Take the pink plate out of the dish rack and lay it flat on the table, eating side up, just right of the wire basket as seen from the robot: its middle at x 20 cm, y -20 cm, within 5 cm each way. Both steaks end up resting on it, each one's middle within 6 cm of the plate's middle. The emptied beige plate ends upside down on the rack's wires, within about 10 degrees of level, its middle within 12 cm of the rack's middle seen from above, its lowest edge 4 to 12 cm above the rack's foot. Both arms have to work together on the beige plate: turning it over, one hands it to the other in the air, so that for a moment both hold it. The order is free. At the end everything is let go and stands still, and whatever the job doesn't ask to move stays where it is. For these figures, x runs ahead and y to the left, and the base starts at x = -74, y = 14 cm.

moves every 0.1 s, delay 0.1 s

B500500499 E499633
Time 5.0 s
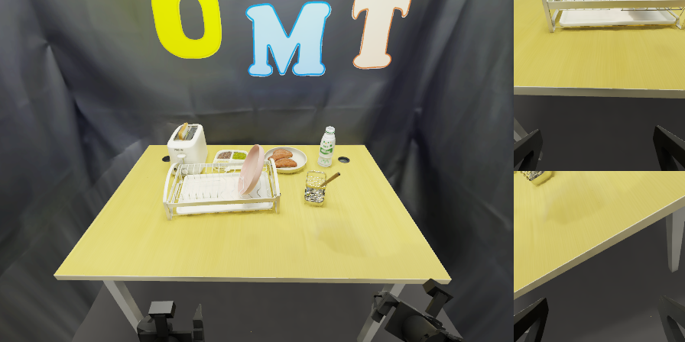C537 R580655327500559581585542469089e565653180 L455656326499534594600498501089e463648167 E500542

R500501498 E499632
R501501498 E499587
E499520
hold
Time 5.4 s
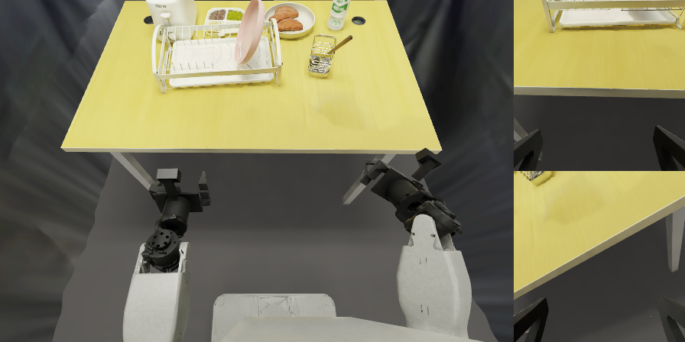C563 R576647325498559581586542471089e564645178 L451649322498534594600498503089e461640163 E500563

hold
R511493494502497498500 L502495499499506500500
R522486489504493497500 L504490498497511499500
R532483484505492494500e571488475 L502486498497514500492
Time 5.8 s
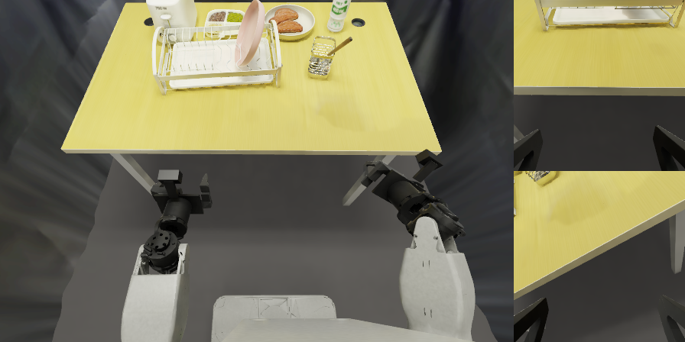C563 R579644324494556583587543477089e570644175 L453648321506537593600496495089e457640163 E500562

R532484484505492493500e579482473 L500485498497514501492
R528482484506490494500e581476472 L502487498497514500491
R534478482506489494500e580470470 L502485499497513500500
R538477481506489493500e578464470 L502485500497513500494
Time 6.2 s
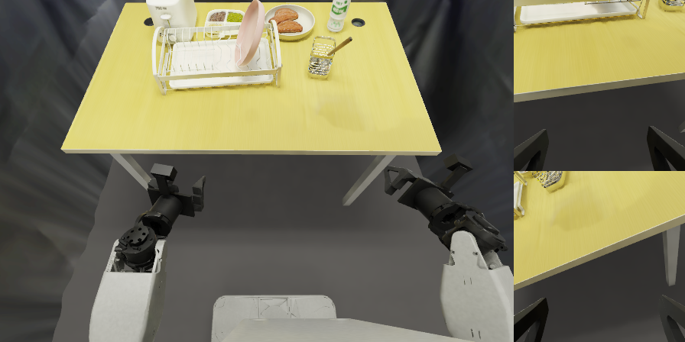C563 R589639319490552585591539486089e592638168 L454644319524541588597494476077e443639165 E500562

R536477480506489493500e572460470 L503484499497514500500
R535478480506489493495e564457470 L502485499498514500493
R533480480506489493495e552459472 L502485499498514500495
R530483482505490493500 L502486499497514500493
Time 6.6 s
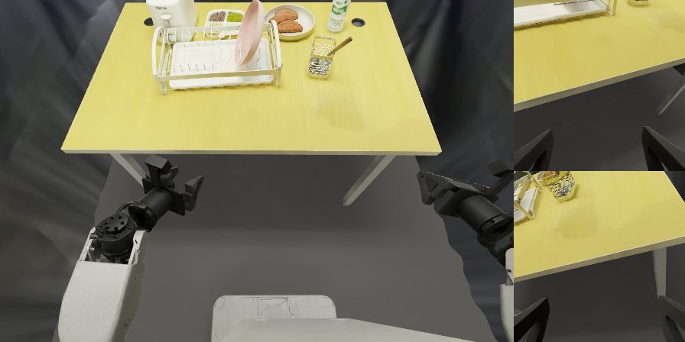C563 R603630313482544588594533503084e612626159 L456639318542544579590490457068e428637169 E500562

R526487483504492494500 L502486500497513501500e455488519
R525488484504492495500 L501486500497513501494e453486521
R527488484503492495500e506485486 L501487499497514501500
R530488485503493495500e499492490 L501488499497514500493
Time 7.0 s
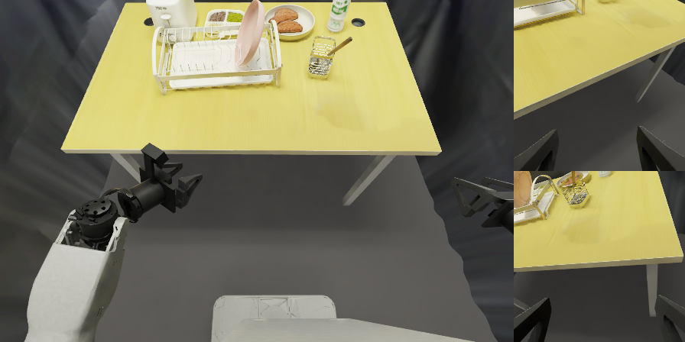C563 R614622307473539588595525518084e622615151 L458633317557547567580487441061e413633176 E500562

R529487486504493497500 L500487500497513500495
R528487486505493496495 L501488500497513500493e459479525
R529489485504493495495e496499495 L501487500497514501500e457476526
R529487485504493495500e491507500 L501487499496515501494
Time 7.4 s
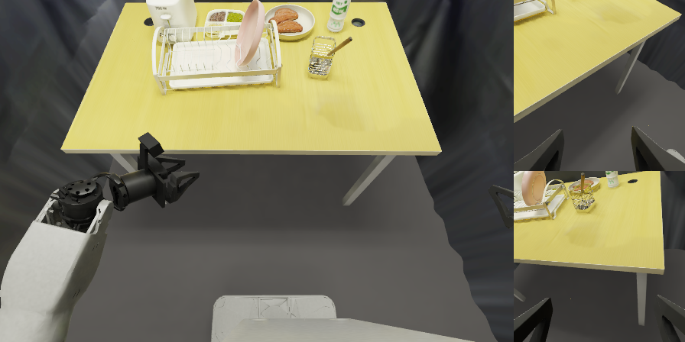C563 R625616301465535587594517531079e624611148 L460629316570549552567482428051e399627185 E500562

R530485487505494497500 L500486501497514501500
R529485487505493496500 L501487501497513500494
R530485487505493495500e501505506 L503488499497514500495e466472528
R518493493502496497500e490518512 L499492501499508500500e473475518
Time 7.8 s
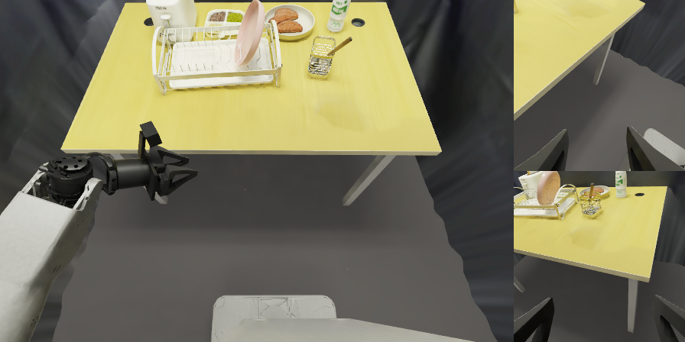C563 R636609295457531585590510542079e624612148 L462624315579550535551477417044e387619194 E500562

R517492495504498499500 L498491501499508501500e475475518
R516491493504496499500 L500492499498508501500
R519490492503496497500e498510511 L501492500498508500500
R513495496501498498500e492517515 L499494502500505500500
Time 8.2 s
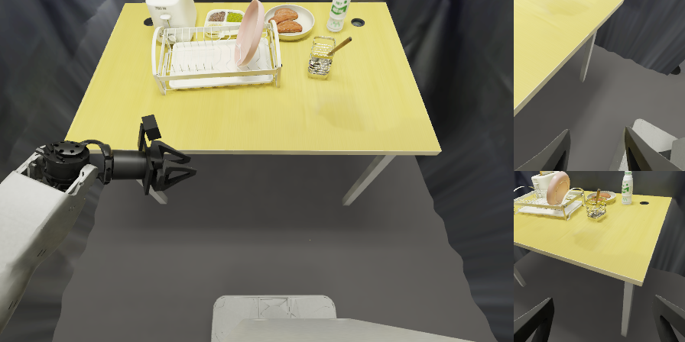C563 R643605292453529584588505547079e622615151 L462621314583551525541475412044e379611200 E500562

R509493499503499499500 L499495502500504500492e487484511
R508495497502498499500 L500495500499504500492e486482511
R509497495501498499500e498508509 L499495500499504501500
R509496496501498499500e496511511 L498495502500503501500
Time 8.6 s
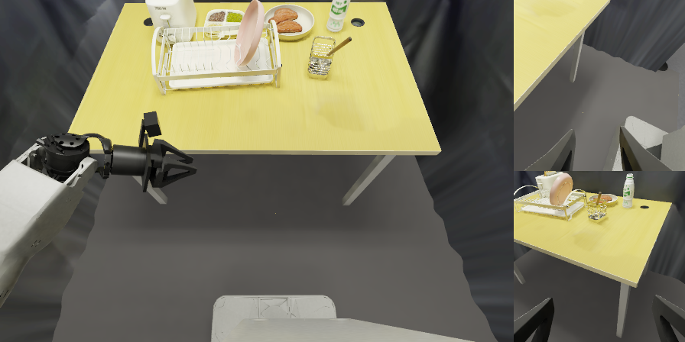C563 R646603291451528583587503550079e621619155 L462619314584551519537474411035e376607204 E500562

R507495499502499499500 L500496501500503500500
R507496498501499499500 L500498500499503500500e492488508
R507497497501498499500 L499497501499503500500e490485509
R508497497e499507509 L498496502500503501500
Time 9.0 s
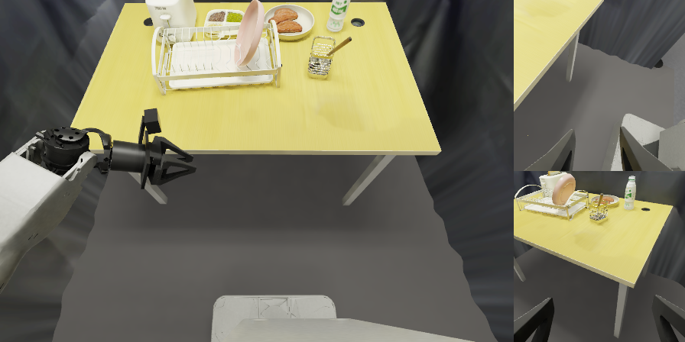C563 R648601290450526583586501552079e621621158 L464619313585550514532471410035e374604207 E500562

R504498499e497508508 L498496503
R502498501 L499498501
hold
hold
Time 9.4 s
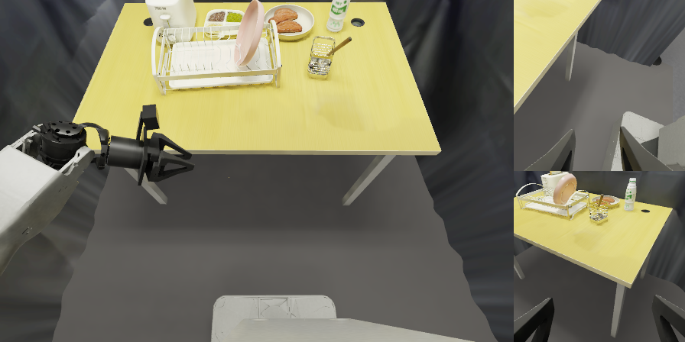C563 R649600290449526582585500553079e621622160 L463617314585551514531473409035e372602209 E500562

B504499501
B509497502
B514496502
B517494503
B519493503
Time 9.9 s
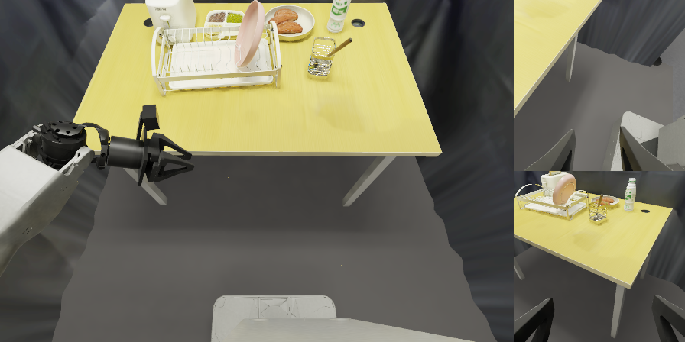C563 R652604286451526583586500551079e622626156 L466621313585551513530473408035e374605209 E500562

B519493503
B519493503
B519493503
B518493503
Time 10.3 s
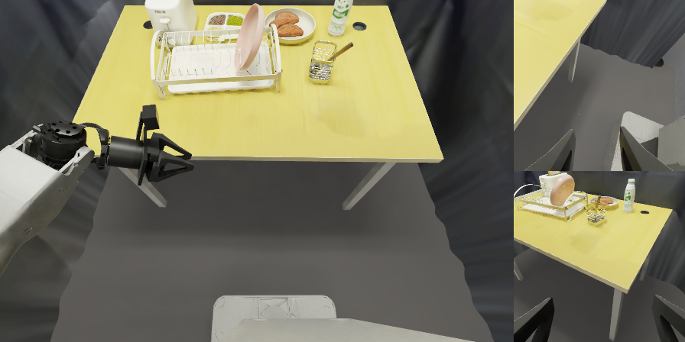C563 R649599291450526583586500552079e620621161 L463616317585551513530473409035e371600212 E500562

B518493503
B518493503
B519493503
B519493503
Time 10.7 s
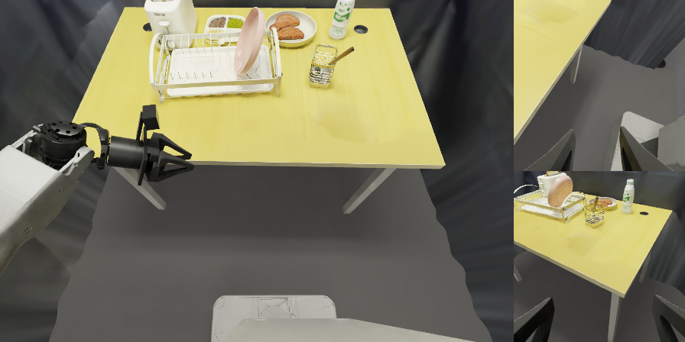C562 R652601289452526584587500549079e619623159 L466618319586551511528473408035e372602216 E500562

B519493503
B519493503
B518493503
B518493504
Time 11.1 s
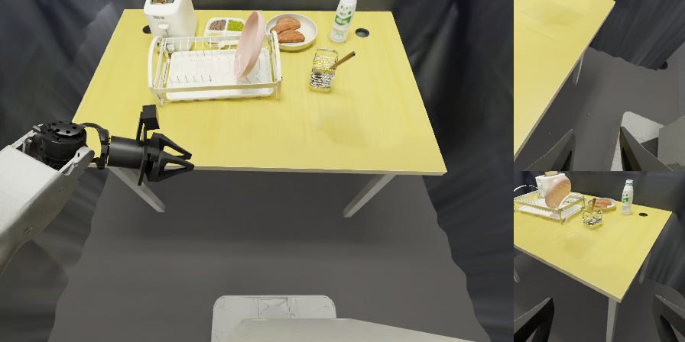C562 R652600293451526583586500551079e621622163 L466617321585551512529473408035e373601217 E500562

B518492503
B519492503
B519492503
B519493503
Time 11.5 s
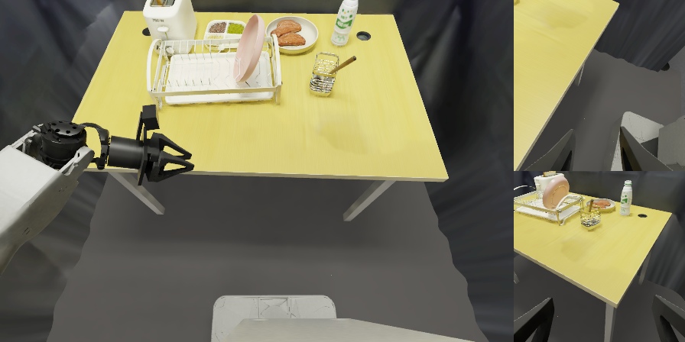C563 R651603289451526583586500551079e620624159 L465619317585551512529473408035e372604213 E500562

B519493503
B519493503
B518493503
B518493503
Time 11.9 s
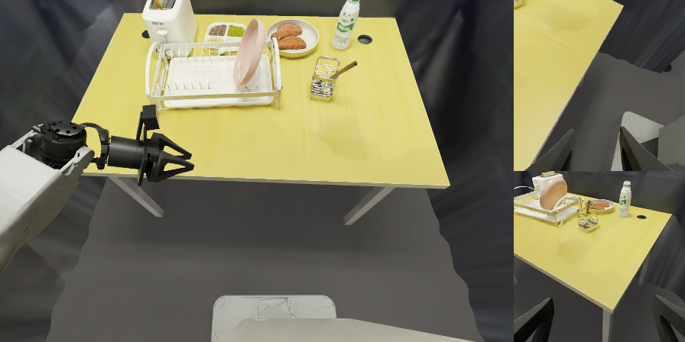C563 R648601287452526584587500549079e615622157 L463617317586551511528473408035e368602215 E500562

B518493503
B519493503
B519493503
B519493503
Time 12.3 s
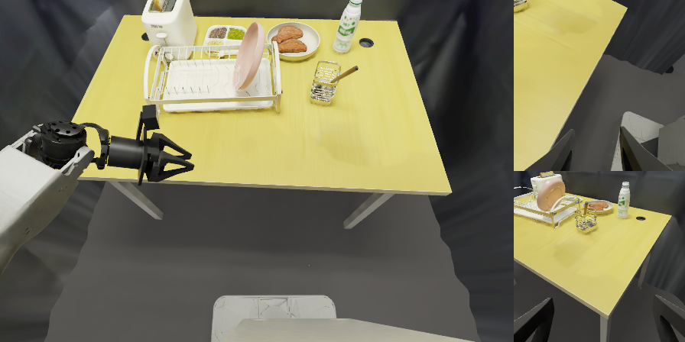C562 R651601291451526583586500551079e620623161 L465618319585551512529473408035e372602215 E500562

B519493503
B518493503
B518493503
B518492503
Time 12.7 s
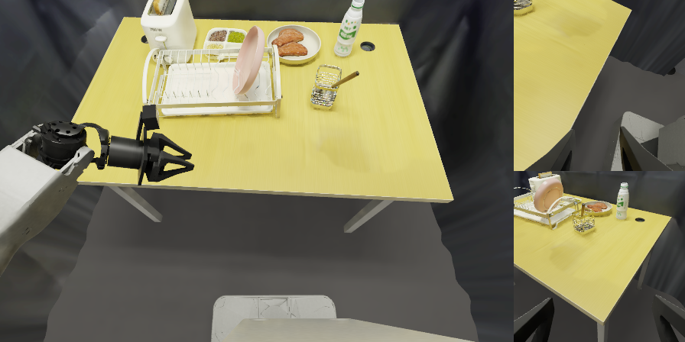C563 R650601291451526583586500551079e620623161 L464618319585551513530473408035e372602214 E500562

B519492503
B519492503
B519493504
B519493504
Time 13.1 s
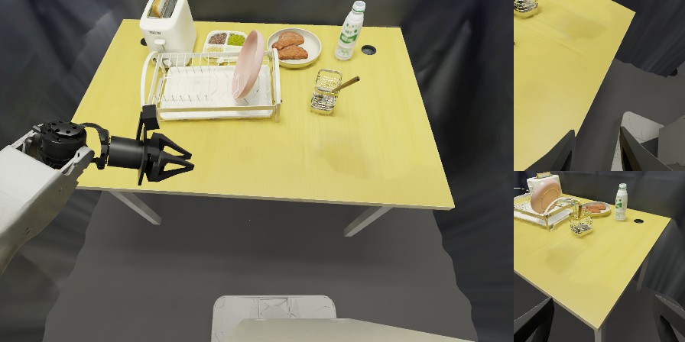C563 R651602290450526583586500551079e620624159 L464619316585551513530473408035e372604212 E500562

B518493503
B518493503
B518493503
B519493503
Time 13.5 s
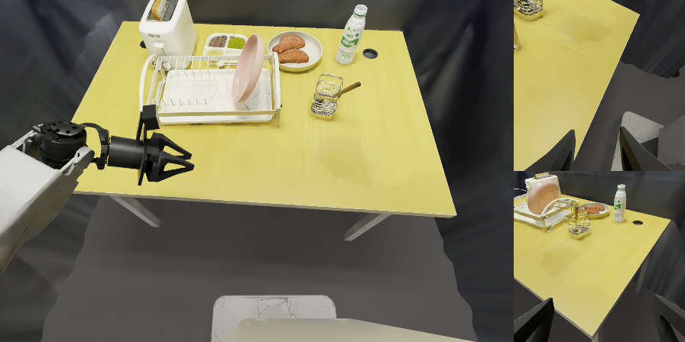C563 R646601290451526583586500551079e616623160 L460618317585551513530473408035e368602213 E500562

B519493503
B519493503
B519493503
B518493503
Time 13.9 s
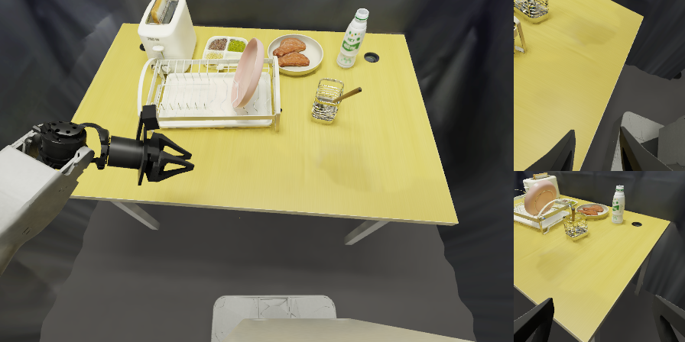C562 R652600289451526583586500551079e621622159 L465617317585551513530473408035e373601213 E500562

B518492503
B518492503
B518492503
B519493503
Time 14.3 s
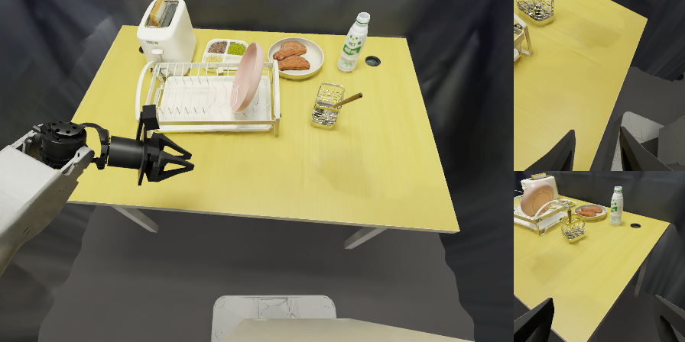C563 R652602291451526583586500551079e621623161 L466618318585551513529473408035e373603214 E500562

B519493503
B519493503
B519493503
B519493503
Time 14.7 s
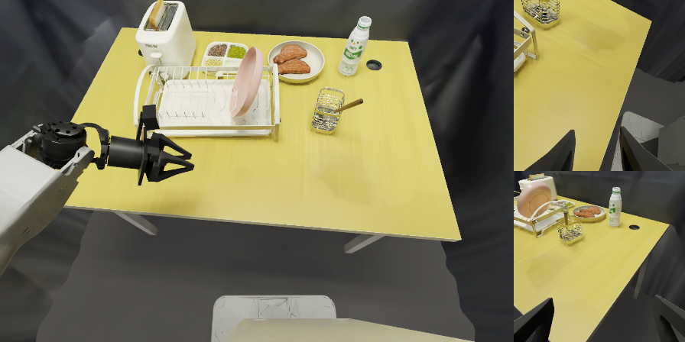C563 R649602292450526583586500551079e619623162 L463619319585551513530473409035e371603214 E500562

B518493503
B518493503
B518493503
B518493503
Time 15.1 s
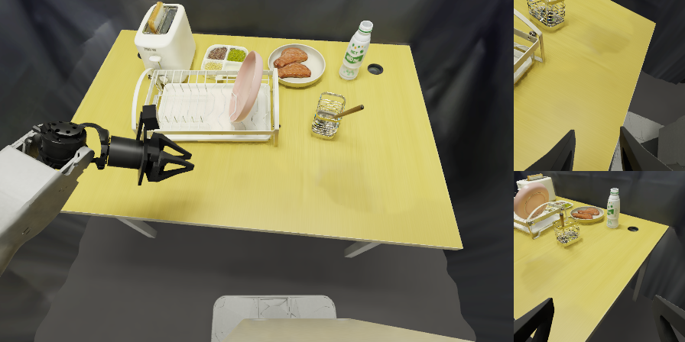C563 R654604287451526583586500551079e623625157 L468621315585551512529473408035e376605211 E500562

B519493503
B519492503
B519492504
B519492504
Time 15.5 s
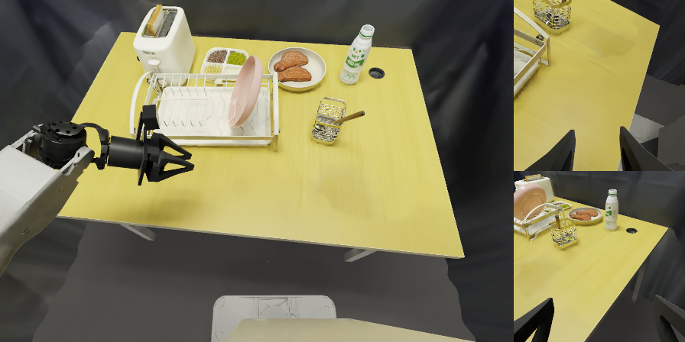C562 R648601289451526583586500551079e617622159 L462618317585551513530473408035e369602212 E500562

B518493503
B518493503
B518493503
B518493503
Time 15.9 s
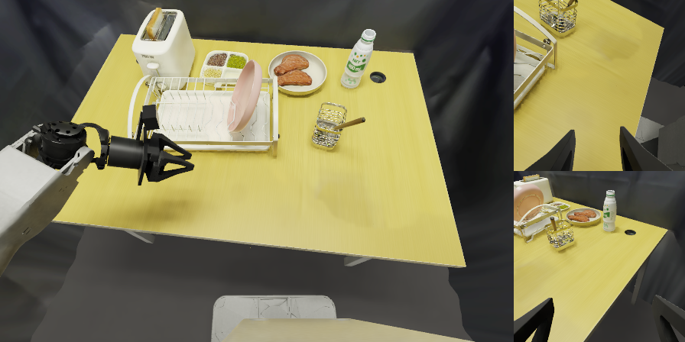C563 R651603290451526583586500551079e620624160 L465619317585551513530473408035e372604213 E500562

B519493503
B519493503
B519493503
B519492503
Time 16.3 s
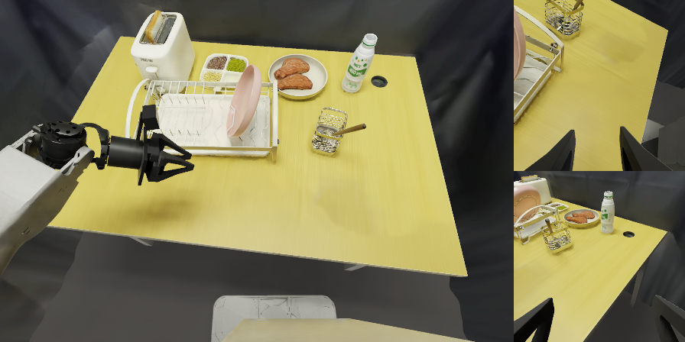C562 R650599290451526583586500551079e619620160 L464616317585551512529473408035e371600213 E500562

B518492503
B518492503
B518493503
B518493503
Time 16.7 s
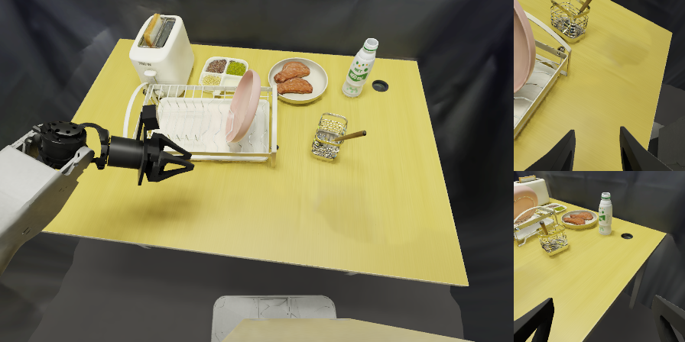C562 R649603293451526583586500551079e618625163 L463620320585551513530473408035e370604216 E500562

B519493503
B519493503
B519493503
B519493503
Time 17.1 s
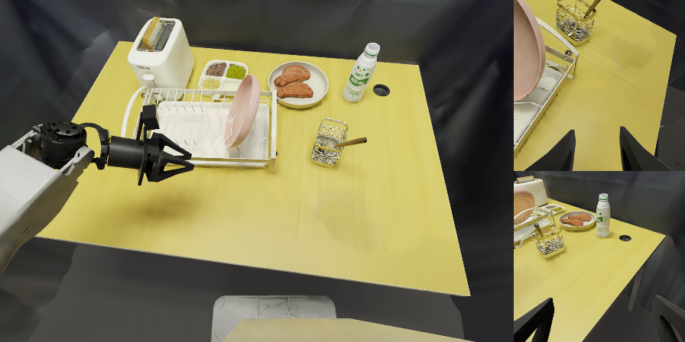C563 R651600290451526583586500551079e620622160 L465617318585551512529473408035e372601214 E500562

B518493503
B518493503
B518493503
B518492504
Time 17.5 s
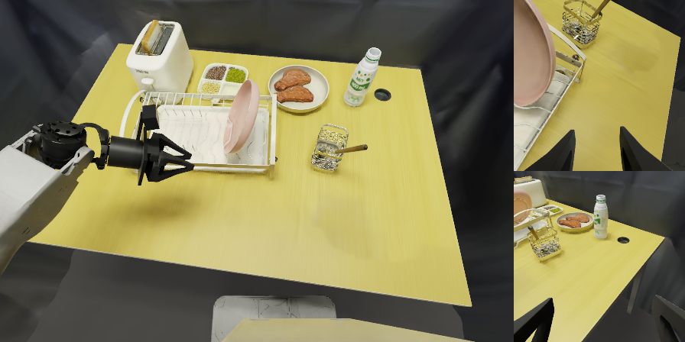C563 R651602290451526583586500550079e620623160 L465619319585551512529473408035e372603215 E500562

B518492504
B519492503
B519493503
B519493503
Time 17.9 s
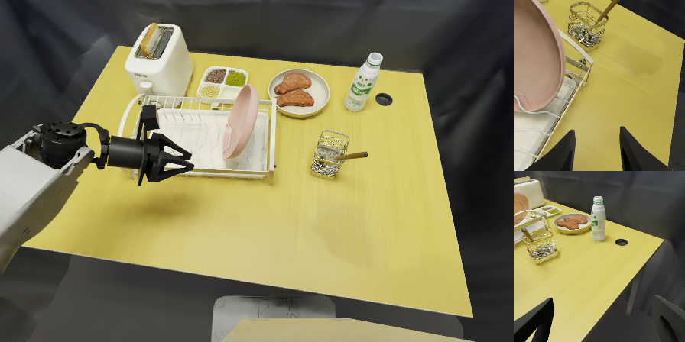C563 R652603290450526583586500551079e622624160 L466620317585551513530473409035e374604212 E500562

B519493503
B518493503
B518493503
B518493503
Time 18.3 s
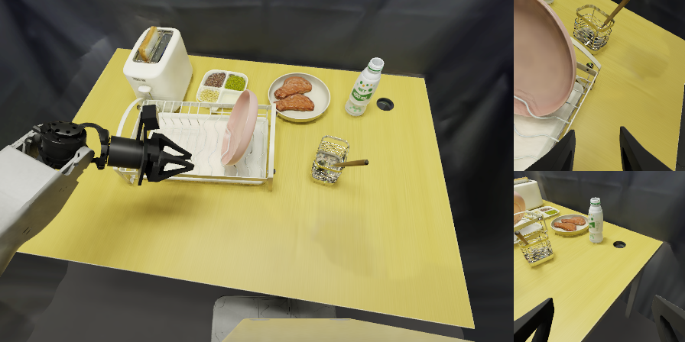C563 R652603294450526583586500551079e622624163 L466620320585551513530473409035e374604215 E500562

B518493503
B518492503
B519492503
B519492503
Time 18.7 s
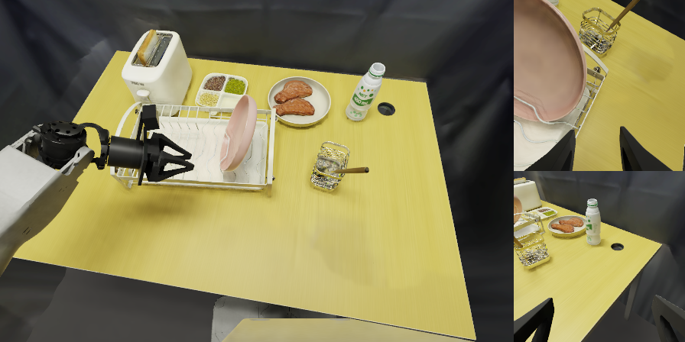C563 R652599289450526583586500552079e622621159 L466616315585551513530473409035e374600210 E500562

B519493503
B519493503
B518493503
B518493503
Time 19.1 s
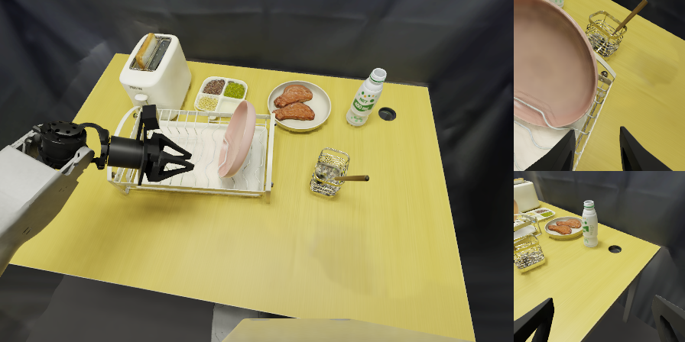C563 R653602293450526583585500552079e624623163 L467618319585551514531473409035e375603213 E500562

B518493503
B514494502
B509496501
B505497501
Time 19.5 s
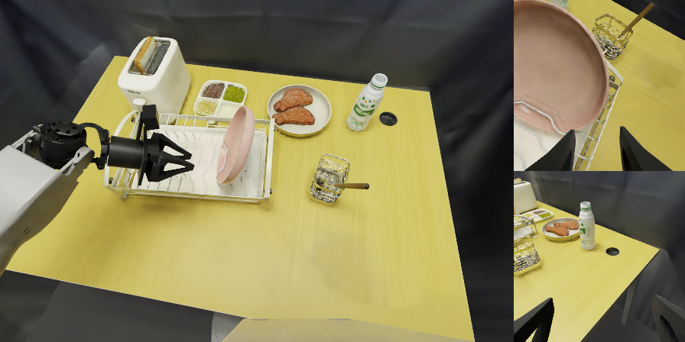C563 R649602291450526583586500552079e619623160 L463619317585551513530473409035e371603211 E500562

hold
hold
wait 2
L512505499
L524511498500499500500
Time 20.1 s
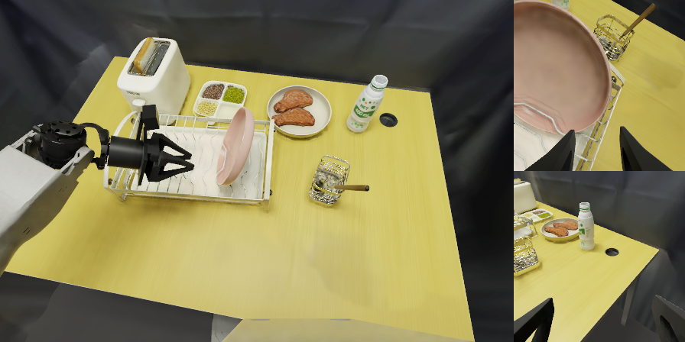C563 R646599288451526583586500551079e616620158 L461617315585551513530473409035e369601211 E500562

L531512498
L533509497500499499500e511515508
L529508500e508510510
L526507500
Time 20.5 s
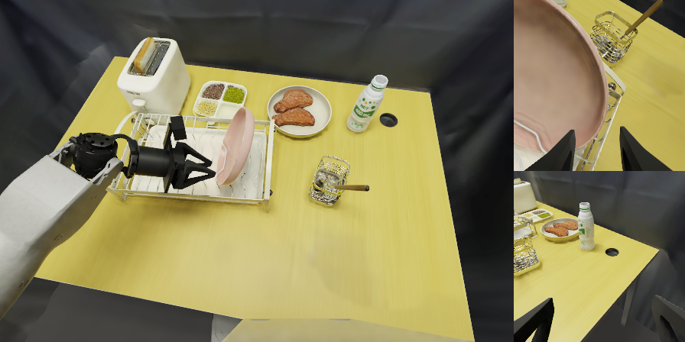C563 R646599288451526583586500551079e616620158 L473624313585552513531471409035e373607213 E500562

L522506503
L522506503501500500500
L521507502
L519506504e505505511
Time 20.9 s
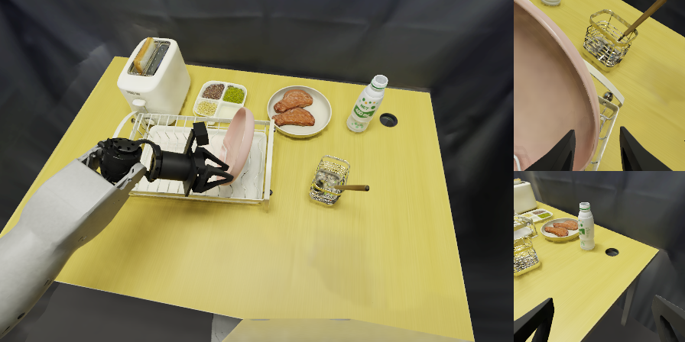C563 R646599288451526583586500551079e616620158 L482627314584552513531472409035e377611216 E500562

L511502504501499500465e501500508
L502498503501500500465
L497497503501500500479
L500498499500501499492
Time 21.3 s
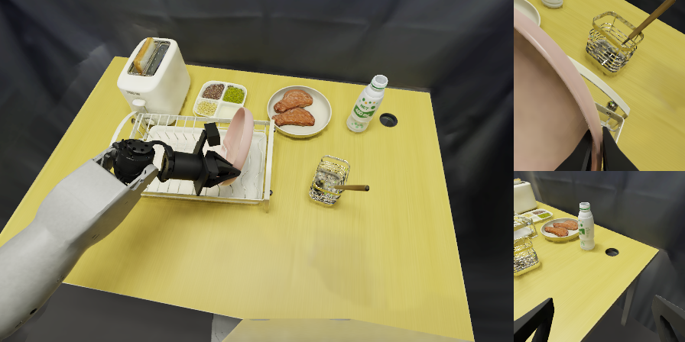C563 R646599288451526583586500551079e616620158 L484628316584552515533474409008e378612218 E500562

L501499498499500499493
L501500498499500500493
L497495499499500494493
L491491500499500488493
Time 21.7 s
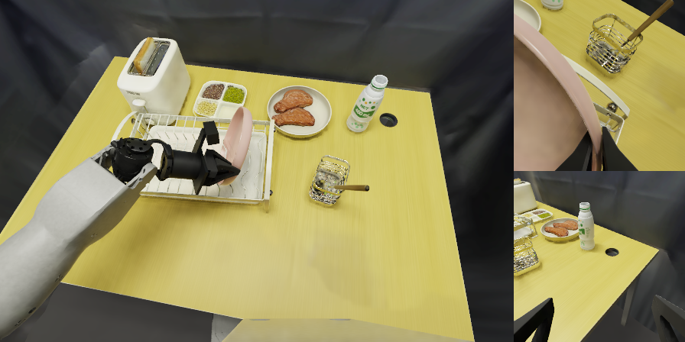C563 R646599288451526583586500551079e616620158 L484626316585550515532474409008e378612217 E500562

L488491499498501485493
L488495500498500487493
L489494500498499487493
L489493501499499486493
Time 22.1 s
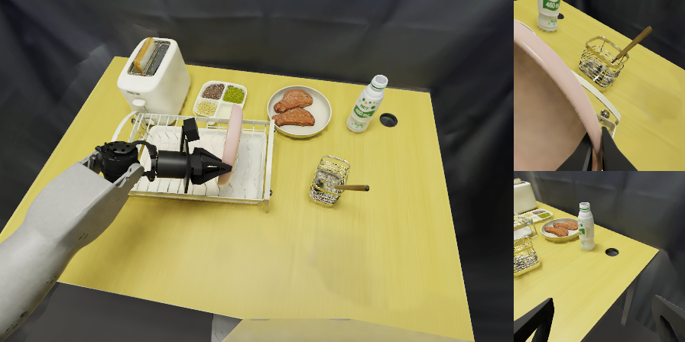C563 R646599288451526583586500551079e616620158 L479623316594533513525465410007e378612213 E500562

L490494500499499486493
L490495501499499487493
L490495502499499487493
L490494502499499487493
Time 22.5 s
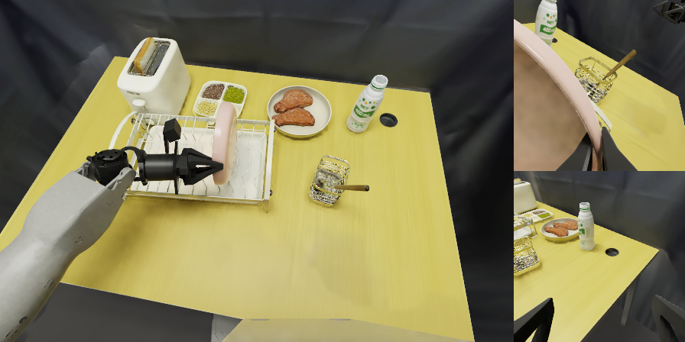C563 R646599288451526583586500551079e616620158 L475620316598514513518460410007e380614209 E500562

L490495502499499487493
L489496502499499487493
L493495502499499490493
L498494501500499494493
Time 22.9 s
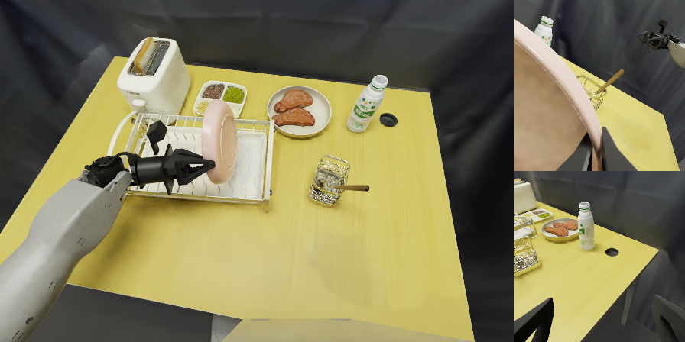C563 R646599288451526583586500551079e616620158 L471618316599498513511455411007e382617206 E500562

L502493500
L504491500
L505490500
L505489501
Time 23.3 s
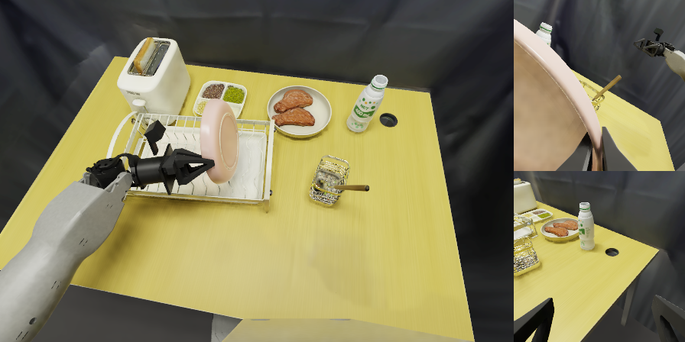C563 R646599288451526583586500551079e616620158 L472617316599496513510455411007e383618206 E500562

L504483501
L503478501
L501470500
L501466500
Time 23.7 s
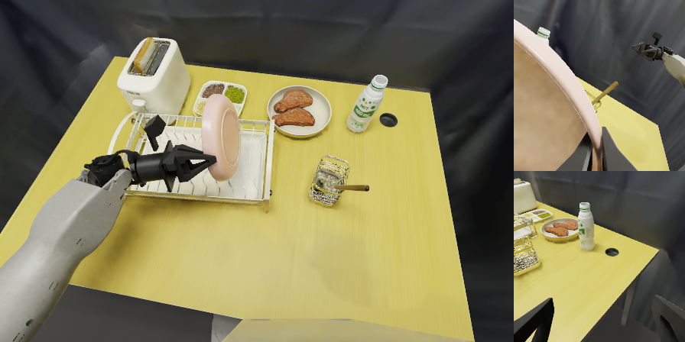C563 R646599288451526583586500551079e616620158 L474610315599495513510454412007e383618206 E500562

L500458501
L500452501
L500467501
L500487500
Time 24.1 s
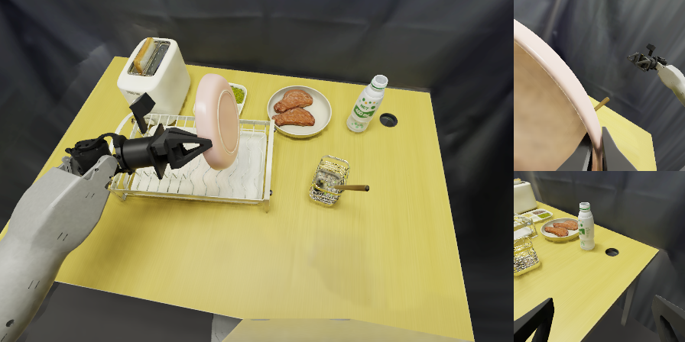C563 R646599288451526583586500551079e616620158 L474594316599495514510455411007e381616208 E500562

hold
hold
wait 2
L508495503503504502493
L512492504505506503493
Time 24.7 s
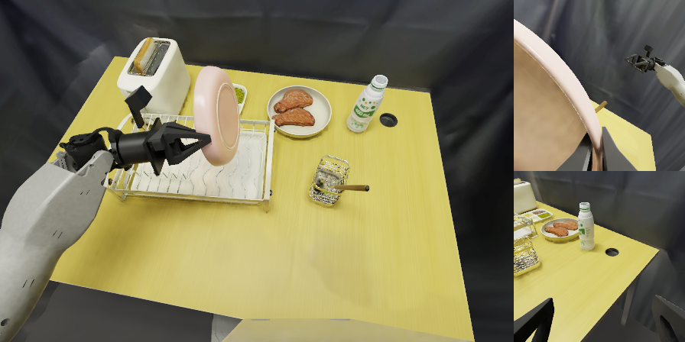C563 R646599288450526583586500551079e616620158 L475595315599496512509455411007e381616211 E500562

L515486506507508504493
L510483506507506504493
L514484505508507505493
L513489503507507503493
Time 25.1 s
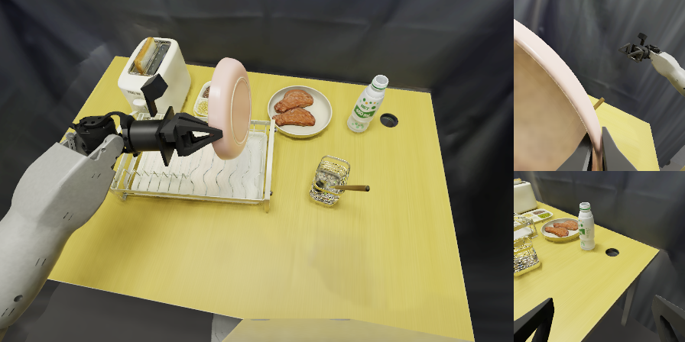C563 R646599288451526583586500551079e616620158 L481591317600501501502463407007e381615221 E500562

L515487503508508504493
L511487504507506503493
L515487504508508504493
L513490501506507502493
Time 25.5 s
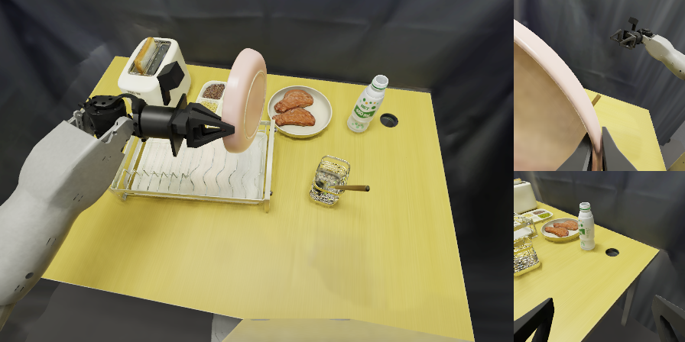C563 R646599288451526583586500551079e616620158 L486589317599507491493471404007e382613230 E500562

L517489502508508503493
L513489501507506502493
L519489501510508504493
L524489498512512505493
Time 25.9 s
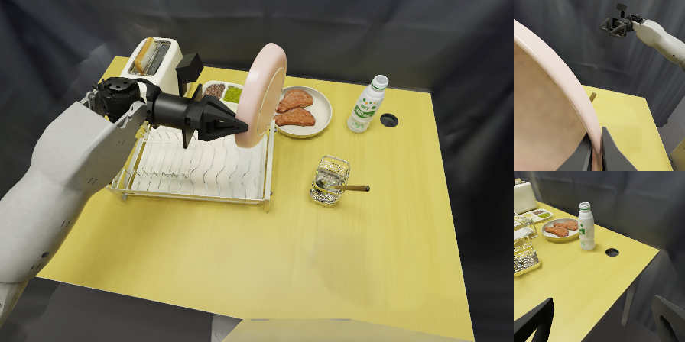C563 R646599288451526583586500551079e616620158 L492587317597514482485479403007e385612241 E500562

L530491495514515506493
L531488494515515504493
L530490492515514504493
L529493490514514504493
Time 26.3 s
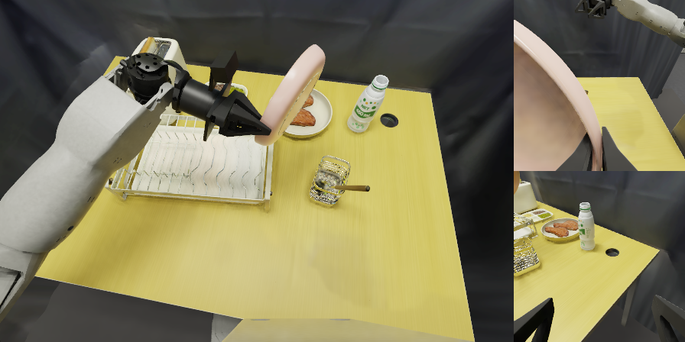C563 R646599288451526583586500551079e616620158 L504587313590527466466495406007e390610254 E500562

L529497487514514504493
L530499485514514504493
L530500484514514503493
L530501482515514503493
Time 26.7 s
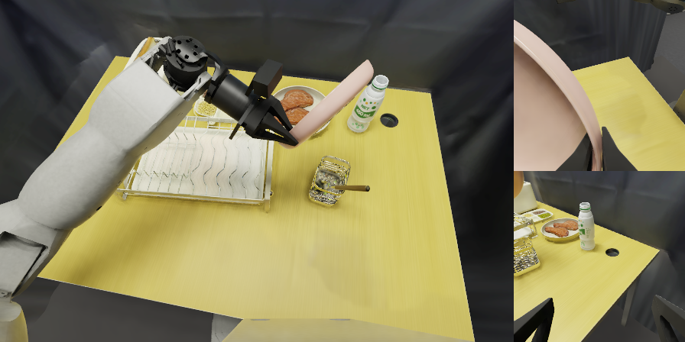C563 R646599288451526583586500551079e616620158 L515589308579541455448508415007e397608265 E500562

L530502480515514503493
L530502480514515503493
L530502481514515503493e518483531
L531501481514514503493e518479532
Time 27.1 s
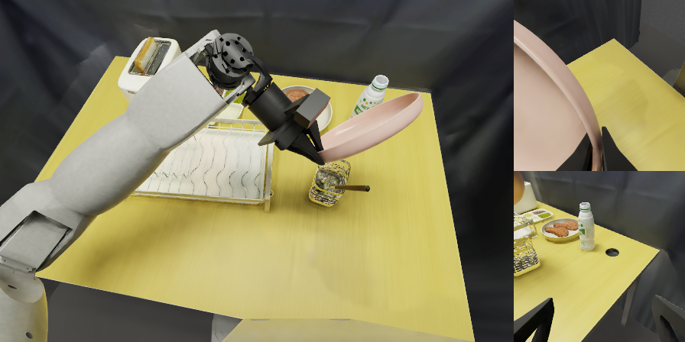C563 R646599288451526583586500551079e616620158 L527593299566554448431518430007e406606275 E500562

L529501482516514504493
L529500484516514503493
L532501480514515502493
L532503478514515503493e528475532
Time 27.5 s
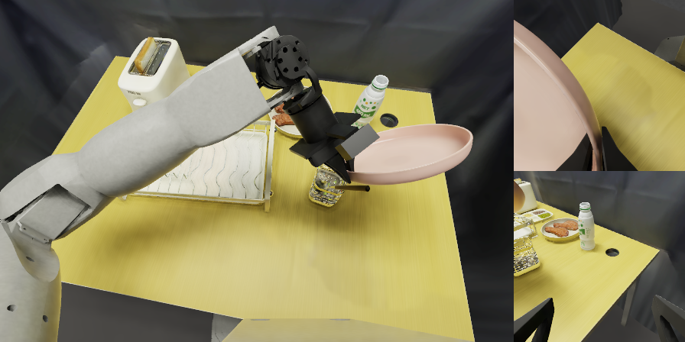C563 R646599288451526583586500551079e616620158 L537596292552568449417526450007e414599286 E500562

L531503480514515503493e526469533
L530502483516515503493e529466534
L531502487516512503493
L532503486514510502493
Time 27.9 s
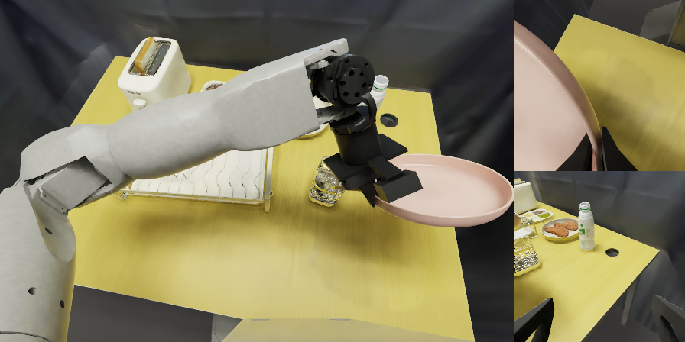C563 R646599288451526583586500551079e616620158 L548600285538581455408527472007e425591296 E500562

L529508488513507501494
L525512490513505501494e522478516
L524514493512502500493e517478514
L522512499512499500493
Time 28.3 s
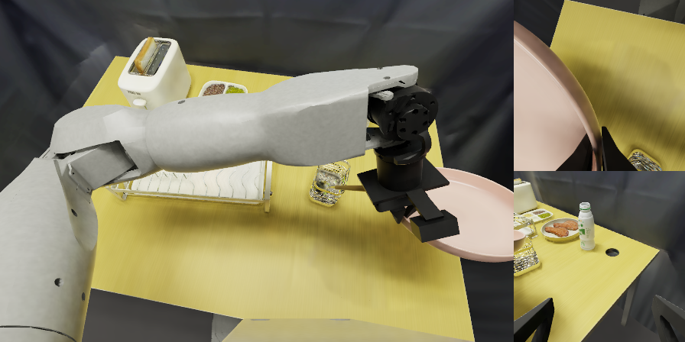C563 R646599288451526583586500551079e616620158 L557607280531588465405527484007e435586302 E500562

L523513503512496498493
L521519498511496498494
L518522501510494497493
L517522503510491495493
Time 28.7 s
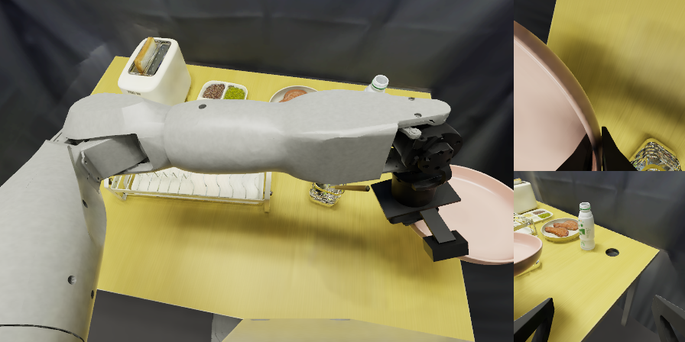C563 R646599288451526583586500551079e616620158 L565615282535592483407532482007e440585304 E500562

L516524508509488494494
L514528507508487494494
L513530508508485494493
L513529510509484493494
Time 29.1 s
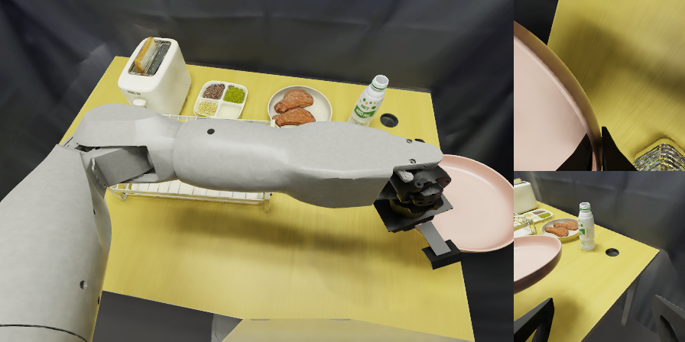C563 R646599288451526583586500551079e616620158 L570626287543590505415543469007e441590301 E500562

L514529510508485492494
L514529511508485492494e504536479
L511531510506485496494e508539476
L511532506504486497494
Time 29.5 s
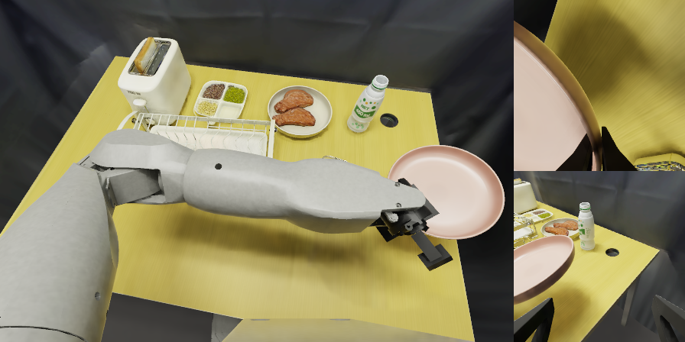C563 R646599288451526583586500551079e616620158 L574638293548584526427554458007e442600296 E500562

L510531502500489501494
L508529502497491505494
L506526504494492509494e524522484
L506523503493494511494e525523483
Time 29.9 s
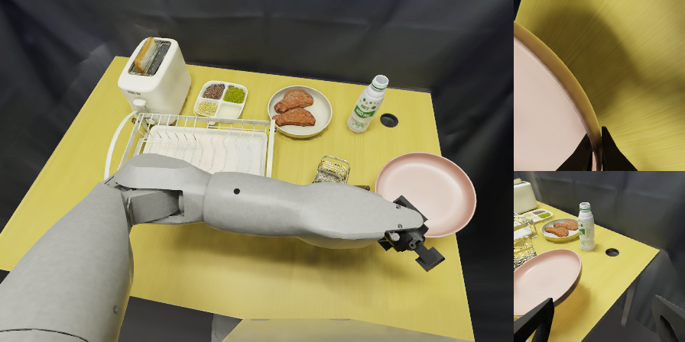C563 R646599288451526583586500551079e616620158 L576650294536589529429546447007e448609290 E500562

L506517498494496507494
L504517492494499505494
L503512497496499504494e511513488
L502511502497498505494e512515486
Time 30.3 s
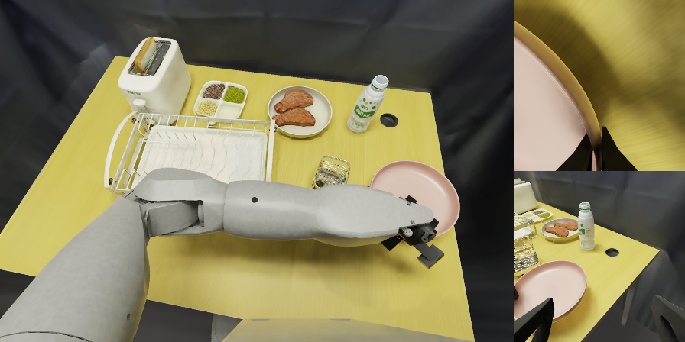C563 R646599288451526583586500551079e616620158 L576658293525594522427533441007e454614286 E500562

L505509502497497503494
L504510495497499502494
L504506498
L503505501500500500494e504512488
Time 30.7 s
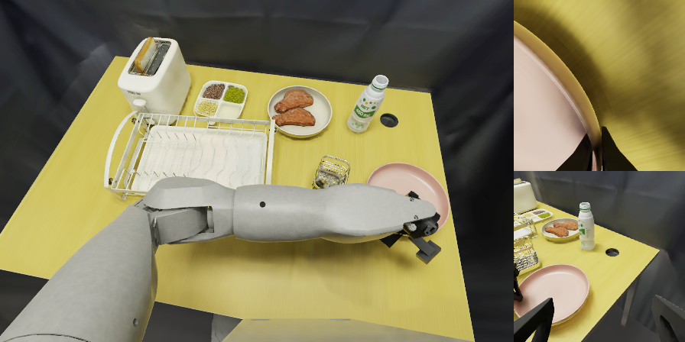C563 R646599288451526583586500551079e616620158 L576661294522596519428529437007e457617282 E500562

L502506501e504513486
L503508498499499500494
L502506496
L503501498500500500522
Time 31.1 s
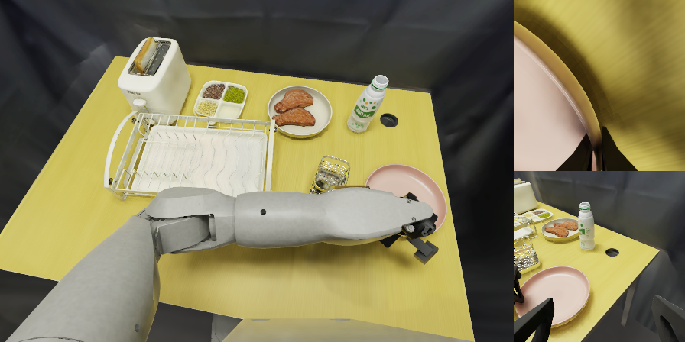C563 R646599288451526583586500551079e616620158 L576665293520596518427527437007e457620279 E500562

L503498501500500500522e503504496
L503498500500500500517e503504496
L503498499
L501501498
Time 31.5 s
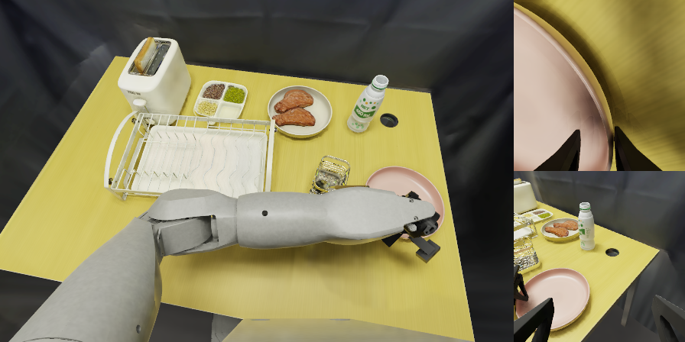C563 R646599288451526583586500551079e616620158 L577663294521596519427528437027e458621279 E500562

hold
hold
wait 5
R488503508499498498500 L497487498501500499500
R476507515497495496500 L494474496502500498500
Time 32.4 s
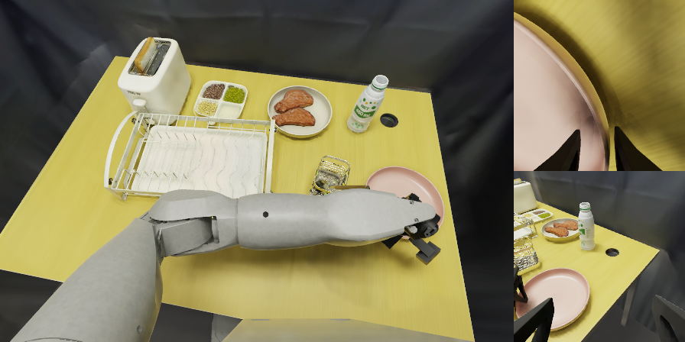C563 R646599288451526583586500551079e617620158 L577663293520596518428527437027e457621279 E500562

R470508519496494496500 L494466495505500494500
R470504519496494495500 L493466500508500491500e482504495
R471505519496495495500 L491471501511500488500e475512485
R471505519496494495500e510501514 L490476496511500486500
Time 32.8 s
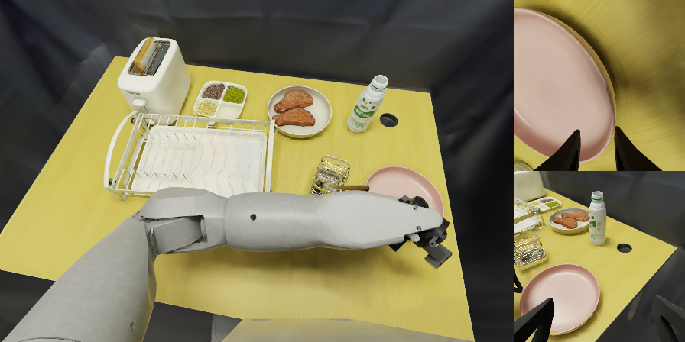C563 R634604296446535577582499558079e620619161 L576647294532590530432544441027e452622278 E500562

R470505520496494496500e511502516 L487485486509503487500
R471503520497495496500 L484486487509505487500e465520467
R471504520497494495500 L481490488508508488500e459520462
R471505519497494495500 L478495482505511487500e452515462
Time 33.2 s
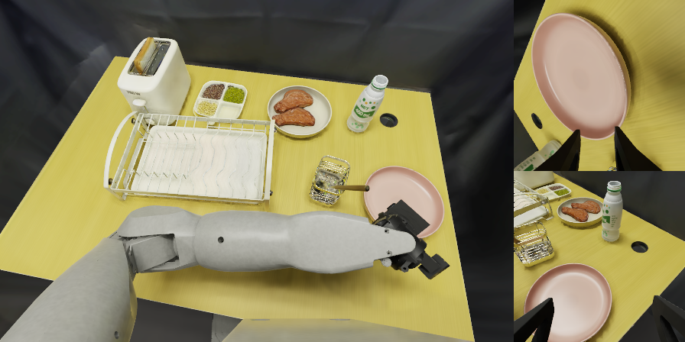C563 R622607303442542570577499564079e625619166 L573640290552576539439565454027e439626269 E500562

R472504520497495495500 L472503476503514489500
R471503520497495495500 L469506479503515491500
R471503520497494495500 L469504481503515491500
R472503520497494495500 L469503481503515491500
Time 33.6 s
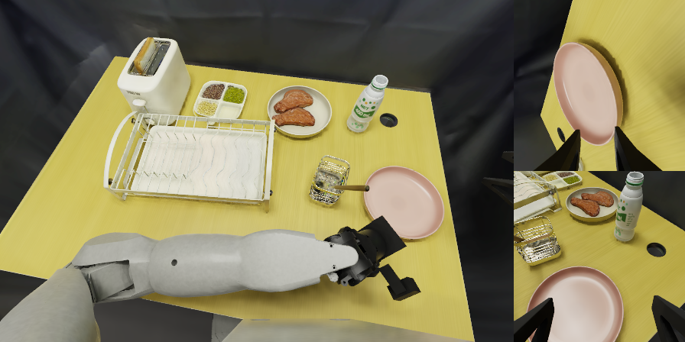C563 R610611311440549563572499570079e631617174 L564640280571565528442576471027e420628257 E500562

R473503520497494495500 L469503480503515491500
R472503520497494495500e524488527 L469504480503516491500
R473503520497495495500e524486529 L470505482503515491500
R473503520497495495500 L470505484502513492500
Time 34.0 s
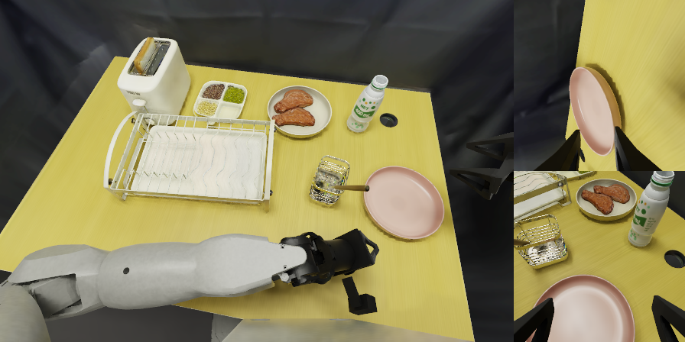C563 R597614318438556555566499575079e638614184 L554640272585551513450586488027e401621250 E500562

R473502520497495495500 L471502487501511492500
R474502521497495495500 L472500489501509492500
R476502522497495495500 L473500493500507492500
R476502523498495495500e519484541 L474500495499506492500
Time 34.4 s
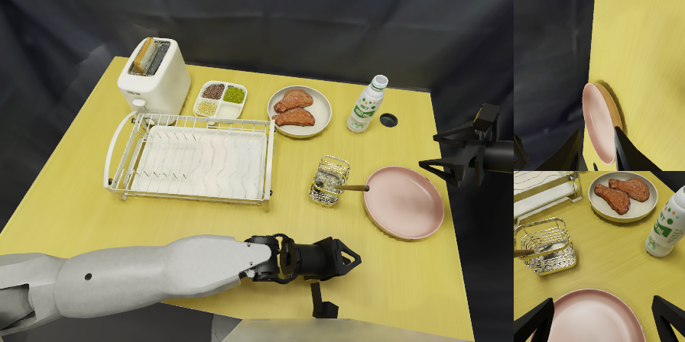C563 R585618324437563546560501580079e645611198 L544639267592539500461592496027e388613245 E500562

R476501523498495495500e517483542 L474499501498503493500
R477500522497495494500 L474499505498501494500e479486483
R476500524497495495500 L475498510497498494500e481487482
R472502526497494495500e503492550 L476498511495496494500
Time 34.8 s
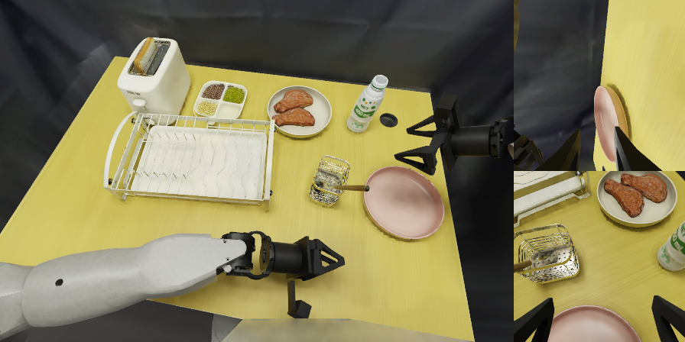C563 R575620331438568539555501584079e648607212 L536636268596528497472596495027e380607240 E500562

R468504527497494494500e500492554 L476498513493495494500
R466504530496494494500e496492559 L476496518493493494500
R464504532496493493500e492494563 L476494524493490495500
R461506534496492493500e487495567 L477494525492489496500
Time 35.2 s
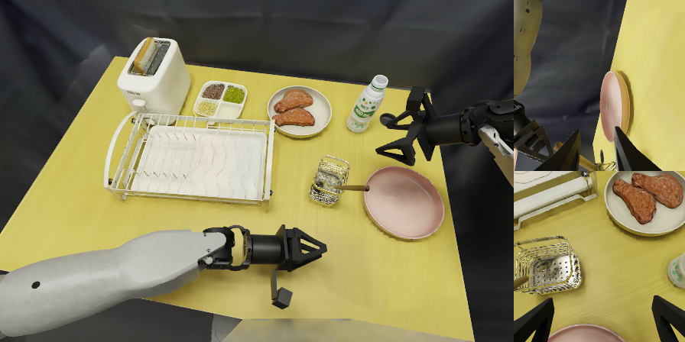C563 R567623336439572532550503587079e648606224 L527634275598519504482597482027e374603235 E500562

R459508537495492492500e483495570 L478493527490488496500
R457509540495492492500e479495573 L478492529490487496500
R456512542495492491500e476494575 L478492530490486496500
R456513545495492490500e473493576 L478492529490486496500
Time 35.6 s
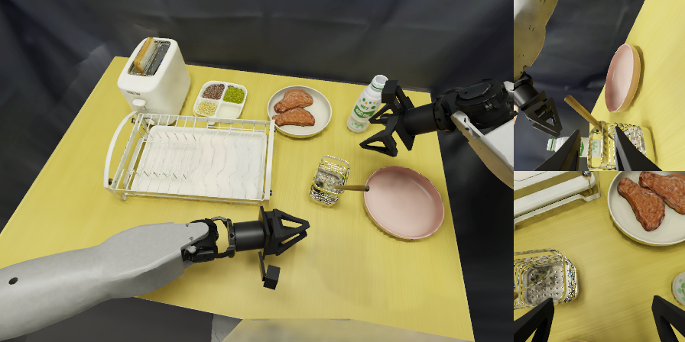C563 R559626342441576526545505589079e645606237 L519630286597514519494594466027e370598232 E500562

R458515547496492489500e470491576 L479492529490487496500
R459517550496492489500e468490576 L479491529491487496500
R461519551496492489500e466488574 L479490529491486496505e494494490
R464520553497493488500e464487572 L478491528490486496505e495495490
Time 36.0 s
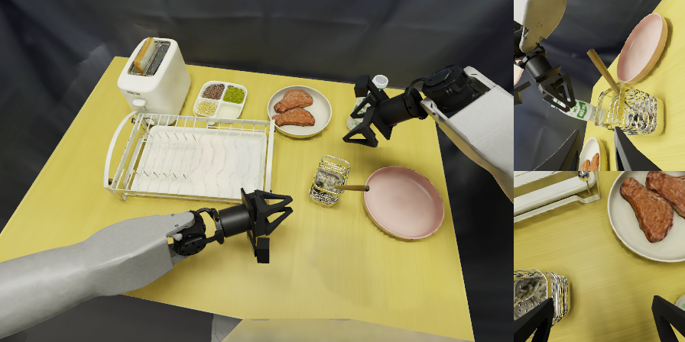C563 R551632350445581519540506591079e639605250 L511626300592511537508588454029e367595229 E500562

R468522554497493488500e463486569 L479493525489487495500
R471522554498494488500e462485565 L480493524490487495500
R476523554499495488500e462486560 L480490528491487496500
R480523552499495488500e462486555 L480489529491487496500
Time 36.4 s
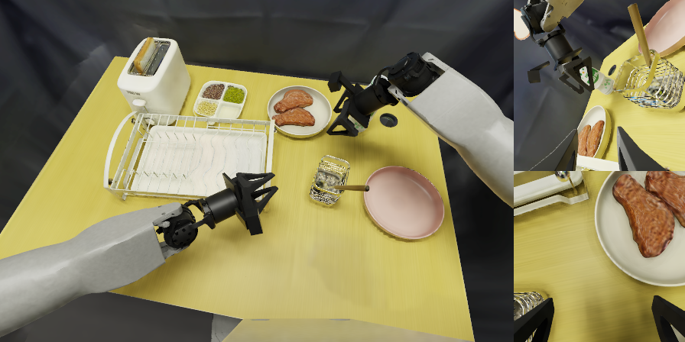C563 R544640362453587514537505593079e630603266 L503623311584512552524579443031e366593227 E500562

R484522550500496489500e463487548 L480489528490487495500
R488519546501497491500e465489541 L480488528490487495500
R490515539501497493500 L480489528491487496500
R492515532500497494500 L480489528491487496500
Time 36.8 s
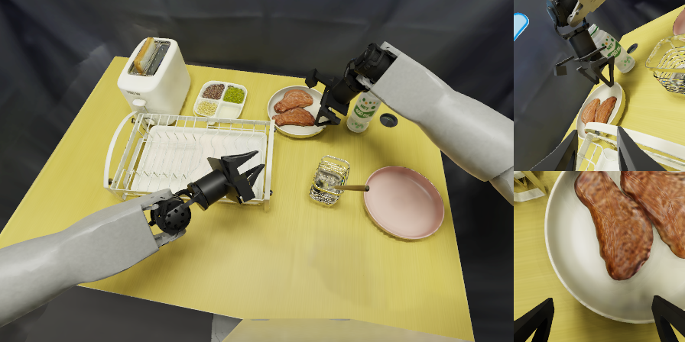C563 R540650378465593511533501595079e619599279 L494619323574515566541567438031e365592228 E500562

R495507520501499496500 L480488528491487495500
R496500508 L480487528491487495500
R496497501 L481488528491487496500e504506502
L481488529491487496500e506509503
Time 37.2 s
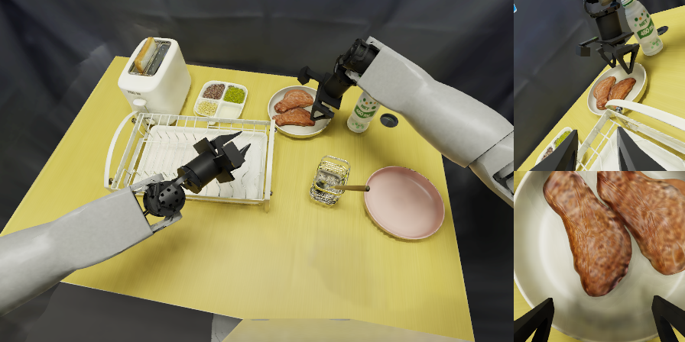C563 R539652383469594511532499595079e613598284 L485615335561522576557555439031e366592229 E500562

L483489529491487495500
L485495524489487494500
L482491528490486495500
L481487530491487495500
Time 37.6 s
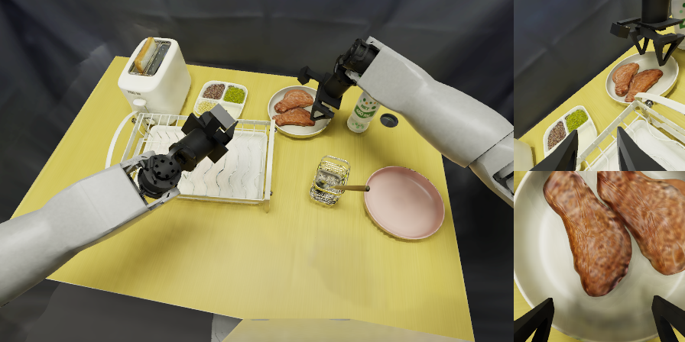C563 R539652383469594511532499595079e613598284 L478612346547529583572542445031e368595231 E500562

L490493518495493497500
L491491517496493498505
L489493518494492498505
L489490520495492497500
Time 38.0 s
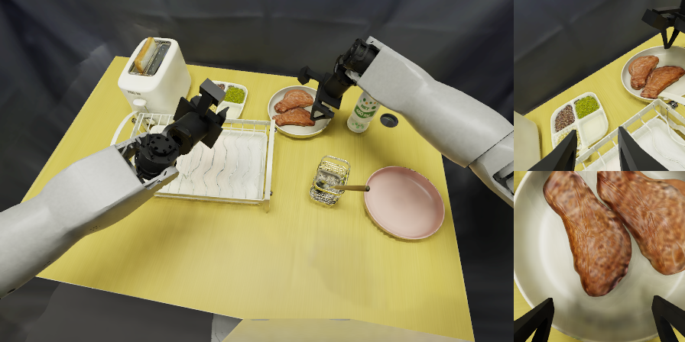C563 R539652383469594511532499595079e613598284 L473611353538537585580532450035e371598234 E500562

L494491513499495498500
L495495509498496498500
L495496509497496498500
L494495510497496499500
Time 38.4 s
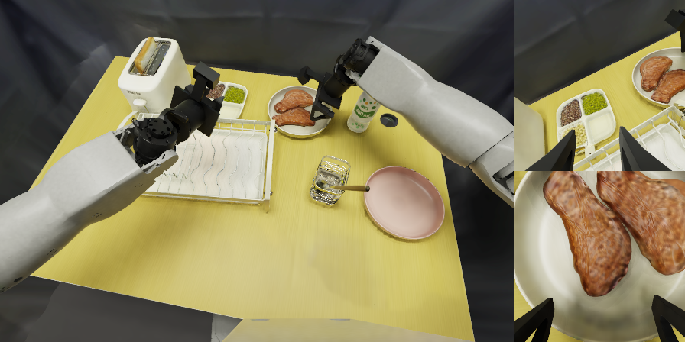C563 R539652383468594511532499595079e613598284 L470609357534539586584528454035e373600237 E500562

L495493509499496499500
L496494508499497499500
L496496507498497499500
L495495508498497499500
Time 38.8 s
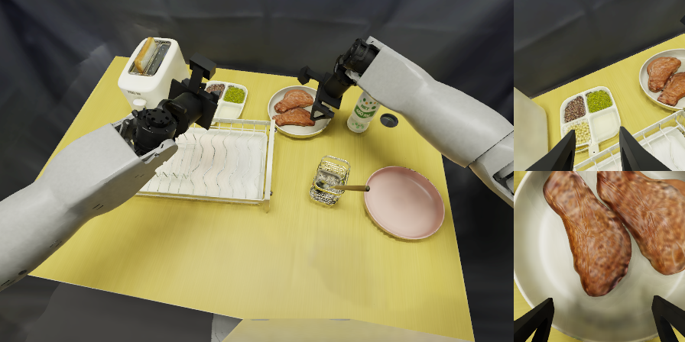C563 R539652383468594511532499595079e613598284 L468608360530542586587526457035e374601239 E500562

L495494508499497499500
L497495505
L499497503
L500498501
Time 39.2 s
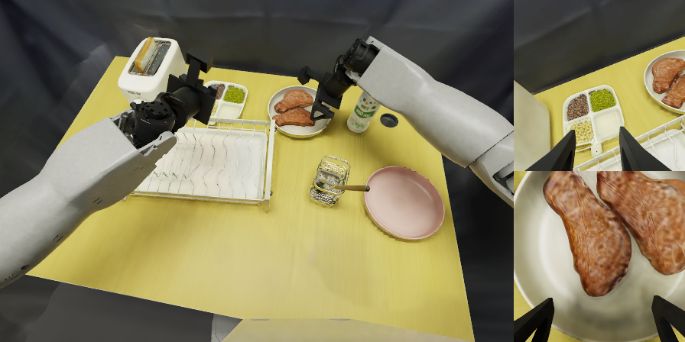C563 R539652383468594511532499595079e613598284 L467607362528542586588524459035e375602240 E500562

L500497501
L500497501
L500497501
L500498501
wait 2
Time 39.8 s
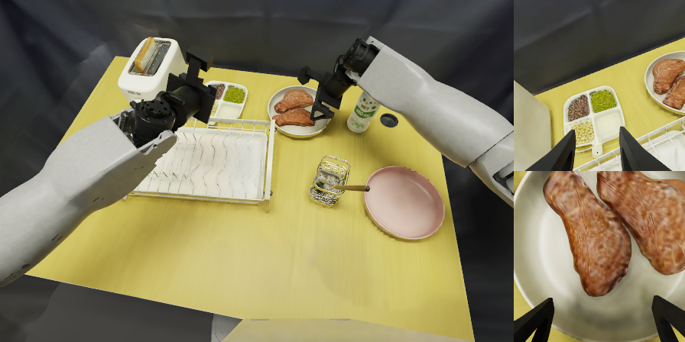C563 R539652383468594511532499595079e613599284 L467606362528542586588525459035e376602240 E500562

hold
R495510500500505501505
R489520500499510501505
R486528497498509500500
R484531493498505500500
R487525497
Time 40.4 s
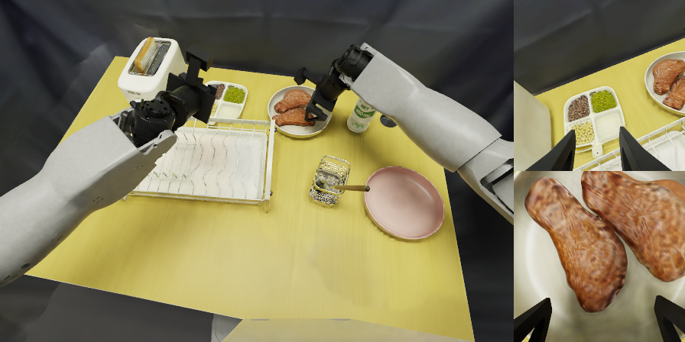C563 R535659384469594515542499591083e609603283 L467606362528542586588525459035e376602240 E500562

R492521500
R496514502
R496508502
R497503501500500500460
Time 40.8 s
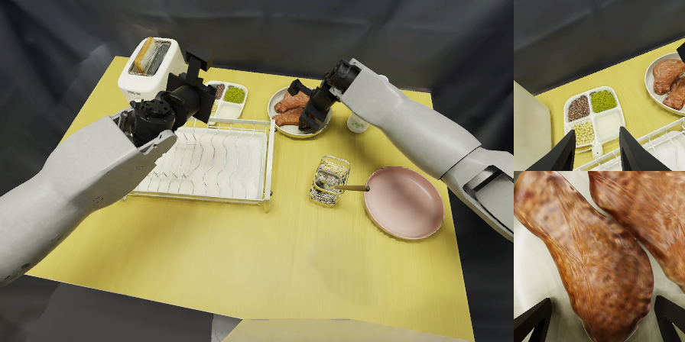C563 R533666383469594514543500590083e605606282 L467606362528542586588525459035e376602240 E500562

R498501501500500500460
R499501500500500500460
R499501500500500500460
R499501500500500500460
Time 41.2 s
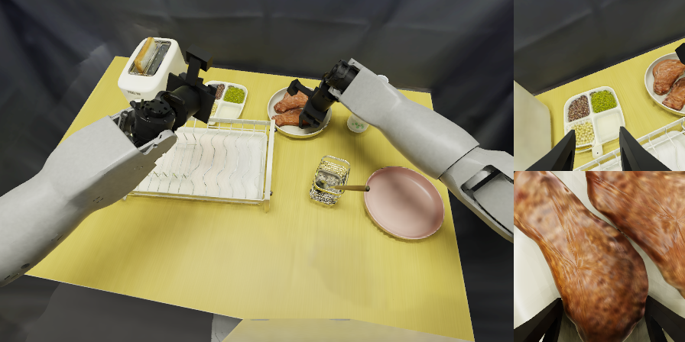C563 R533666383469594515543500590065e605607282 L467606362528542586588525459035e376602240 E500562

R499501500500500500460
R499488500
R500475500501500500490
R501464501506500501490
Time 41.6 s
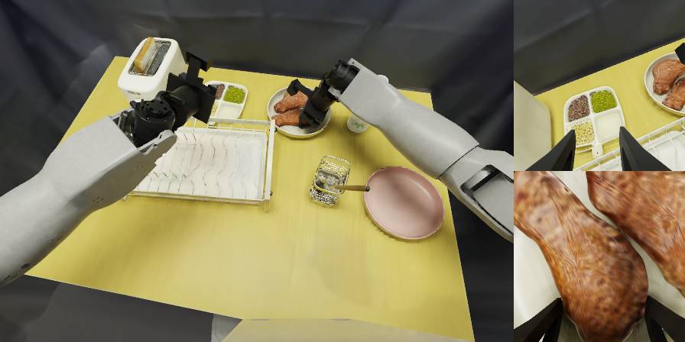C563 R533664383470594514543500590065e606606282 L467606362528542586588525459035e376602240 E500562

R502457503509500502490
R504459502510500502490
R504464500511500501490
R502479498507500501490
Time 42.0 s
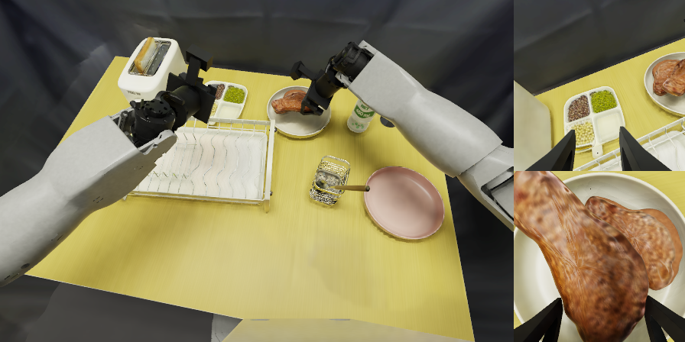C563 R532645385467590528543488589065e611604281 L467606362528542586588525459035e376602240 E500562

R502496496
R502503498
R501503498
R501500499e503496501
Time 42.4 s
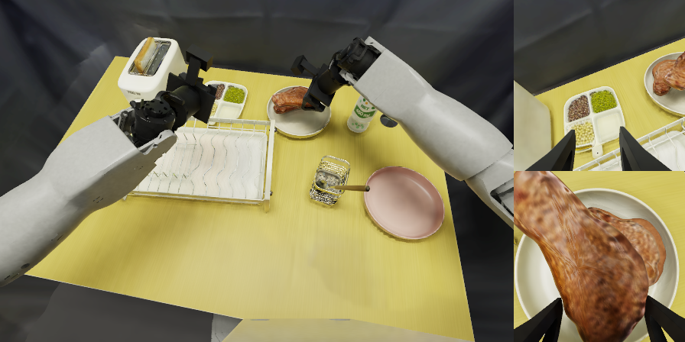C563 R532644384466589530543487589065e613604280 L467606362528542586588525459035e376602240 E500562

R502500500e503496502
R504500501
R502497502
R501498501
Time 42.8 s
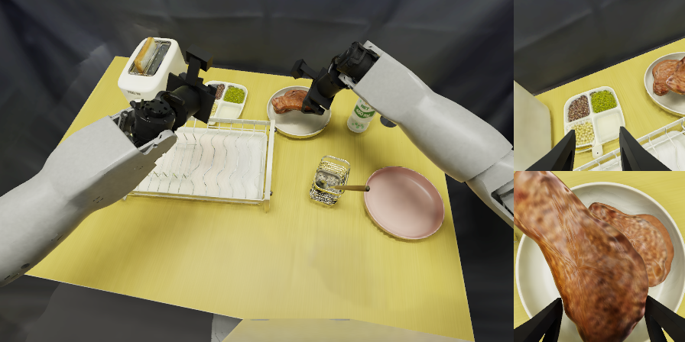C563 R532645384466589529543487589065e613604279 L467606362528542586588525459035e376602240 E500562

hold
hold
hold
hold
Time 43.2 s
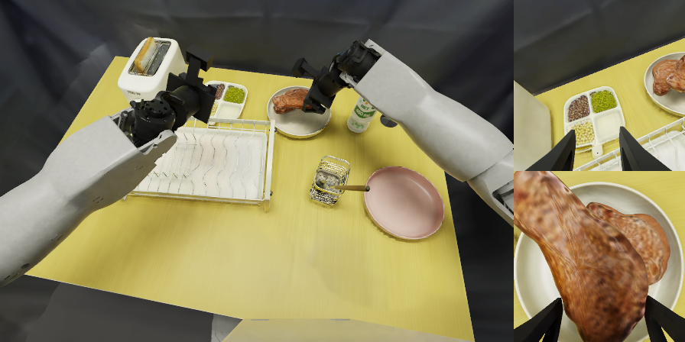C563 R533645384466589529543487589065e616602279 L467606362528542586588525459035e376602240 E500562

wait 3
R513481494498494500490
R527463487497488501490
R539450488498486501490
R544446494501488500490
R538457488499487500490
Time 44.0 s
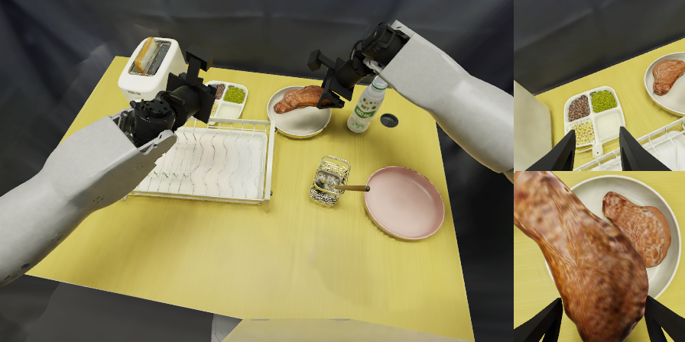C563 R545629378460590518527492596065e626592279 L467606362528542586588525459035e376602240 E500562

R532465484498487500490
R529472482498488500490
R528476482498488500490
R527482480498488500490
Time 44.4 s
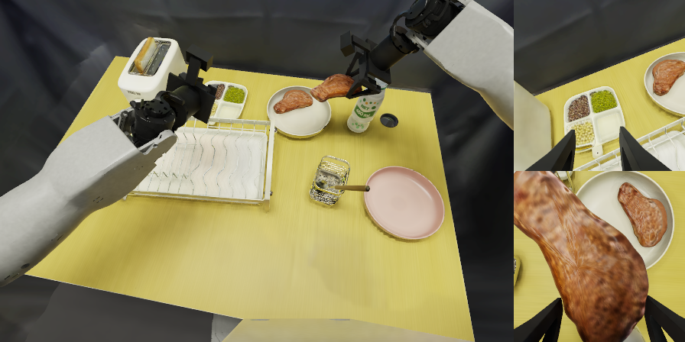C563 R556618371457590507508496600065e636582276 L467606362528542586588525459035e375602240 E500562

R526483482499489500490
R524490480499490500490
R523495479499491499490
R520501477499491499490
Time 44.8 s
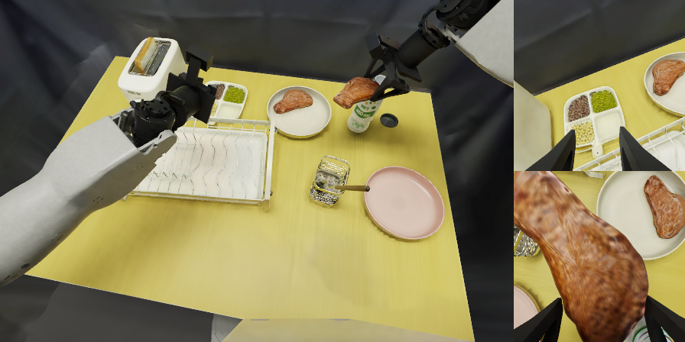C563 R566614363457590499494498600065e643578271 L467606362528542586588525459035e375602240 E500562

R519505477499491499490
R517512476499491499490
R516518474499492498490e516492482
R514522473499493498490e515493481
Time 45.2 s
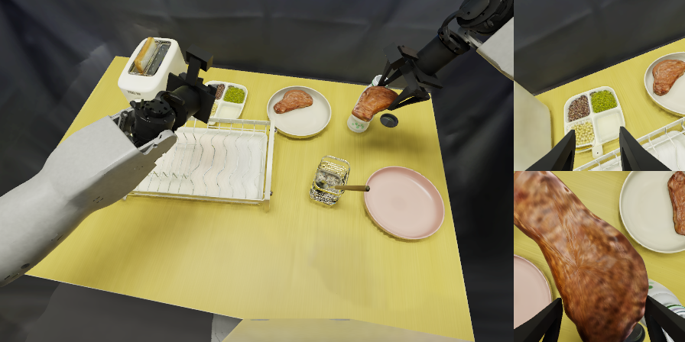C563 R572617354459591494482498598065e649575264 L467606362528542586588525459035e375602240 E500562

R515522474500493498490
R514520477501494499490
R514524475500494498490
R514526473499493498490
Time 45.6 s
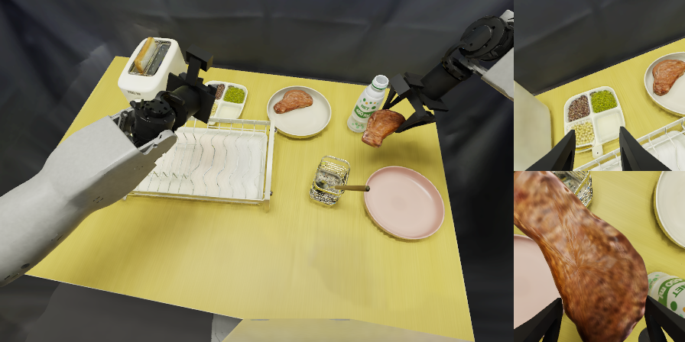C563 R578624346462592491473498596065e654574257 L467606362528542586588525459035e375602240 E500562

R513527472499493498490
R513526474500493498490
R513526474500493498490
R514525473500493498490
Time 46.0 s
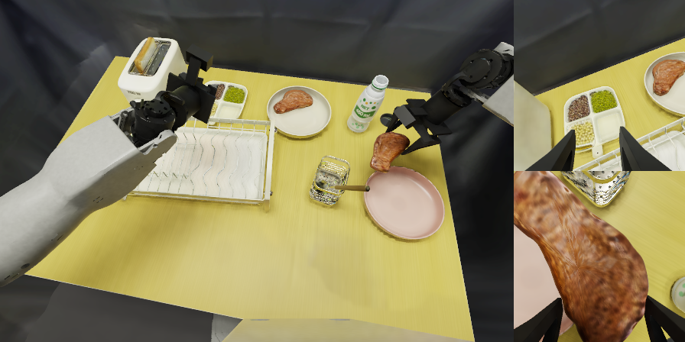C563 R583635336465593488463499593065e658573250 L467606362528542586588525459035e375602240 E500562

R514525473499493498490
R513525474499494498490
R512526475500494498490
R509528479500495499490
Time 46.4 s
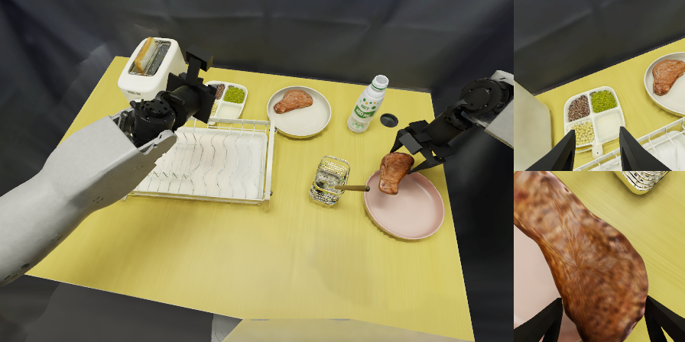C563 R588644326469594485455499590065e660573244 L467606362528542586588525459035e375602240 E500562

R507531484499496499490
R504534491
R501535496
R498530498
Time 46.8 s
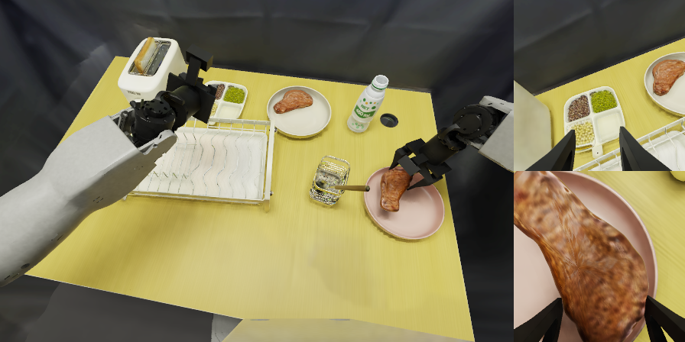C563 R591656323471594484453500588065e661575242 L467606362528542586588525459035e375602240 E500562

R496524498
R497513498500499501514
R498505499500499500512
R499502499500499500511
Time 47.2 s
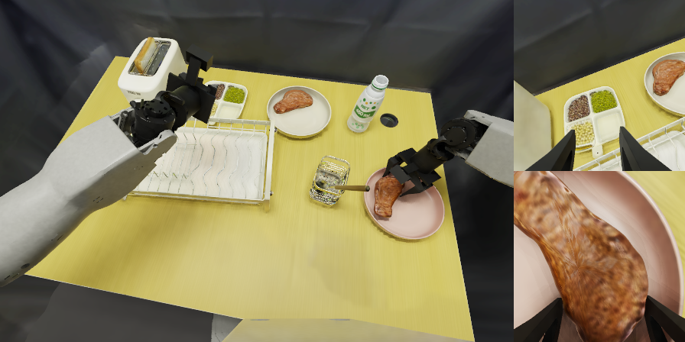C563 R590663322470594483452500588074e659577242 L467606362528542586588525459035e375602240 E500562

hold
hold
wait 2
R499488500
R499475500
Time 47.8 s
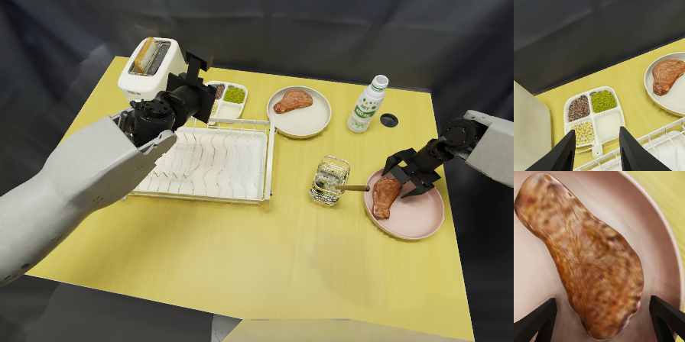C563 R590662322470594483452500588075e660576242 L467606362528542586588525459035e375602240 E500562

R500463500
R503455502
R503451502
R502450501
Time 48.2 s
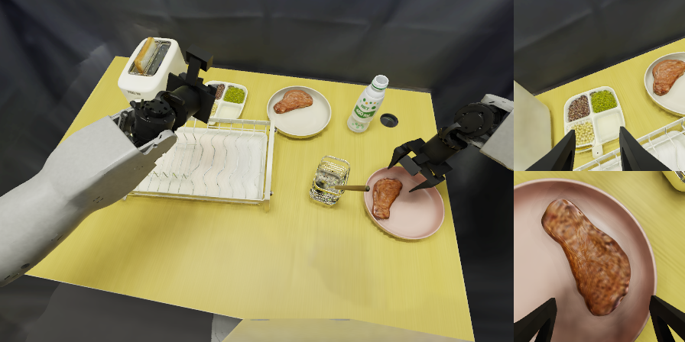C563 R590646321470594483451500587075e662572241 L467606362528542586588525459035e375602240 E500562

R501470500e503494495
R502490501e501500497
R501505495
R501509493
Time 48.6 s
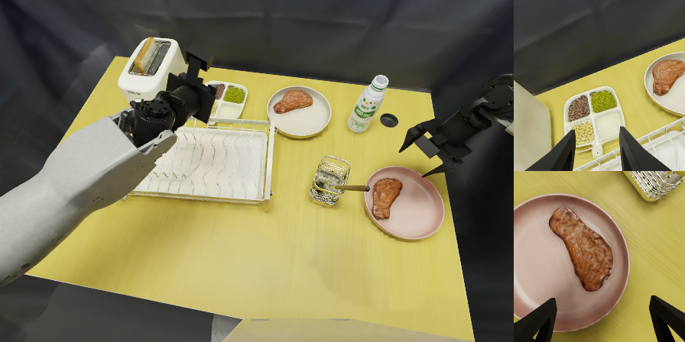C563 R589637322470594484451499587075e663569240 L467606362528542586588525459035e375602240 E500562

R501502498
hold
hold
hold
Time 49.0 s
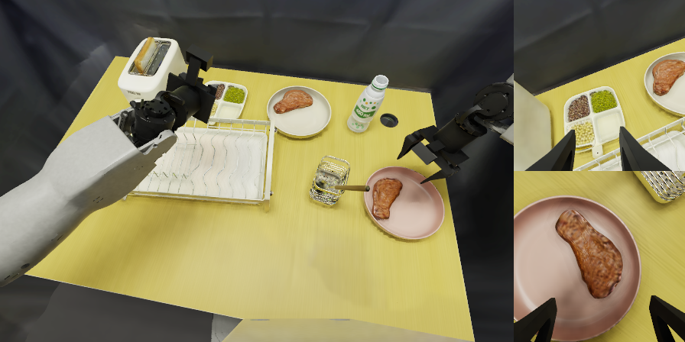C563 R589638321470594483451500587075e662571241 L467606362528542586588525459035e376602240 E500562

hold
R490501510500499499500
R480503520501498498500
R471503527502497498500
R469502527502496498500
R472503526501496498500
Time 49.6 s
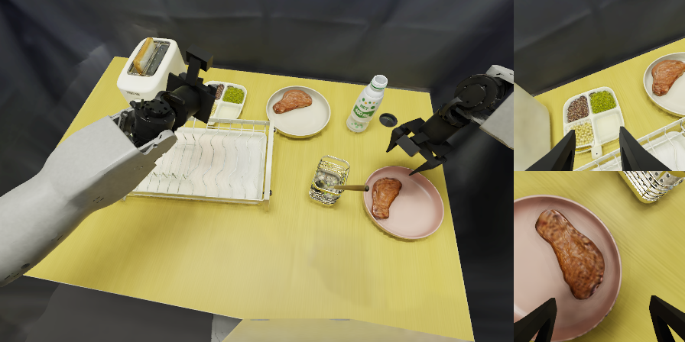C563 R582639330474595484449501586075e657576249 L467606362528542586588525459035e375602240 E500562

R473503527501497498500
R473502527502497498500
R472502527502497497500
R472502526501497497500
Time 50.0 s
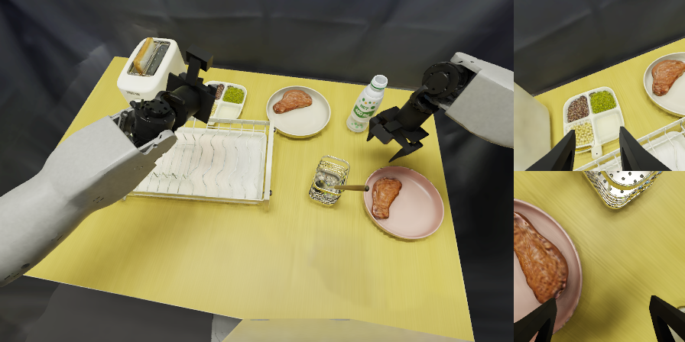C563 R573641340479597485446501584075e648581261 L467606362528542586588525459035e375602240 E500562

R472502526501496498500e477502532
R472502526502496498500e477498532
R474498529503497498500
R473497531503497498500
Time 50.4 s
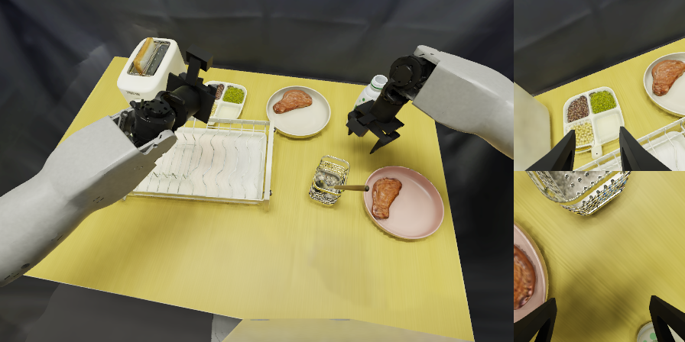C563 R563643349484597485442503582075e639583273 L467606362528542586588525459035e376602240 E500562

R473500528502496497500
R472502526501496497500
R471503525501496498500e472494529
R472502526502496498500e472491528
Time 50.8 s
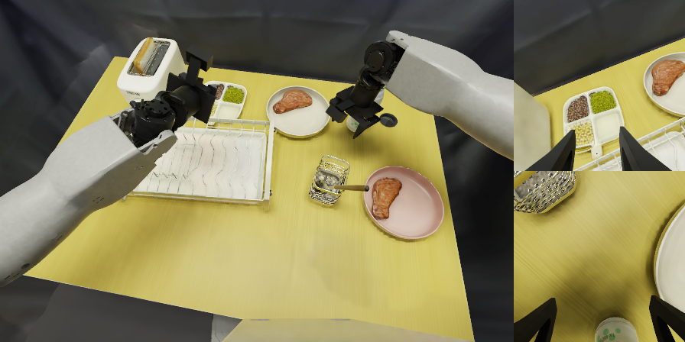C563 R553645359489598486439504579075e628583283 L467606362528542586588525459035e376602240 E500562

R473497529503496498500
R473496529503497498500
R472500527502496497500
R471503525502496497500e466492524
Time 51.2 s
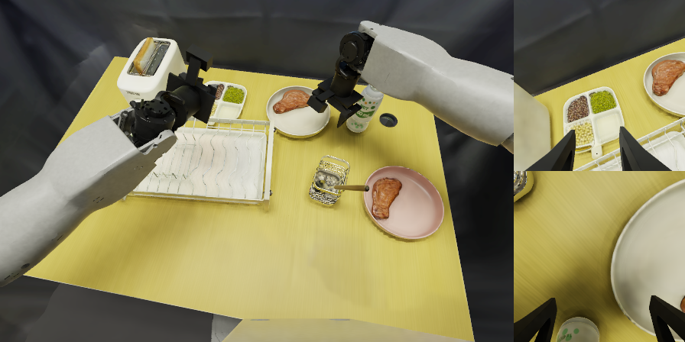C563 R544645370492599489436504577075e617581292 L467606362528542586588525459035e376602240 E500562

R471504525502496497500e466490523
R472500527504497498500
R472499529505497499500
R473503527505497498500
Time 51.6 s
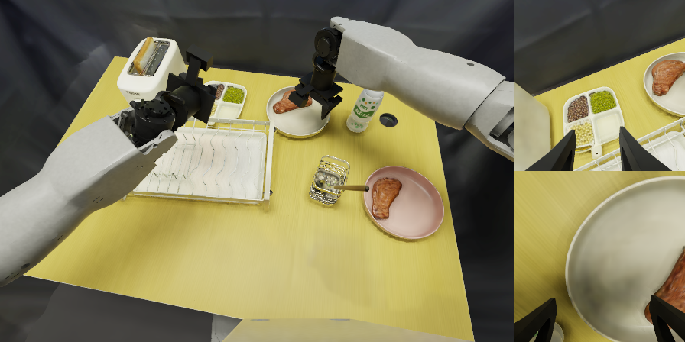C563 R534647380497600493434503575075e603580300 L467606362528542586588525459035e376602240 E500562

R473505525505497498500
R474506522505497498500
R477504519505498499500
R482503516505499499500
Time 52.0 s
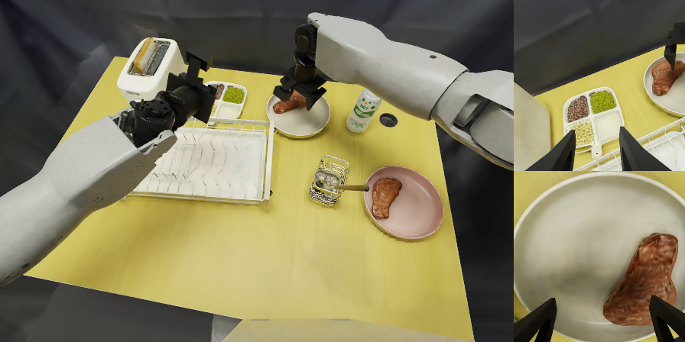C563 R525649389500600500432500573075e592579304 L467606362528542586588525459035e376602240 E500562

R490501509503499499500
R493502507502499499500
R493502508502499500500
R493502509503499500500
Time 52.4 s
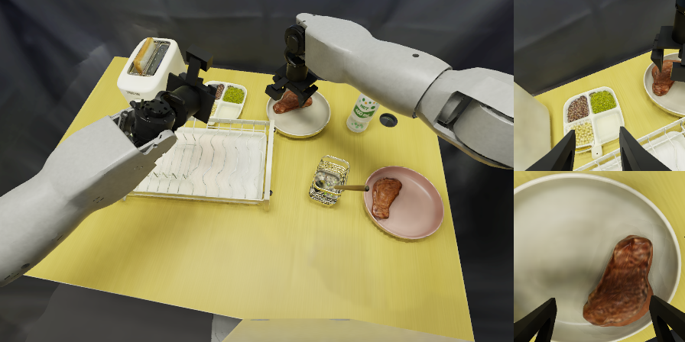C563 R522651392500600503432498573075e587579305 L467606362528542586588525459035e376602240 E500562

R491501506
R492501505502499499500
R493501506
R494501507502499500500
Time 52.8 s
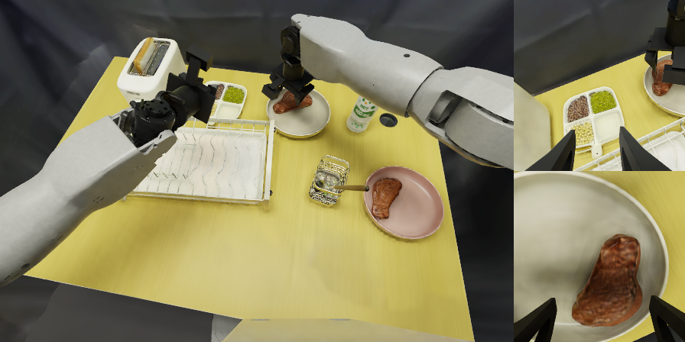C563 R520651394501600506431497573075e584580306 L467606362528542586588525459035e376602240 E500562

R494500506502499500500
R497500503
R498499502
hold
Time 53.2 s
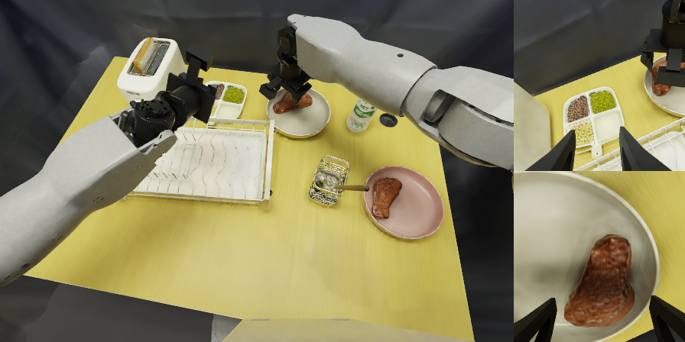C563 R518652396501600507431495572075e582580306 L467606362528542586588525459035e376602240 E500562

hold
hold
hold
R499510502501498500500
R499521502
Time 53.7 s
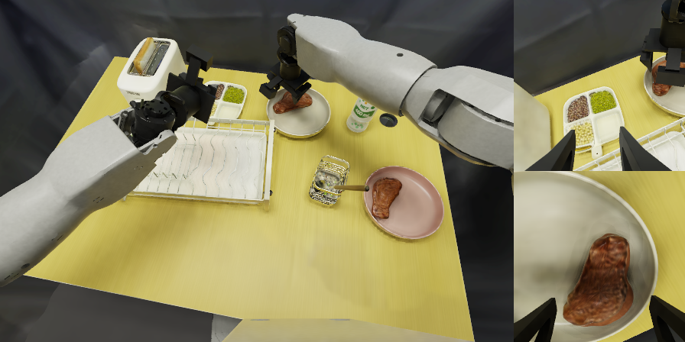C563 R518652397501600509430494571075e581580306 L467606362528542586588525459035e376602240 E500562

R499526500
R498526499499499500500
R499525498
R499521499
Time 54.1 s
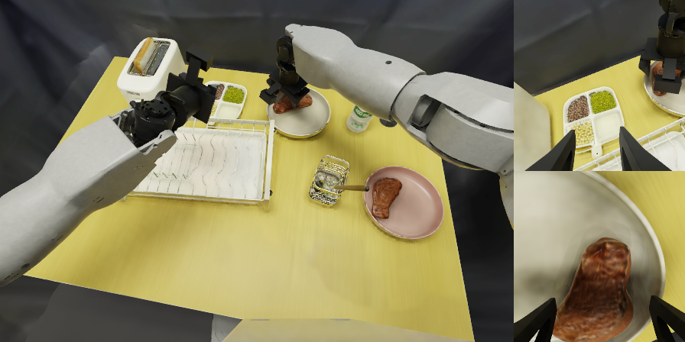C563 R518660398501600509429494570075e578582306 L467606362528542586588525459035e376602240 E500562

R500516499500500500485
R499513498500500500485
R499508498499500500460
R500505499499500500460
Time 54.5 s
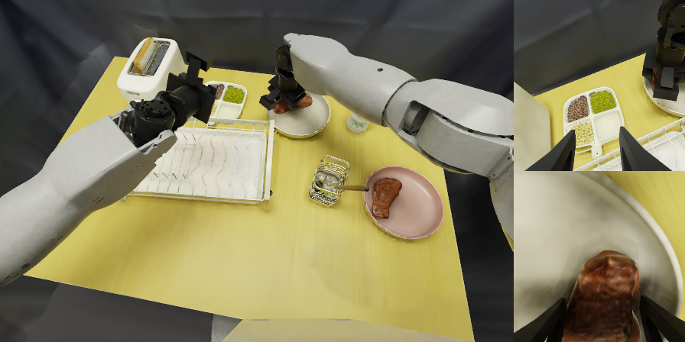C563 R518664398501600509429494571056e576584305 L467606362528542586588525459035e376602240 E500562

R500505498500500500460
R502507497500500500460
R501508497500500500460
R503514494498500500464e500507497
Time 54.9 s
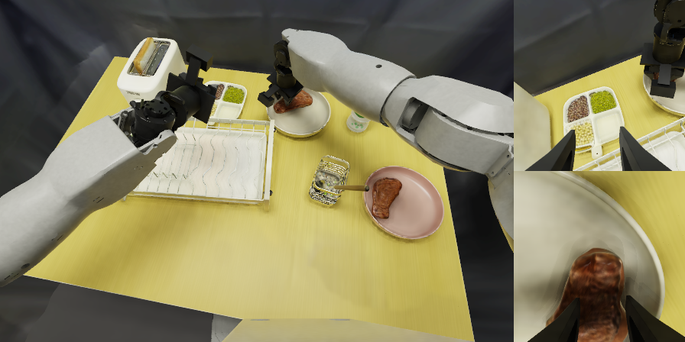C563 R516661400500599511429493570017e575583306 L467606362528542586588525459035e376602240 E500562

R504512493498500499484
R503513494
R504512494
R506512494
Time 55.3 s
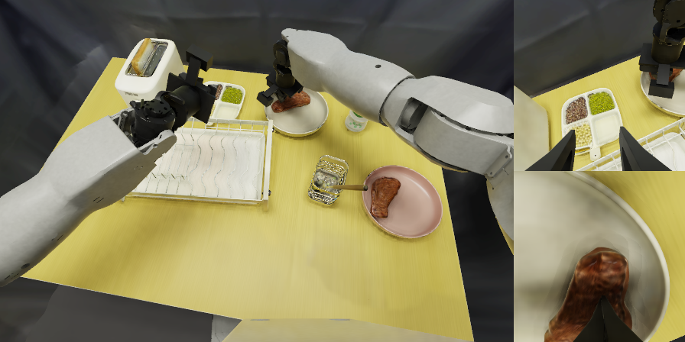C563 R516661400500599511429493570000e575583306 L467606362528542586588525459035e376602240 E500562

R506499494
R504486494
R504475495
R503466500
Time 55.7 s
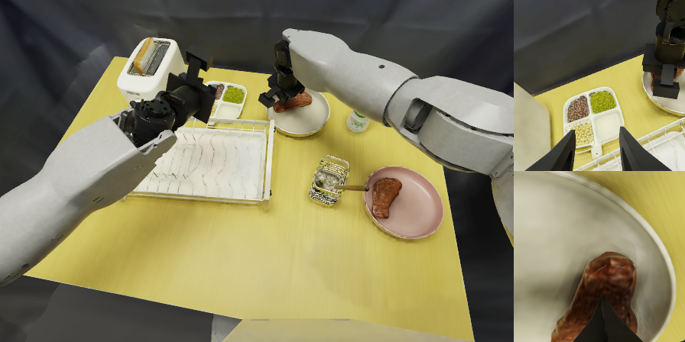C563 R518660396502600508428496570000e577582306 L467606362528542586588525459035e376602240 E500562

R502459503
R502457503
R503475501
R503492500
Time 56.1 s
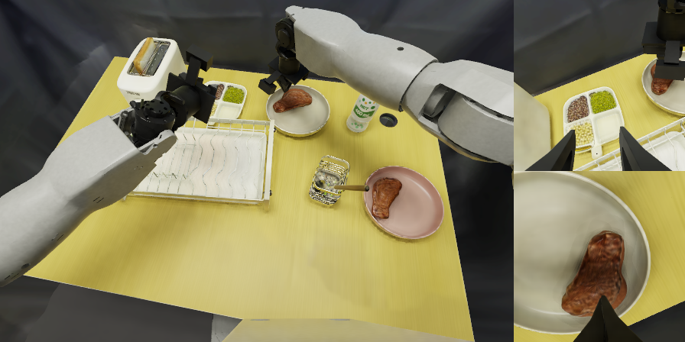C563 R517644398501600509428495569000e581577307 L467606362528542586588525459035e376602240 E500562

R502500500
R502504498
R501503498
R501502498
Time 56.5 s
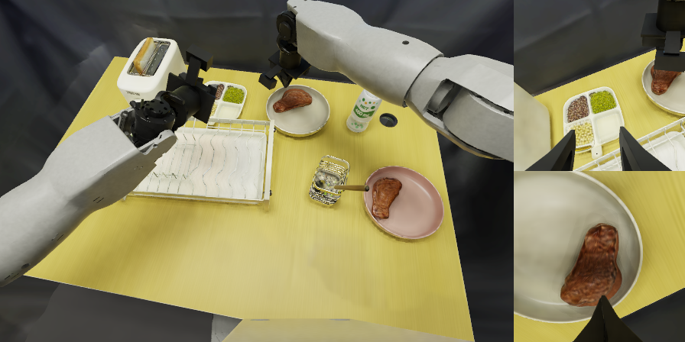C563 R517644398501600509429494570000e582576307 L467606362528542586588525459035e376602240 E500562

hold
hold
R501503499500500500519
R500506499500500501519
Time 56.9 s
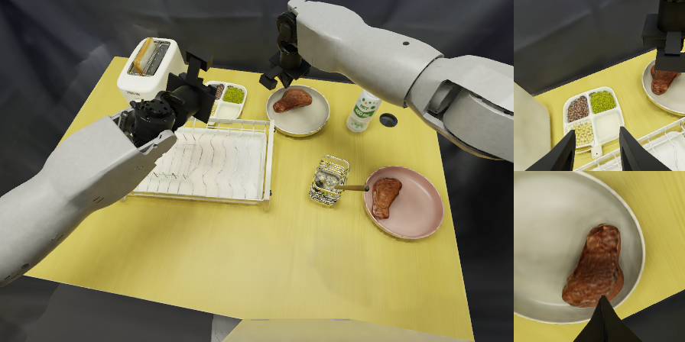C563 R518644398501600509429495570004e582577307 L467606362528542586588525459035e376602240 E500562

R500509498500500501534
R500510498500500500522
R500506499500500500511
R499505500500500500521
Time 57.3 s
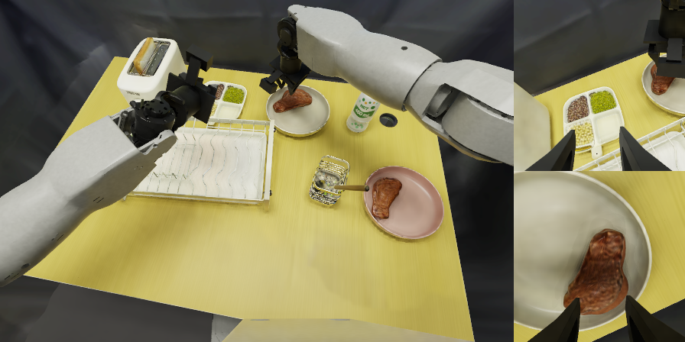C563 R518647397501600508429495570037e582578307 L467606362528542586588525459035e376602240 E500562

R498505500501500500520
R498504500501500500511
R498506499500500500521
R499507499500500500520
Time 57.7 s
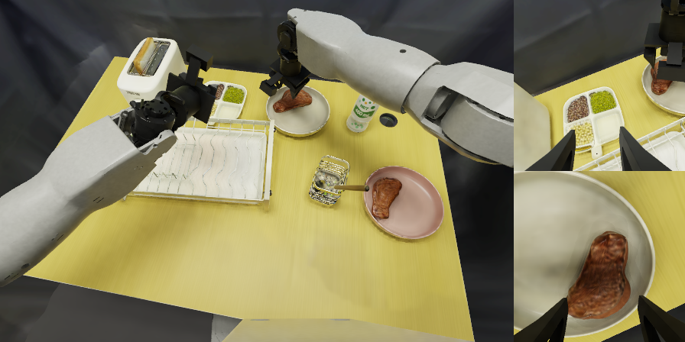C563 R518649397501600508429495570065e582579307 L467606362528542586588525459035e376602240 E500562

R498505500500500500511
R498503500
R498500501
R498499501
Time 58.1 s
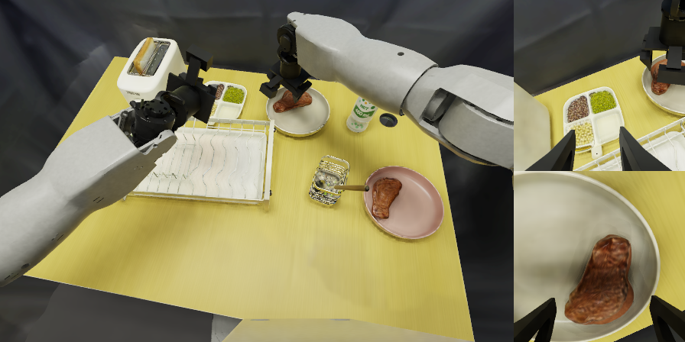C563 R518650396501600508429495571076e582579306 L467606362528542586588525459035e376602240 E500562

R497499501
R498499501
R498499501
hold
hold
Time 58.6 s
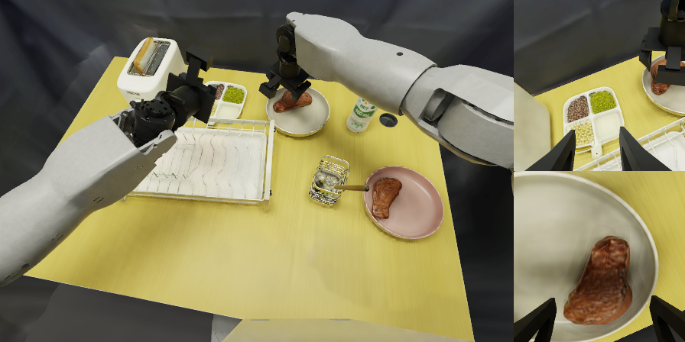C563 R518650396501600508429495570076e581580306 L467606362528542586588525459035e376602240 E500562

hold
R500511502
R500522505
R500527503
R499528499500499500500
R498523499
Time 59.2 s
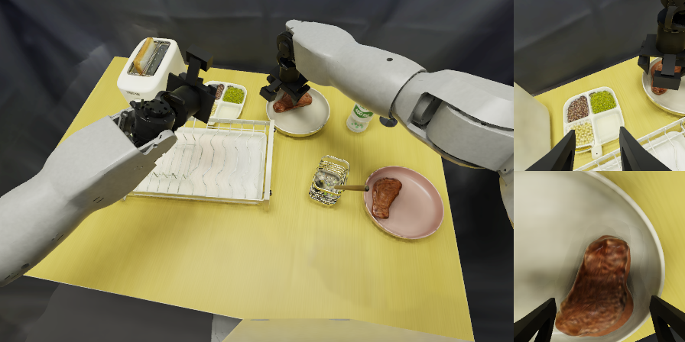C563 R518659399501600510429494571076e577582306 L467606362528542586588525459035e376602240 E500562

R500520500
R500516500499500500484
R499513499499500500484
R499508498499500500460
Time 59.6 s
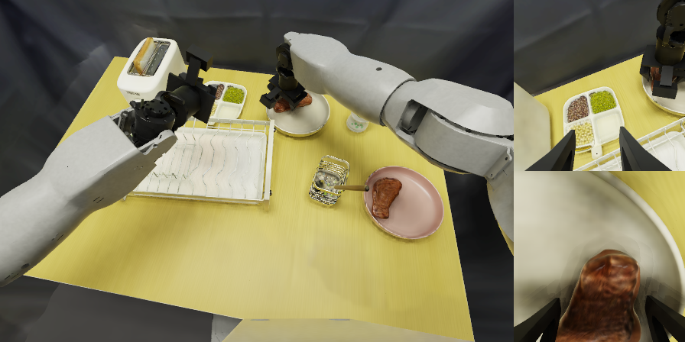C563 R518664399501600509430494571060e575584305 L467606362528542586588525459035e376602240 E500562

R499505498500500500460
R499504498500499500460
R500504498500499500460
R500505498500500500460
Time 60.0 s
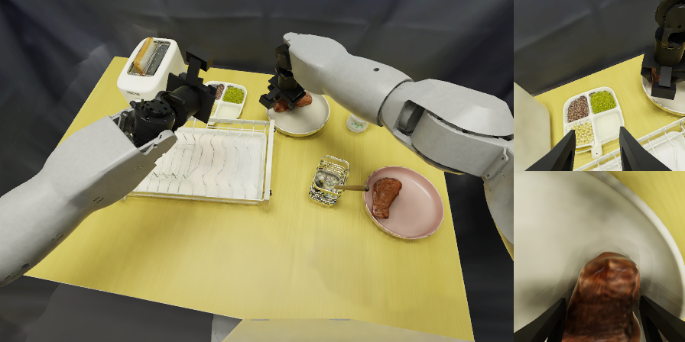C563 R518665400501600510430494571059e574584305 L467606362528542586588525459035e376602240 E500562

R500492497
R500478498
R501466499
R505461502500500500460
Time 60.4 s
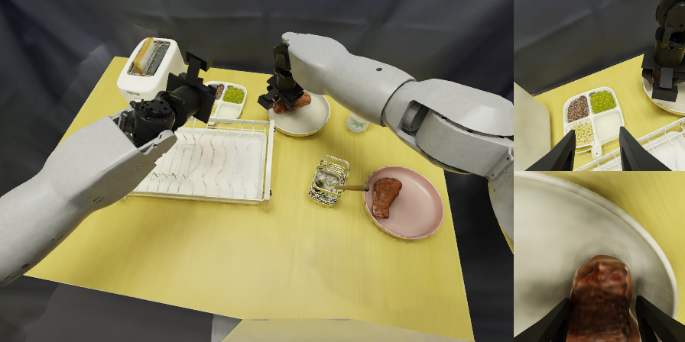C563 R517661397501600508428495570053e577583306 L467606362528542586588525459035e376602240 E500562

R505455505500501500460
R504453506501501500460
R501469504
R501486502
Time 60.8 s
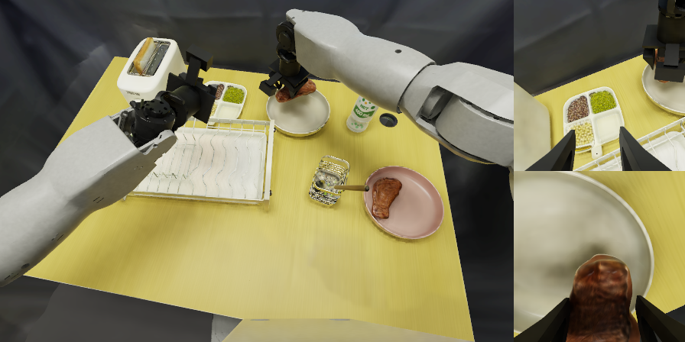C563 R517646398501600510428494570053e581578307 L467606362528542586588525459035e376602240 E500562

R502496501
R503499499
R503498500
R501498501
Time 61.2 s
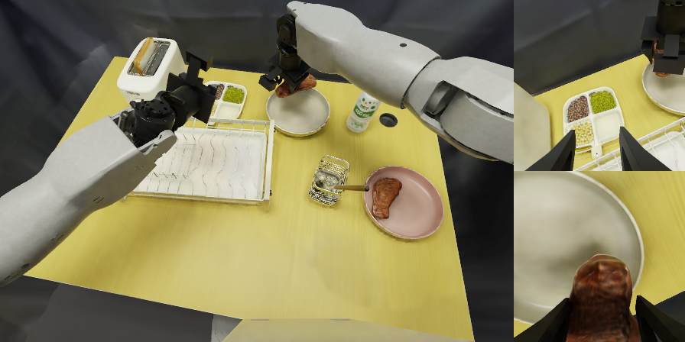C563 R518645399501600510429494570053e582577307 L467606362528542586588525459035e376602240 E500562

R500498500
R500499500
hold
R507492489
R513485479500499501490
R520482474
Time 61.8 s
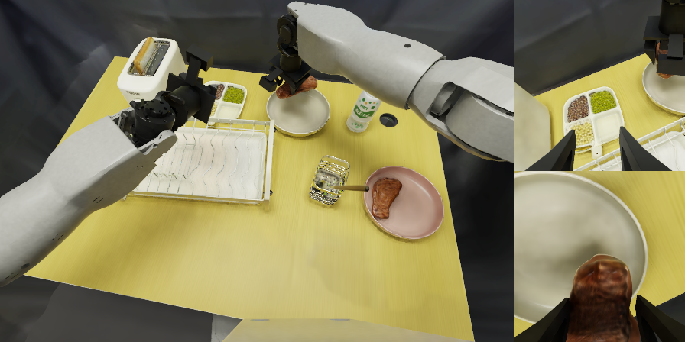C563 R518643393501600509428494569053e587576306 L467606362528542586588525459035e376602240 E500562

R524481476500499501490
R523481475 L507510506493499499500e506500514
R520481474 L515520512486499499500e516506526
R518480474500499501490 L520520518484499498500
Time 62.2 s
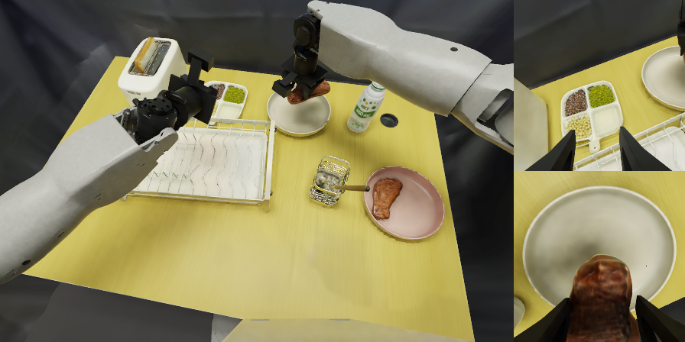C563 R527637383500600508428494569053e603575302 L469613363527552581588519457035e378603244 E500562

R518479475 L522516519485498497500
R520479476500499500490 L524520517485497496500e526508532
R520479476e533483488 L524521516486496496500e524502532
R518479475501499501490e532481487 L521519517487496497500
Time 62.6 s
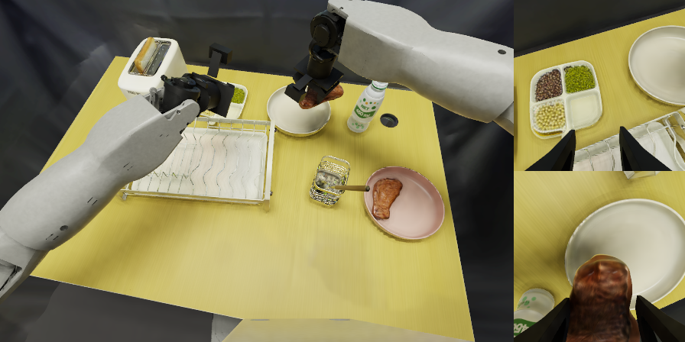C563 R533629372499600507427495568053e615571297 L478623369527568568591506458035e389608256 E500562

R519476476 L517516520488495497500
R519478476501499501490 L523520517487495496500e528504527
R519479476 L526523514487495496500e525499527
R519482475500499500490 L522520516489494496500
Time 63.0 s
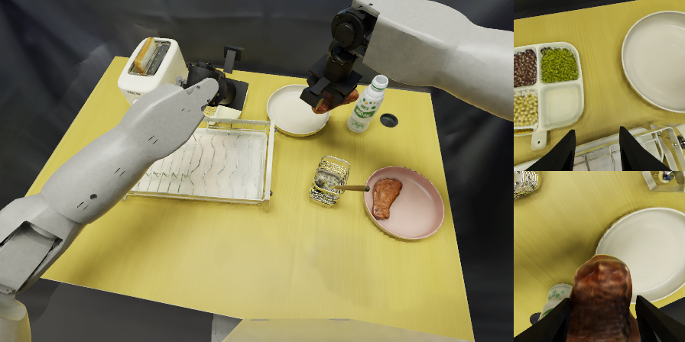C563 R540622362498600507425494566053e627566291 L485633374526580555593494465035e400610266 E500562

R519484475500498501490e527483483 L517516520490492496500
R520487475e527482482 L522521516489493496500e526498524
R521486478502499500490 L526524513488494496500e524493525
R520490478502498500490 L522520516489493496500
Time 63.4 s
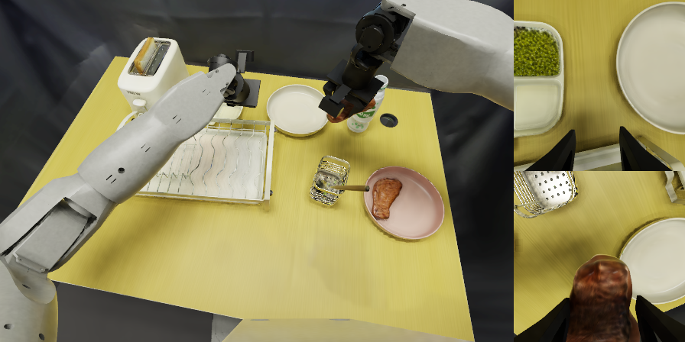C563 R547617351497600506424494564053e637561284 L493643380524587543596485477035e410610274 E500562

R520494476 L517516521491491496500
R520498476501498500490 L523520516490492496500e527491523
R521501477500497500490 L525524513488493496500e525487525
R521505477500497500490 L513510511494496498500
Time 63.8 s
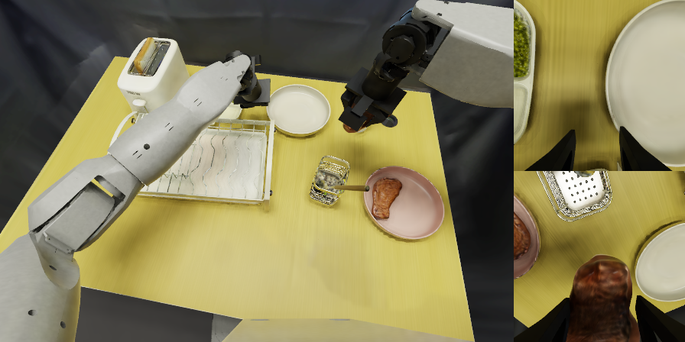C563 R555615342497600507422493562053e645559276 L500653385524592531597477491035e419608281 E500562

R521507477501497500490e521493475 L502496511
R522511475501497500490e520495473 L500495502e490484508
R523511476500497499490 Le486480510
R522511480501496500490 L495495504
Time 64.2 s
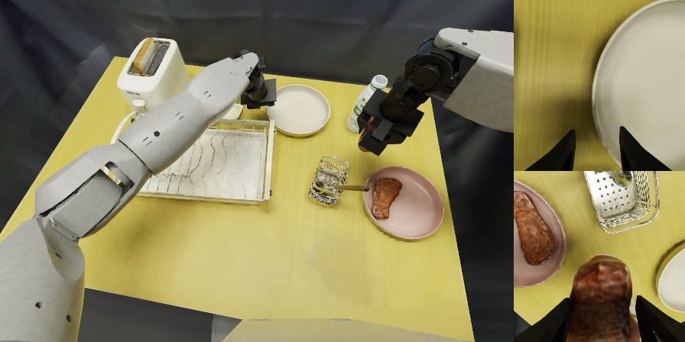C563 R563620332497600507419494559053e653558266 L502655386524592530597477493035e420604286 E500562

R522516478501496500490 L495491508
R523519476500497500490 Le490480509
R523522474499496499490 L502505496e487476511
R523520477500496499490 L496499501
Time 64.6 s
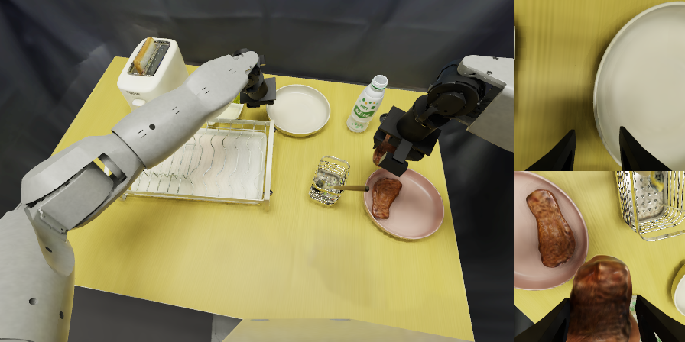C563 R572626323497600508416493554053e659558255 L502655386525592530597477492035e418599288 E500562

R522519476500496500490e513506467 L493491508
R522519476500497500490e512506466 Le492481508
R523522473500496500490 L503507495e492481509
R525525470499496499490 L501502498
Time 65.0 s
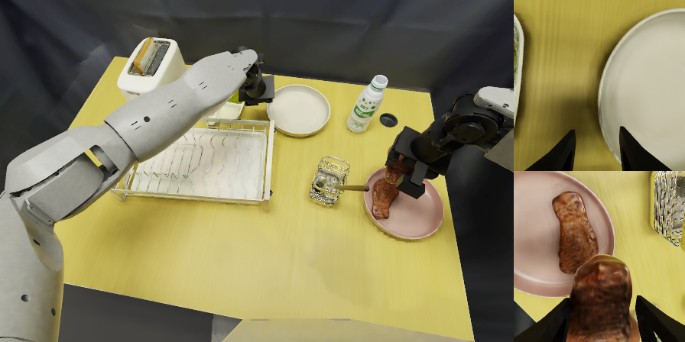C563 R580633315497600509413493549053e664559243 L500653387523592531597478493035e415595290 E500562

R524521473499497499490 L499495504
R522518476500497499490 L499499501
R522518477500496499490 L500504498e495486506
R522520476500496500490 L500505497e495486506
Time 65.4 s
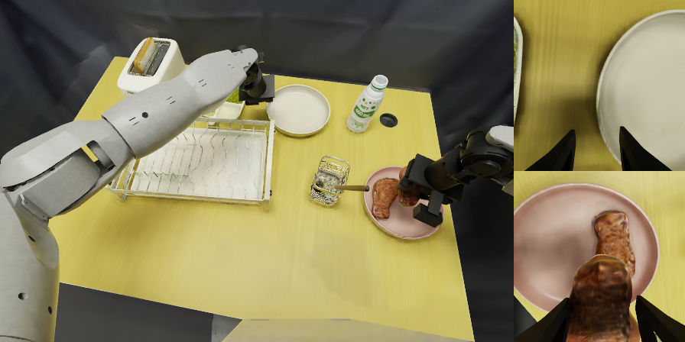C562 R589641306498600510411494545053e668558231 L500652388524592532597477493035e414592291 E500562

R522521475499497500490 L499498501
R518524480499498499490 L499495503
R512526486500498499490
R505531492 L501504497
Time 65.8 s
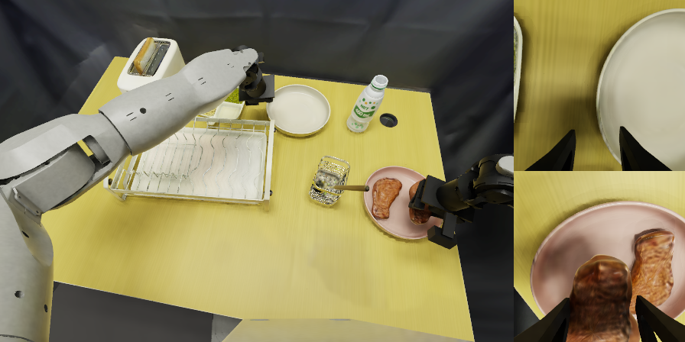C562 R595650298498600510409494542053e669557224 L500651389524591533597477493035e413590292 E500562

R503534496 L501503498
R500530500 Le498491504
R497523501e497515505 Le498491504
R497513500500499501514e498511501 L499497502
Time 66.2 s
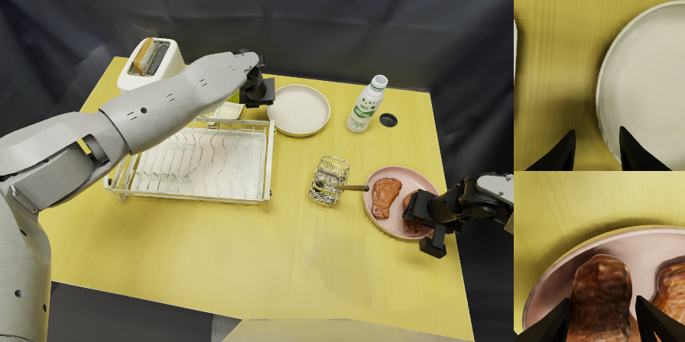C562 R596661297498600508409495541053e669559225 L500653388524592532597478493035e413589293 E500562

R499509499500499501512e499508498 L499499501
R500509494498500500511 L499502499
R499508492 L500503499
R498504496
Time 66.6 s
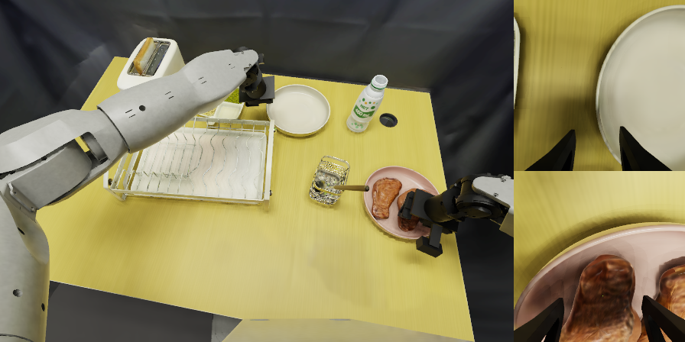C562 R596663296498600508409495541063e668561225 L500652388524592532597477493035e413588293 E500562

R498501501
hold
R499487501
R500475501
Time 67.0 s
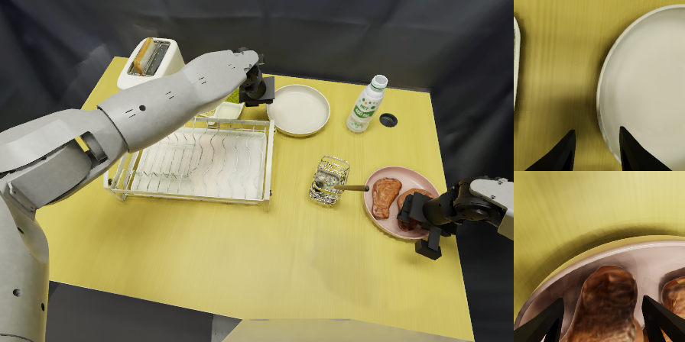C562 R596663296498600508409495542063e668561225 L500652389524592533597477493035e413588293 E500562

R500465501497499502500
R501464501495499502500
R502471502496500501500
R501477501497500502500
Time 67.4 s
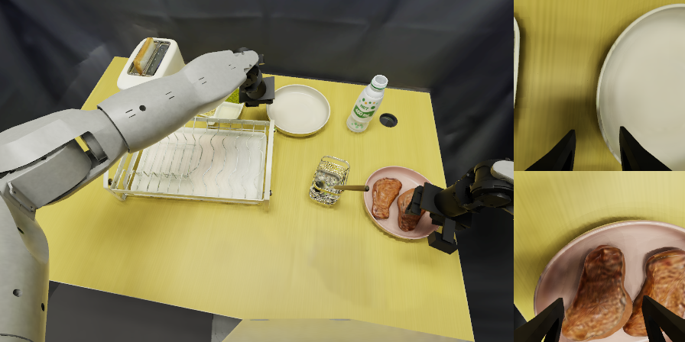C562 R596650297496600502409495542063e669557223 L500652388524592533597477493035e413588293 E500562

R500481500497500502500
R502484500497500501500
R501486500497499501500
R500488500
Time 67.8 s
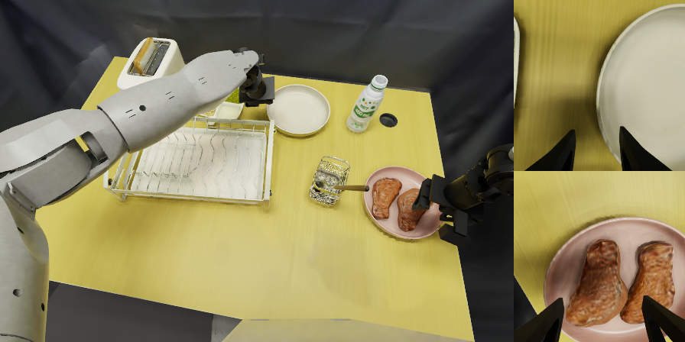C562 R596644297494600497409496542063e670556222 L500652388524592533597477493035e413587293 E500562

R500491500499500501500 Le499495502
R501492500498500501500 Le499495502
R501491500 L499497501
R501491501499500500500 L499497501
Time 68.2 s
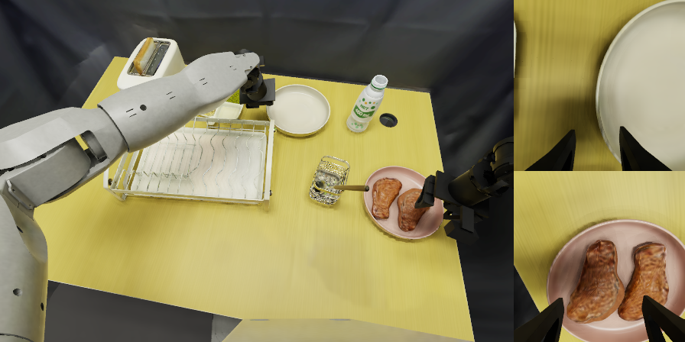C562 R596640296493600494409495542063e670555222 L500652388524592532597477493035e413587293 E500562

R501494500
R500497500 L498501499
L499500500
hold
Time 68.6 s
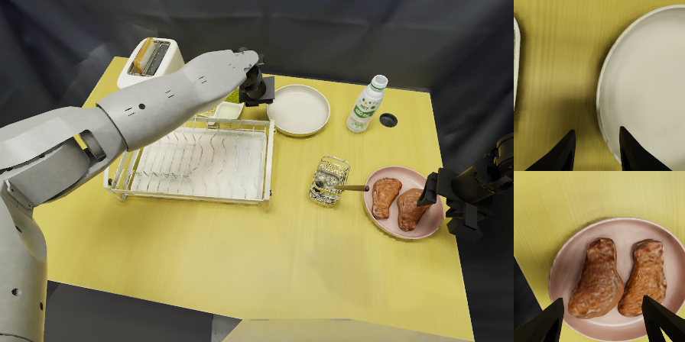C562 R596639297493600494409496542063e669555224 L500651389524591533597477493035e413587294 E500562

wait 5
R489500508494505501500 L504511504
R478501516489511501500 L506521510
R469500525489513502500 L507526511
R466498525490513503500 L511524508
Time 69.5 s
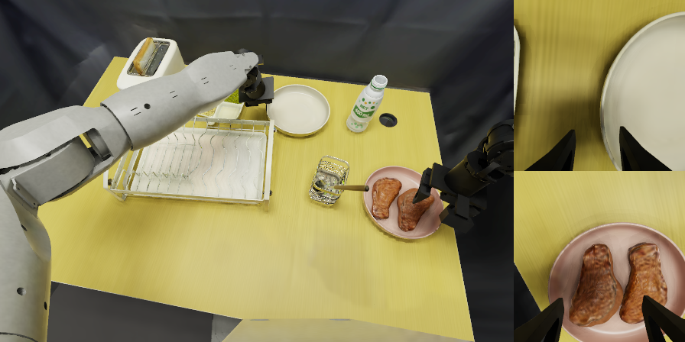C562 R590638300490598482415501553063e667559231 L500656393523591534597477494035e416587295 E500562

R469495522492513505500 L510523505
R473493522493513505500 L508523504
R476489520494514506500 L505515501499500500465
R476487521495514508500 L502507499499500500465
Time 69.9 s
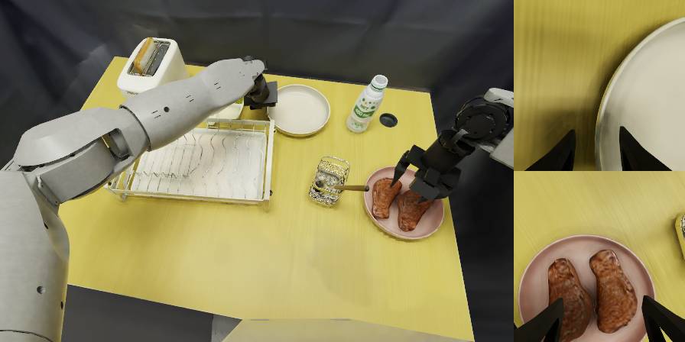C562 R579635307479594473427503568063e663564243 L503663395524591533597477493021e421589296 E500562

R476483520497514510500 L501503499499500500479
R478482520498514510500 L501502499500500500495
R479479518499514511500 L501501500500500500495
R480477518501515511500 L501502499500500500495
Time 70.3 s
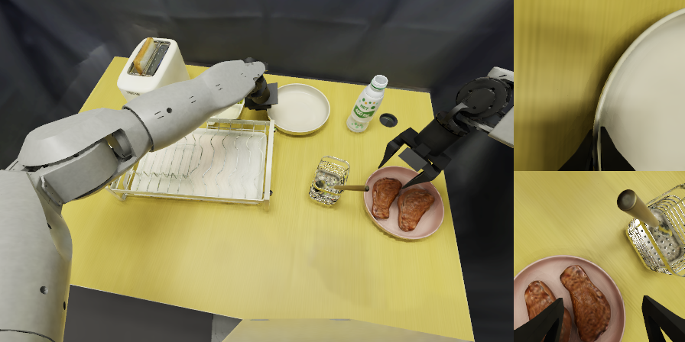C562 R569627314459588476442495581063e662565246 L503663395524591533597477493005e422590296 E500562

R481476517501515512496 L502489500
R483475517501515512500 L503475501501500500495
R484476516501515512500 L506462504504500499495
R483477515500515512500 L510454508506501497495e494494501
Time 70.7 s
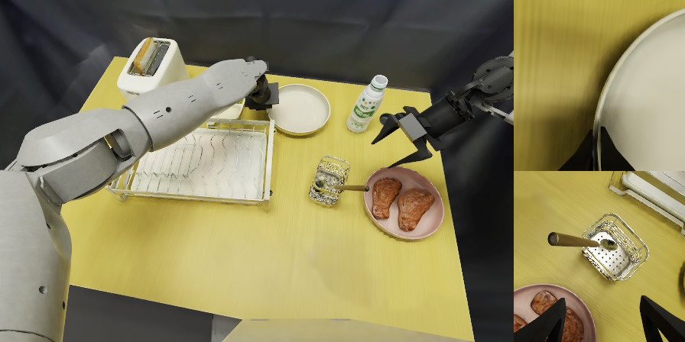C562 R561615323440579489463484591060e662563245 L505659393523592533597478493005e421589296 E500562

R482477514500515512500 L511448515509500497495e496493502
R482478514500515511500 L513451515510500497495
R482477514500514511500e500506496 L515455511510500498495
R482477514500514512500e500507496 L516453511510500497495
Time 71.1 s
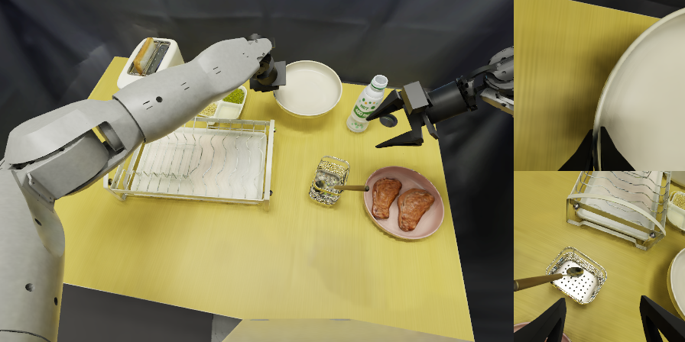C562 R553603329426567504485478597060e663563244 L510642398526586543597476490005e420586297 E500562

R488492507499509508500 L510465510507500498495
R496505498498502501500 L503482506503500499495
R500506498 L499496502
R500503500 L499498501
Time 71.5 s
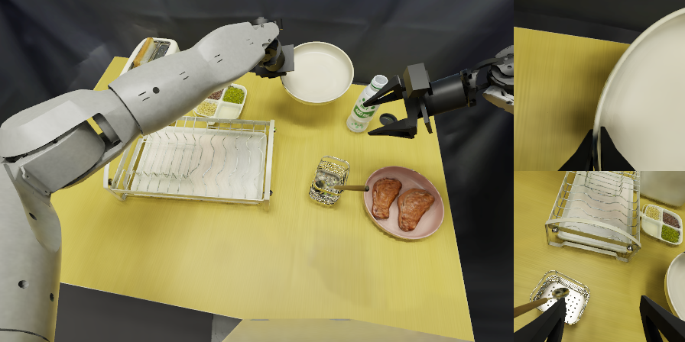C562 R550601331422562509495478597060e663564243 L513632400528583549596475488005e419583298 E500562

R500502500 L499498501
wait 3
R491492504501506506500 L491488495508499498495
R481483508501512511500 L482478488516498496495
R477479507501514512500 L475473483518498494495
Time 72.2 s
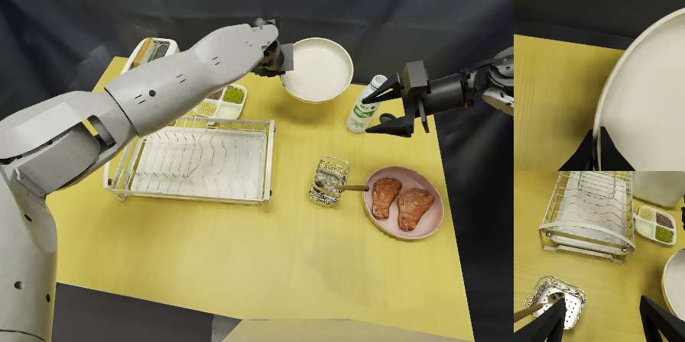C562 R547597333419556518505477597060e663565243 L511626399530575559595473486005e414584295 E500562

R478480507501514512500 L470477483517498495495
R479479509500514513500 L472477483518498496495
R480478511500514513500 L475475483518498495495
R479476513501513512500 L478475482518498494495
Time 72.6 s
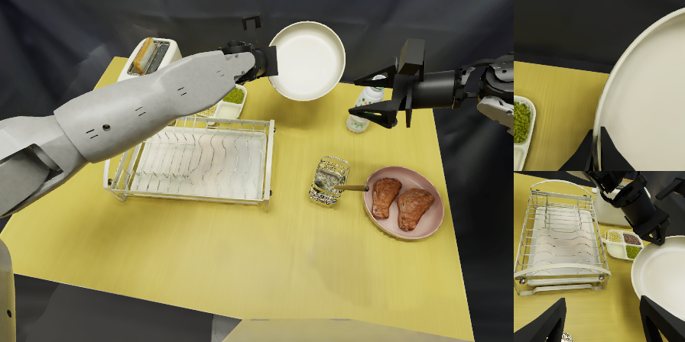C562 R539588339416540537531479593060e662567243 L500616393531556577594472482005e397584285 E500562

R479474513501513512500 L477475483518498495495
R480472515500513513500 L478477482517499495495
R481472515500513513500 L476477483517498495495
R481471518501513513500e485523517 L475477483518498495495
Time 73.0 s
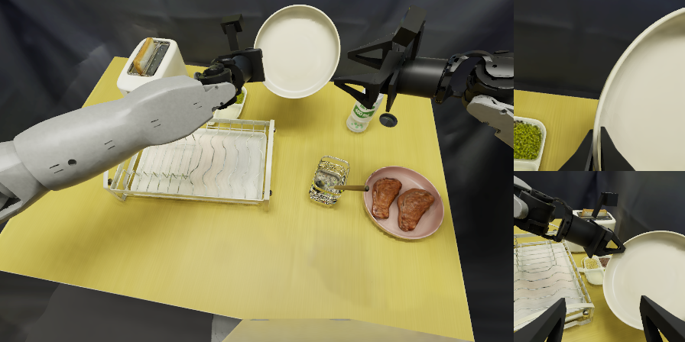C562 R532576346420525555553485584060e659572248 L491606387532531589593470477005e386585274 E500562

R481470519501512514500e482526520 L477477483518498495495e479507471
R486486509499506509500 L477477483518498495495e482507472
R492500500499501503500 L477481482517498495495
L477483481517499496495
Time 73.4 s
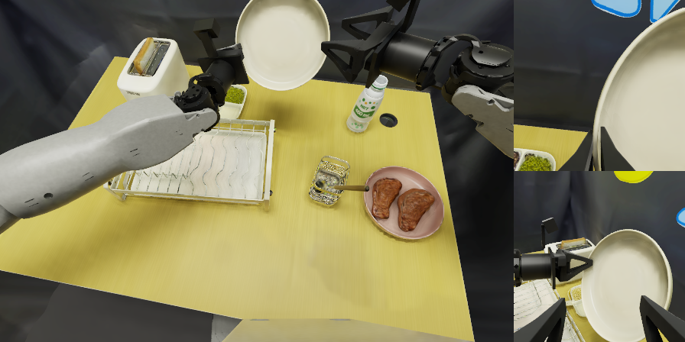C562 R527568350424515563563491577060e655577253 L482595381531504595591471472005e379586264 E500562

L476481482517498496495
L486489489510499497495
L489490490509499497495
L489486490511499496495
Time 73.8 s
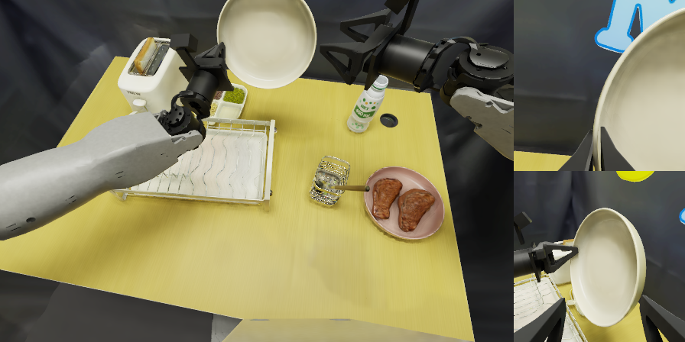C562 R527568350424515563563491577060e655578253 L475590376528485595591472469005e374586258 E500562

L489485489511500497495
L491493494506500499495
L492494495505499499495e498505492
L494491494506499498495e499506493
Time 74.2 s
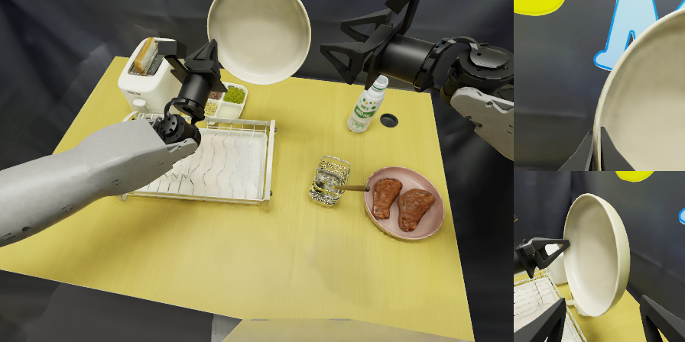C562 R527568351424515564563491577060e655578252 L471585373527473593590474466005e372586255 E500562

L495494493506500498495
L497498494504500498495
L496497495504500499495
L495495496504500499495
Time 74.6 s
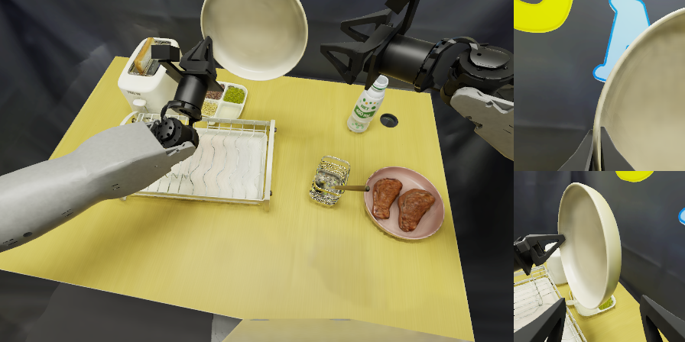C562 R527568351424515564563491577060e655578252 L469583371526466590590474464005e372587253 E500562

L494494496504499499495
L495495497504499499495
L497497498e501507495
L499498499e502507496
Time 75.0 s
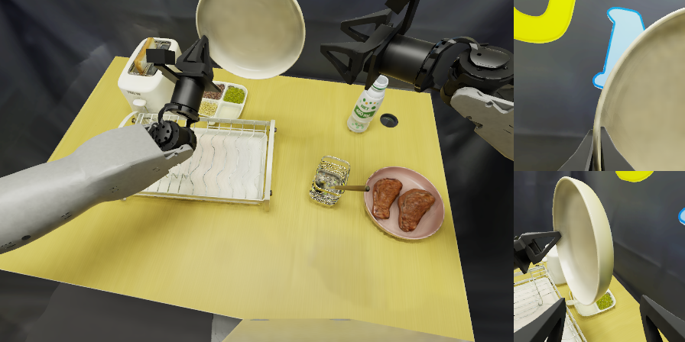C562 R527568351424515564563491577060e655578252 L467581370525462589590475464005e372587252 E500562

L501502499
L503504499
L502500499
L502499499
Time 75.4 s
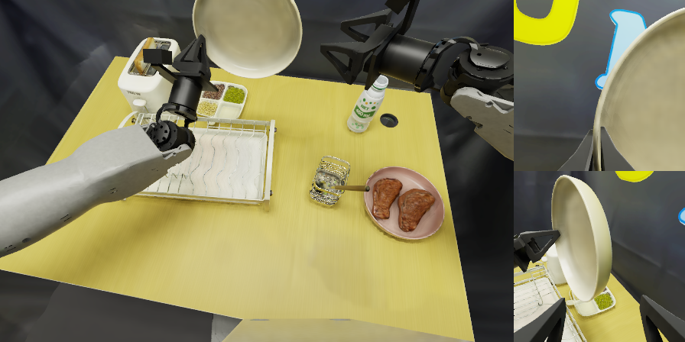C562 R527568351424515564563491577060e655578252 L467581370524462589590475465005e372588251 E500562

hold
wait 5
R491502509
R482504518499499500500
R475505522
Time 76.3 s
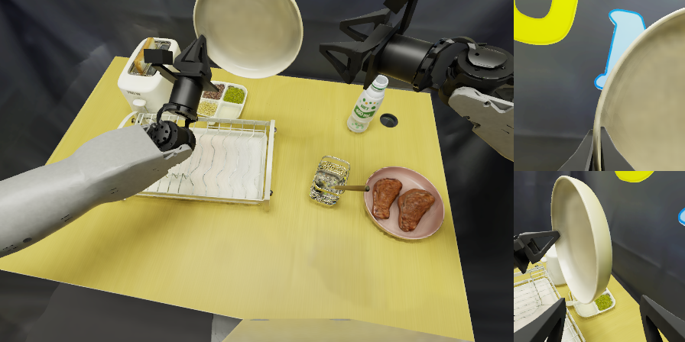C562 R525570353424515564563492577060e652579255 L467581370525462589590475464005e372589251 E500562

R474503522
R475502520
R476502519
R484501512
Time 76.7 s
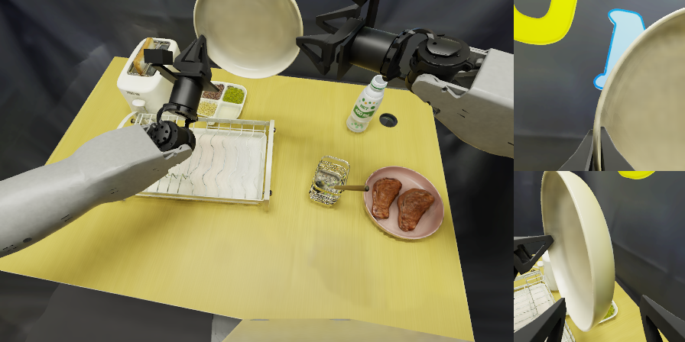C562 R516572361424515563562492578060e645585264 L467581370525462589590475464005e372589251 E500562

R487500510
R488501511
R487502512
R489500506e488508508
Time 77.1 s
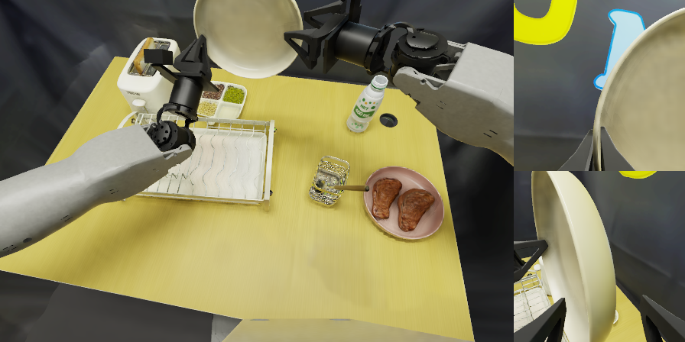C562 R511572365424515563562492578060e640587269 L467581370525462589590475464005e372589251 E500562

R492500505e490508506
R492501505
R492504506
R492504505
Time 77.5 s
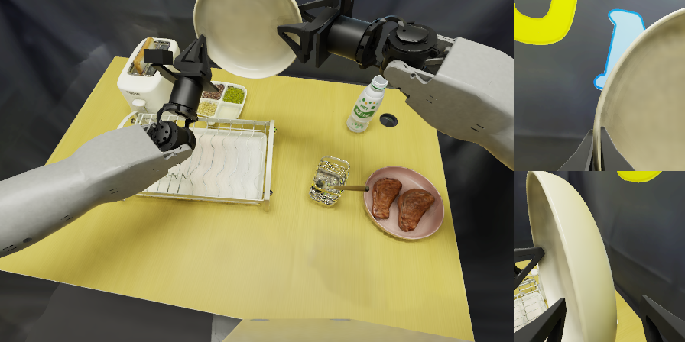C562 R509572367424514563563492578060e637589271 L467581370525462589590475464005e372589251 E500562

R492502505
R493502505
R494502504
R496500503500500499460
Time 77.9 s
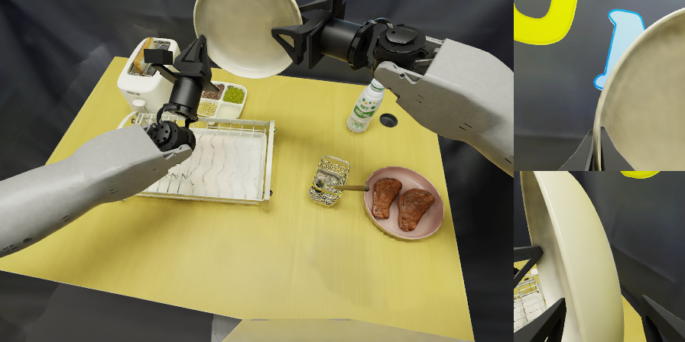C562 R507573369424515563563493578060e635590273 L467581370525462589590475464005e372589251 E500562

R498499502500500499460
R498499500500500499460
R498500500500500500476
R498500500500499500481
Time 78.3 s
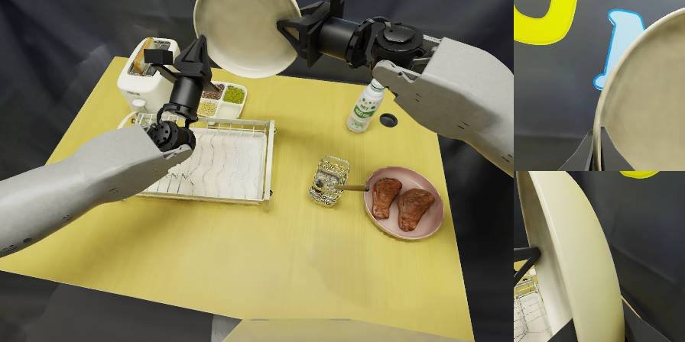C562 R506573369424515563563492577020e634590273 L467581370525462589590475464006e372589251 E500562

R498500500500499499481
R499500500500500500481
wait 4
L501500501500501500531
L501500500500501500531
L499501501500500500524
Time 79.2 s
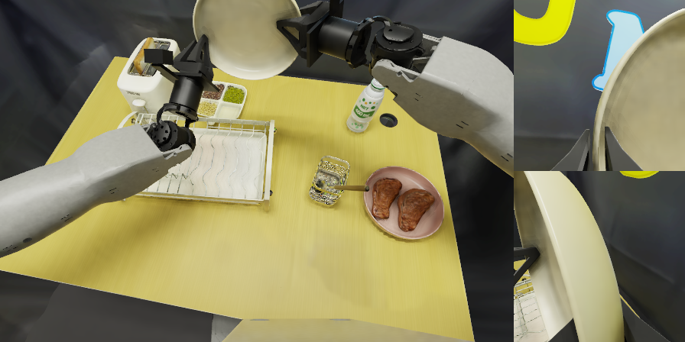C562 R506574369424516563563492577019e634590273 L468581369526461588589475463030e372589251 E500562

L499502501500499500506
L499502501
hold
hold
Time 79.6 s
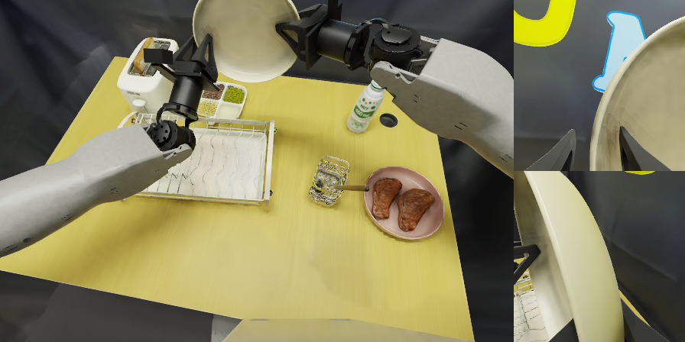C562 R506574369424516563563492577019e634590273 L467581369525461589590475463035e371589250 E500562

L497506487
L493512475
L487516469498500501500
L480516471496500502500
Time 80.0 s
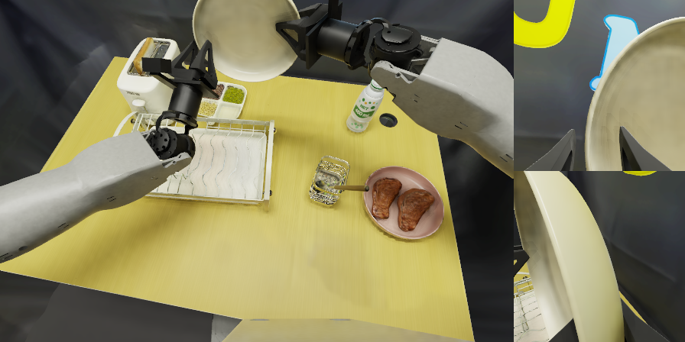C562 R506574369424516563563492577019e634590273 L466583362526461588589475463035e369587246 E500562

L474510475496500503500e481486466
L471506478496500504500e480482465
L468509477494500505500
L467512476493500506500
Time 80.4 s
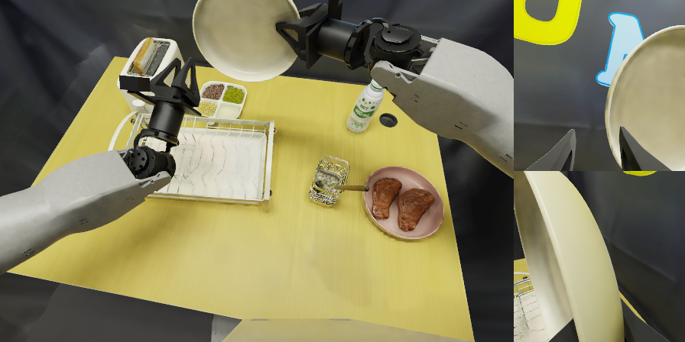C562 R506574369424516563563492577019e633590274 L457585353528466590590476463035e362580235 E500562

R487504496506497496490 L465507479494499506500
R474507491513495492490 L467503480495500506500
R465509488515493491490 L468503479494500506500
R464506488515493492490 L467505479494500506500
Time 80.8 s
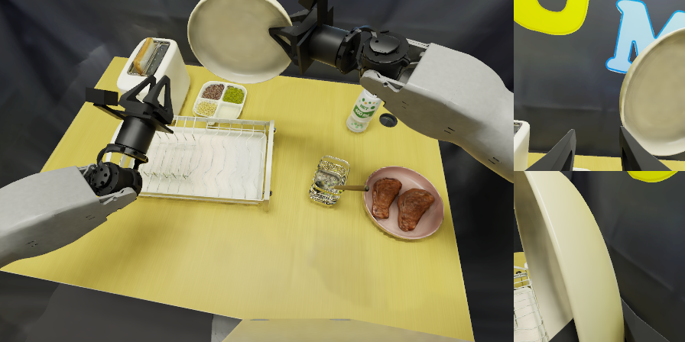C562 R499578367422514561557475578019e631590276 L444587346530475592591479465035e355566223 E500562

R466504489516494493490 L467505479494500505500
R467502490516494493490 L467505480494500505500
R468506490516494492490 L467504479494500505500
R468506490516494492490e482505512 L467503479495500506500
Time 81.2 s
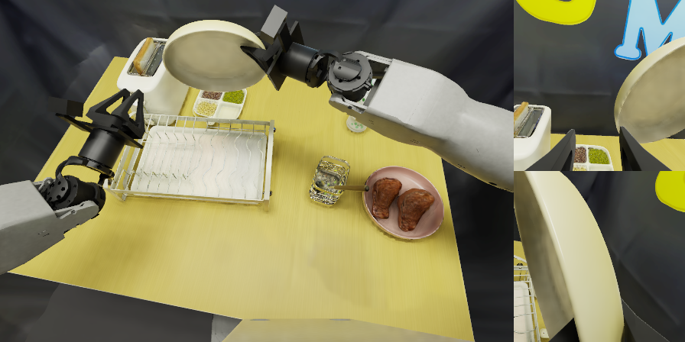C562 R486581361418509557546451574019e625591280 L432589338532485594592482466035e351550212 E500562

R468505490516494492490e481505512 L467504479495500506500
R467508489515494492490 L467504479494499505500
R467511488515494492490 L468504479494499505500
R469508489516494492490 L468503479494500506500e505456480
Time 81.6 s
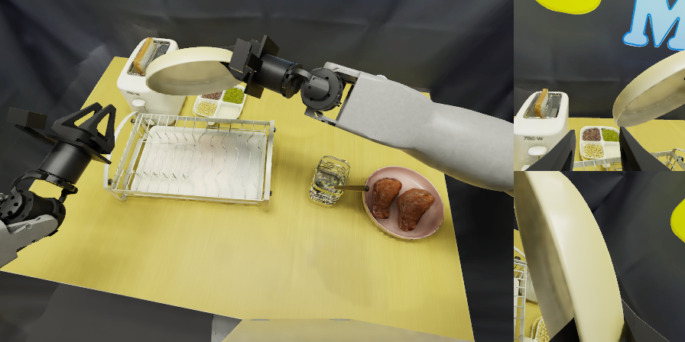C562 R473585357414508551532431565019e619592285 L420590330533494594593485467035e351535203 E500562

R470506490516494493490 L467503480494500506500e506457481
R471505491516494493490 L466505479494500506500
R471508490516494493490 L467505479494500505500
R471509489516494492490 L467502480495500505500
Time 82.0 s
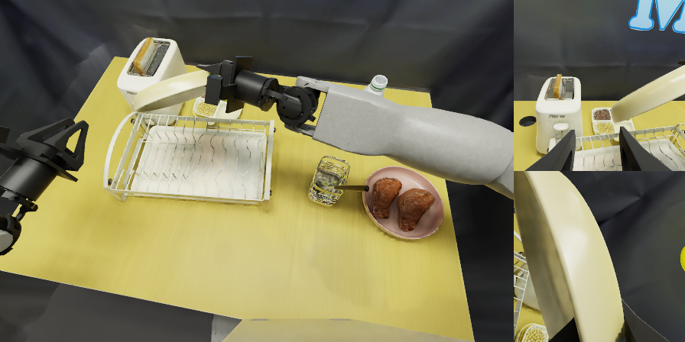C562 R462590352411507544518415549019e612590290 L410591321535503594593488466035e354520195 E500562

R471510489516494492490 L465503480495499506500
R471509489517494493490e480499511 L465503480494499506500e510476477
R471509489517494494490e479500510 L478501488496499504500e506489481
R472513488516494493490 L490496498
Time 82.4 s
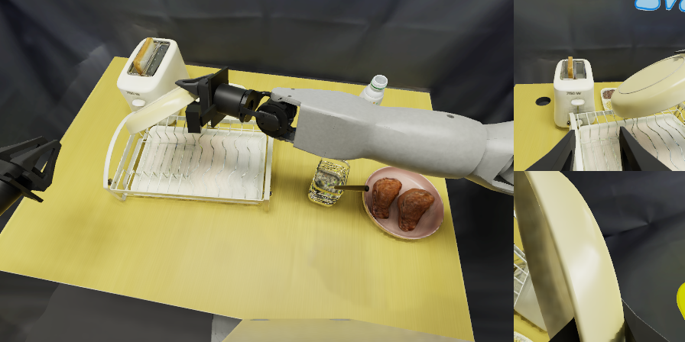C562 R451595347408507538505404528019e605589295 L398595313533515593594491468035e357512189 E500562

R472514487516494492490 L500493504
R472511488516494493490
R474509491515494494490
R475510491514495494490 Le499508493
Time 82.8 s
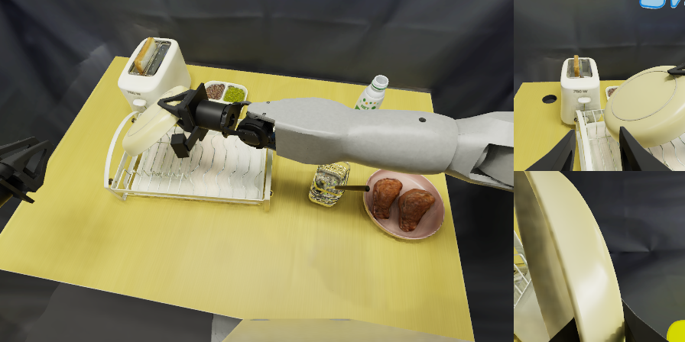C562 R441603342405510531491401506019e598588298 L397593314533513593594492467035e357512187 E500562

R480513492512496495490e482509502 Le499509491
R483515494510497497490e484515497 L500498501
R488520496506498499490 L500498501
R492529495503498498490 L499501499
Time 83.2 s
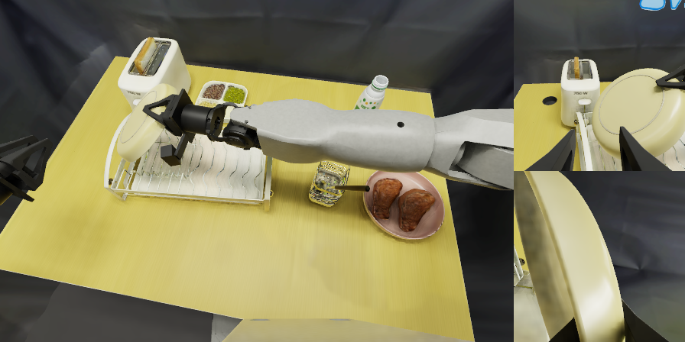C562 R434607340404511527486401490019e592590299 L397593314533512593594492468035e357513186 E500562

R496527497
R498523501e495523488
R504522501498502498520e500522487 Le499508493
R509524499494503495520 Le499509493
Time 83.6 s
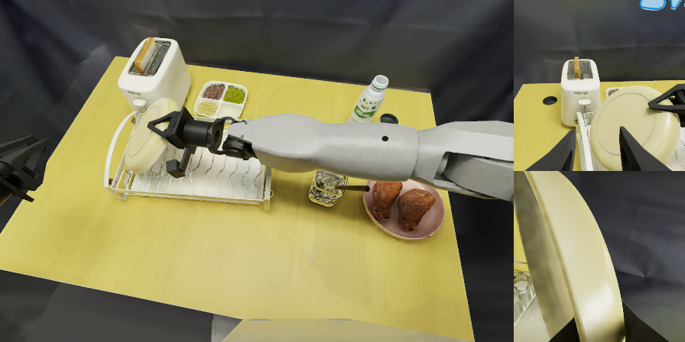C562 R434616340404512527485402489020e590594297 L397594314533514593594492468035e357514185 E500562

R512529496493502492531 L501497502
R513522500494503493516 L501498501
R514522502494503492514e508509491 L501502499
R515526499494503491508e507511490
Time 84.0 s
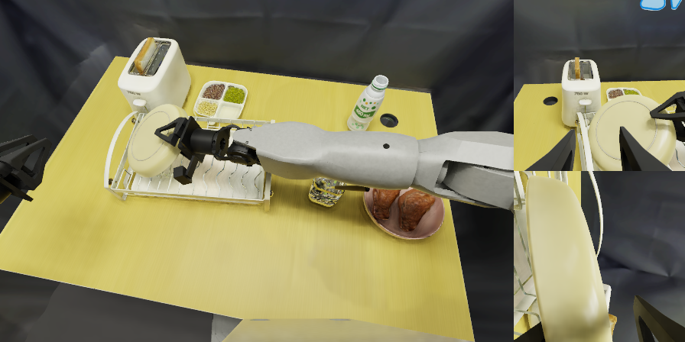C562 R438627339408527528472404499053e592598295 L397593314533513594594492468035e357515184 E500562

R516528498493503492511
R516533496492503490508
R516530499492503491510 Le500507495
R516527500493503491507e505508493 Le500507495
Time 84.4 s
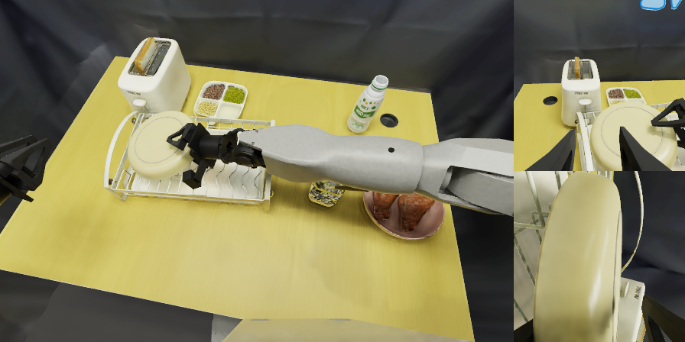C562 R443638338413541526460409510066e595600292 L397593314533513593594492468035e357515183 E500562

R521513498496502495500e514507490 L500498501
R526502492 L500498501
R531494491
R533491493
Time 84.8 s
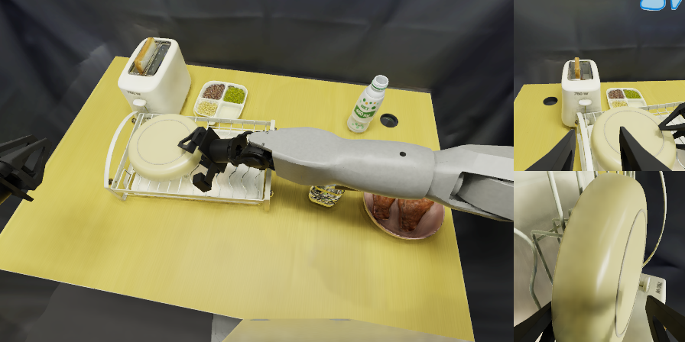C562 R452639336415546526457411514069e601600289 L397593314533512594594492468035e357517182 E500562

R531485493
R531481493
R526474495
R521468498 Le500506496
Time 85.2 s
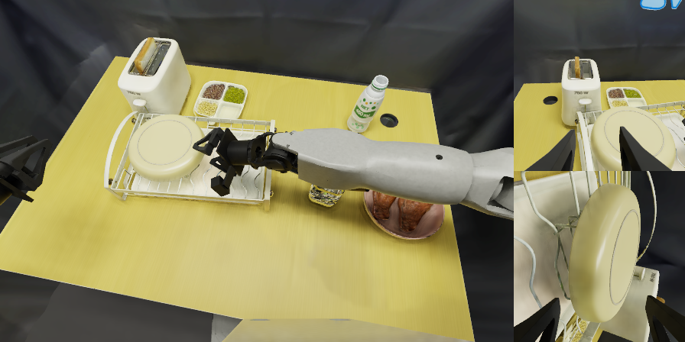C562 R463632332415546525457411515069e612597286 L397593314533513594594492468035e357517182 E500562

R515469499e516491496 Le500506496
R511474500e512493497 L500498501
R509481498 L500498501
R508488497
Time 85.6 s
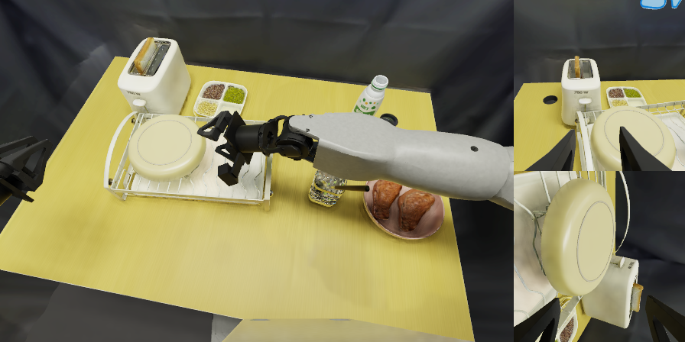C562 R466620331414545526457411513069e617593286 L397593314533513594594492468035e357518181 E500562

R506488500
R505489501
R505489502
R505493501
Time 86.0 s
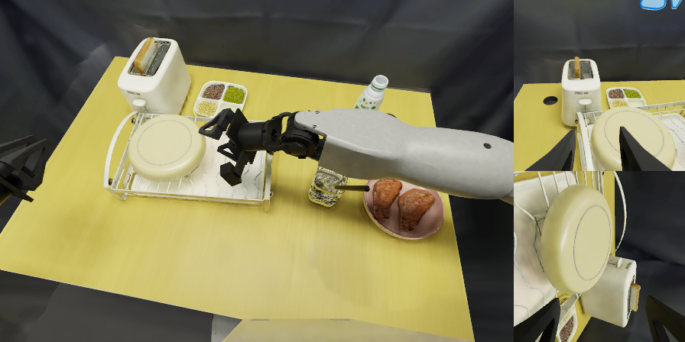C562 R468615330414545525457411514069e619591286 L397593314533513594594492468035e357518181 E500562

R504495501
R504494501
R504493501
R504495502
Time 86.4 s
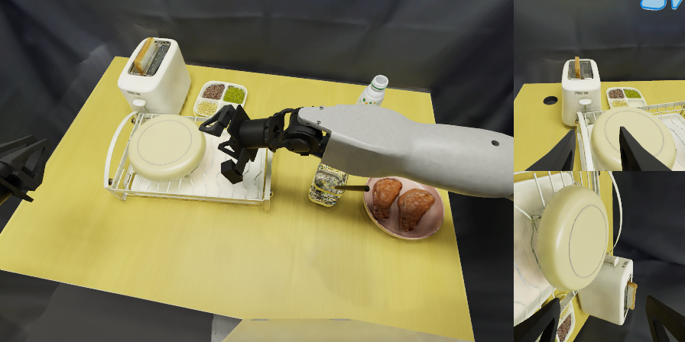C562 R469613330414545525457411514069e620590286 L397593314533513594594492468035e357518181 E500562

R503499502 Le500505497
R502501501 Le500505497
R502501501 L501498501
R502502501
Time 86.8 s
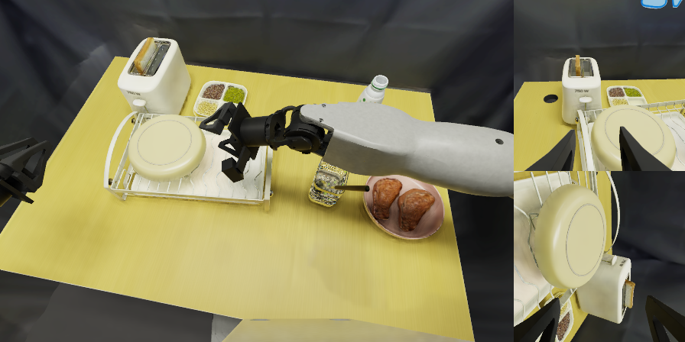C562 R469612330415545526457411514069e620589286 L397593314533513594594492468035e357519180 E500562

R501501501
hold
hold
hold
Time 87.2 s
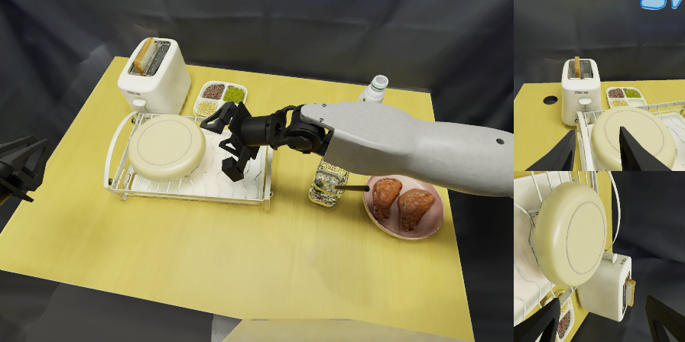C562 R469612331415546526457411514069e620589286 L397593314533513594594492468035e357519180 E500562

hold
hold
hold
hold
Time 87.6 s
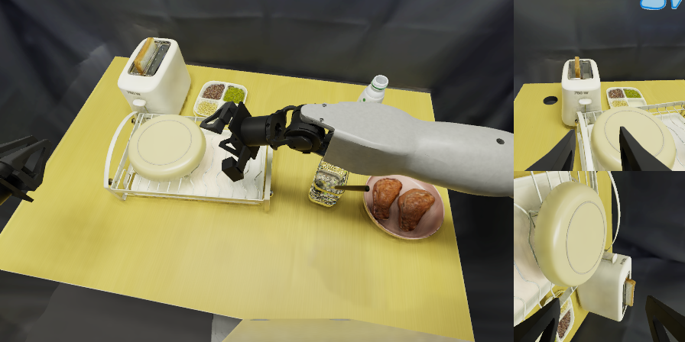C562 R469612331415545526457411514069e620589286 L397593314533513594594492468035e357519180 E500562

hold
hold
hold
hold
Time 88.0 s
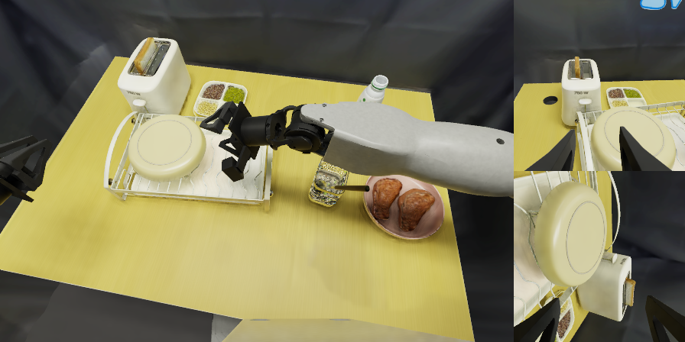C562 R469612331415545526457411514069e620589286 L397593314533513594594492468035e357519180 E500562

hold
hold
hold
hold
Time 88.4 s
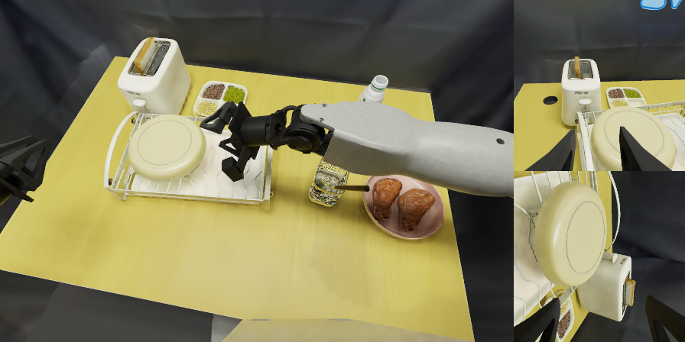C562 R469612331415545526457411514069e620589286 L397593314533513594594492468035e357519180 E500562

done
